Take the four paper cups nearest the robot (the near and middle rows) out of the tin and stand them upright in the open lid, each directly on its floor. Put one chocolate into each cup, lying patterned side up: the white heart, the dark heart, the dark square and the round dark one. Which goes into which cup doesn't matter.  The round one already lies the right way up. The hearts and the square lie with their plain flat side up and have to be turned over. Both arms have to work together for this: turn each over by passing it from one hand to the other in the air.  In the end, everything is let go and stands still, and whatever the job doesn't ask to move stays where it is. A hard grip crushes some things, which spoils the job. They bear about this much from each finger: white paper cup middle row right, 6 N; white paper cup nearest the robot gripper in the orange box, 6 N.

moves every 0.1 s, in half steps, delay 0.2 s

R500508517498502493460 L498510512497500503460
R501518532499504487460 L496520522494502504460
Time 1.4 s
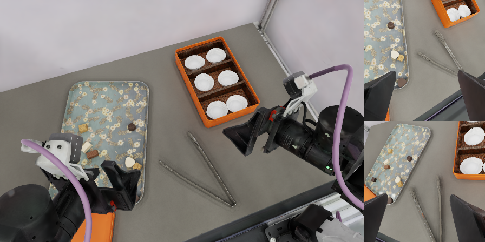C566 R529623303437540567577545545093 L463617275524553581595469492092

R501538577496508471460 L490548554485504511463
R502554616496510454471 L485570580478506519489
R503560653496512441475 L476584609473508526493
R507564669500514432488 L475586623472510528500
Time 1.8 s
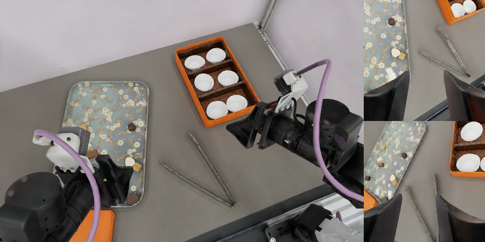C566 R528628308441548565581541542044 L463623279523559577595471494047

R512564673501514428500 L474582627472512528500
R520556674506514427500 L470582626472514530500
R524552669506514427500 L469580618474512531500
R530556665504514427500 L466580609474512531500
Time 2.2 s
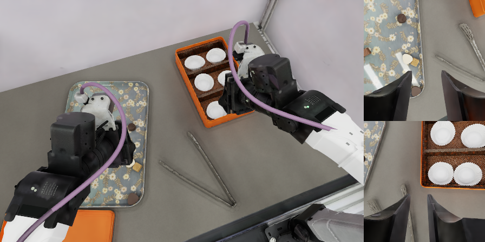C566 R526644333464569563592517535025 L461641298517576563598482496043

R533552647501514430500 L465576594474510529500
R536544633500514432500 L467572584475510527500
R537556606499514440500 L470578570478508524500
R539570589499512444500 L471588560480506520500
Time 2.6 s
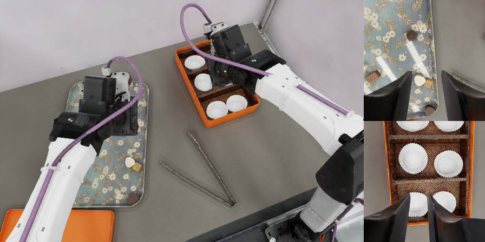C566 R525657358490577563595488530025 L459656318510586550599493493043

R541570551498510459500 L476576536486504514500
R536558530500506470500 L481556523492502510500
R531520514503504482500 L482522508497502507500
R523492513507504488500 L483496511
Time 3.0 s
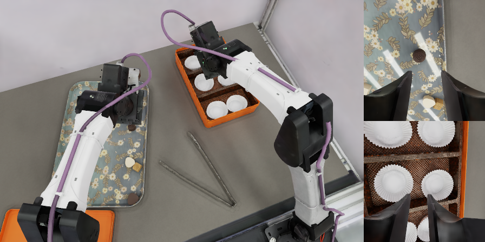C566 R526671371509579561591469527025 L457671327504591541600500490043

R519486513508504490500 L486490510
R517488513507504492500 L488490510
R517488513507502492500 L488490510
R515488512507502494500 L488490510
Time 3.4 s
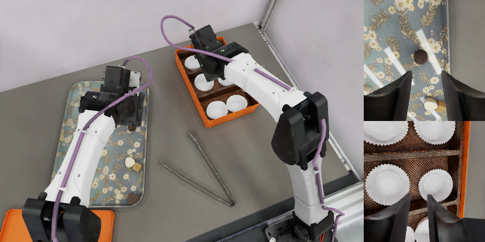C566 R528673371512579560590466526025 L457673327503592540599501490043

R514490509507502494500 L488492508
R511492506504502495500 L490498505
R507494503 L494502500
R502496501 L499504497
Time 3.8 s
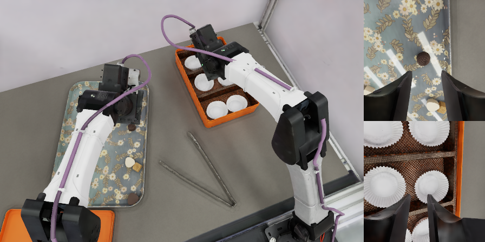C566 R529672373515577562589463525025 L455672329502591542599502490043

L503502497
hold
hold
hold
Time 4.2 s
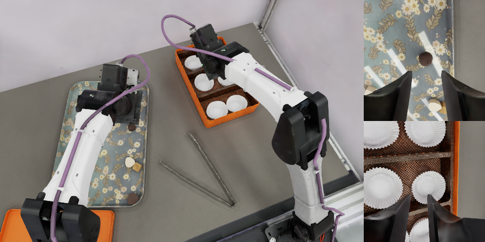C566 R530672373516576562589461524025 L455672329502591541599503489043

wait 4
R502508501500502500500 L501516503
R504518501501506498500 L498534506
R505532504502512494500 L496556509
R509548505501516492500 L496578509
R506564507501516492500 L497576507
R505568508502514494500 L497566507
R501552509505510498500 L495546507
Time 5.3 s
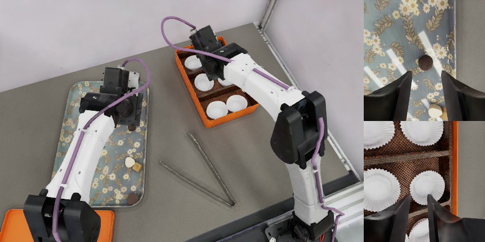C566 R531675373520576562589459522025 L455678329502591540599503489043

R499540508506508500500 L496536505
R499540504504506501500 L495526502
R500546500 L495516502
R501544496 L495506507
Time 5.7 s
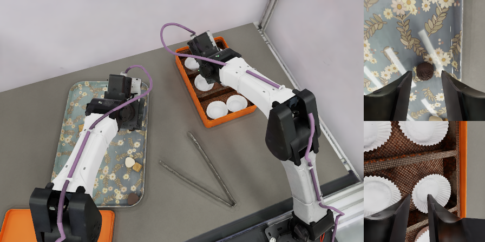C566 R532681374524575562589457518025 L455686328502592539599503489043

R500538496 L496502505
R500532496 L495504502
R500526496 L496502500
R501526496 L495496502
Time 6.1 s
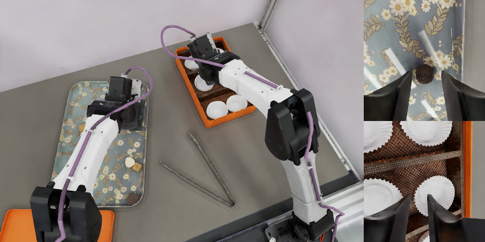C566 R532683374524575562589457518025 L455686329502592540599503489043

R501526496 L496496500
R502524494 L496496499
R502518494 L498496499
R501508496 L498496499
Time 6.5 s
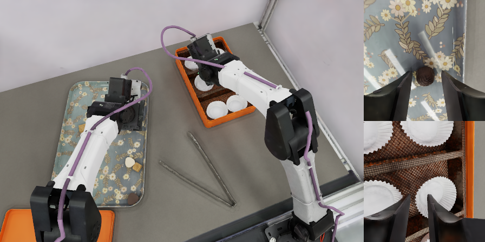C566 R532685374524575562589458517025 L455687329502591541599502489043

L498496499
R499496502 L498496499
R499496502 L498496499
R499496502 L498496499
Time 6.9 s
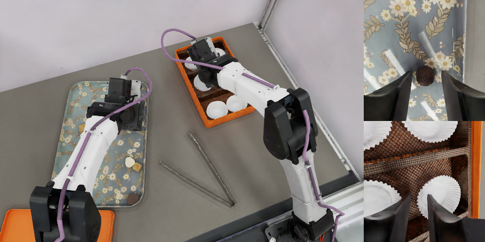C566 R532687374525575561589457516025 L455687329502591541599502489043

L498496499
L498496499
L498496499
L498496499
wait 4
L503498499
L503498499
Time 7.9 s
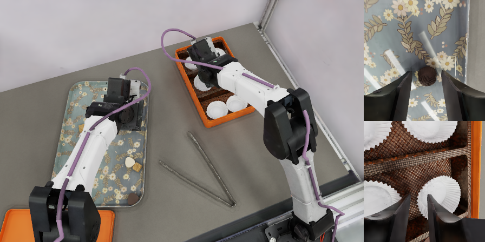C566 R532687374525575561589457516025 L454687329502591541599503489043

R498494506500498500479 L503496499500498500476
R496490509500500500479 L503496499500498500476
R495490509500500500486 L503498499500498500483
R496496505 L504498501501498498492
R501504498 L504498501501498498492
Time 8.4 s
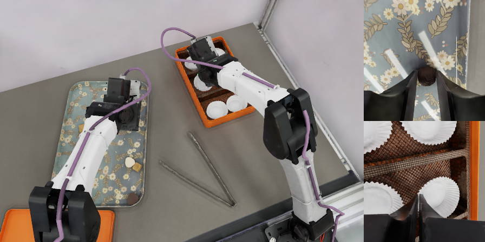C566 R531685375524574562589458515002 L454687329502591541599503489028

R503506497 L504498501501498498492
R496492500 L504480501
R486474503 L504464501
R489432500 L499430485501502498490
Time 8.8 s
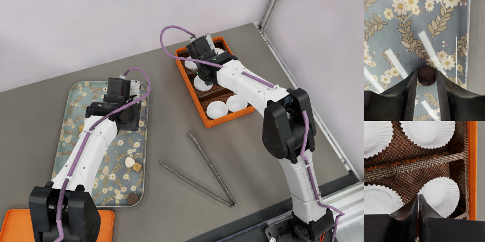C566 R531685375525575562589458516002 L454687329502591541599503490028

R497400490 L498402471503506499490
R509386454497496497500 L493412440503512499490
R518382423497494497500 L487434414503516497490
R502410387497484497500 L481470384499524497490
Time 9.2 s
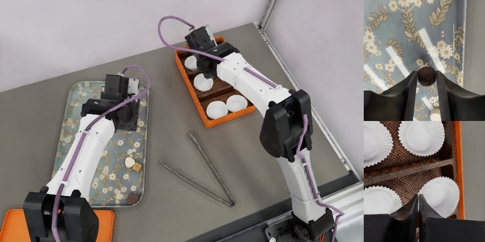C566 R530677377524574562589458515002 L454679326501592539599503490028

R478426370500476500500 L477494378499528497490
R450452355505466504500 L474502375503532497490
R427476351507460505500 L477500368506536496490
R422490343506456507500 L476492359508540495490
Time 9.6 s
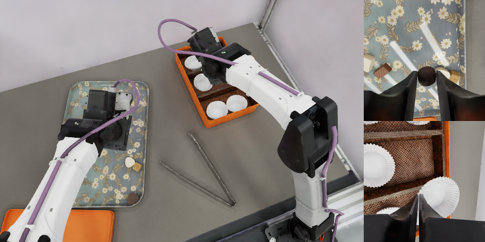C566 R531666358522576561586456524002 L449672302503594535598504481028

R418488343508456507500 L479488357510542495490
R420486342509456510500 L479490362508542495490
R424486339509456510500 L483498363504542495490
R427490336507458511500 L490506396500536494490
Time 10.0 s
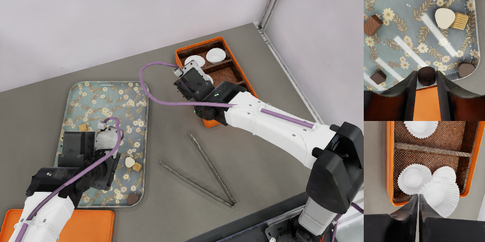C566 R521667335510577563579455542002 L444669279508593535595504469028

R429494335505460510500 L497516418496530494490
R432498334505462510500 L507522453494522493490
R436502333504464508500 L512526473492518493490
R442504331504466508500 L514524486492512493490
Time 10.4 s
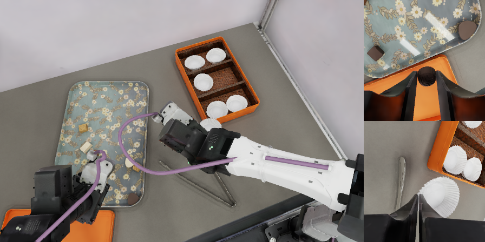C566 R509667308492576564566456561002 L440666264512592539590506458028

R445504332502466507500 L514522492492510493490
R456516338500470504500 L511522493493508491490
R463530347501476503500 L511522493495508492490
R469554367501486498500 L511522493494506493490
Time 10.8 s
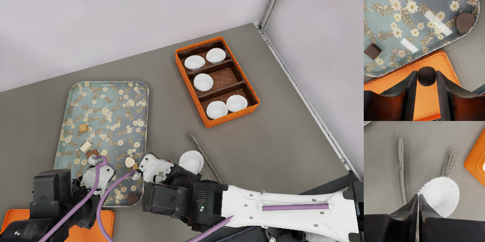C566 R495667277472575560549458576002 L440666262513592537589506454028

R472572381501492496500 L508518495493504495490
R477564412 L506510502
R482544440 L502504505
R485514471501506509500 L500498504
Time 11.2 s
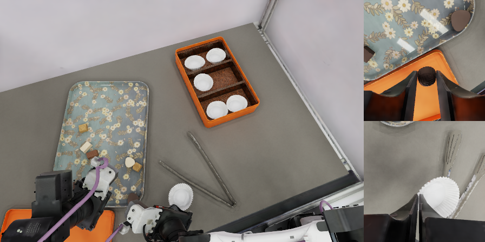C566 R491676258468576557540456581002 L441669261517593534588502452028

R488498487501508509500 L500496504
R491492495501506509500 L498496506
R493492495502504507500 L499496504
R498496495 L499496504
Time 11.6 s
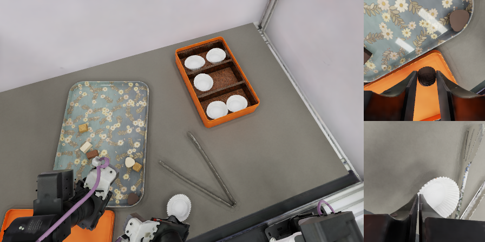C566 R490681253469576557541456580002 L441670261517593533587501451028

R498496495 L499496504
R498498495 L499496504
R499498497 L499496504
L499496504
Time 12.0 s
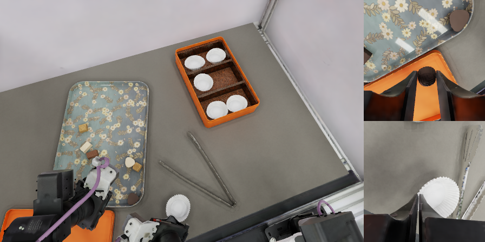C566 R489680253468575558543457579002 L441670261517593533587501451028

L499496504
L499496504
L499496502
L499496502
L499496502
L499496502
L499496502
L499496502
L499496502
R500510500
R498520499
R500536500
R504554500
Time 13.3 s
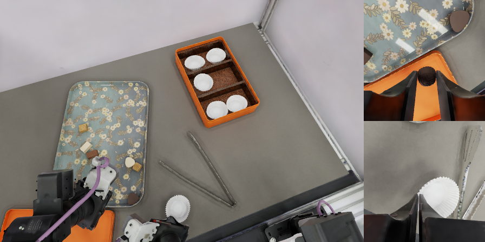C566 R488680253467574558544457579002 L441669261517593533587501451028

R510558502
R514554503
R512536502
R512524502
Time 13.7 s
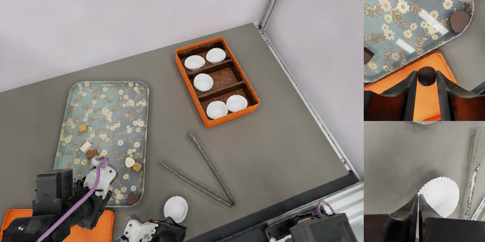C566 R488686252467574558544457579002 L441669261517592534587502452028

R514518503
R516520504500498494500
R518518504500498494523
R519518505500498494523
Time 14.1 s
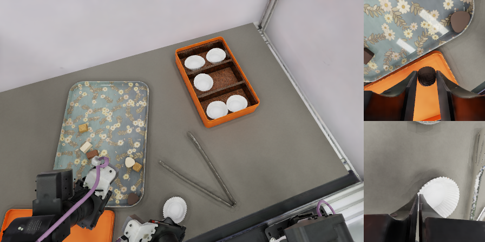C566 R487686252466574558545458579002 L441669261517592534587502452028

R515500501500500494517
R506476496
R500438500498502499500
R497406507497504503500
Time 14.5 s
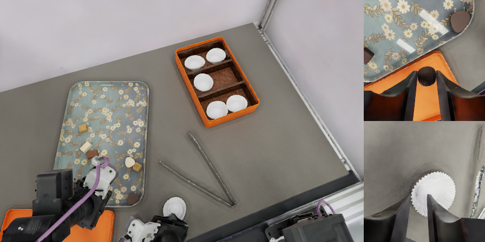C566 R489688252468574558543457579024 L441669261517592534587502452028

R510404559487512512505
R531416612479522522505
R551438656474528524500
R560464672472528524500
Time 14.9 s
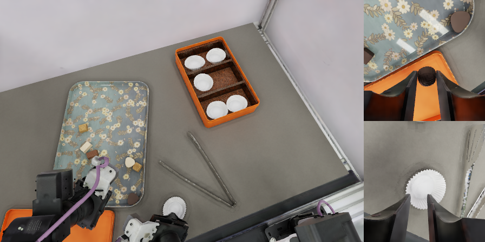C566 R489680255468575558546459579027 L441669261517592534587502452028

R545476654469522527500 L517500500
R534480643468516529500 L534500500
R528476641468514533500 L578496502
R528472643470512536500 L616492503
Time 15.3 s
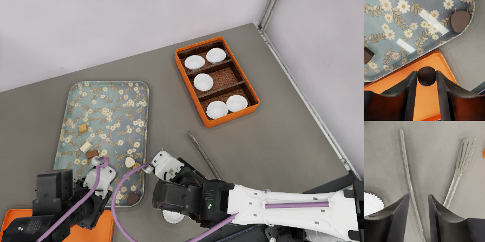C566 R501675285474578556567473569029 L442669261517593534587502452028

R527468645471512536500 L650490505
R520462646473510539500 L663488510503488499490
R509454653476512542500 L666492513503484499490
R510460655475512540500 L668500514500480500490
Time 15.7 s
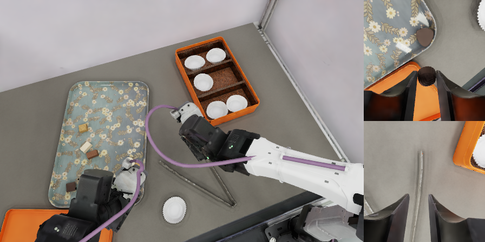C566 R512673313474583549582493557029 L464666260519592533583502445028

R518468652473512537500 L646526514500478500490
R522470647472512534500 L627550513500478500490
R524470637472510534500 L574566513500480500490
R524470629473510533500 L537568514502482501490
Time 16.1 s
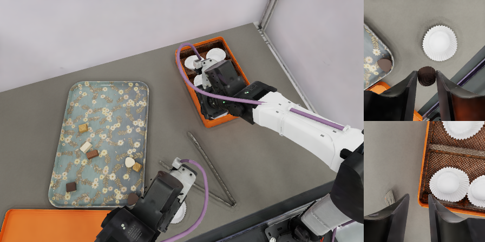C566 R517670338469583546589509545029 L488666261520592533583502445028

R521472608474508531500 L513544516504486500490
R518474594474508529500 L503532510504490501490
R515500574475508527500 L495530502499494504490
R513526562476508525500 L493530497498496506490
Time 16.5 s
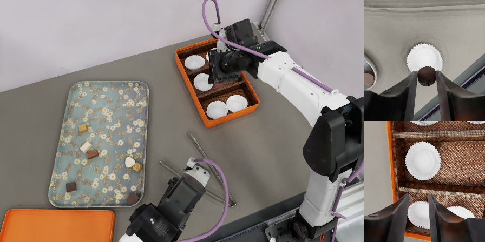C566 R524668362464583542592523533029 L495672262519592535586501450028

R505542532480504520500 L491532495496496505490
R496544509484500515500 L491532495496496505490
R489516496491498514500 L492528493496496505490
R484490496497496514500 L495518496
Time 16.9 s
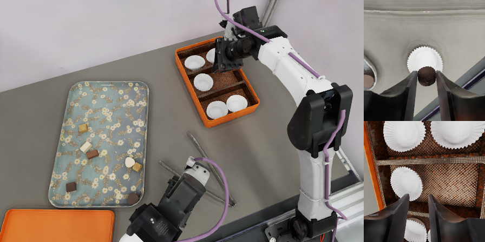C566 R528674374462584537592531524029 L496673263518592536587502451028

R484486496499496515500 L498506499
R486486497500496513500
R486486497500496513500
R485484499500498513500
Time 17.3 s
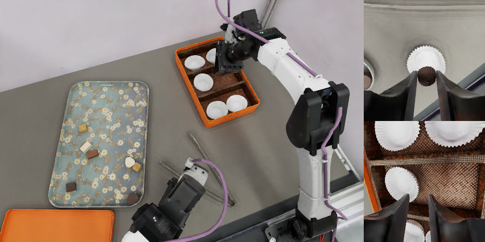C566 R528676374461585535592532523029 L495676262516592535588503452028

R487484500500498511500
R491486501501498509500
R496488500
R497490501
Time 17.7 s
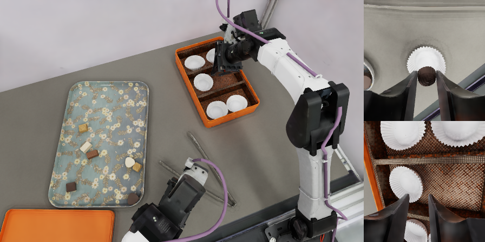C566 R526676373457584534590536524029 L495676263516592535588503453028

R500492500
R502492501
R502494501
R502492501
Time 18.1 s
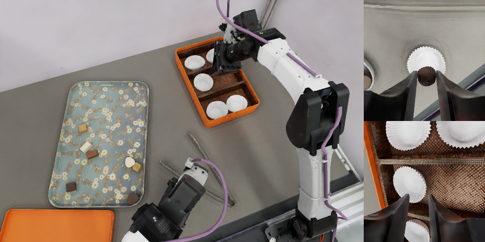C566 R525676373455583533589538525029 L495676262516592535588503452028

R502492501
R502492501
R502492501
R501492503
R501492503
R501494503
R501496503
R501496503
hold
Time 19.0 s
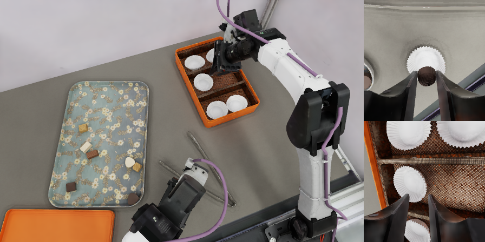C566 R526675373455583534589538525029 L495676262516592535588503452028

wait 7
L497516497
L495532496
L496544499
L505544508
L513540518506500496490
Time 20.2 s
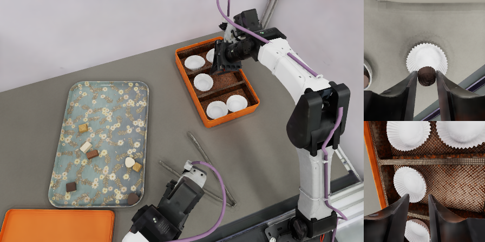C566 R526675373455583534589538525029 L493680260514594533588503452028

L515540518506500496490
L513528518504500495490
L511514517506500496490
L511506517506500496514
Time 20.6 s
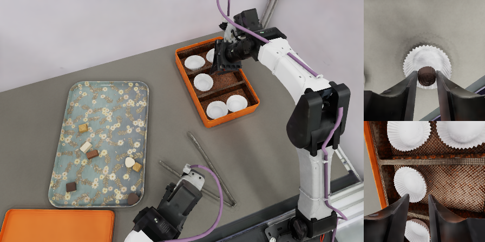C566 R526675373455583534589538525029 L493685260514593533588503452028

L510504514504500495507
L507504511503500497505
L507504511
L505492508
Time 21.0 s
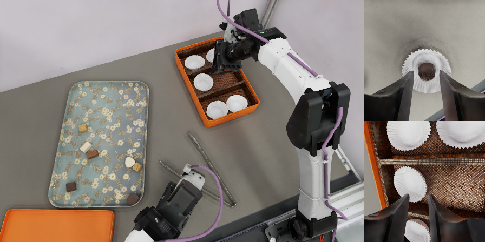C566 R526675373455583534589538525029 L494685261515593534588503452035

L502478505
L501442503
L503406503
L518382492517514513491
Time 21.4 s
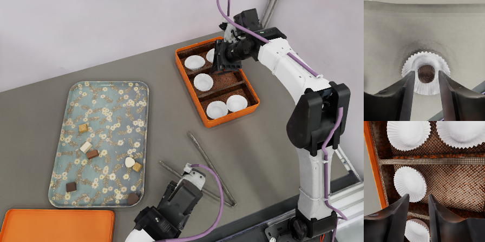C566 R526675373455583534589538525029 L494685261516593534588503452035

L531374475532528523491
L531426458541538534493
L521480456540538541500
L496518483530520533500
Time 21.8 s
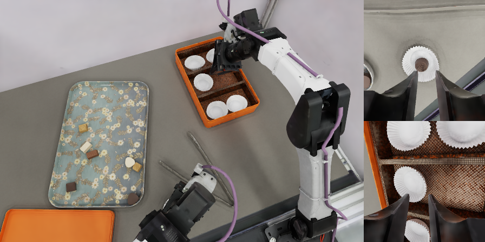C566 R526675373455583534589538525029 L501671258515590542581513443026

L480534501521508523500
L485518518515500512500
L492504522512498507500
L497496518509498504500
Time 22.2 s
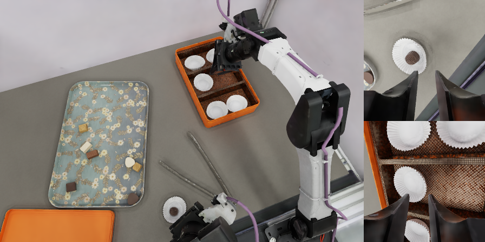C566 R526675373455583534589538525029 L502675252510587548572528436026

L496494516507498503500
L495494513506498502500
L494496511505498504500
L495496509
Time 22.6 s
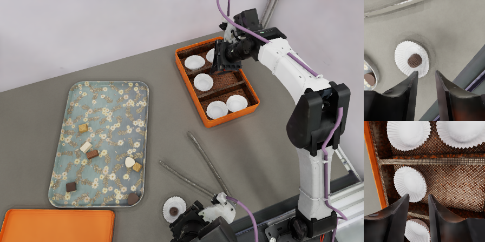C566 R526675373455583534589538525029 L502675254509586551572530437026

L495498507
L499498504
L499496504
hold
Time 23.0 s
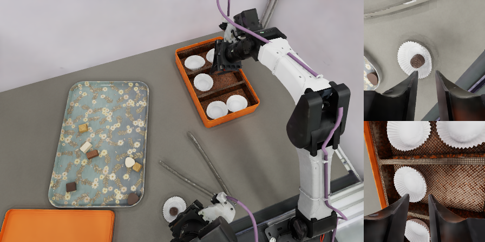C566 R526675373455583534589538525029 L501675255507585552571532438026

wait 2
R498516499501498498500 L501512503502500501495
R494528500501494496500 L502526505505502504495
R494544500502494494500 L500542504505502504500
R496558500502494494500 L499554502
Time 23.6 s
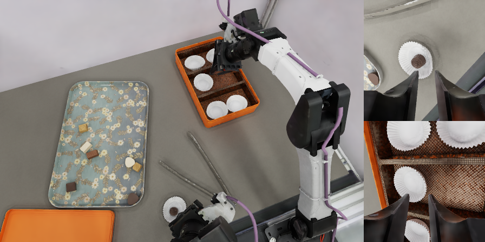C566 R526675373455583534589538525029 L501675255507585553571533438023

R500568500500496494500 L497550497
R500572494498496495500 L501540496
R500568496498496495500 L503530497
R498568495498496495500 L503528497
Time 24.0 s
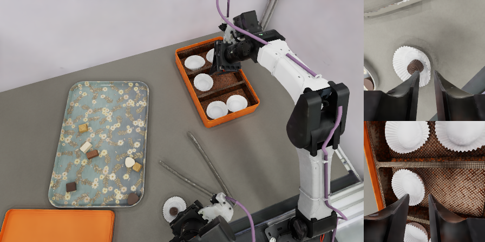C566 R526677374456582536589537525029 L501683256505584554570535438021

R500560496498496495500 L501522496
R499558491495496496500 L500516496
R500556489493494495500 L498510493
R500554489493494495500 L498510493
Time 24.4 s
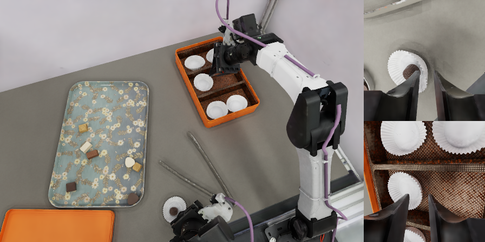C566 R525679375455582537589537526029 L501685256506584554571535439021

R500554489494496493500 L496510492
R502554490494496493500 L495510492
R500552487493496495500 L495508492
R500542489493496495500 L498506495
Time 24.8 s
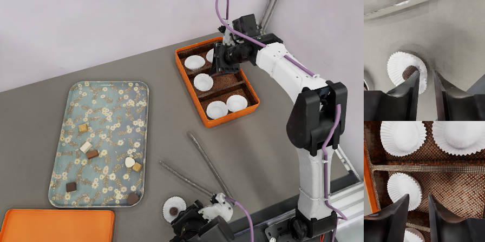C566 R526680375455582537589537527029 L501686256506584555571535439021

R498522493
R496502499
R496492500
R496492500
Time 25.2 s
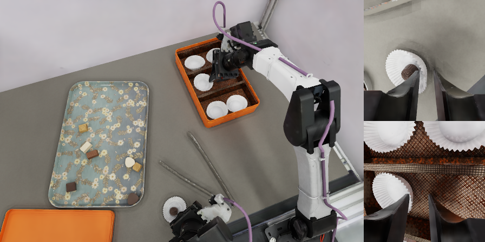C566 R526687373457584533590536526029 L501686256506584554571535439021

R496492500
R497492501
R497492501
R497492501
R497492501
R497492501
R497492501
R498490499502500501476 L500498500500500500484
R501486498502500501476 L500496500500500500484
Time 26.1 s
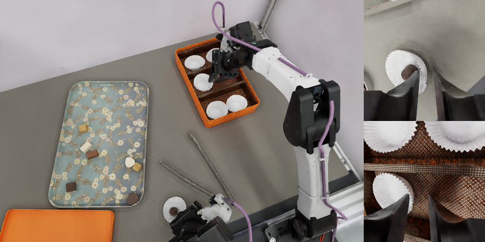C566 R526687373457584533590535527029 L501686256506584554571535439021

R503486499502502501483 L500496500500500500490
R504488500 L500496500
R506488500 L500496500
R504488500 L500496500
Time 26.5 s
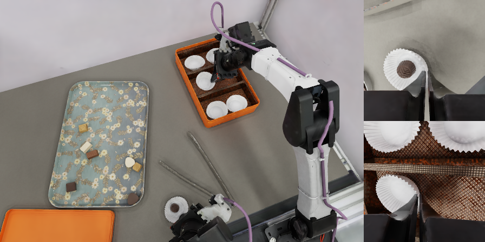C566 R525687373457584533590535527002 L501686256505584554571535439002

R505470498 L500480500
R507450494 L500464500
R508406490 L494426498500498500500
R508364490 L491390496501496498500
R501346464503496503500 L449386487504478495500
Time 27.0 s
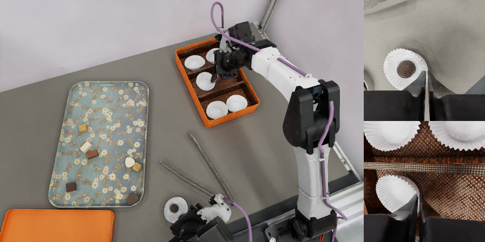C566 R526686372457585532590535527002 L500686255504584554570536438002

R495350432503488503500 L404404472504460495500
R483404379499476502500 L352446455500442500500
R468458345496466500500 L322480444496430505500
R455504319492456499500 L308498441493424506500
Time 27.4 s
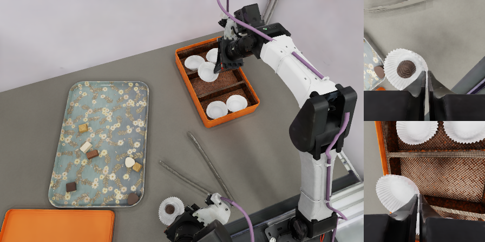C566 R525666369456583535589535530002 L495671254504583556576535445002

R443518321497452501500 L312500438494422504500
R438514328502450505500 L317496440497422503500
R440504330505450508500 L322496440499424502500
R438496334507450509500 L327498437499428504500
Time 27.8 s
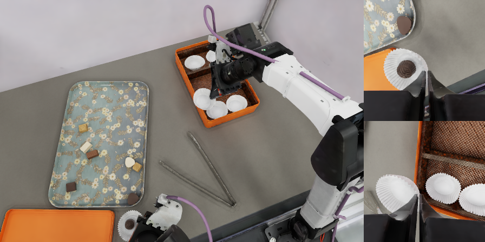C566 R518666335453586518581534548002 L465669246482583552591534477002

R438498334507450511500 L332500435496430505500
R440506330505450508500 L350500440494438504500
R441512326502452507500 L365502443492446504500
R445522332500458506500 L385504447490458503500
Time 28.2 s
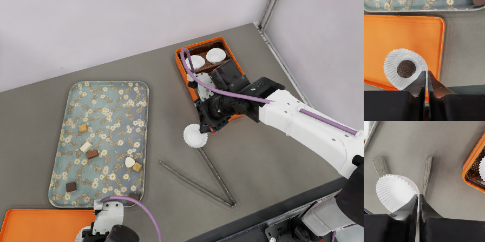C566 R510666310448585509567534566002 L442668239466583544594533511002

R449532340500464506500 L399506450491466501500
R456550360500478504500 L412516456490476498500
R462564379500488504500 L417526465493484497500
R468560420 L439532479497496497500
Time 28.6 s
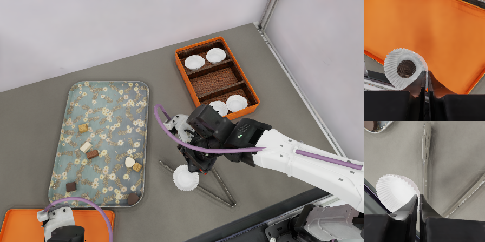C566 R502669281447584494546535581002 L422668231452582531585536538002

R473550452500508504500 L455532494501506496500
R477528487502512507500 L481520512505514498500
R484518503500512504500 L493508519507514498500
R493514506499508502500 L499502521507510498500
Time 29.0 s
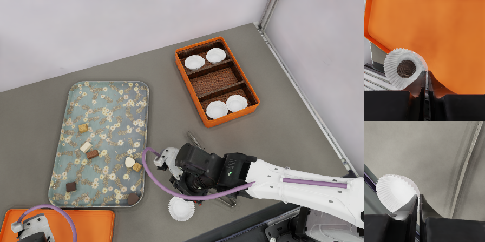C566 R499677265447584490540535584002 L412673225450584521581537545002

R499516504498506499500 L501500515505506498500
R503516503 L502502511505504498500
R504518501 L503502510506504496500
R504516501 L502502507505502498500
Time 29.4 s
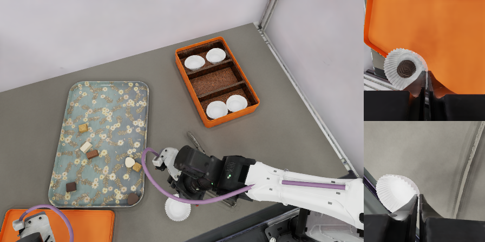C566 R497677266444583493541536584002 L411673226450583524583537542002

R504514501 L501502503
R504510501
R504506501
hold
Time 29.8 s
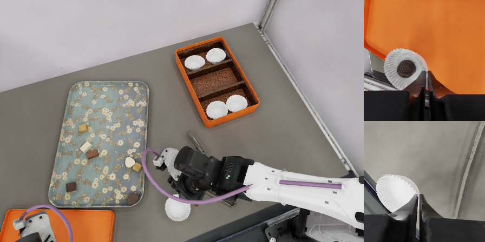C566 R497679265445583492543536583002 L411673227452584526584536542002

hold
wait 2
R500510500 L498514499
R500520500 L497526501
R500536500 L496546500
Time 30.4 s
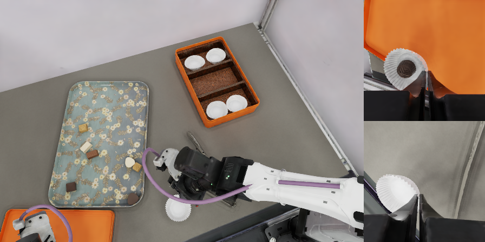C566 R497679265445583492543536583002 L411674227452583526584535542002

R500546500 L494556504
R497540501 L495550509
R492530504 L495538513
R490512505 L494518517
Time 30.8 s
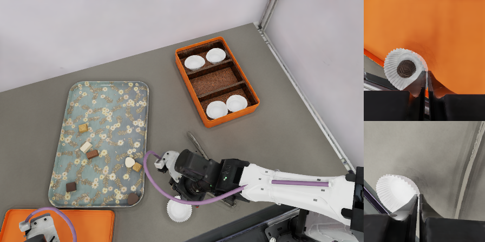C566 R498686265447584491544536583002 L411682226452584525583536542002

R490502505502500505500 L494504517
R492498504 L495498513
R497498503 L497498507
R499500502502500501522 L499500504500502500523
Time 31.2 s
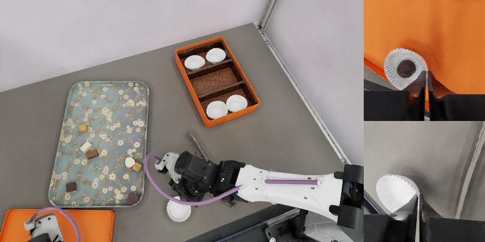C566 R497688265446584492543536583002 L410684227451583527583535543002

R500500500500500500522 L499500502498502499523
R501484503500500500517 L503484503498500499517
R502470505 L507468505
R505434510497502503500 L517434517501502498500
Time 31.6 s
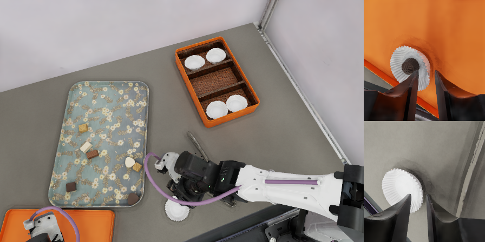C566 R497688265445583492543536583023 L410684227451583527583535542024

R506398517495502507500 L525404531500504496500
R499358525473510533529 L554416572497514490522
R498340523452516555529 L578442600491520484522
R507344515430520568521 L596476619482526478516
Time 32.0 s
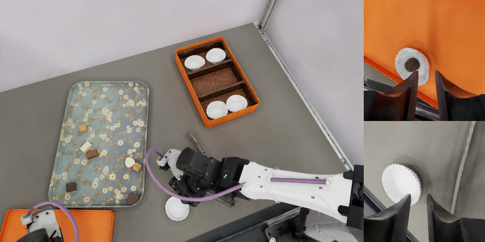C566 R499683267446584492546537581028 L412675232453583531585534539028

R506352500419518574500 L600484627483526477500
R503362486416512575500 L599476640493526474500
R497358484419510579500 L604466645498528471500
R494360487432506575500 L607466647496530471500
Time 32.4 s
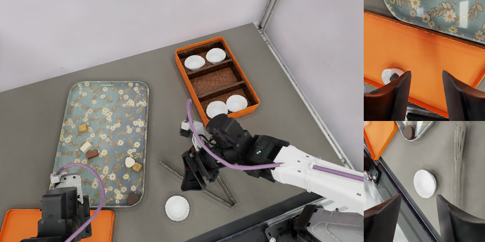C566 R500663275422561485542569558053 L425672252466590529594529520046

R495364492442504570500 L611474644492532471500
R495370496453502562500 L610476635489534472500
R498378499462504556500 L607476625488536474500
R501386503465504553500 L598500603488536476500
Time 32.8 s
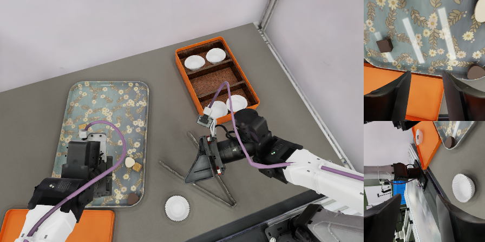C566 R500649276406528479522594525053 L439669279483593533598516505046

R505396504467506549500 L588524584488534481500
R505410504469504542500 L564544541486526486500
R507418503475504538500 L541548511488518491500
R506434502488502527500 L526524495494510493500
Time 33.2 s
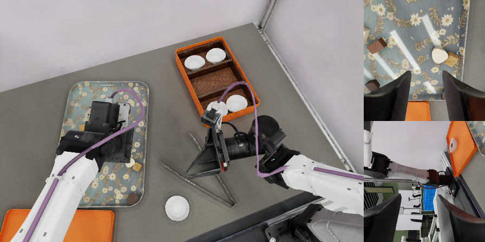C566 R500638277402503482502600504053 L451671299497595532599506491046

R506454502495502519500 L520502497500506496500
R503470503500504511500 L518498496501506496500
R502482505500504506500 L515496495
R500490504 L515496493
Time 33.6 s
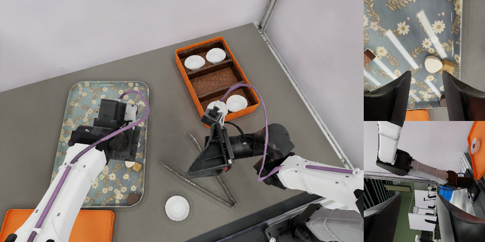C566 R501629277402489482490599496053 L454676300500596529599504487046

R500492504 L515494493
R500494504 L514494492
R500496504 L511494493
R501496503 L507494494
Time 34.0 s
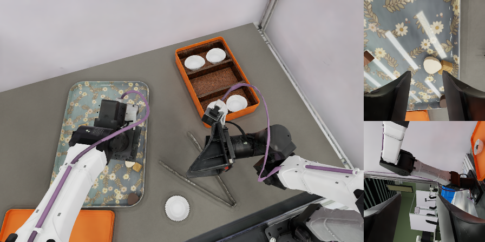C566 R501629277402488483489599496053 L454676300501596529599503485046

L501492496
L499494497
L499494497
L499492497
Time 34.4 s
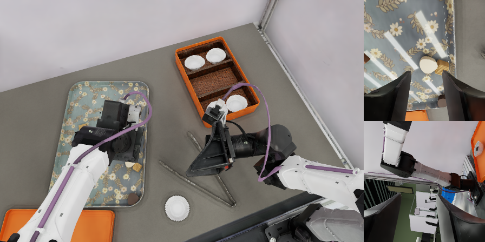C566 R501628278402488484489599496053 L456677300502596528599502484046

L498492499
L498492499
L498494499
hold
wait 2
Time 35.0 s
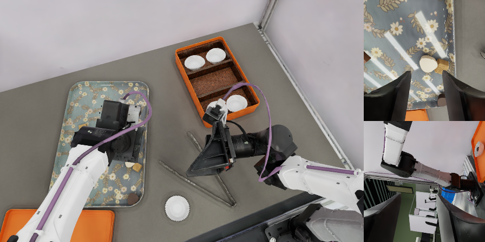C566 R501628277402488484488599496053 L456676299502596528599502484046

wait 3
L499498502498490499500
L497496501498480499500
L496492499494452498500
L496488500492428499500
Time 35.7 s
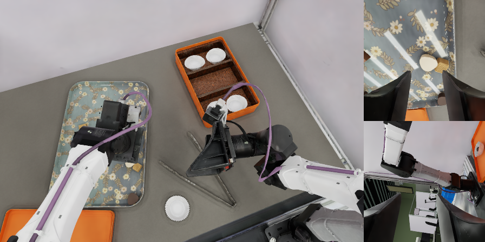C566 R501628277402488484488599496053 L456676298502596527599502485046

L493484502490406498500
L491490501485394499500
L492504493481390499500
L490518488477390498500
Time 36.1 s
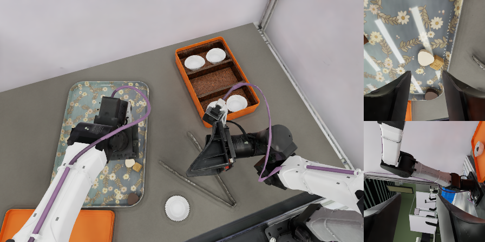C566 R501628277402488484488599496053 L456671299497596526599499512046

L489540485478412500500
L486556486482434502500
L488552493486458503500
L488546498490474505500
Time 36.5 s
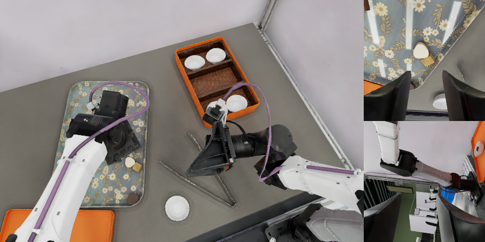C566 R501628277402488484489599496053 L456670297491598517583499556046

L487542495489482507500
L487538495491488507500
L485538494491490507500
L485538494489492507500
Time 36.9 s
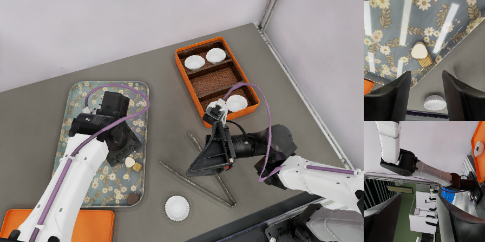C566 R501628277402488484488599496053 L456671297490598516579498561046

L488536493489492507500
L489526494492494505500
L493508497
L494496498
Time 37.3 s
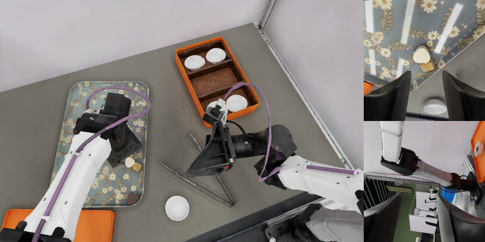C566 R501628277402488484488599496053 L455676297487599511577503564046

L496494499
L498494499
L500494500
L500494500
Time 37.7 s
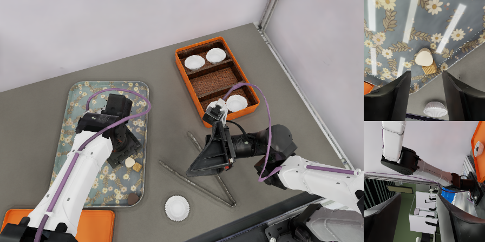C566 R501628277402488484488599496053 L455677297486599510576504565046

L502494501
L501494503
L501494503
L501494503
L501494503
L499510502
L498526499
L498540499
L499550502
L500542511507502498500
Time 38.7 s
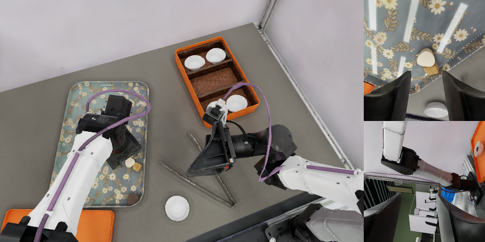C566 R501628277402488484488599496053 L454679295486599508576506565046

L501538515507502498500
L501534513507502498500
L500532511507502498500
L502528507
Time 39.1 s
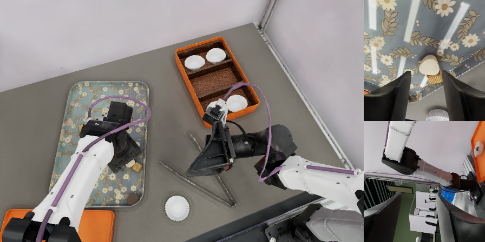C566 R501628277402488484488599496053 L454684295486599509576505565046

L502520507
L503512510
L503510510
L502510507
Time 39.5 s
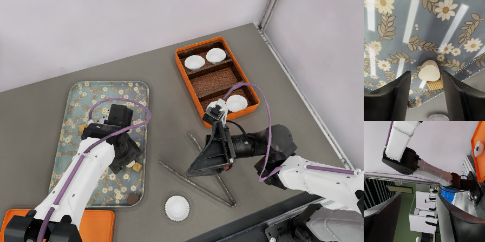C566 R501628277402488484488599496053 L454686294486599509576505565046

L502508505
L501506503
L500506500
L501504498
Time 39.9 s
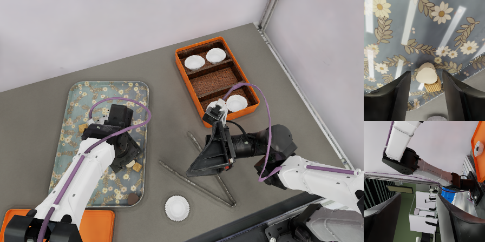C566 R501628277402488484488599496053 L454687296486598512576503565046

L501504498
L501504498
L501504498
L501504498
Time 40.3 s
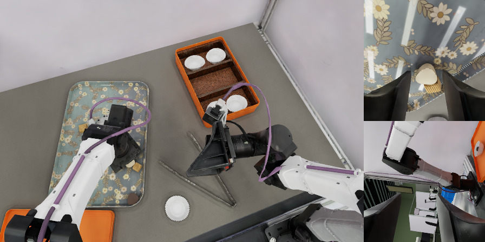C566 R501628277402488484488599496053 L454687296486598512576503565046

L501504498
L501504498
L501504498
L501504498
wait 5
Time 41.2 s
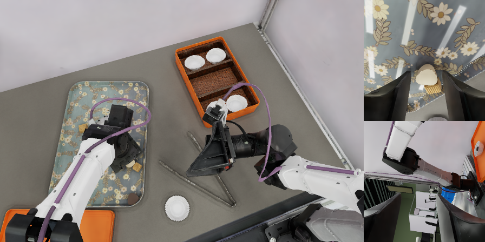C566 R501628277402488484488599496053 L454687295486598511576503565046

R501502498504500495500 L501498498500500500475
R504504495506500489500 L501498498500500500475
R504502495506500489500 L501498498500500500483
R503500497505500493500 L500498500500498500493
L500498500500498500493
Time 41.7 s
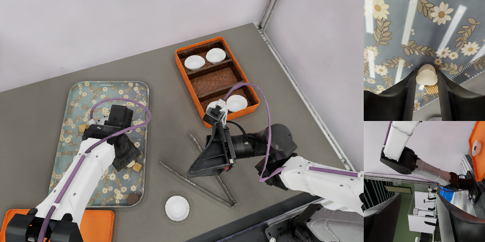C566 R501628277402490483491600497053 L454687295486598511576503565030

R496504505 L500498500500500500493
R496500505 L500482500
R496498505 L500468500
R496496505 L504428495507506498490
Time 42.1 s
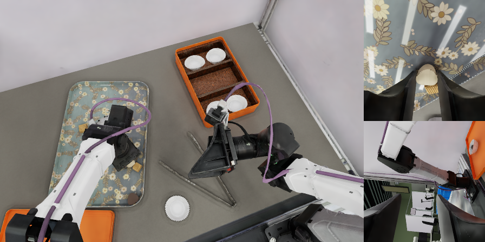C566 R502629276402493483493600498053 L454687295486598511576503565030

R497494503 L509388493516512497490
R497494503 L519374488536528494490
R499496502 L530368483556540493504
L538384474570554490500
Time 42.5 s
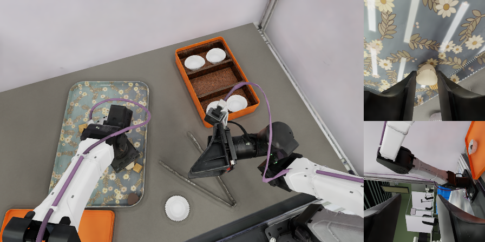C566 R502629276402493483493600499053 L454684293487599511578503563030

L550398480579562489490
L560404493590572489490
L564396500599578488490
L568386502606582486504
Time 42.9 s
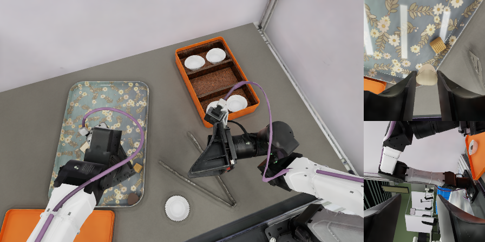C566 R501628277402493483493600499053 L457669282499591541590484540030

L571372503613584484500
L577366501615586483490
L577364495615586483490
L576360486615588483490
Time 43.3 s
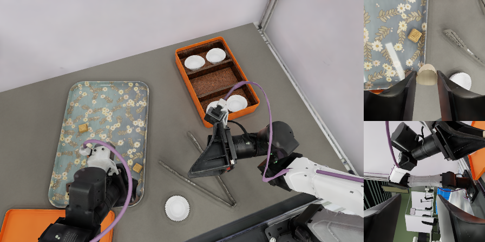C566 R501628277402493483493600499053 L463662276521571567595470502030

L572356478617586484504
L571354469616586486500
L573352459616586486490
L580362468607578489490
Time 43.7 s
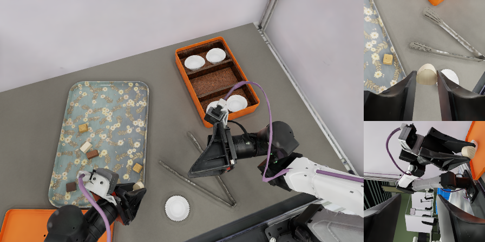C566 R501628277402493483493600499053 L472650271557530576582472450030

L588374475598570490490
L583404490574550496504
L573426498556532498500
L549436495541518498490
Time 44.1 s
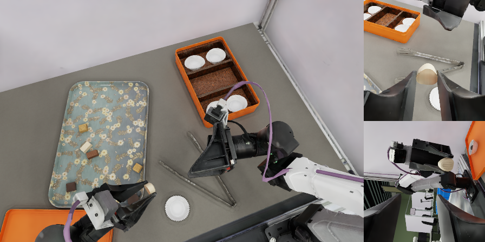C566 R501629277402493483493600499053 L480640270578502563562488423030

L526438499536508496490
L511446504527502497504
L509454505522502498500
L507460503518502498490
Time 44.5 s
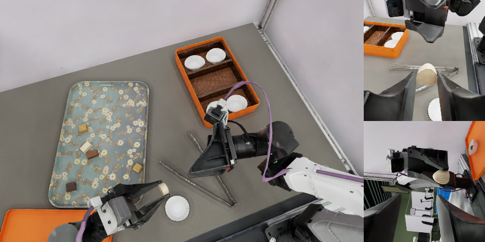C566 R501629277402493483493600499053 L487637269584495554554498416030

L507460503518502498490
L507462503516502497490
L505470504513502499504
L503482503507500498500
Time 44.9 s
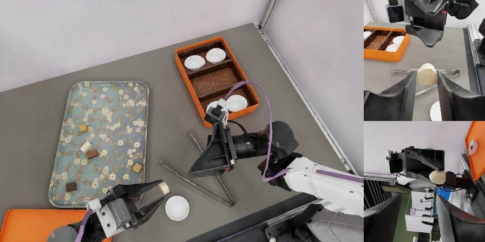C566 R501629277402493483493600499053 L487634269584493553554501416030

L502494501502500501490
L500502500
L500504500497500501504
L497506501
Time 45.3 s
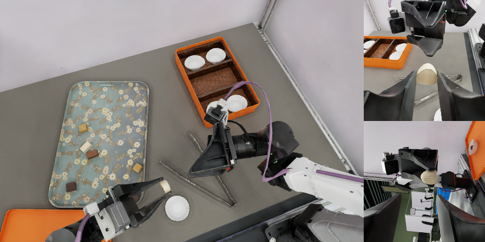C566 R501629277402493483493600499053 L488631269585489552553506415030

L498506499496500500490
L498506499
L498506499
L498504499498500499504
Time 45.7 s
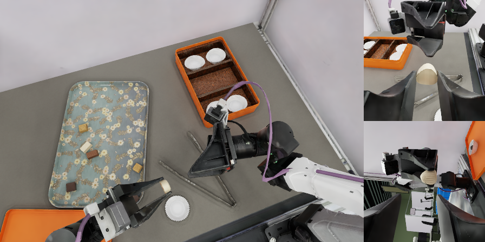C566 R501629277402493483493600499053 L488631269585489552553506415030

hold
L500500500500500500490
hold
R489506496 L501500498500500500504
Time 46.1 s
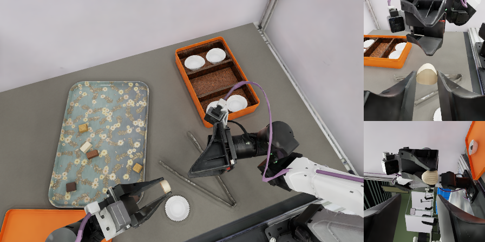C566 R501629277402493483493600499053 L488631269585490552553505415030

R478512490
R458520480 L500500500500500500490
R444522473
R441512469505502504500 L500500500500500500504
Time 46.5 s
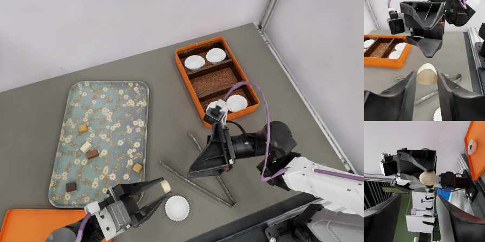C566 R500631276402494483495600496053 L488631269585490552553505415030

R444502477509506505500
R454490485510508508500 L500500500500500500490
R460486487512508509500
R473490492509508505500 L500500500500500500504
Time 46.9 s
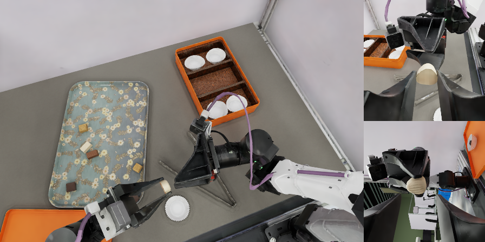C566 R492634271402495481496600494053 L488631269585490552553505415030

R482492496509506505500
R491494501507506505500 L500500500500500500490
R494494500507504505500
R494494498507504505500
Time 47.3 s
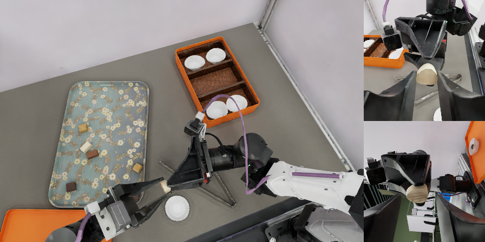C566 R489633270402494482495600496053 L488631269585490552553505415030

R494494498507502505500 L500500500500500500504
R495494496507502505500
R497496497506500502500 L500500500500500500490
hold
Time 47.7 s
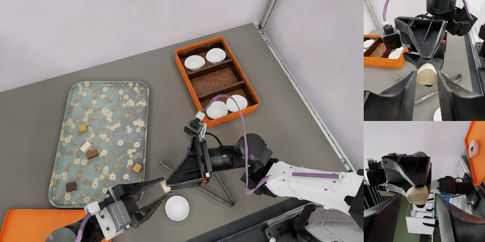C566 R488633270402494484494600497053 L488631269585490552553505415030

L500500500500500500504
hold
L500502500500500500490
hold
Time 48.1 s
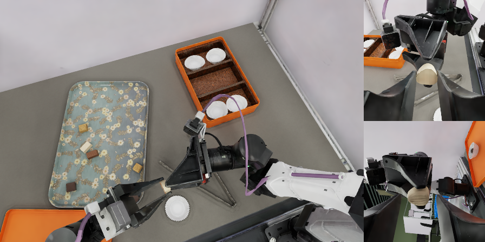C566 R488633270402493484493600500053 L488631269585490552553505415030

R501500498498500499472 L500500500500500500504
R500498500498500499472
R500500500498500499479 L500500500500500500490
R500500500498500499494
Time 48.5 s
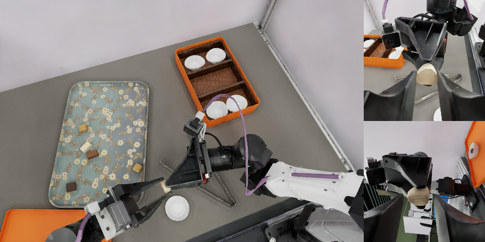C566 R488633270402493484493600500039 L488631269585490552553505415030

R500500500498500499494
R500500500498500499494 L500500500500500500504
R500500500498500499504 L500500500500500500518
L500500500500500500517
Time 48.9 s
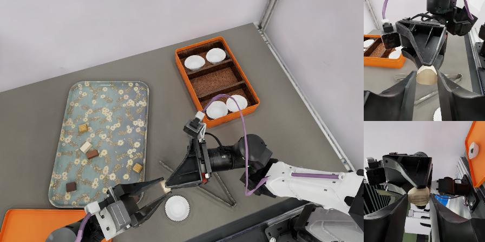C566 R488632270402493484493600500031 L488631269585490552553505415030

L486500491500500500514
L472498483
R516502508501500498500 L445502464495496502500
R532504516503500497500 L423512450488492504500
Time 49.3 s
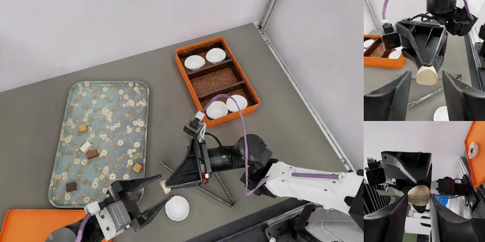C566 R488633270402493484493600499031 L487630269585489552553506415046

R537516514514496486500 L430536446472486507500
R536528507525492473500 L448554451458484510500
R525544490536488462500 L465576461445478511500
R513552481541484453500 L464594471437472515500
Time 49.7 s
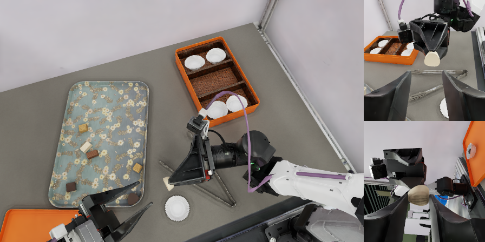C566 R490633272401496485496600502031 L476626264581489558559510420046

R510570478544484446500 L453596478430458521500
R511588472545482436500 L442596478426450526500
R513606464554480424500 L432604470419440529500
R518612462565480413500 L427616460413436534500
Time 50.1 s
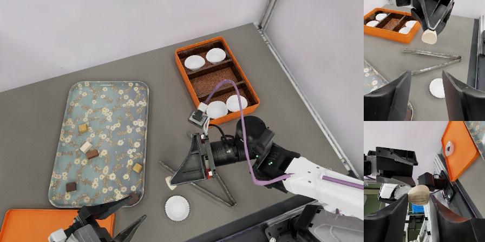C566 R490635271404520481515596525031 L471633258570511570571495430046

R524620464574480404500 L422622452408434536500
R528634470580480395500 L415622447406430540500
R536646477584482388500 L410616445406428540500
R544644486588482385500 L409610440408426540500
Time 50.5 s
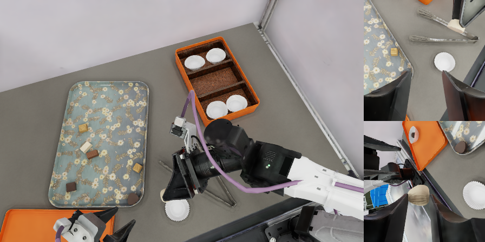C566 R487643264416552484537577552031 L464642254549541577587487452046

R549648499581486398500 L412600439415426539500
R549650512574488410500 L414588440422428537500
R550634525554496437500 L430564448439442531500
R542604531536500460500 L444542460455454524500
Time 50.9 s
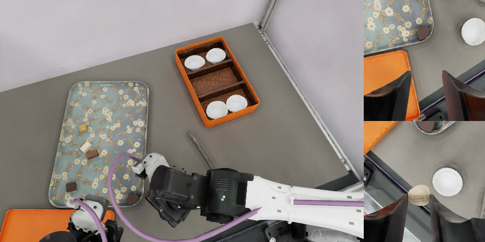C566 R487662256450587503554529579031 L454656248516577562599491486046

R527556529522502482500 L466520472475470516500
R521532523512502492500 L479506482488480508500
R516526514507500492500 L487500489493488506500
R515524510505500493500 L493500491497492503500
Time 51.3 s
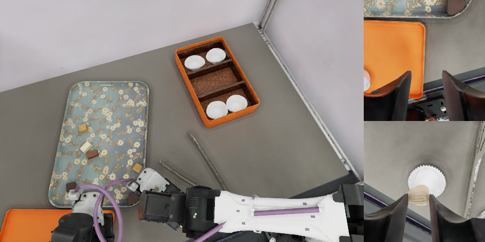C566 R491675258468593518557504582031 L447664243497590543600501506046

R518524509503498493500 L494498493497494503500
R519524507503498493500 L496498494497496503500
R517522506503498493500 L496498494
R511514506
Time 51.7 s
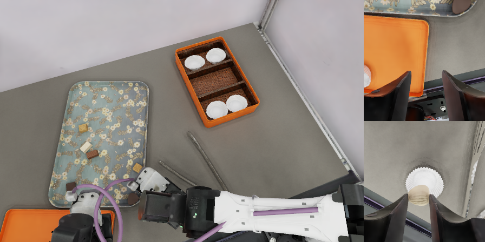C566 R492676259468593520557502582031 L446664243495591542600502509046

R504508506
R503506503
R502504501
hold
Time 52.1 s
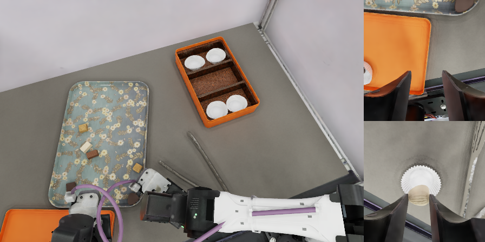C566 R493678259470593520556500583031 L446663242493591541599503511046

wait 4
R499510504
R497522507
R497538507
R497550507
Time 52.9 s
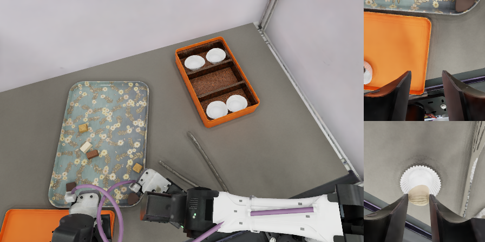C566 R493679259470593520556500583031 L446663242493591541599503511046

R495546507
R492538504
R489528502
R487524500500500506500
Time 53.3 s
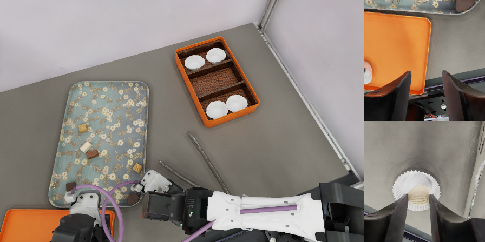C566 R494687260473594520556498583031 L446663242493591541599503511046

R489516500
R492508499
R494500500499500504514
R494500498499500504507
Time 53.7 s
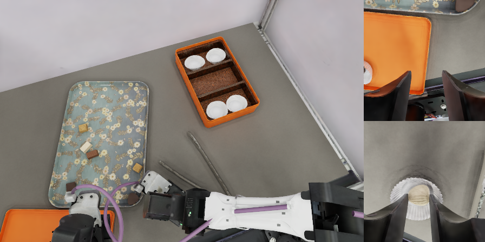C566 R494690260471594521556499583031 L446663242493591541599503511046

R496502499499500502505
hold
R499482497
R501464498
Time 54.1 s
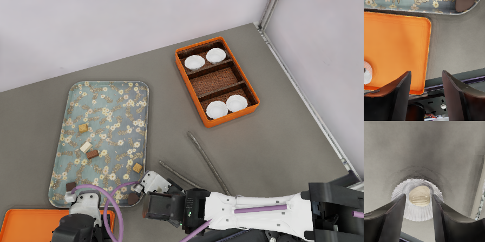C566 R493690260470593521556499583039 L446663242493591541599503511046

R504422506498504499500
R506378517500506500500
R525372569507528498487
R554388618513548494487
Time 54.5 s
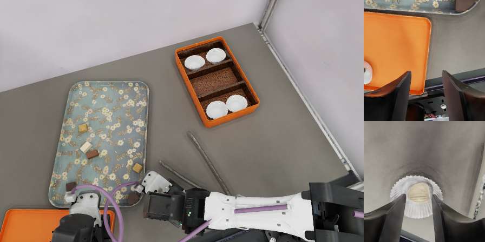C566 R494688260473594520556498583039 L446663242493591541599503511046

R592428658518566485490 L519502507501506503479
R609456671519572477500 L538502512504512508479
R606458668521574478500 L575502522507526515485
R595452668524572481500 L598500535511532521500
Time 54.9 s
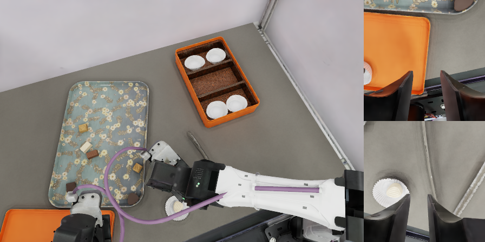C566 R503675282484593532576491564026 L449664242494591541600504505026

R593456669525572479500 L627500548517540530500
R597466669524574477500 L647498559522544534500
R602470666522574474500 L661498567525548535500
R601466664522574476500 L666498570527552536500
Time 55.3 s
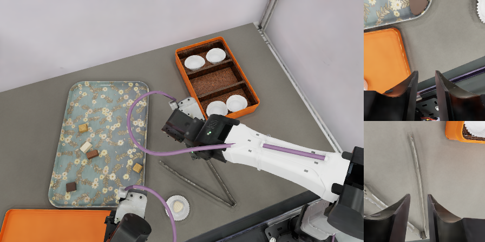C566 R514671306503590543591480536026 L466665245495590542597514480025

R601464659522572476500 L648516568529548532500
R599462652522570476500 L631536562527546531500
R593486629519564477500 L573548544521530525500
R585510609515558476500 L534550534515518516500
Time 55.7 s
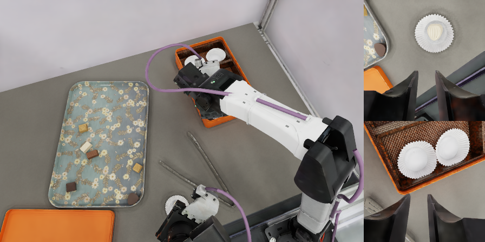C566 R527669335528585546595470498026 L495668252495586551583531455025

R562530557510538480500 L503524527512506507500
R540536525506524485500 L492508521511502504500
R522516498504512491500 L482508513508500507500
R508496496507506494500 L476510506505500508500
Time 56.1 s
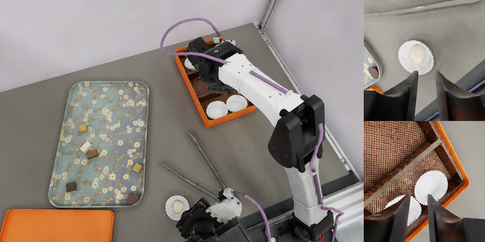C566 R538674353546579541589464471026 L505674256497583556576538448025

R504492500506504496500 L473512505505498510500
R505490498506504496500 L473512503503498510500
R505490498504504495500 L478508502503498510500
R506490496504504495500 L486502503
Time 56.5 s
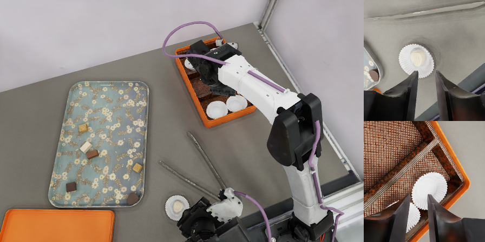C566 R539676353548578540587462469026 L504675257497582557576539448025

R506490496504502495500 L493500502
R504490495 L496500500
R502492494
R500492496
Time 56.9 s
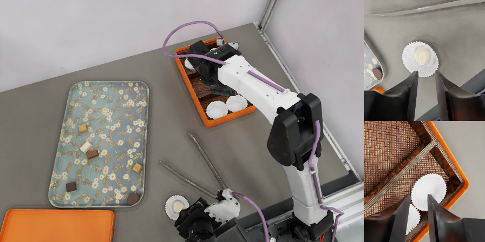C566 R540676354550577541586462467026 L503675257494581558575542449025

R498492495
R499494497
R500494500
R500494500
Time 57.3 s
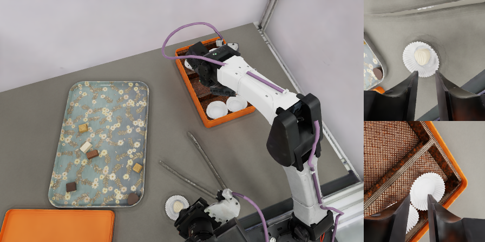C566 R540676353551576541586461467026 L502675257494581559575543449025

R500494500
R500494500
R500494500
R500494500
R500494500
R499494502
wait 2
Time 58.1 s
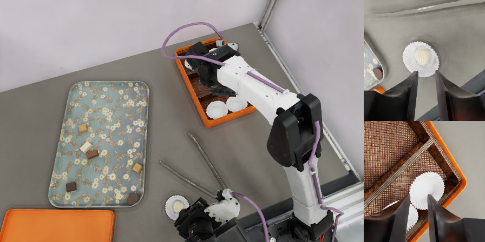C566 R540675353550576541586461467026 L502675257494581559575543449025

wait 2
R494516498499504502500 L506510500
R491530496501508503500 L514520503503498503500
R491546496501508503500 L518536504
R489562494499506502500 L521548508505498504500
R491568495 L522542510507498498500
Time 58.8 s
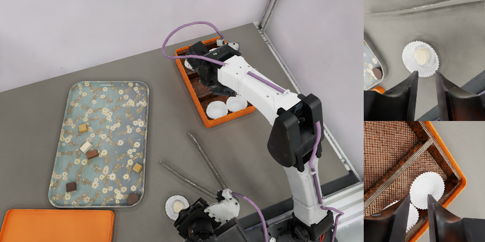C566 R540675353550576541586462465026 L502677257492581558574544448025

R490564498 L520532510508498495500
R492558505 L517528506508498495500
R493558506 L512526507508498495500
R494554504 L511520504506498496500
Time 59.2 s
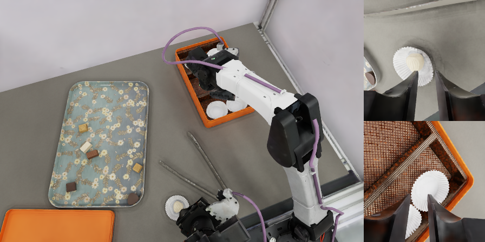C566 R540679352551576540585462464026 L503683258490581557572546448025

R496548500 L509514504506498496500
R496542500 L511506504506498496500
R498542499 L509504504506498496500
R499542497 L507504503506498496500
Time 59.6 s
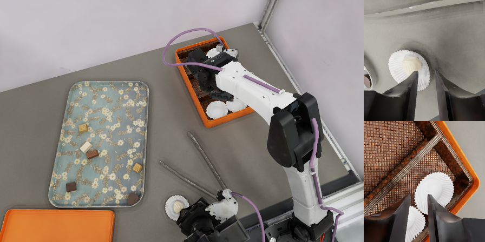C566 R539681353550576541586464463026 L503686258490581558573546449025

R499542497 L508504501506498496500
R499538497494502498500 L506504500
R499528497 L506502500
R498512499 L504502501
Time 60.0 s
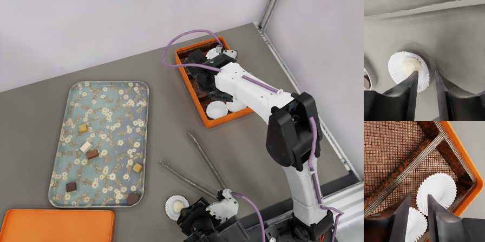C566 R539684353551576541585463463026 L504686258490580559573546450025

hold
R497494501
R497494501
R497494501
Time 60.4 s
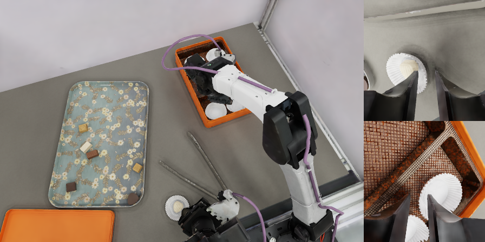C566 R540687352552576539585461464026 L504686258491579560574546451025

R497494501
R497494501
R497494501
R497494501
R497494501
R497494501
R495492507501500503479 L499498497497500501480
R494488511501500503479 L498496499497500501480
R496488511502500501486 L498496499497500501487
R498490510 L499496497
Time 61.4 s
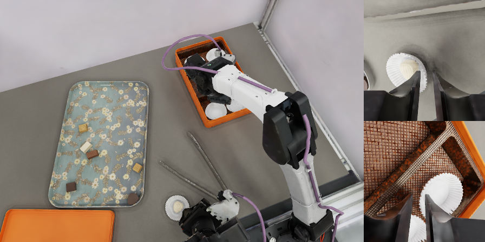C566 R539687352551577539585462463010 L504686258491579560574546451010

R504498501 L498496499
R507500498 L498496499
R505486504 L501480498
R503470510 L501462498
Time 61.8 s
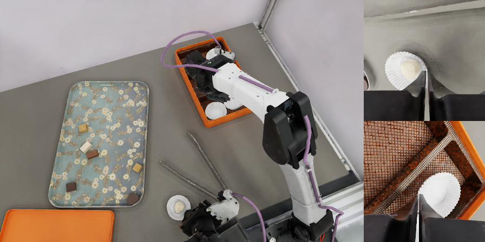C566 R538685354550577540586464463002 L504686258491579560574546451002

R505432504 L496424500
R511410493496500494500 L494388504502496494500
R519402456492494493500 L446390501505484493500
R522396425491490490500 L401404497505470491500
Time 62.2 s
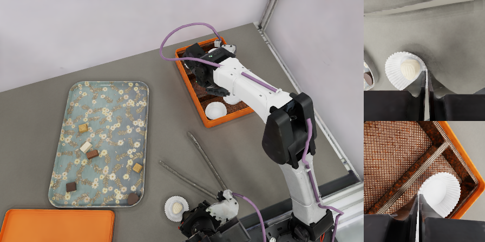C566 R536678356548577542586467462002 L503683257488580558572548450002

R501424394493476491500 L350442491504458495500
R473442379496462494500 L320474486500450500500
R444474364498446495500 L312490483499450502500
R422494366501434498500 L320492484501450503500
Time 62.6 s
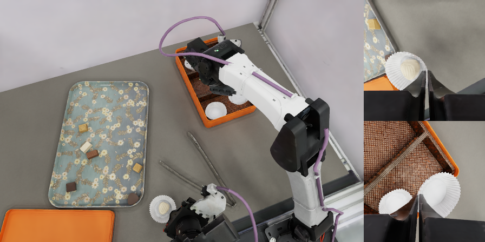C566 R537665343547577543588463469002 L486670257482580557581545463002

R413508363503428499500 L326488486504452500500
R408508363504426501500 L330488488504454500500
R406506362505426504500 L330490486504456501500
R406506362503426503500 L332492486502460501500
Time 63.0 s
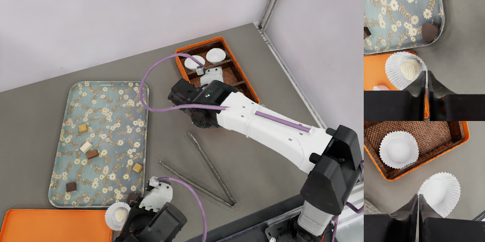C566 R527665321534577554592461497002 L461670255468580550588545484002

R408508359503426503500 L343496486499464502500
R408510357502426501500 L350498489500468500500
R412512354502426501500 L366506499503476499500
R413512355502426501500 L373516504503482497500
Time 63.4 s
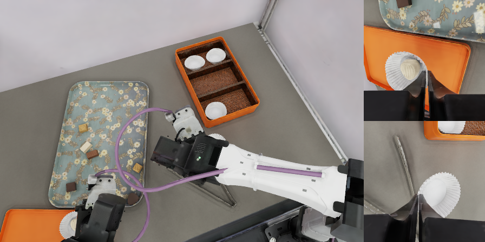C566 R512666297510577563587463532002 L432669251453580538588546511002

R420524361502436501500 L408524513505496498500
R424532367503444499500 L439528520507506498500
R433552383503460499500 L475522527509514499500
R439574396504470495500 L491512529509514499500
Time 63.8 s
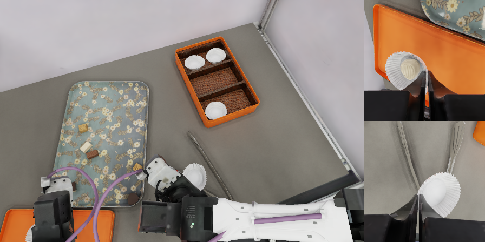C566 R499667273485577562570464562002 L412671247447581527585547526002

R451572426503484497500 L495500526511510500500
R458554448501494503500 L496498522509508499500
R467522475502500507500 L497500518507506498500
R472504489503502510500 L498500516507506498500
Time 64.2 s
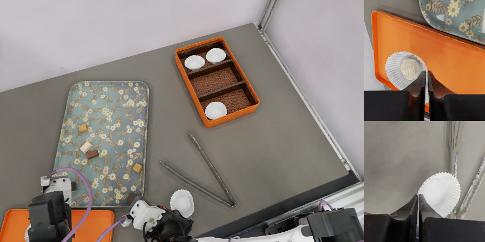C566 R493678256478578559556461573002 L411673248449581530586546522002

R480500497504502508500 L499500515506504500500
R485502499 L499500508
R487502500 L500500504
R487502500
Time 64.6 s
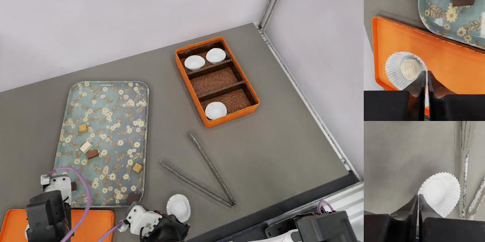C566 R490679254477578558558463573002 L410674250450580533587545521002

R489502500
R492500504
R496498505
R498496506
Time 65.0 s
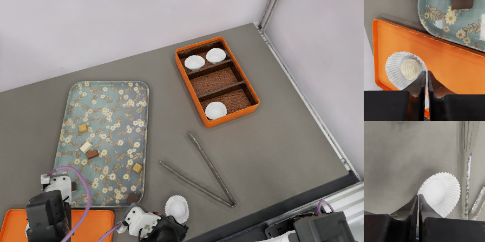C566 R489680253476577559558463573002 L410673251450580534587545521002

R499498504
hold
hold
hold
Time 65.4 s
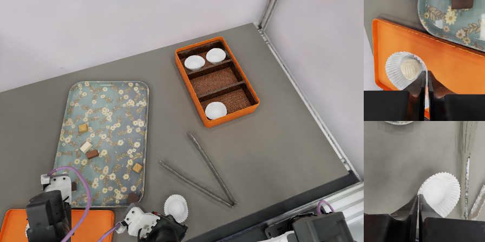C566 R488679254476576560559463572002 L410674251450580534587545521002

hold
R502512501
R502522501
R503538499 L499512497
R506552500 L499526497
R512554502 L498546499
R516552504 L498558506
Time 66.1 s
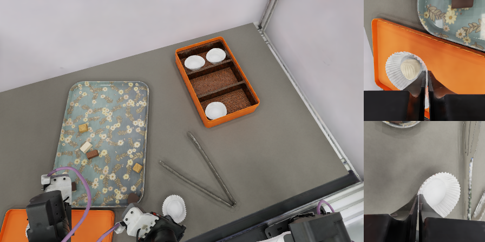C566 R487681254474576560559464572002 L410674250450580533587545521002

R514534503 L498552512
R512522502 L496540516
R514516503 L494516521508500501500
R518514504500500494500 L494504521510500502500
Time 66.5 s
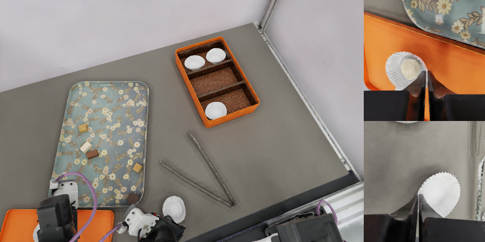C566 R487686253474576560559464572002 L411683248451582530587545519002

R519514505500500494523 L496500518506500500500
R520514503500500494523 L496502511
R515494501500500494518 L497502507502500501522
R507472498 L497502507502500501522
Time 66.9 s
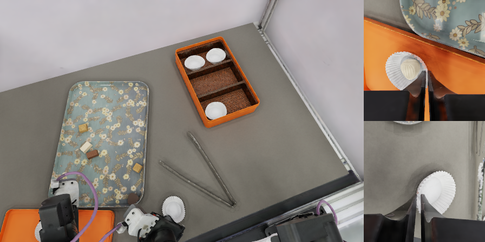C566 R487687254475576560559463572023 L411684249450580533587545521002

R501430496492500505528 L502488507502500501517
R495390496481500516528 L505472504
R500370511456500543520 L519440507501498498500
R505362526433500565500 L529408513501496496500
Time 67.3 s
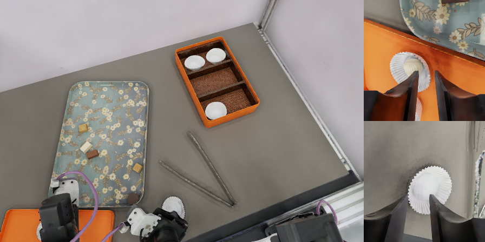C566 R489685254477577560558462572051 L411685250450580533587545521024

R519374541416498582500 L573404534504486484522
R515390540410494588500 L614422538500476470522
R500402522406484593500 L646454533495468457515
R488398508405478599500 L657474525488460451500
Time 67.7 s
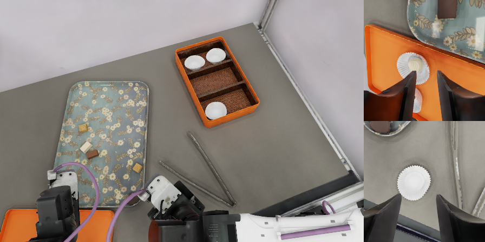C566 R495666263454580538570507571052 L419671258455581538589539524045

R486388503405474605500 L661478522488454446500
R489372500407474611500 L666474526491452445500
R491360496412474610500 L648498521493456450500
R494352493418474610500 L631526515493460457500
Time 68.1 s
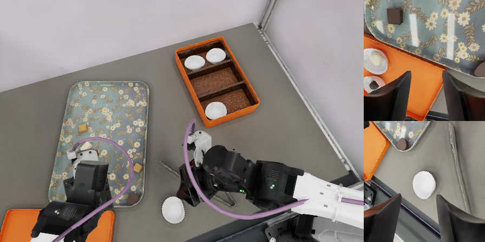C566 R499657273424564510559563551052 L442668267470590531592519535046

R498356489432472601500 L584544497492470471500
R504364489445472590500 L549544495492478480500
R508376490456474578500 L526522499500486489500
R515386493463478570500 L516510497501492492500
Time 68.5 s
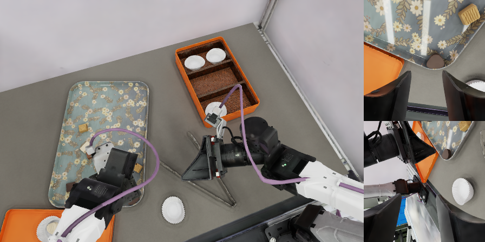C566 R499646277405531496529593521052 L456673269480595524588507547046

R520398492474480559500 L510504495500496496500
R522408491481482551500 L509502493
R520424486494484538500 L508502490
R520442482503486527500 L506502489
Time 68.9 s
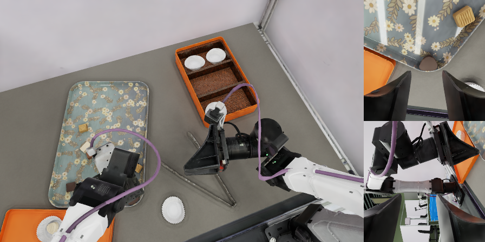C566 R499635280401499490500600496052 L457674270482595525586503550046

R518458479508488518500 L506502489
R515472482508490512500 L504502491
R513484483508490507500 L504502491
R512488485507492505500 L501500492
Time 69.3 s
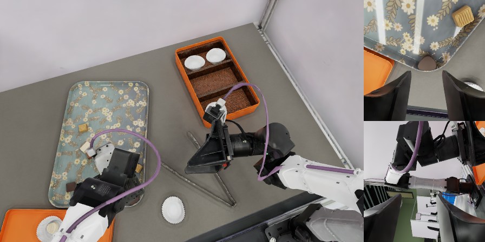C566 R500629280401489488490599494052 L458675270483595525586502551046

R511494489506492502500 L500500494
R507496492504496501500 L498500495
R504498495 L497500497
R501498496
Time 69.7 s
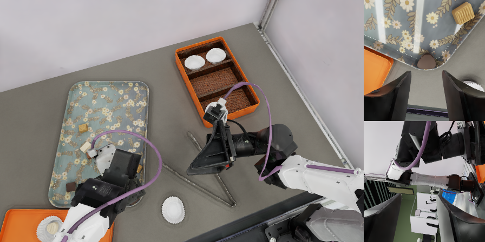C566 R501628278402488484489599495052 L458675269483596524586503551046

hold
hold
hold
hold
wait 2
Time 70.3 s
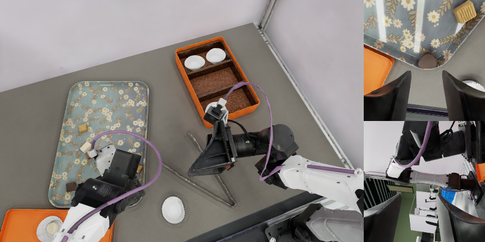C566 R502628278402488483488599496052 L458675269483596524586503551046

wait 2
L501514503500490500500
L503530503500482500500
L502544505500482500500
L505552510502484501500
L503544514504490501500
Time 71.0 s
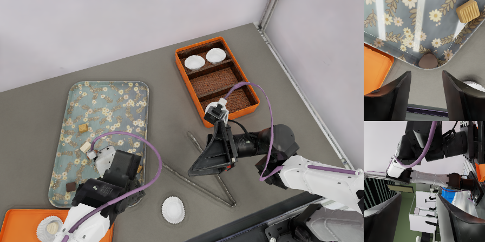C566 R502627278402487483488599496052 L458677268482596522584503554046

L504530518506492500500
L505522521508496501500
L504520518508496501500
L501522513506498502500
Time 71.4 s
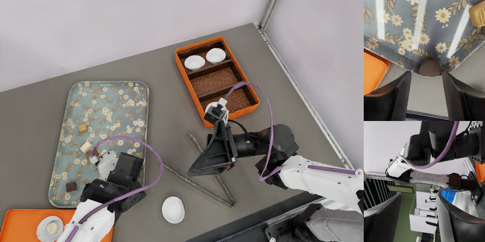C566 R502628278402488484488599496052 L458683267481596519582505557046

L501520509506498502500
L500514511506498502500
L500514511506498502500
L500514511506498502500
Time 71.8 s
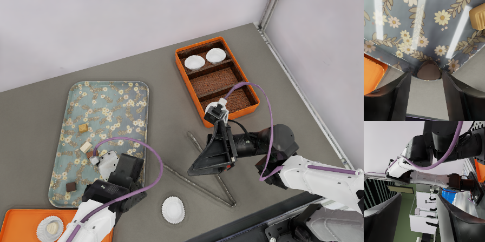C566 R502628278402488484488599496052 L458684267482596520582504558046

L500514511506498502500
L500514511506498502500
L500514511506498502500
L500514511506498502500
L500514511506498502500
L500514511506498502500
L500514511506498502500
L500514511506498502500
L500514511506498502500
L500514511506498502500
L500514511506498502479
L500514511506498502479
L504514512506498500485
L506512513506498500492
L506512513504498500492
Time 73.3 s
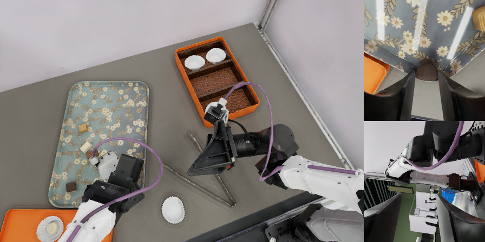C566 R502628278402488484488599496052 L458684267480596519581505558034

L506512513504498500492
L506494513
L506476513
L511432511517508496490
L515388510530520494490
L527364508555544489490
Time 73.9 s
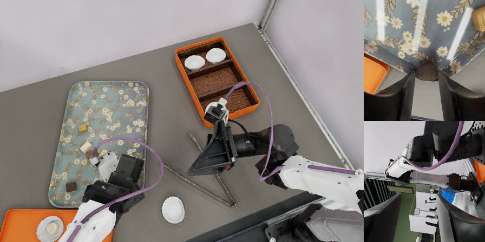C566 R502628278402488484488599496052 L458684267480596520581505558034

L533356504578564486490
L536376494588578488490
L542388503592586487490
L551386517599590488490
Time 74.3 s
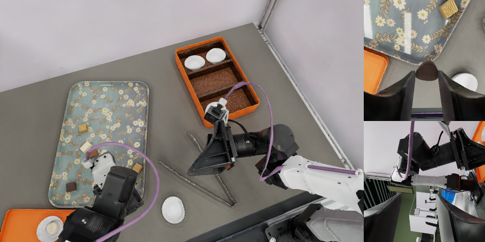C566 R502628278402488484488599496052 L461669266492588546590486542034

L557376524603592487490
L557366524609592487490
L556358521614592487490
L559354514616594486490
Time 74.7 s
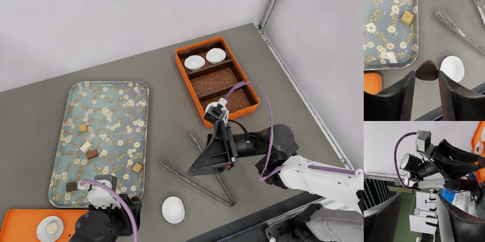C566 R502628278402488484488599496052 L466659263522562575595470497034

L563350504616596486490
L563352496611590488490
L561354486606584491490
L566372488596572493490
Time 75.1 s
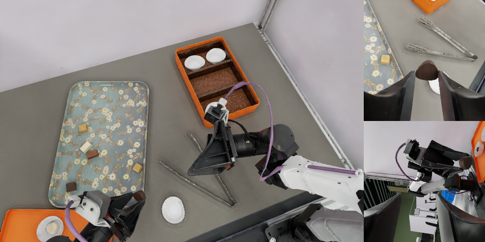C566 R502628278402488484488599496052 L470647265555523580583472451034

L569388492587562496490
L568408500567544497490
L564424505552528498490
L545426500543516499490
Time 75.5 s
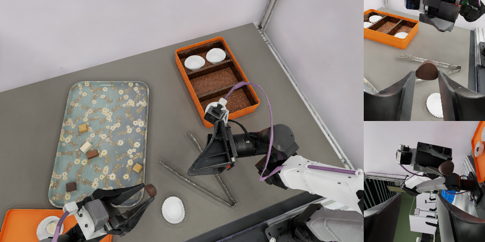C566 R502628278402488484488599496052 L478638267578495562561488422034

L521430506535508498490
L503442510527500497490
L500450511522500500490
L500456511517500500490
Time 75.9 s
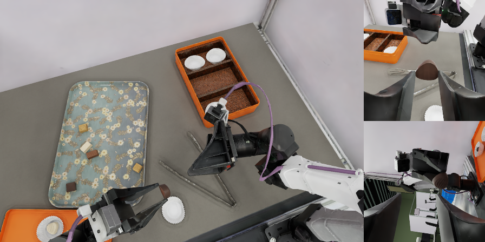C566 R502628278402488484488599496052 L485634266584488553553497415034

L500460511517500500490
L501466509513500499490
L500480504508500501490
L499494502
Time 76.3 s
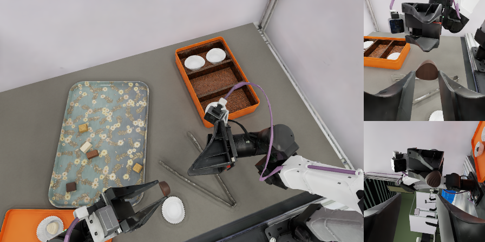C566 R502628278402488484488599496052 L485630267584484552553502415034

hold
hold
L501504498
L501504498
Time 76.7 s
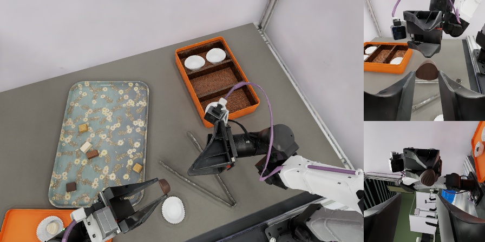C566 R502628278402488484488599496052 L485628268584482551553505415034

hold
hold
hold
hold
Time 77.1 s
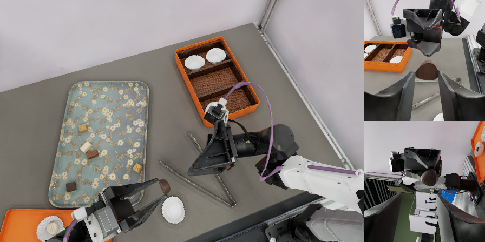C566 R502628278402488484488599496052 L485629268584484552553504415034

hold
hold
hold
hold
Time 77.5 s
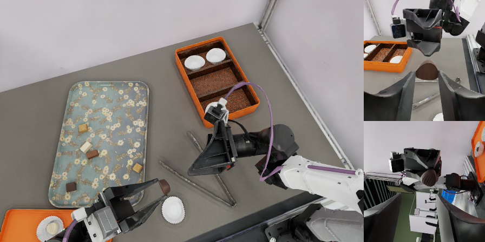C566 R502628278402488484488599496052 L485629268584483552553504415034

R488504493
R476508485
R456516475
R440522467
R436522472
R439512479
R448500489502508501500
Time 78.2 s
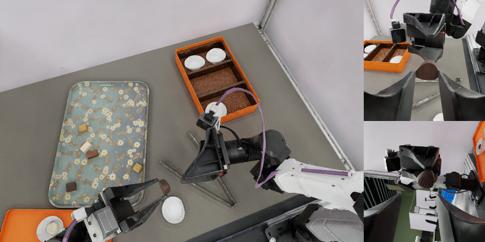C566 R495630272403488481489599495052 L485629268584483552553504415034

R455492496502508501500
R464490504502506501500
R473492509
R481494510
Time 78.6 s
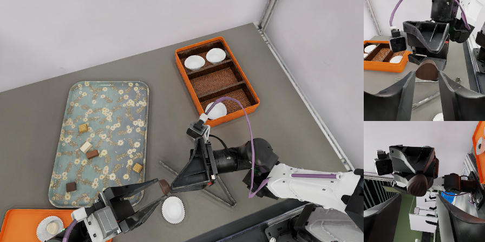C566 R491631269402488482489599495052 L485629268584483552553504415034

R485496507
R485494505
R485494505
R488494504
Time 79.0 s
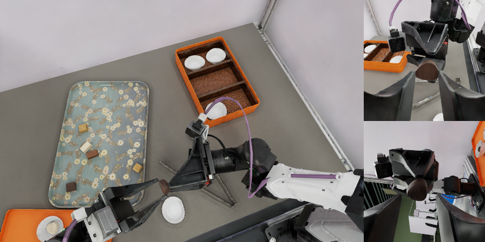C566 R489631269402489484489599496052 L485629268584483552553504415034

R493498502
hold
hold
hold
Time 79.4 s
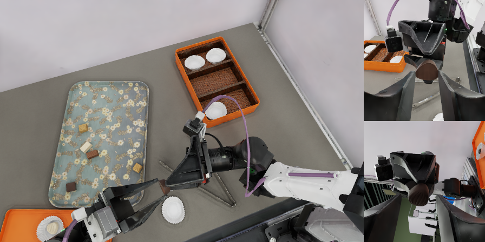C566 R488630270402488484489599496052 L485629268584483552553504415034

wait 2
R500498500502500501472
R500498500502500501472
R500498500500500500480
R501500498500500500495
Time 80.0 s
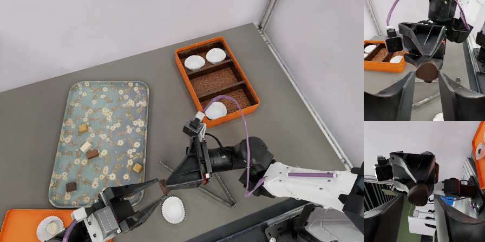C566 R488630270402488484489599497030 L485629268584484552553504415034

R501500498500500500495
R501500498500500500495
R501500498500500500505 L500500500503500499516
L500498500503500499516
L484496492503500499514
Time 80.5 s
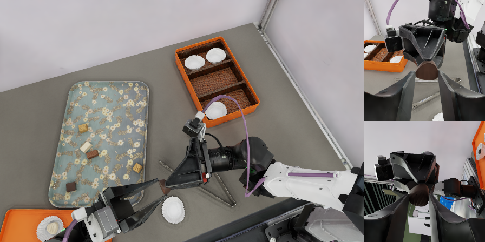C566 R488630270402488484489599497030 L485629268584484552553504415034

L468500482
R514502509 L441506465490496503500
R528504517503500499500 L418512450483490504500
R535516515513496488500 L430532448469486508500
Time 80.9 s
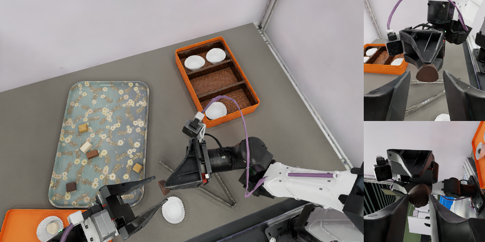C566 R488630270402489484489599496030 L484626267584482551553507415049

R540530508522494476500 L451556458456484509500
R529536492530488466500 L469584474441480510500
R518540481534486459500 L469600486431474513500
R510550480536484454500 L459602491428462516500
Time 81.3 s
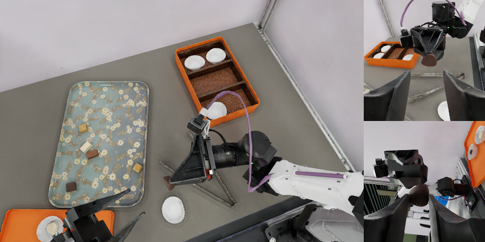C566 R491632272401495484494600502030 L474622259580484558559510420049

R510564480537486448500 L448600491426454521500
R512580473541484441500 L437616481417444527500
R512586468546484434500 L430630472407436531500
R516594468556484425500 L425642461399430537500
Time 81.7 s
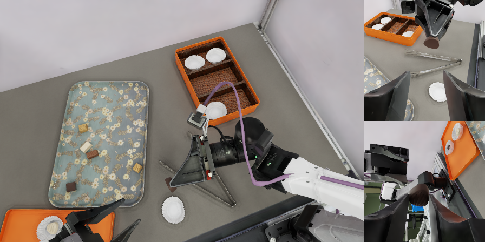C566 R491635270403516481511597522030 L469628256571504570570497429049

R520600469566482416500 L421644449395428540500
R526610471571482407500 L412640444396426544500
R530622477576484400500 L403636440396422544500
R539628482580486395500 L402626438400420544500
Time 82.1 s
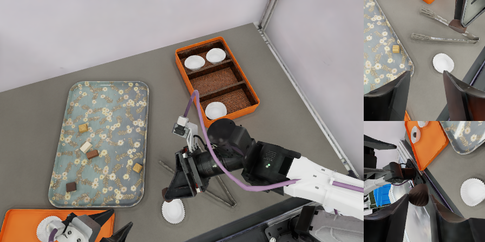C566 R488643265414549483535579550030 L463641253546542578588486455049

R544620491582488396500 L405612435407422544500
R544626503574492410500 L421582443427434537500
R544634514564496426500 L435558450445448528500
R543616527544502450500 L456532462467464520500
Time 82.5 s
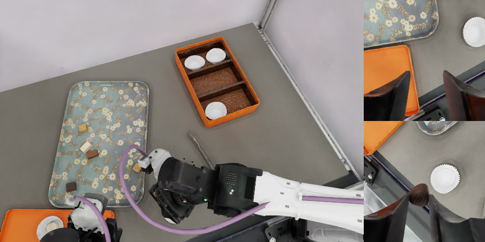C566 R488660257446584499553535578030 L453657247512580558599492491049

R534588530528504470500 L472512472483478511500
R524548526516506487500 L481502482491486507500
R517528517508506495500 L486502486492490505500
R511520511503504497500 L488502487492492504500
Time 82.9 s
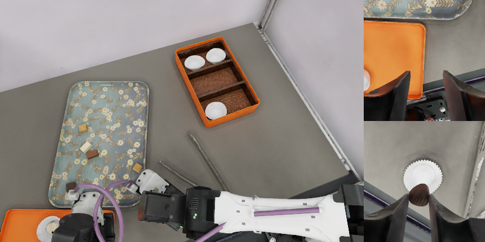C566 R492676258468593517555503584030 L447663244497590544600501507049

R511520506 L490502488492494504500
R513520505502504494500 L492504488492494504500
R513520505500504494500 L495504492495496502500
R513518505500504494500 L496504494
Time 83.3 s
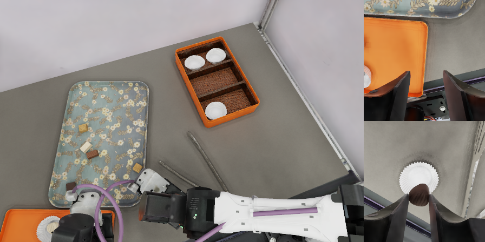C566 R492677259468593520555502583030 L447663243494590543600502509049

R509514504
R506508502
R501502503
hold
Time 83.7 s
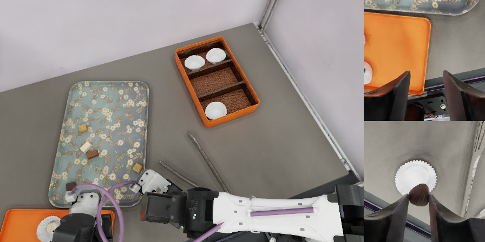C566 R493679259470593520555500583030 L446663242493591541599503511049

hold
R491506501
R485514499
R477526500
R472534500
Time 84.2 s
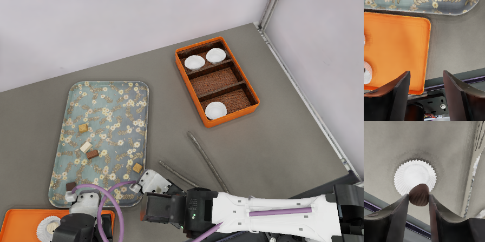C566 R494680259471594520556499583030 L446663242493591541599503511049

R474534501
R478532500502500507500
R485528501502500507500
R491528501
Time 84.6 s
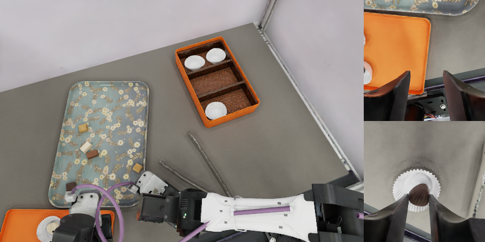C566 R491686259473594520556499583030 L446663242493591541599503511049

R493518502
R494510500
R494502500499500504514
R496502500499500502507
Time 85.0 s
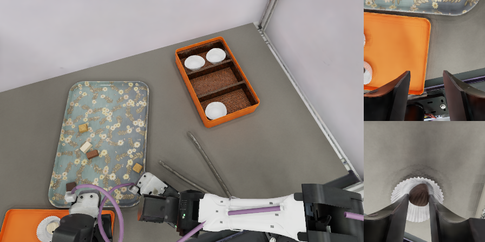C566 R491690259472594521556499583030 L446663242493591541599503511049

R496502500499500502505
hold
R501484498
R501468498
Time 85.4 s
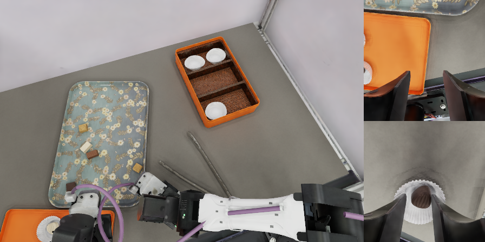C566 R490690259471593521556500583037 L446663242493591541599503511049

R503426503
R505384510
R523374558496508511492
R548384601493514519492
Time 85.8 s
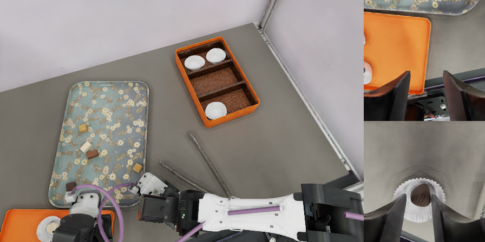C566 R491688259473594520556498583037 L446663242493591541599503511049

R582418642490518520494 L519500505501508503477
R595452651487516517500 L537500510504514508477
R593472639486508516500 L574502519506528517483
R579474632486504520500 L598504528508536524500
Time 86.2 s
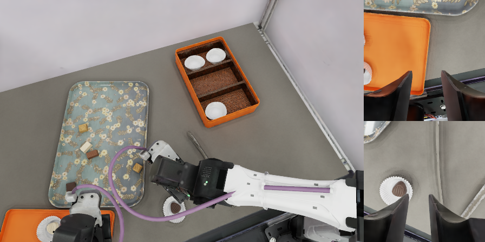C566 R500673281467591524569506572030 L448663242494591542600503507027

R569466635488502527500 L627502543513544533500
R565460635489502530500 L645494558521548536500
R559454639492500533500 L665484572527554536500
R552450647494500534500 L676482577531558537500
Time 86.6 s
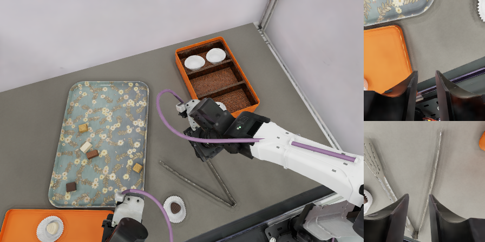C566 R514673302466592521577514562030 L464666243494590543597515481026

R550456647493500531500 L662498575530554533500
R556460641489500530500 L645522569529552532500
R550486619489500528500 L586538549521534523500
R541508601490498526500 L546538536518522515500
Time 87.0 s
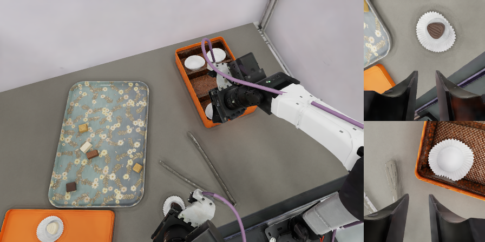C566 R526669329457587523582526552030 L492669251494585552582534453026

R517528551492492521500 L521512529515510506500
R494530521496488516500 L509500522514504503500
R478508500501486513500 L501500513509502505500
R476488502506486513500 L495502507506502507500
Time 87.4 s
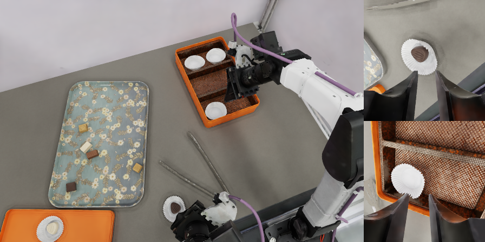C566 R536674346453586521583535543030 L501675255496582557574541447026

R479486499505488510500 L494504504504502508500
R481488495503488510500 L492504504503502510500
R482488496503490510500 L495502502504502508500
R482488496503490510500 L496502500502502505500
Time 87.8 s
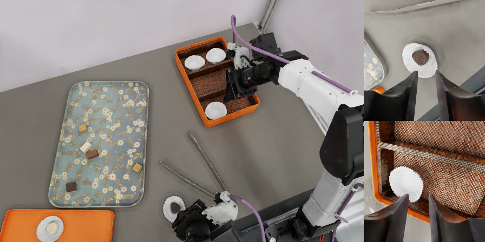C566 R536675346451585521582536545030 L501675256496581559574542447026

R485488494502492507500
R489490496502494505500
R493492497
R494494498
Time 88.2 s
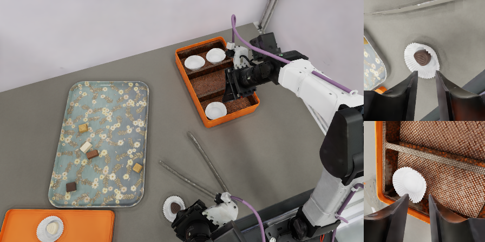C566 R534675346447583520579539548030 L501675256494580560572545447026

R496494499
R498496499
R500496500
R502496501
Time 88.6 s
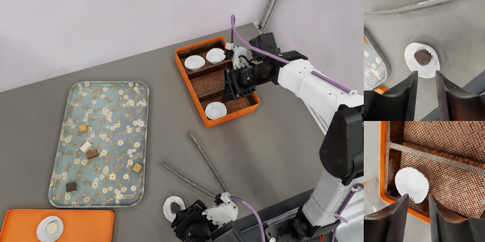C566 R533674346447582519578539549030 L500675256494580560572545447026

R502496501
R502496501
R502496501
hold
R502496501
hold
R502496501
R502512501501498498500 L507508498500496500500
R504526501501494498500 L511520498
R504542501501494496500 L514536497502494501500
R503554503501494496500 L511552498501492503500
R501558503 L506556500501492503500
R500556504 L499550502501492503500
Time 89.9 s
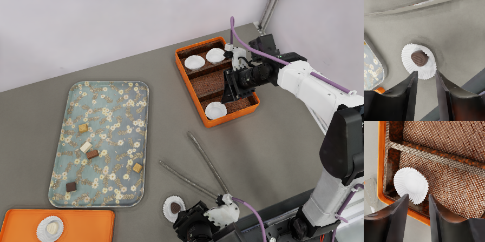C566 R533676345446582520577538551030 L502677256494580560572545447026

R500556506 L500540506502494501500
R500558504 L500534506503494499500
R501552503 L500526506
R502544501494498498500 L498520506
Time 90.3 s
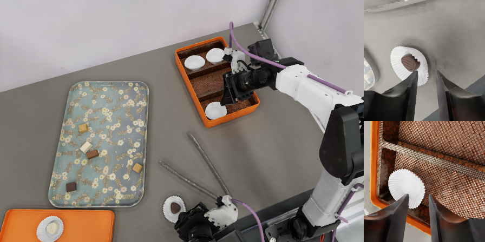C566 R533679346446582521577538552030 L502683255493580559572545447026

R502536501 L498514506
R503534499 L496512505
R503534499494498498500 L494512504
R503534497493500497500 L492512504
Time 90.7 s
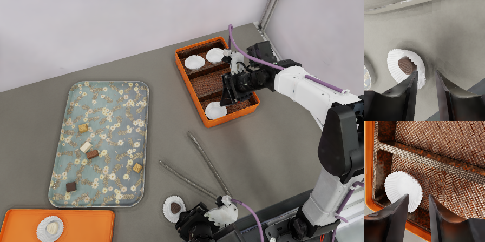C566 R533681346446581521577537552030 L503685255494580560572545448026

R503532497493500497500 L493512502
R503520497 L495506502
R502506501
R502496501
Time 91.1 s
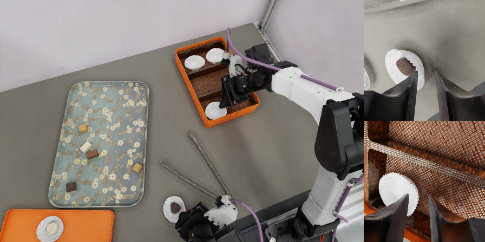C566 R533685346447583519577538551030 L502686255492580560573546448026

R501494503
R501494503
R501494503
R501494503
R501496503
R501494503
R501496503
R501496503
R500492506502500501475 L500498500500500500479
R496490509502500501475 L500496500500500500479
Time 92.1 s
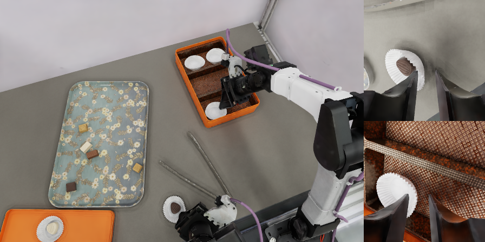C566 R534686345447583518577538551030 L502686256492580560573546449026

R496490509502500501483 L500496500500500500487
R496490509
R500494506
R500496504
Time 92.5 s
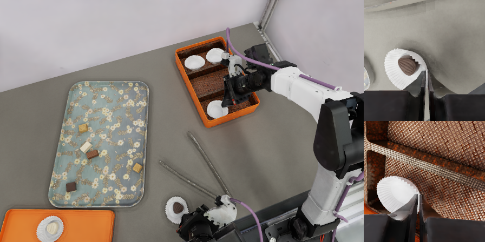C566 R533685346446582519577538552003 L502686256492579560573546449003

R504482512 L501480498
R506468519 L503460499
R504428517 L491422495498498499500
R504402506 L488384493501494498500
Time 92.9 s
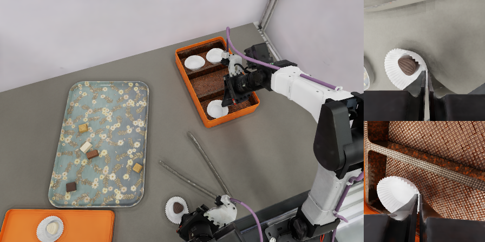C566 R533683347446582519577538552003 L502686255491580560572547449003

R496390466496496499500 L440388473502478494500
R489382432494492498500 L392410453502462494500
R464414380496478499500 L342452430500448500500
R440444347498466499500 L314484420496440505500
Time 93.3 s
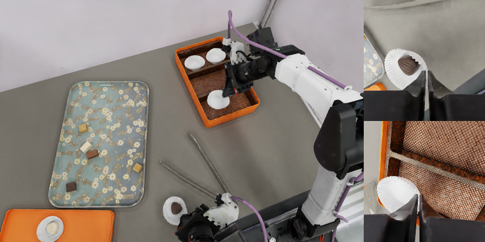C566 R533671347446582518576538552003 L498672253490579560577544454003

R420484321498458499500 L308496420497436507500
R418512314494454498500 L312496419498434506500
R421520323496456499500 L316492421500434504500
R422516338504458501500 L317492419500434504500
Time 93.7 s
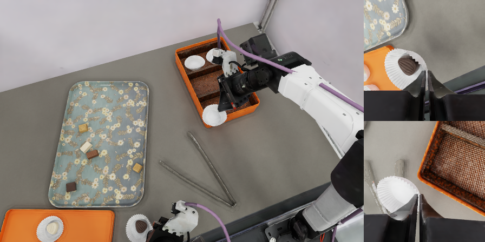C566 R523664322445583507565538565003 L472670242473580554587544477003

R420510342505460504500 L325502420498440506500
R420508344507462505500 L333514421497448507500
R422518354505470504500 L373526435495468509500
R426532361503476503500 L409532451492484510500
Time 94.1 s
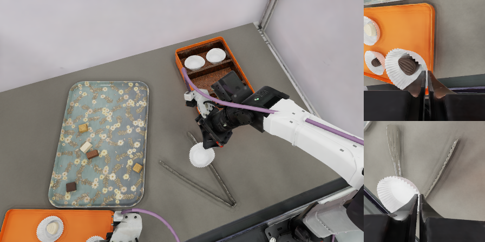C566 R511666295445583492546538580003 L446670232459580544591541509003

R437552378501486503500 L453522472491500512500
R441564395501494503500 L475512486492506510500
R453558427502504505500 L489504496495508507500
R460548453502508505500 L493502497496506505500
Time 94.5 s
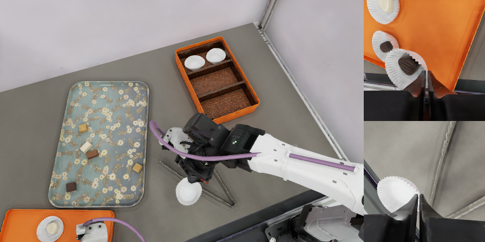C566 R502671274448584483533538587003 L436673226454580539589542518003

R470532482502510505500 L493504497496504505500
R482522497501510503500 L493504497496504505500
R490516498499508502500 L494502498
R497516497500506500500 L496500499
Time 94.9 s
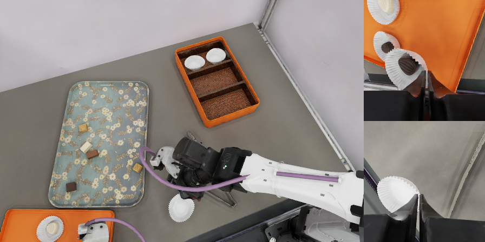C566 R497677267446583484532537587002 L435673226454580539589544515003

R500518494
R502518494
R502514494
R500508496
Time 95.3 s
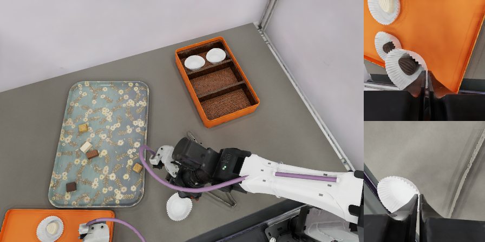C566 R496677267445582486533537587002 L435674226454580539588545513003

R499504497
hold
hold
hold
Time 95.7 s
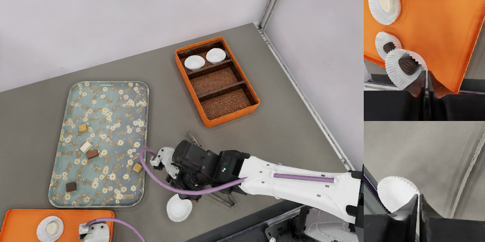C566 R496679266445583486534537586002 L435674226453579539588545513003

hold
R500512500 L500514500
R500522500 L500528500
R502538501 L500548500
R500546500 L502558505
R497538501 L505552508
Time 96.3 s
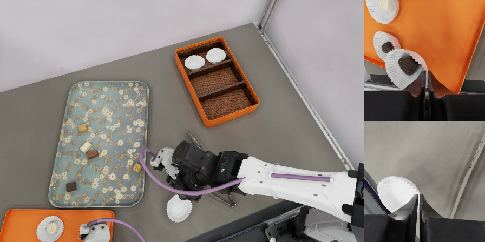C566 R497681266446583486535537586002 L434676225453579538588546513003

R492528504 L508540514
R489510507 L509520516506500496500
R489500507 L510510514506500496500
R492496505 L507502511
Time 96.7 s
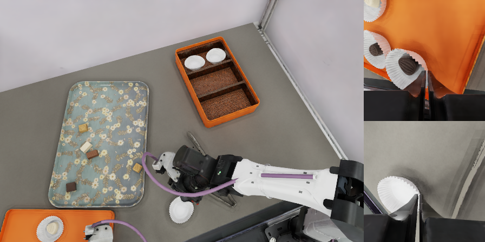C566 R498688266447584485535537586002 L434684225453580538588546513003

R496496505 L504502506
R497496503499500502522 L503500503501500498522
R499498502500500500522 L501500503500500500522
R500482504500500500517 L506484502500500500516
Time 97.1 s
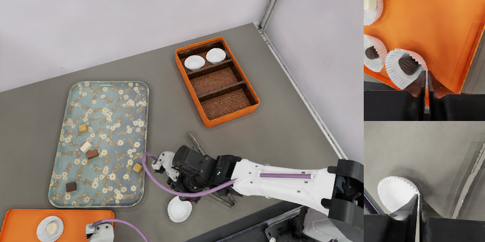C566 R497688266446583486535537586004 L434685226453579539588545514005

R502466507 L509466504
R503430514497502503500 L512434513499500497500
R502392522493504508500 L512406526500498494500
R500356528471514532522 L498418546499496487518
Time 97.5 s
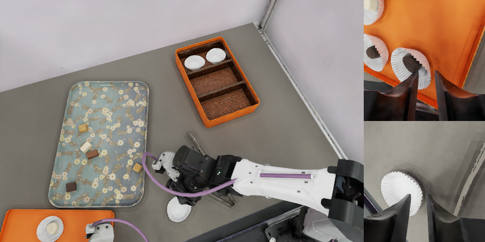C566 R498688265447584485535537586024 L434683226453579539588545514024

R504338529449522551522 L480446554493496485518
R514342520427528564516 L466472568487498478513
R513350505414528570500 L471480594490506471500
R510362491412524570500 L472474639496510458500
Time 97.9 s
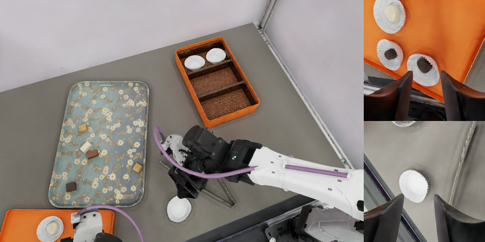C566 R498668274431570482537556574046 L430672232452581533588542523042

R501358492418520572500 L466468671503512452500
R497360497432516568500 L461462690509512448500
R497364501442514564500 L459462694511512447500
R500374506453512557500 L468482676514510450500
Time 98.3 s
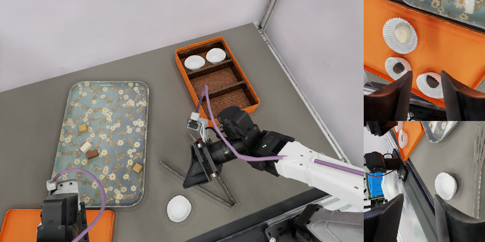C566 R500654274411538474527589537046 L420671251465591521592529526042

R501380509459510553500 L474506655513508454500
R505384510464512551500 L496534597508510462500
R508388514465512549500 L511542557508510473500
R510406514469512542500 L520518533511508483500
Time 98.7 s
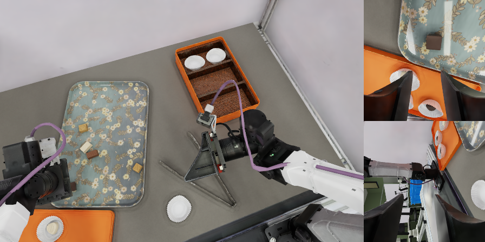C566 R499643275404514477511598515046 L411672272480595522595513528042

R510418514474512535500 L519498529515508489500
R509436510484508526500 L518494522512506490500
R507452511493508519500 L517496517508506490500
R504470512498508512500 L518494515508506490500
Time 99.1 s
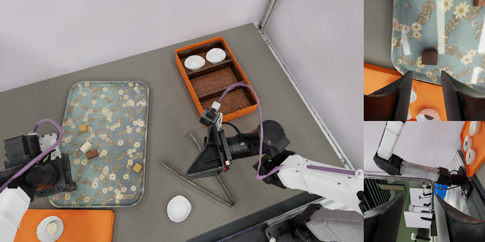C566 R500632276402494480495600498046 L411676276486596523596508527042

R502484511500508506500 L516494514508506490500
R501490513499508504500 L514494514507504492500
R501494513499506502500 L509494510506502496500
R502494511499506502500 L506494507
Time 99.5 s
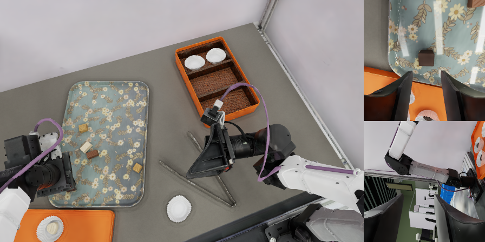C566 R501628276403489481489599496046 L412676276489596525597505525042

R501496509 L503496503
R500498504 L501496503
L500496500
L500496500
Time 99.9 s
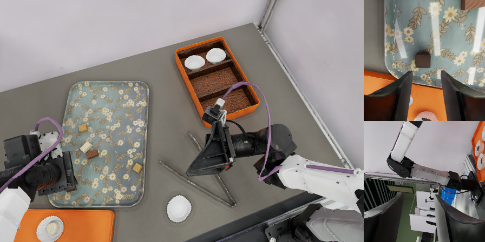C566 R501628278402488483488599496046 L413676277491596526597502525042

L500496500
L500496500
L498496499
L498496499
L498496499
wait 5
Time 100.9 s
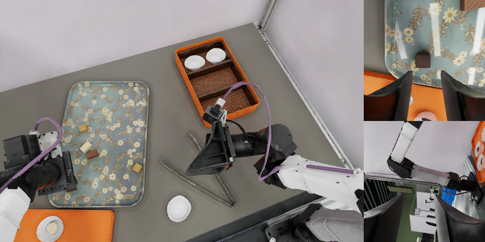C566 R501628278402488484488599495046 L413676278491596527597502525042

hold
L496508499
L492516499
L487528501
L484542503
L485550501
L487556500
L492558499
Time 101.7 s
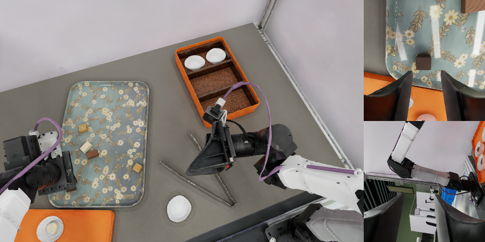C566 R501628278402488484488599496046 L412677278490595529597503526042

L494556498494502498500
L497550497
L498548495
L498540493
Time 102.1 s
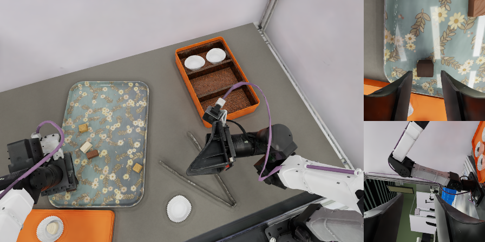C566 R501628278402488484488599496046 L412681278490595529597503526042

L498534495494502498500
L498530495494502498500
L498528495494502498500
L498528495494502498500
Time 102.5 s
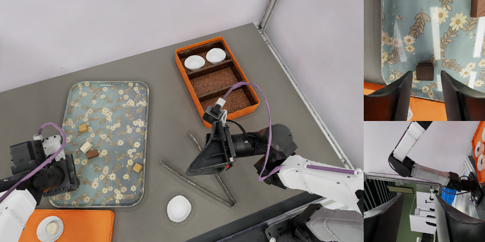C566 R501628278402488484488599496046 L412683278490595529597503526042

L498530493493502497500
L498526493493502497500
L498518493
L499504497
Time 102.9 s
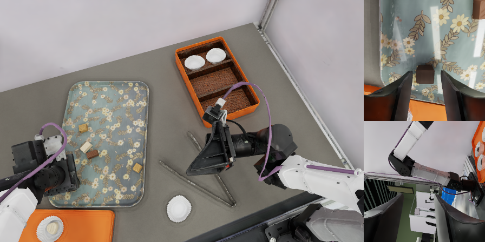C566 R501628278402488484488599496046 L412686278490596528597503526042

hold
L501496503
L501496503
L502496501
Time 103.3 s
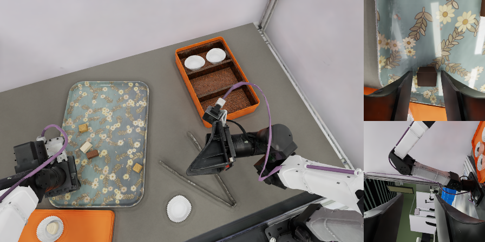C566 R501628278402488484488599496046 L411687277491596526597503525042

L501496503
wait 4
L500496500502500501476
L499496502502500501476
L500496500502500501483
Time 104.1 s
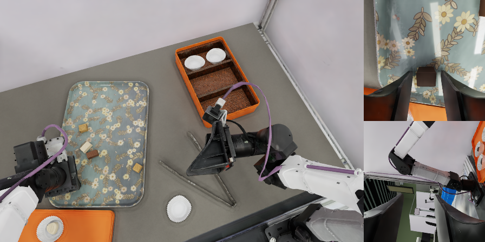C566 R501628278402488484488599496046 L411687277491596526597502525039

L500498500502500501492
L500498500502500501492
L500498500502500501493
L500480500
L500462500
L518420498510508497490
L534382496520514492490
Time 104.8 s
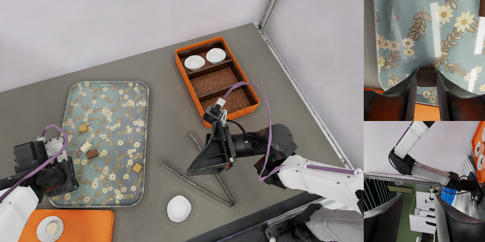C566 R501628278402488484488599496046 L411687277491596526597502525026

L577364493547534483490
L617364490569552475490
L651384479581568466490
L667400481586576464490
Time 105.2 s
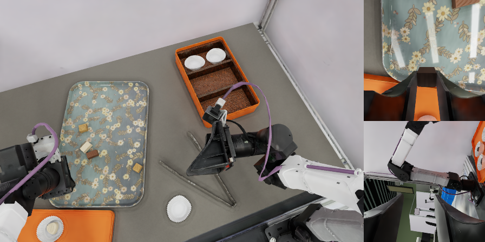C566 R501628278402488484488599496046 L418669275498589545599494516026

L673400494593582462490
L675392499598582462490
L671384500599582462490
L667376498599580464490
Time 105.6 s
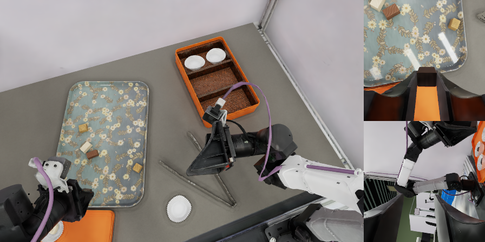C566 R501628278402488484488599496046 L440656269531562573595479477026

L651382497590574465490
L635386493583566467490
L617394490573558470490
L606396486570552473490
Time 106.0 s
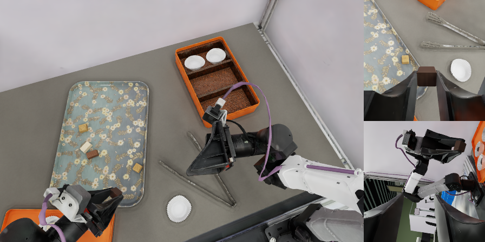C566 R501628278402488484488599496046 L460645268560526575580483442026

L607406495562544476490
L612416503557538479490
L598438513542526484490
L573456523528512487490
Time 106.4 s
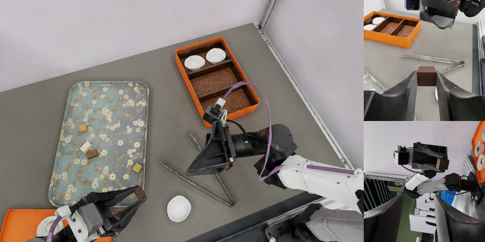C566 R501628278402488484488599496046 L476634266580496560560496420026

L533460525521498489490
L515460523516494491490
L505466521511492493490
L504472518507494494490
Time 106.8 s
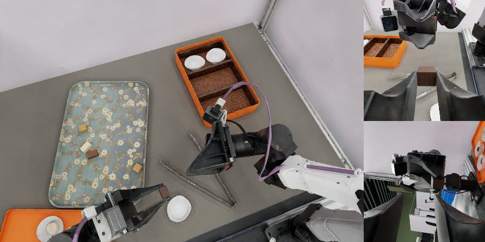C566 R501628278402488484488599496046 L488632267586487550551504414026

L504476517504496495490
L504476517504496495490
L503482514502498494490
L503494510
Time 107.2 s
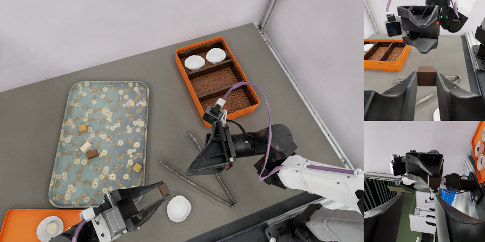C566 R501628278402488484488599496046 L488630268585485551552506415026

L500502504
hold
hold
hold
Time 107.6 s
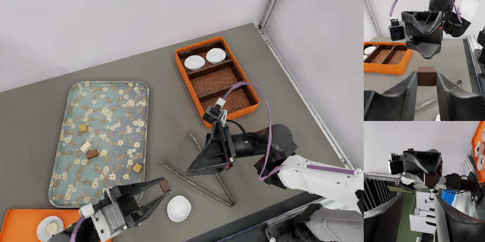C566 R501628278402488484488599496046 L488629269584483552553505415026

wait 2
R488506493
R477512487
R457520478
R441528469
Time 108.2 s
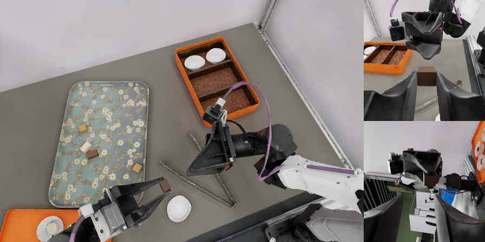C566 R501628277402488484488599496046 L488629269584483552553504415026

R437524470
R440510478502506501500
R449496487505508504500
R453490493505508504500
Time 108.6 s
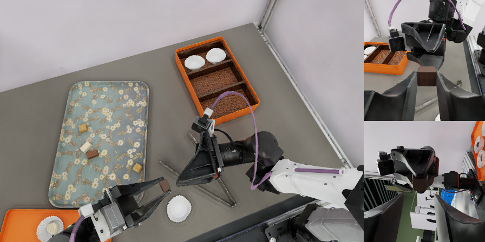C566 R493632271402489481490599494046 L488629269584483552553504415026

R463488503503508503500
R471488508503506503500
R479490509503506503500
R482490508
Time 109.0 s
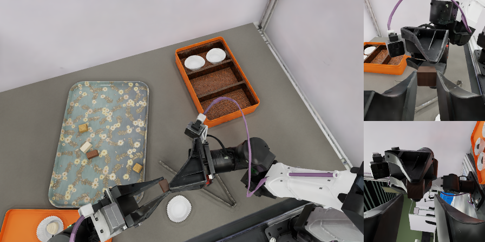C566 R490632269402490483490599495046 L488629269584483552553504415026

R483490506
R483490504
R486490503
R491494501
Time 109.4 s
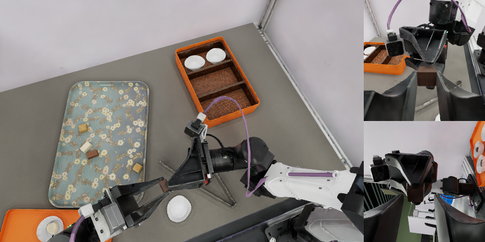C566 R489632270402489484490599496046 L488629269584483551553504415026

R497496501
hold
hold
hold
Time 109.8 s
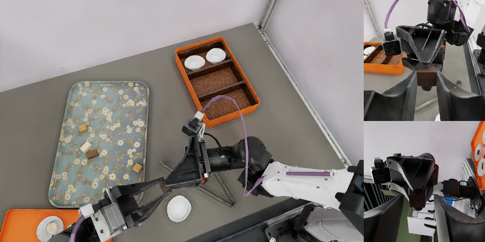C566 R487631270402489484489599497046 L488629269584483551553504415026

R501498498499498502472
R500498500499500502472
R501498498499498502480
R501500498500498500494
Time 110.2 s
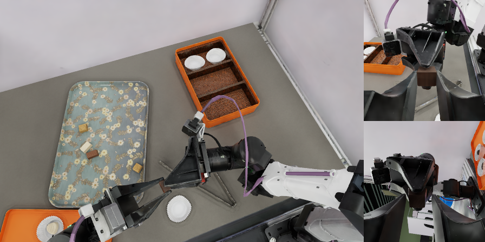C566 R487631270402488485489599497032 L488629269584483551553504415026

R501500498500498500494
R501500498500498500494
R501500498500498500504 L500498500502500501517
L500498500502498501517
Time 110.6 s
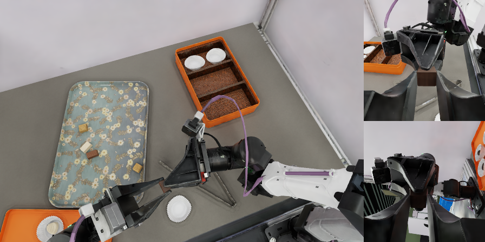C566 R487631270402488485488599497025 L488629269584483551553504415026

L485496490500500500514
R501496498 L470494482
R515498506 L442500466492494504500
R529502515501500498500 L419516453483490506500
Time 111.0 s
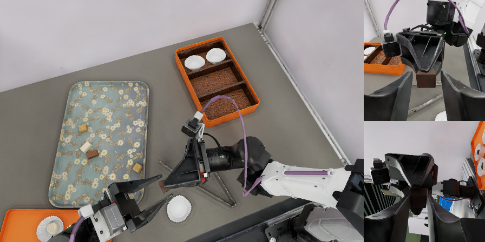C566 R487631270402488484489599497025 L487627268585482550552506415042

R535514515511498487500 L428542452467484509500
R536526511522496476500 L447566459453482512500
R528536493530492464500 L466592472438478513500
R516542485536490460500 L465610485429472514500
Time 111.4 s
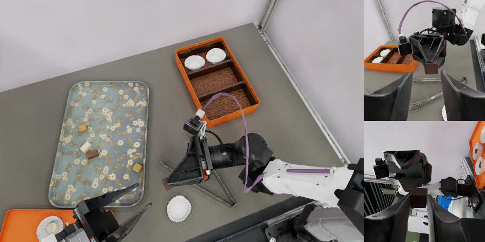C566 R490632272402492483492600500025 L476621261580482557560511420042

R508556484537490452500 L455612490423462518500
R509572482537490446500 L444610490421452522500
R511586476541490436500 L433618479414442530500
R513592471547488432500 L424632469406436535500
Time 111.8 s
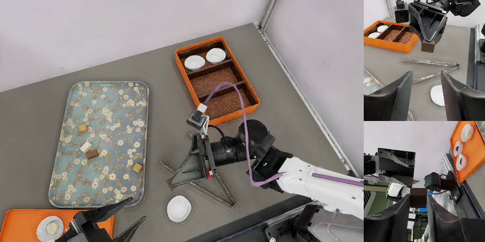C566 R490634271403511479507598520025 L472627257573501569569497427042

R518600468557488421500 L420644457398432539500
R525608469567486412500 L413646448397430542500
R530620471575486402500 L407644442396428544500
R539632476580486395500 L402638438396424544500
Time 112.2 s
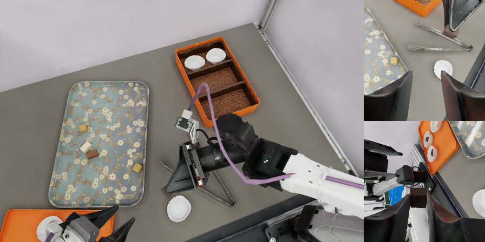C566 R487641266411542480530584545025 L464639254548537579587486453042

R549640484584488390500 L403626434401424542500
R556632493586488391500 L406610431407426542500
R558634505578490405500 L420584440427440535500
R558640517571494420500 L436560448445452528500
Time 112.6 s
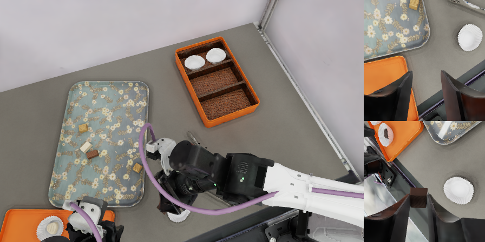C566 R486657258439579495551544574025 L454655248515577562599490489042

R558620528551500444500 L457534460465468519500
R548590533535502464500 L473514471481480512500
R538548529520504480500 L484504481489488507500
R532528523515504489500 L489506485490492505500
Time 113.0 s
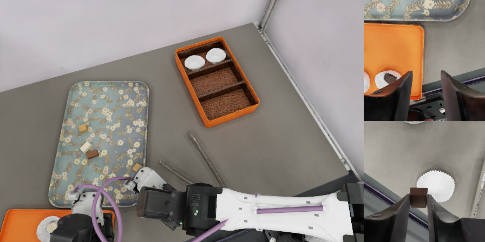C566 R489674257464592513555510583025 L448663244498589545600500506042

R526522516510502491500 L490506486490494505500
R527522512508502490500 L490506486490494505500
R528522511506502489500 L492506486492496504500
R530520511506502489500 L495506490495498502500
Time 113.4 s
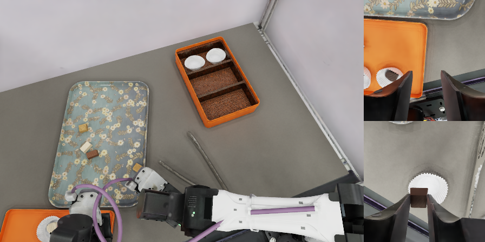C566 R490676259466592517556505583025 L447662243495590544600501509042

R527518508506500489500 L496504494
R519510507505500493500
R509502504
R507500503
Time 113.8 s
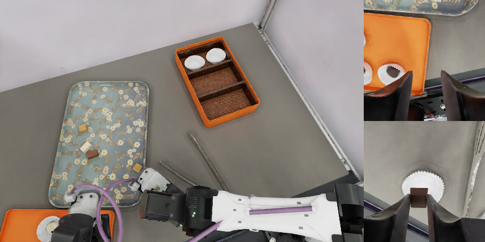C566 R492679259469593520556501583025 L446663242493591541599502510042

R504500500
R504500500
R504500500
R504500500
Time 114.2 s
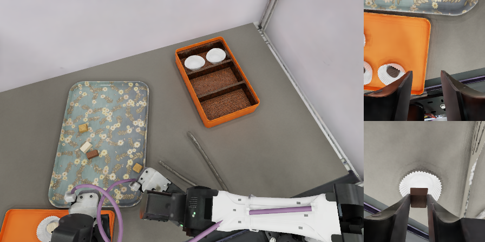C566 R493679260470593521556500583025 L446663242493591541599503510042

hold
hold
hold
hold
hold
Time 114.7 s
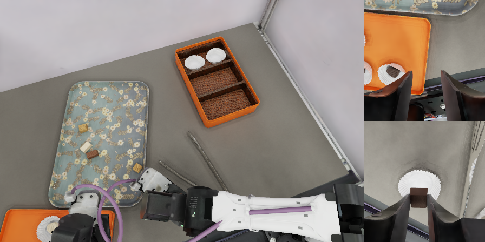C566 R493679260471593521556499583025 L446663242493591541599503510042

hold
R500514500
R501532503
R499546502
R490550503
R480548501500500506500
R480548501
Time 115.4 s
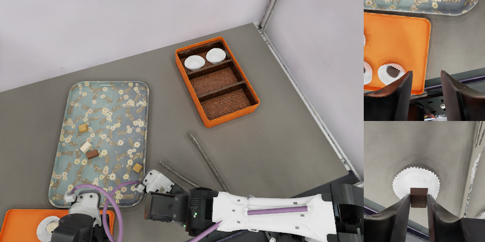C566 R496683260473594521556498583025 L446663242493591541599503510042

R480534501
R482520502
R480510501498500506514
R484508503499500504507
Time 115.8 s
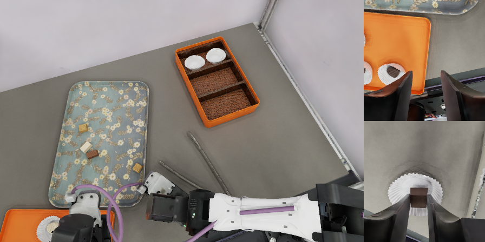C566 R496689259472594521556498583025 L446663242493591541599503510042

R487508501499500504505
R489510502
R489490500
R492470499
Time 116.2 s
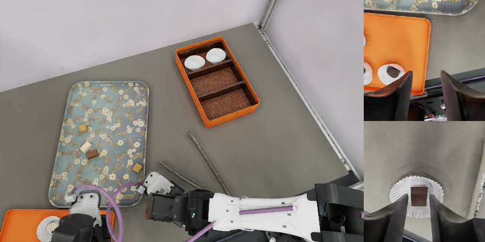C566 R495689260471593521556499583032 L446663242493591541599503510042

R499424502
R504382506499502502500
R547370539502514505528
R596378568504526508528
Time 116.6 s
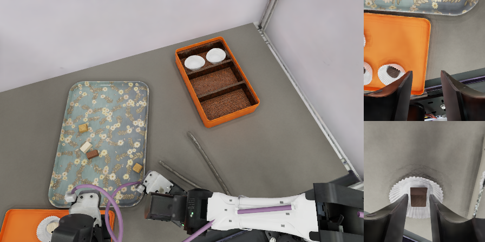C566 R495687260472594521556498583032 L446663242493591541599503510042

R645408593505538504520 L516500504501504503484
R670438600504542500500 L530502507500510504484
R672456594506540496500 L565502516503522510488
R668462593506538496500 L589504525505530515500
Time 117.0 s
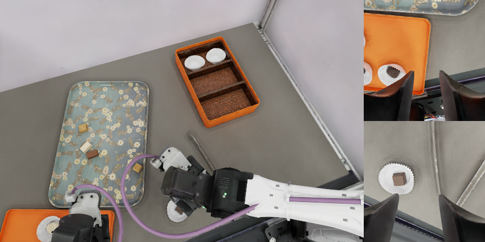C566 R509669274469591528570502571060 L448663242495591542600503506026

R664460591506536496500 L618502538510538519500
R661458590505534498500 L635494550514540520500
R653462583503530499500 L649486564521542518500
R647466576502526501500 L658482570525544518500
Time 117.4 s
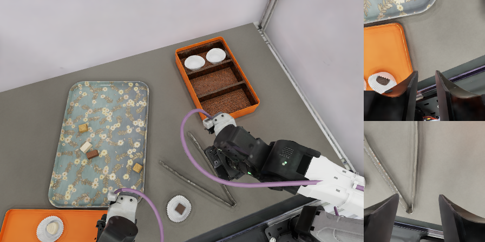C566 R531663291476589538585500553060 L462666242498591541598510483026

R635468567500522500500 L661480571526548516500
R623466565501520503500 L664482570525550518500
R587464552503510503500 L641510561523546517500
R554460544504504506500 L617534552520540516500
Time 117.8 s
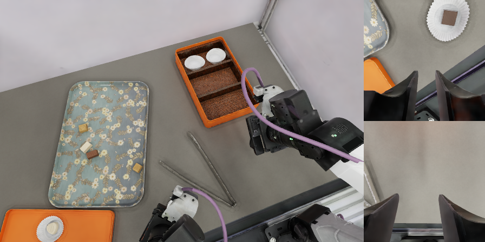C566 R559659307487589544596499529060 L491667250502589546586522454026

R519472524503496503500 L568544536517526513500
R498480510502492505500 L539536532514514507500
R491484501500492504500 L524512528513506500500
R491482501503494503500 L511500521511502498500
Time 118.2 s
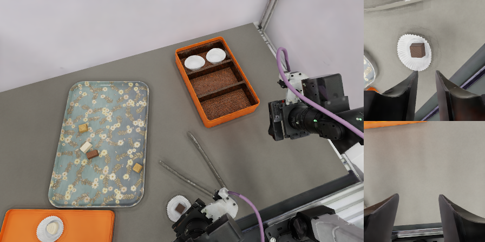C566 R567656312489588546597499524060 L504675254504588548575529441026

R493482502 L504500512508500501500
R493482502 L497504507505498504500
R493482502 L495502507504498506500
R496486500 L495502507504498506500
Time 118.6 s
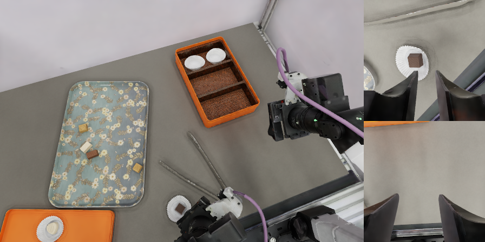C566 R566655312488588546596499527060 L506675256507586551574529440026

R498492499 L496502505504498506500
L499502504
hold
hold
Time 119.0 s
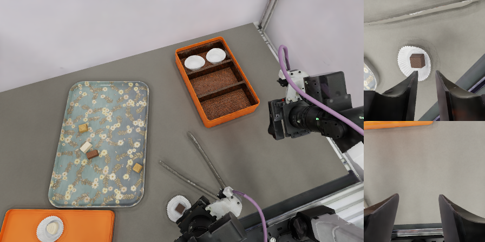C566 R566654313487587547596500527060 L506675257505585552574532441026

L502496501
L502496501
L502496501
L502496501
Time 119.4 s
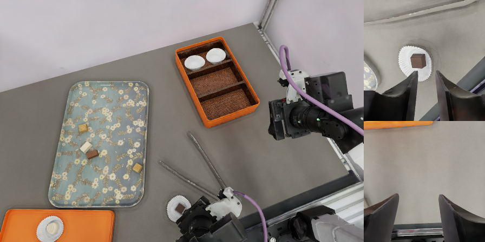C566 R566654313487587547596500527060 L505676257504585553574533441026

L502496501
L502496501
L499508497502502501500
L493518495505506504500
L491536496506506507500
L487552495506508507500
L486554497504504506500
L492550499
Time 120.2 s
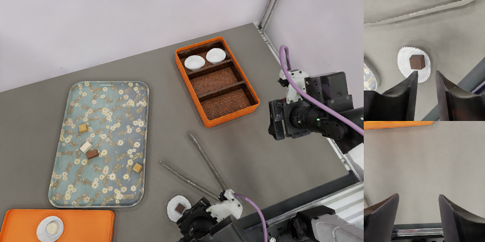C566 R566654313487587547596500527060 L505678256504584555572535440026

L497540501
L498536499
L494528498
L493522497
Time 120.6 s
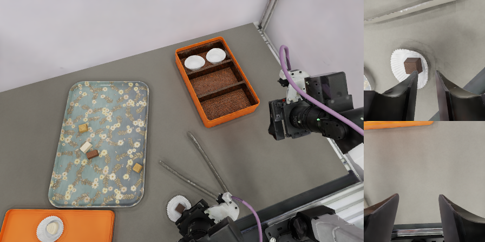C566 R566654313487587547596500527060 L505683256504583555571537440026

L493516497
L491514496
L489516494
L489516494
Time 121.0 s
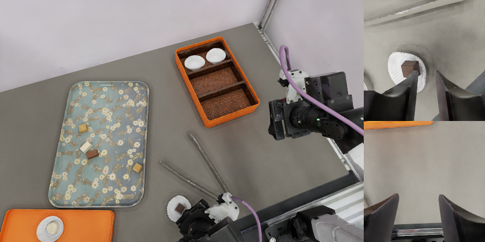C566 R566654313487587547596500527060 L505685257505583556571536440026

L489514494
L494508498
hold
hold
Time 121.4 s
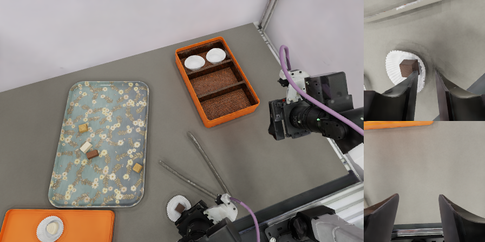C566 R566654313487587547596500527060 L504686256504583556571537440026

hold
hold
hold
L498498499499500502479
L498496499500500500479
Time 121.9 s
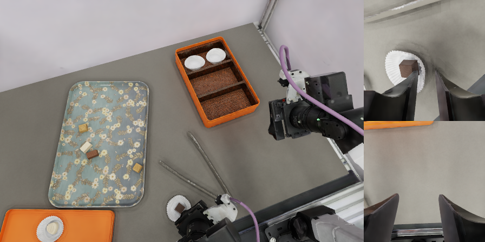C566 R566654313487587547596500527060 L504686256504583556571537440026

L498496499500500500487
hold
hold
hold
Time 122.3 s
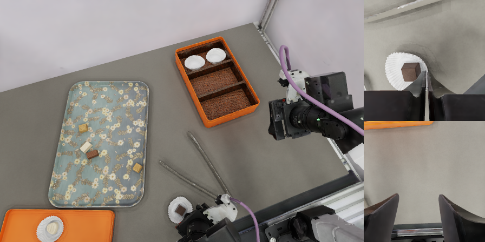C566 R566654313487587547596500527060 L504686256504583556571537440001

L499480497
L499462497
L493424497500498500500
L485386499500496500500
L443382498502480494500
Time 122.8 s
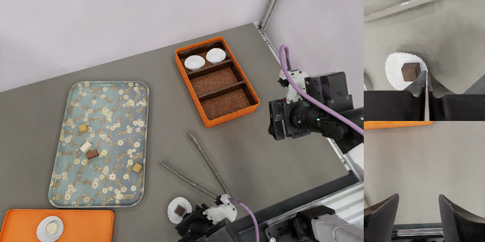C566 R566654313487587547596500527060 L503686256502583555570538440002

L394402492502464494500
L341446479501450498500
L308480475497440503500
L304496470496438505500
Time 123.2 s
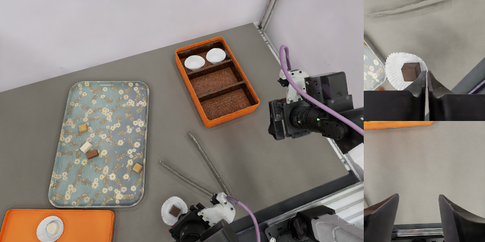C566 R566654313487587547596500527060 L494670255500582557577537447002

L312494470497438503500
L318490473500438500500
L321492471500440500500
L331504471498446499500
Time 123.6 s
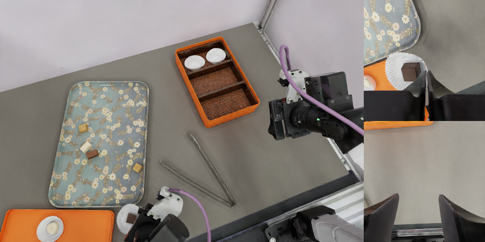C566 R566654313487587547596500527060 L464670252482583553588538472002

L345514470497456501500
L389528476496476500500
L431532485496494499500
L478520502500506496500
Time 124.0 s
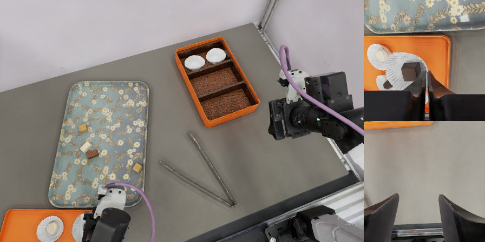C566 R566654313487587547596500527060 L439670247466582546592539499002

L500508513503508493500
L507498515505506493500
L506496513505502493500
L505498510505500493500
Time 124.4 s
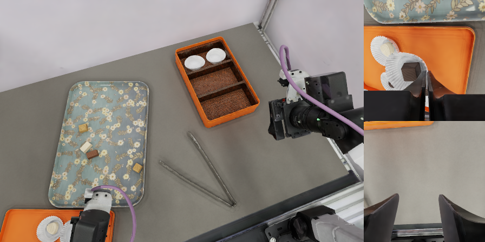C566 R566654313487587547596500527060 L433674245465583543592540498002

L505498508505500493500
L504498508504500495500
L502498505
L501496503
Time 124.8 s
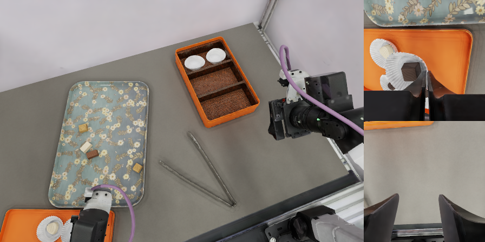C566 R566654313487587547596500527060 L434674246467583544592538498002

hold
hold
hold
hold
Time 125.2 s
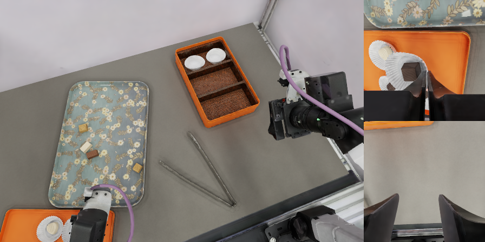C566 R566654313487587547596500527060 L434674247468583545593537498002

hold
L500514500
L500526500
L500548500
L499566497
L500562500
L500548506
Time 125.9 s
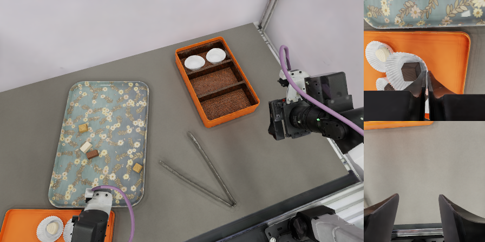C566 R566654313487587547596500527060 L434678246468583545593537498002

L501524513
L501512513
L500506506
L500508500
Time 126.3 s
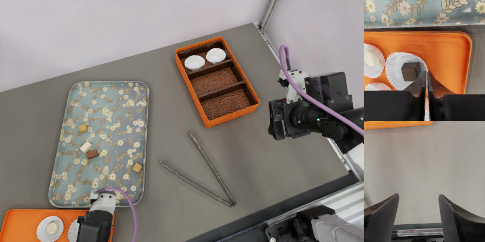C566 R566654313487587547596500527060 L434684246468583545593537498002

L498508495497500501523
L498508495497500501523
L500496494497500501517
L503480497
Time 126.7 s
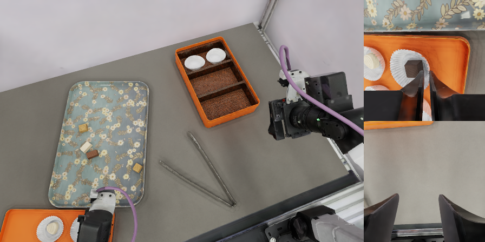C566 R566654313487587547596500527060 L434684247468583546593537499015

L510448497
L514418497
L525376496500498500535
L532356488500498500535
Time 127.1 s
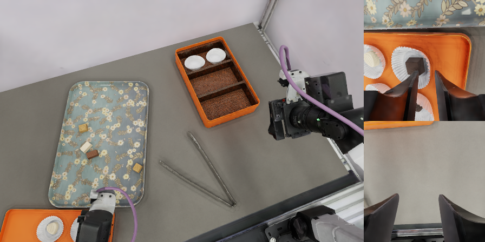C566 R566654313487587547596500527060 L434682246468583545593537498024

L533358476497496503525
L527370463492492504500
L512406457490490505500
L501432458489490507500
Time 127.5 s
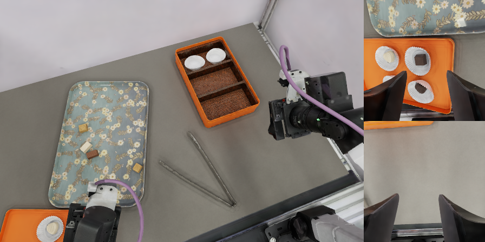C566 R566654313487587547596500527060 L442659250472581551594535496059

L492468463488490508500
L492482471491492507500
L492488482495494507500
L493486489499494504500
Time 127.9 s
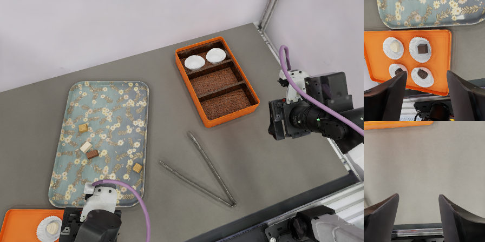C566 R566654313487587547596500527060 L443652247470583547593535497059

L496484494
L497484497
L497486497
L499490497
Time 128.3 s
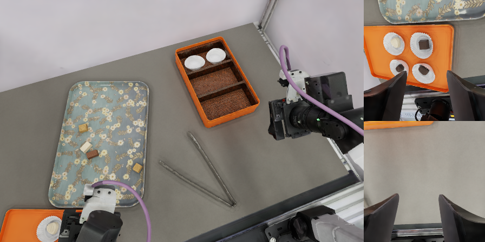C566 R566654313487587547596500527060 L443651245468583545593536498059

L499496497
hold
hold
hold
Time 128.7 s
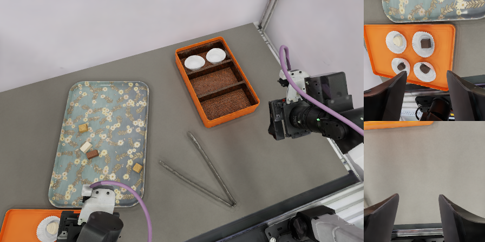C566 R566654313487587547596500527060 L442650245467583545593537499059

hold
hold
hold
hold
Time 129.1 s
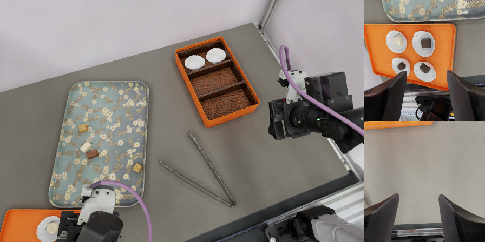C566 R566654313487587547596500527060 L442650245467583545593538499059

hold
hold
hold
hold
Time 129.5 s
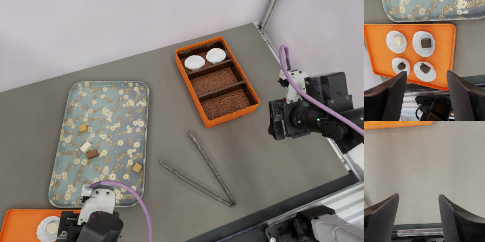C566 R566654313487587547596500527059 L442650245467583545593538499059

hold
hold
hold
hold
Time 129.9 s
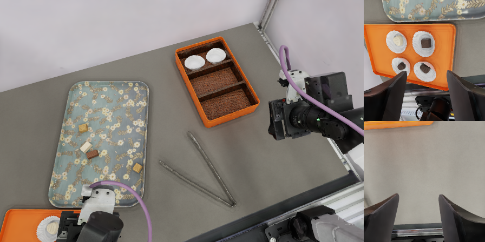C566 R566654313487587547596500527059 L442650245467583545593538499059

done
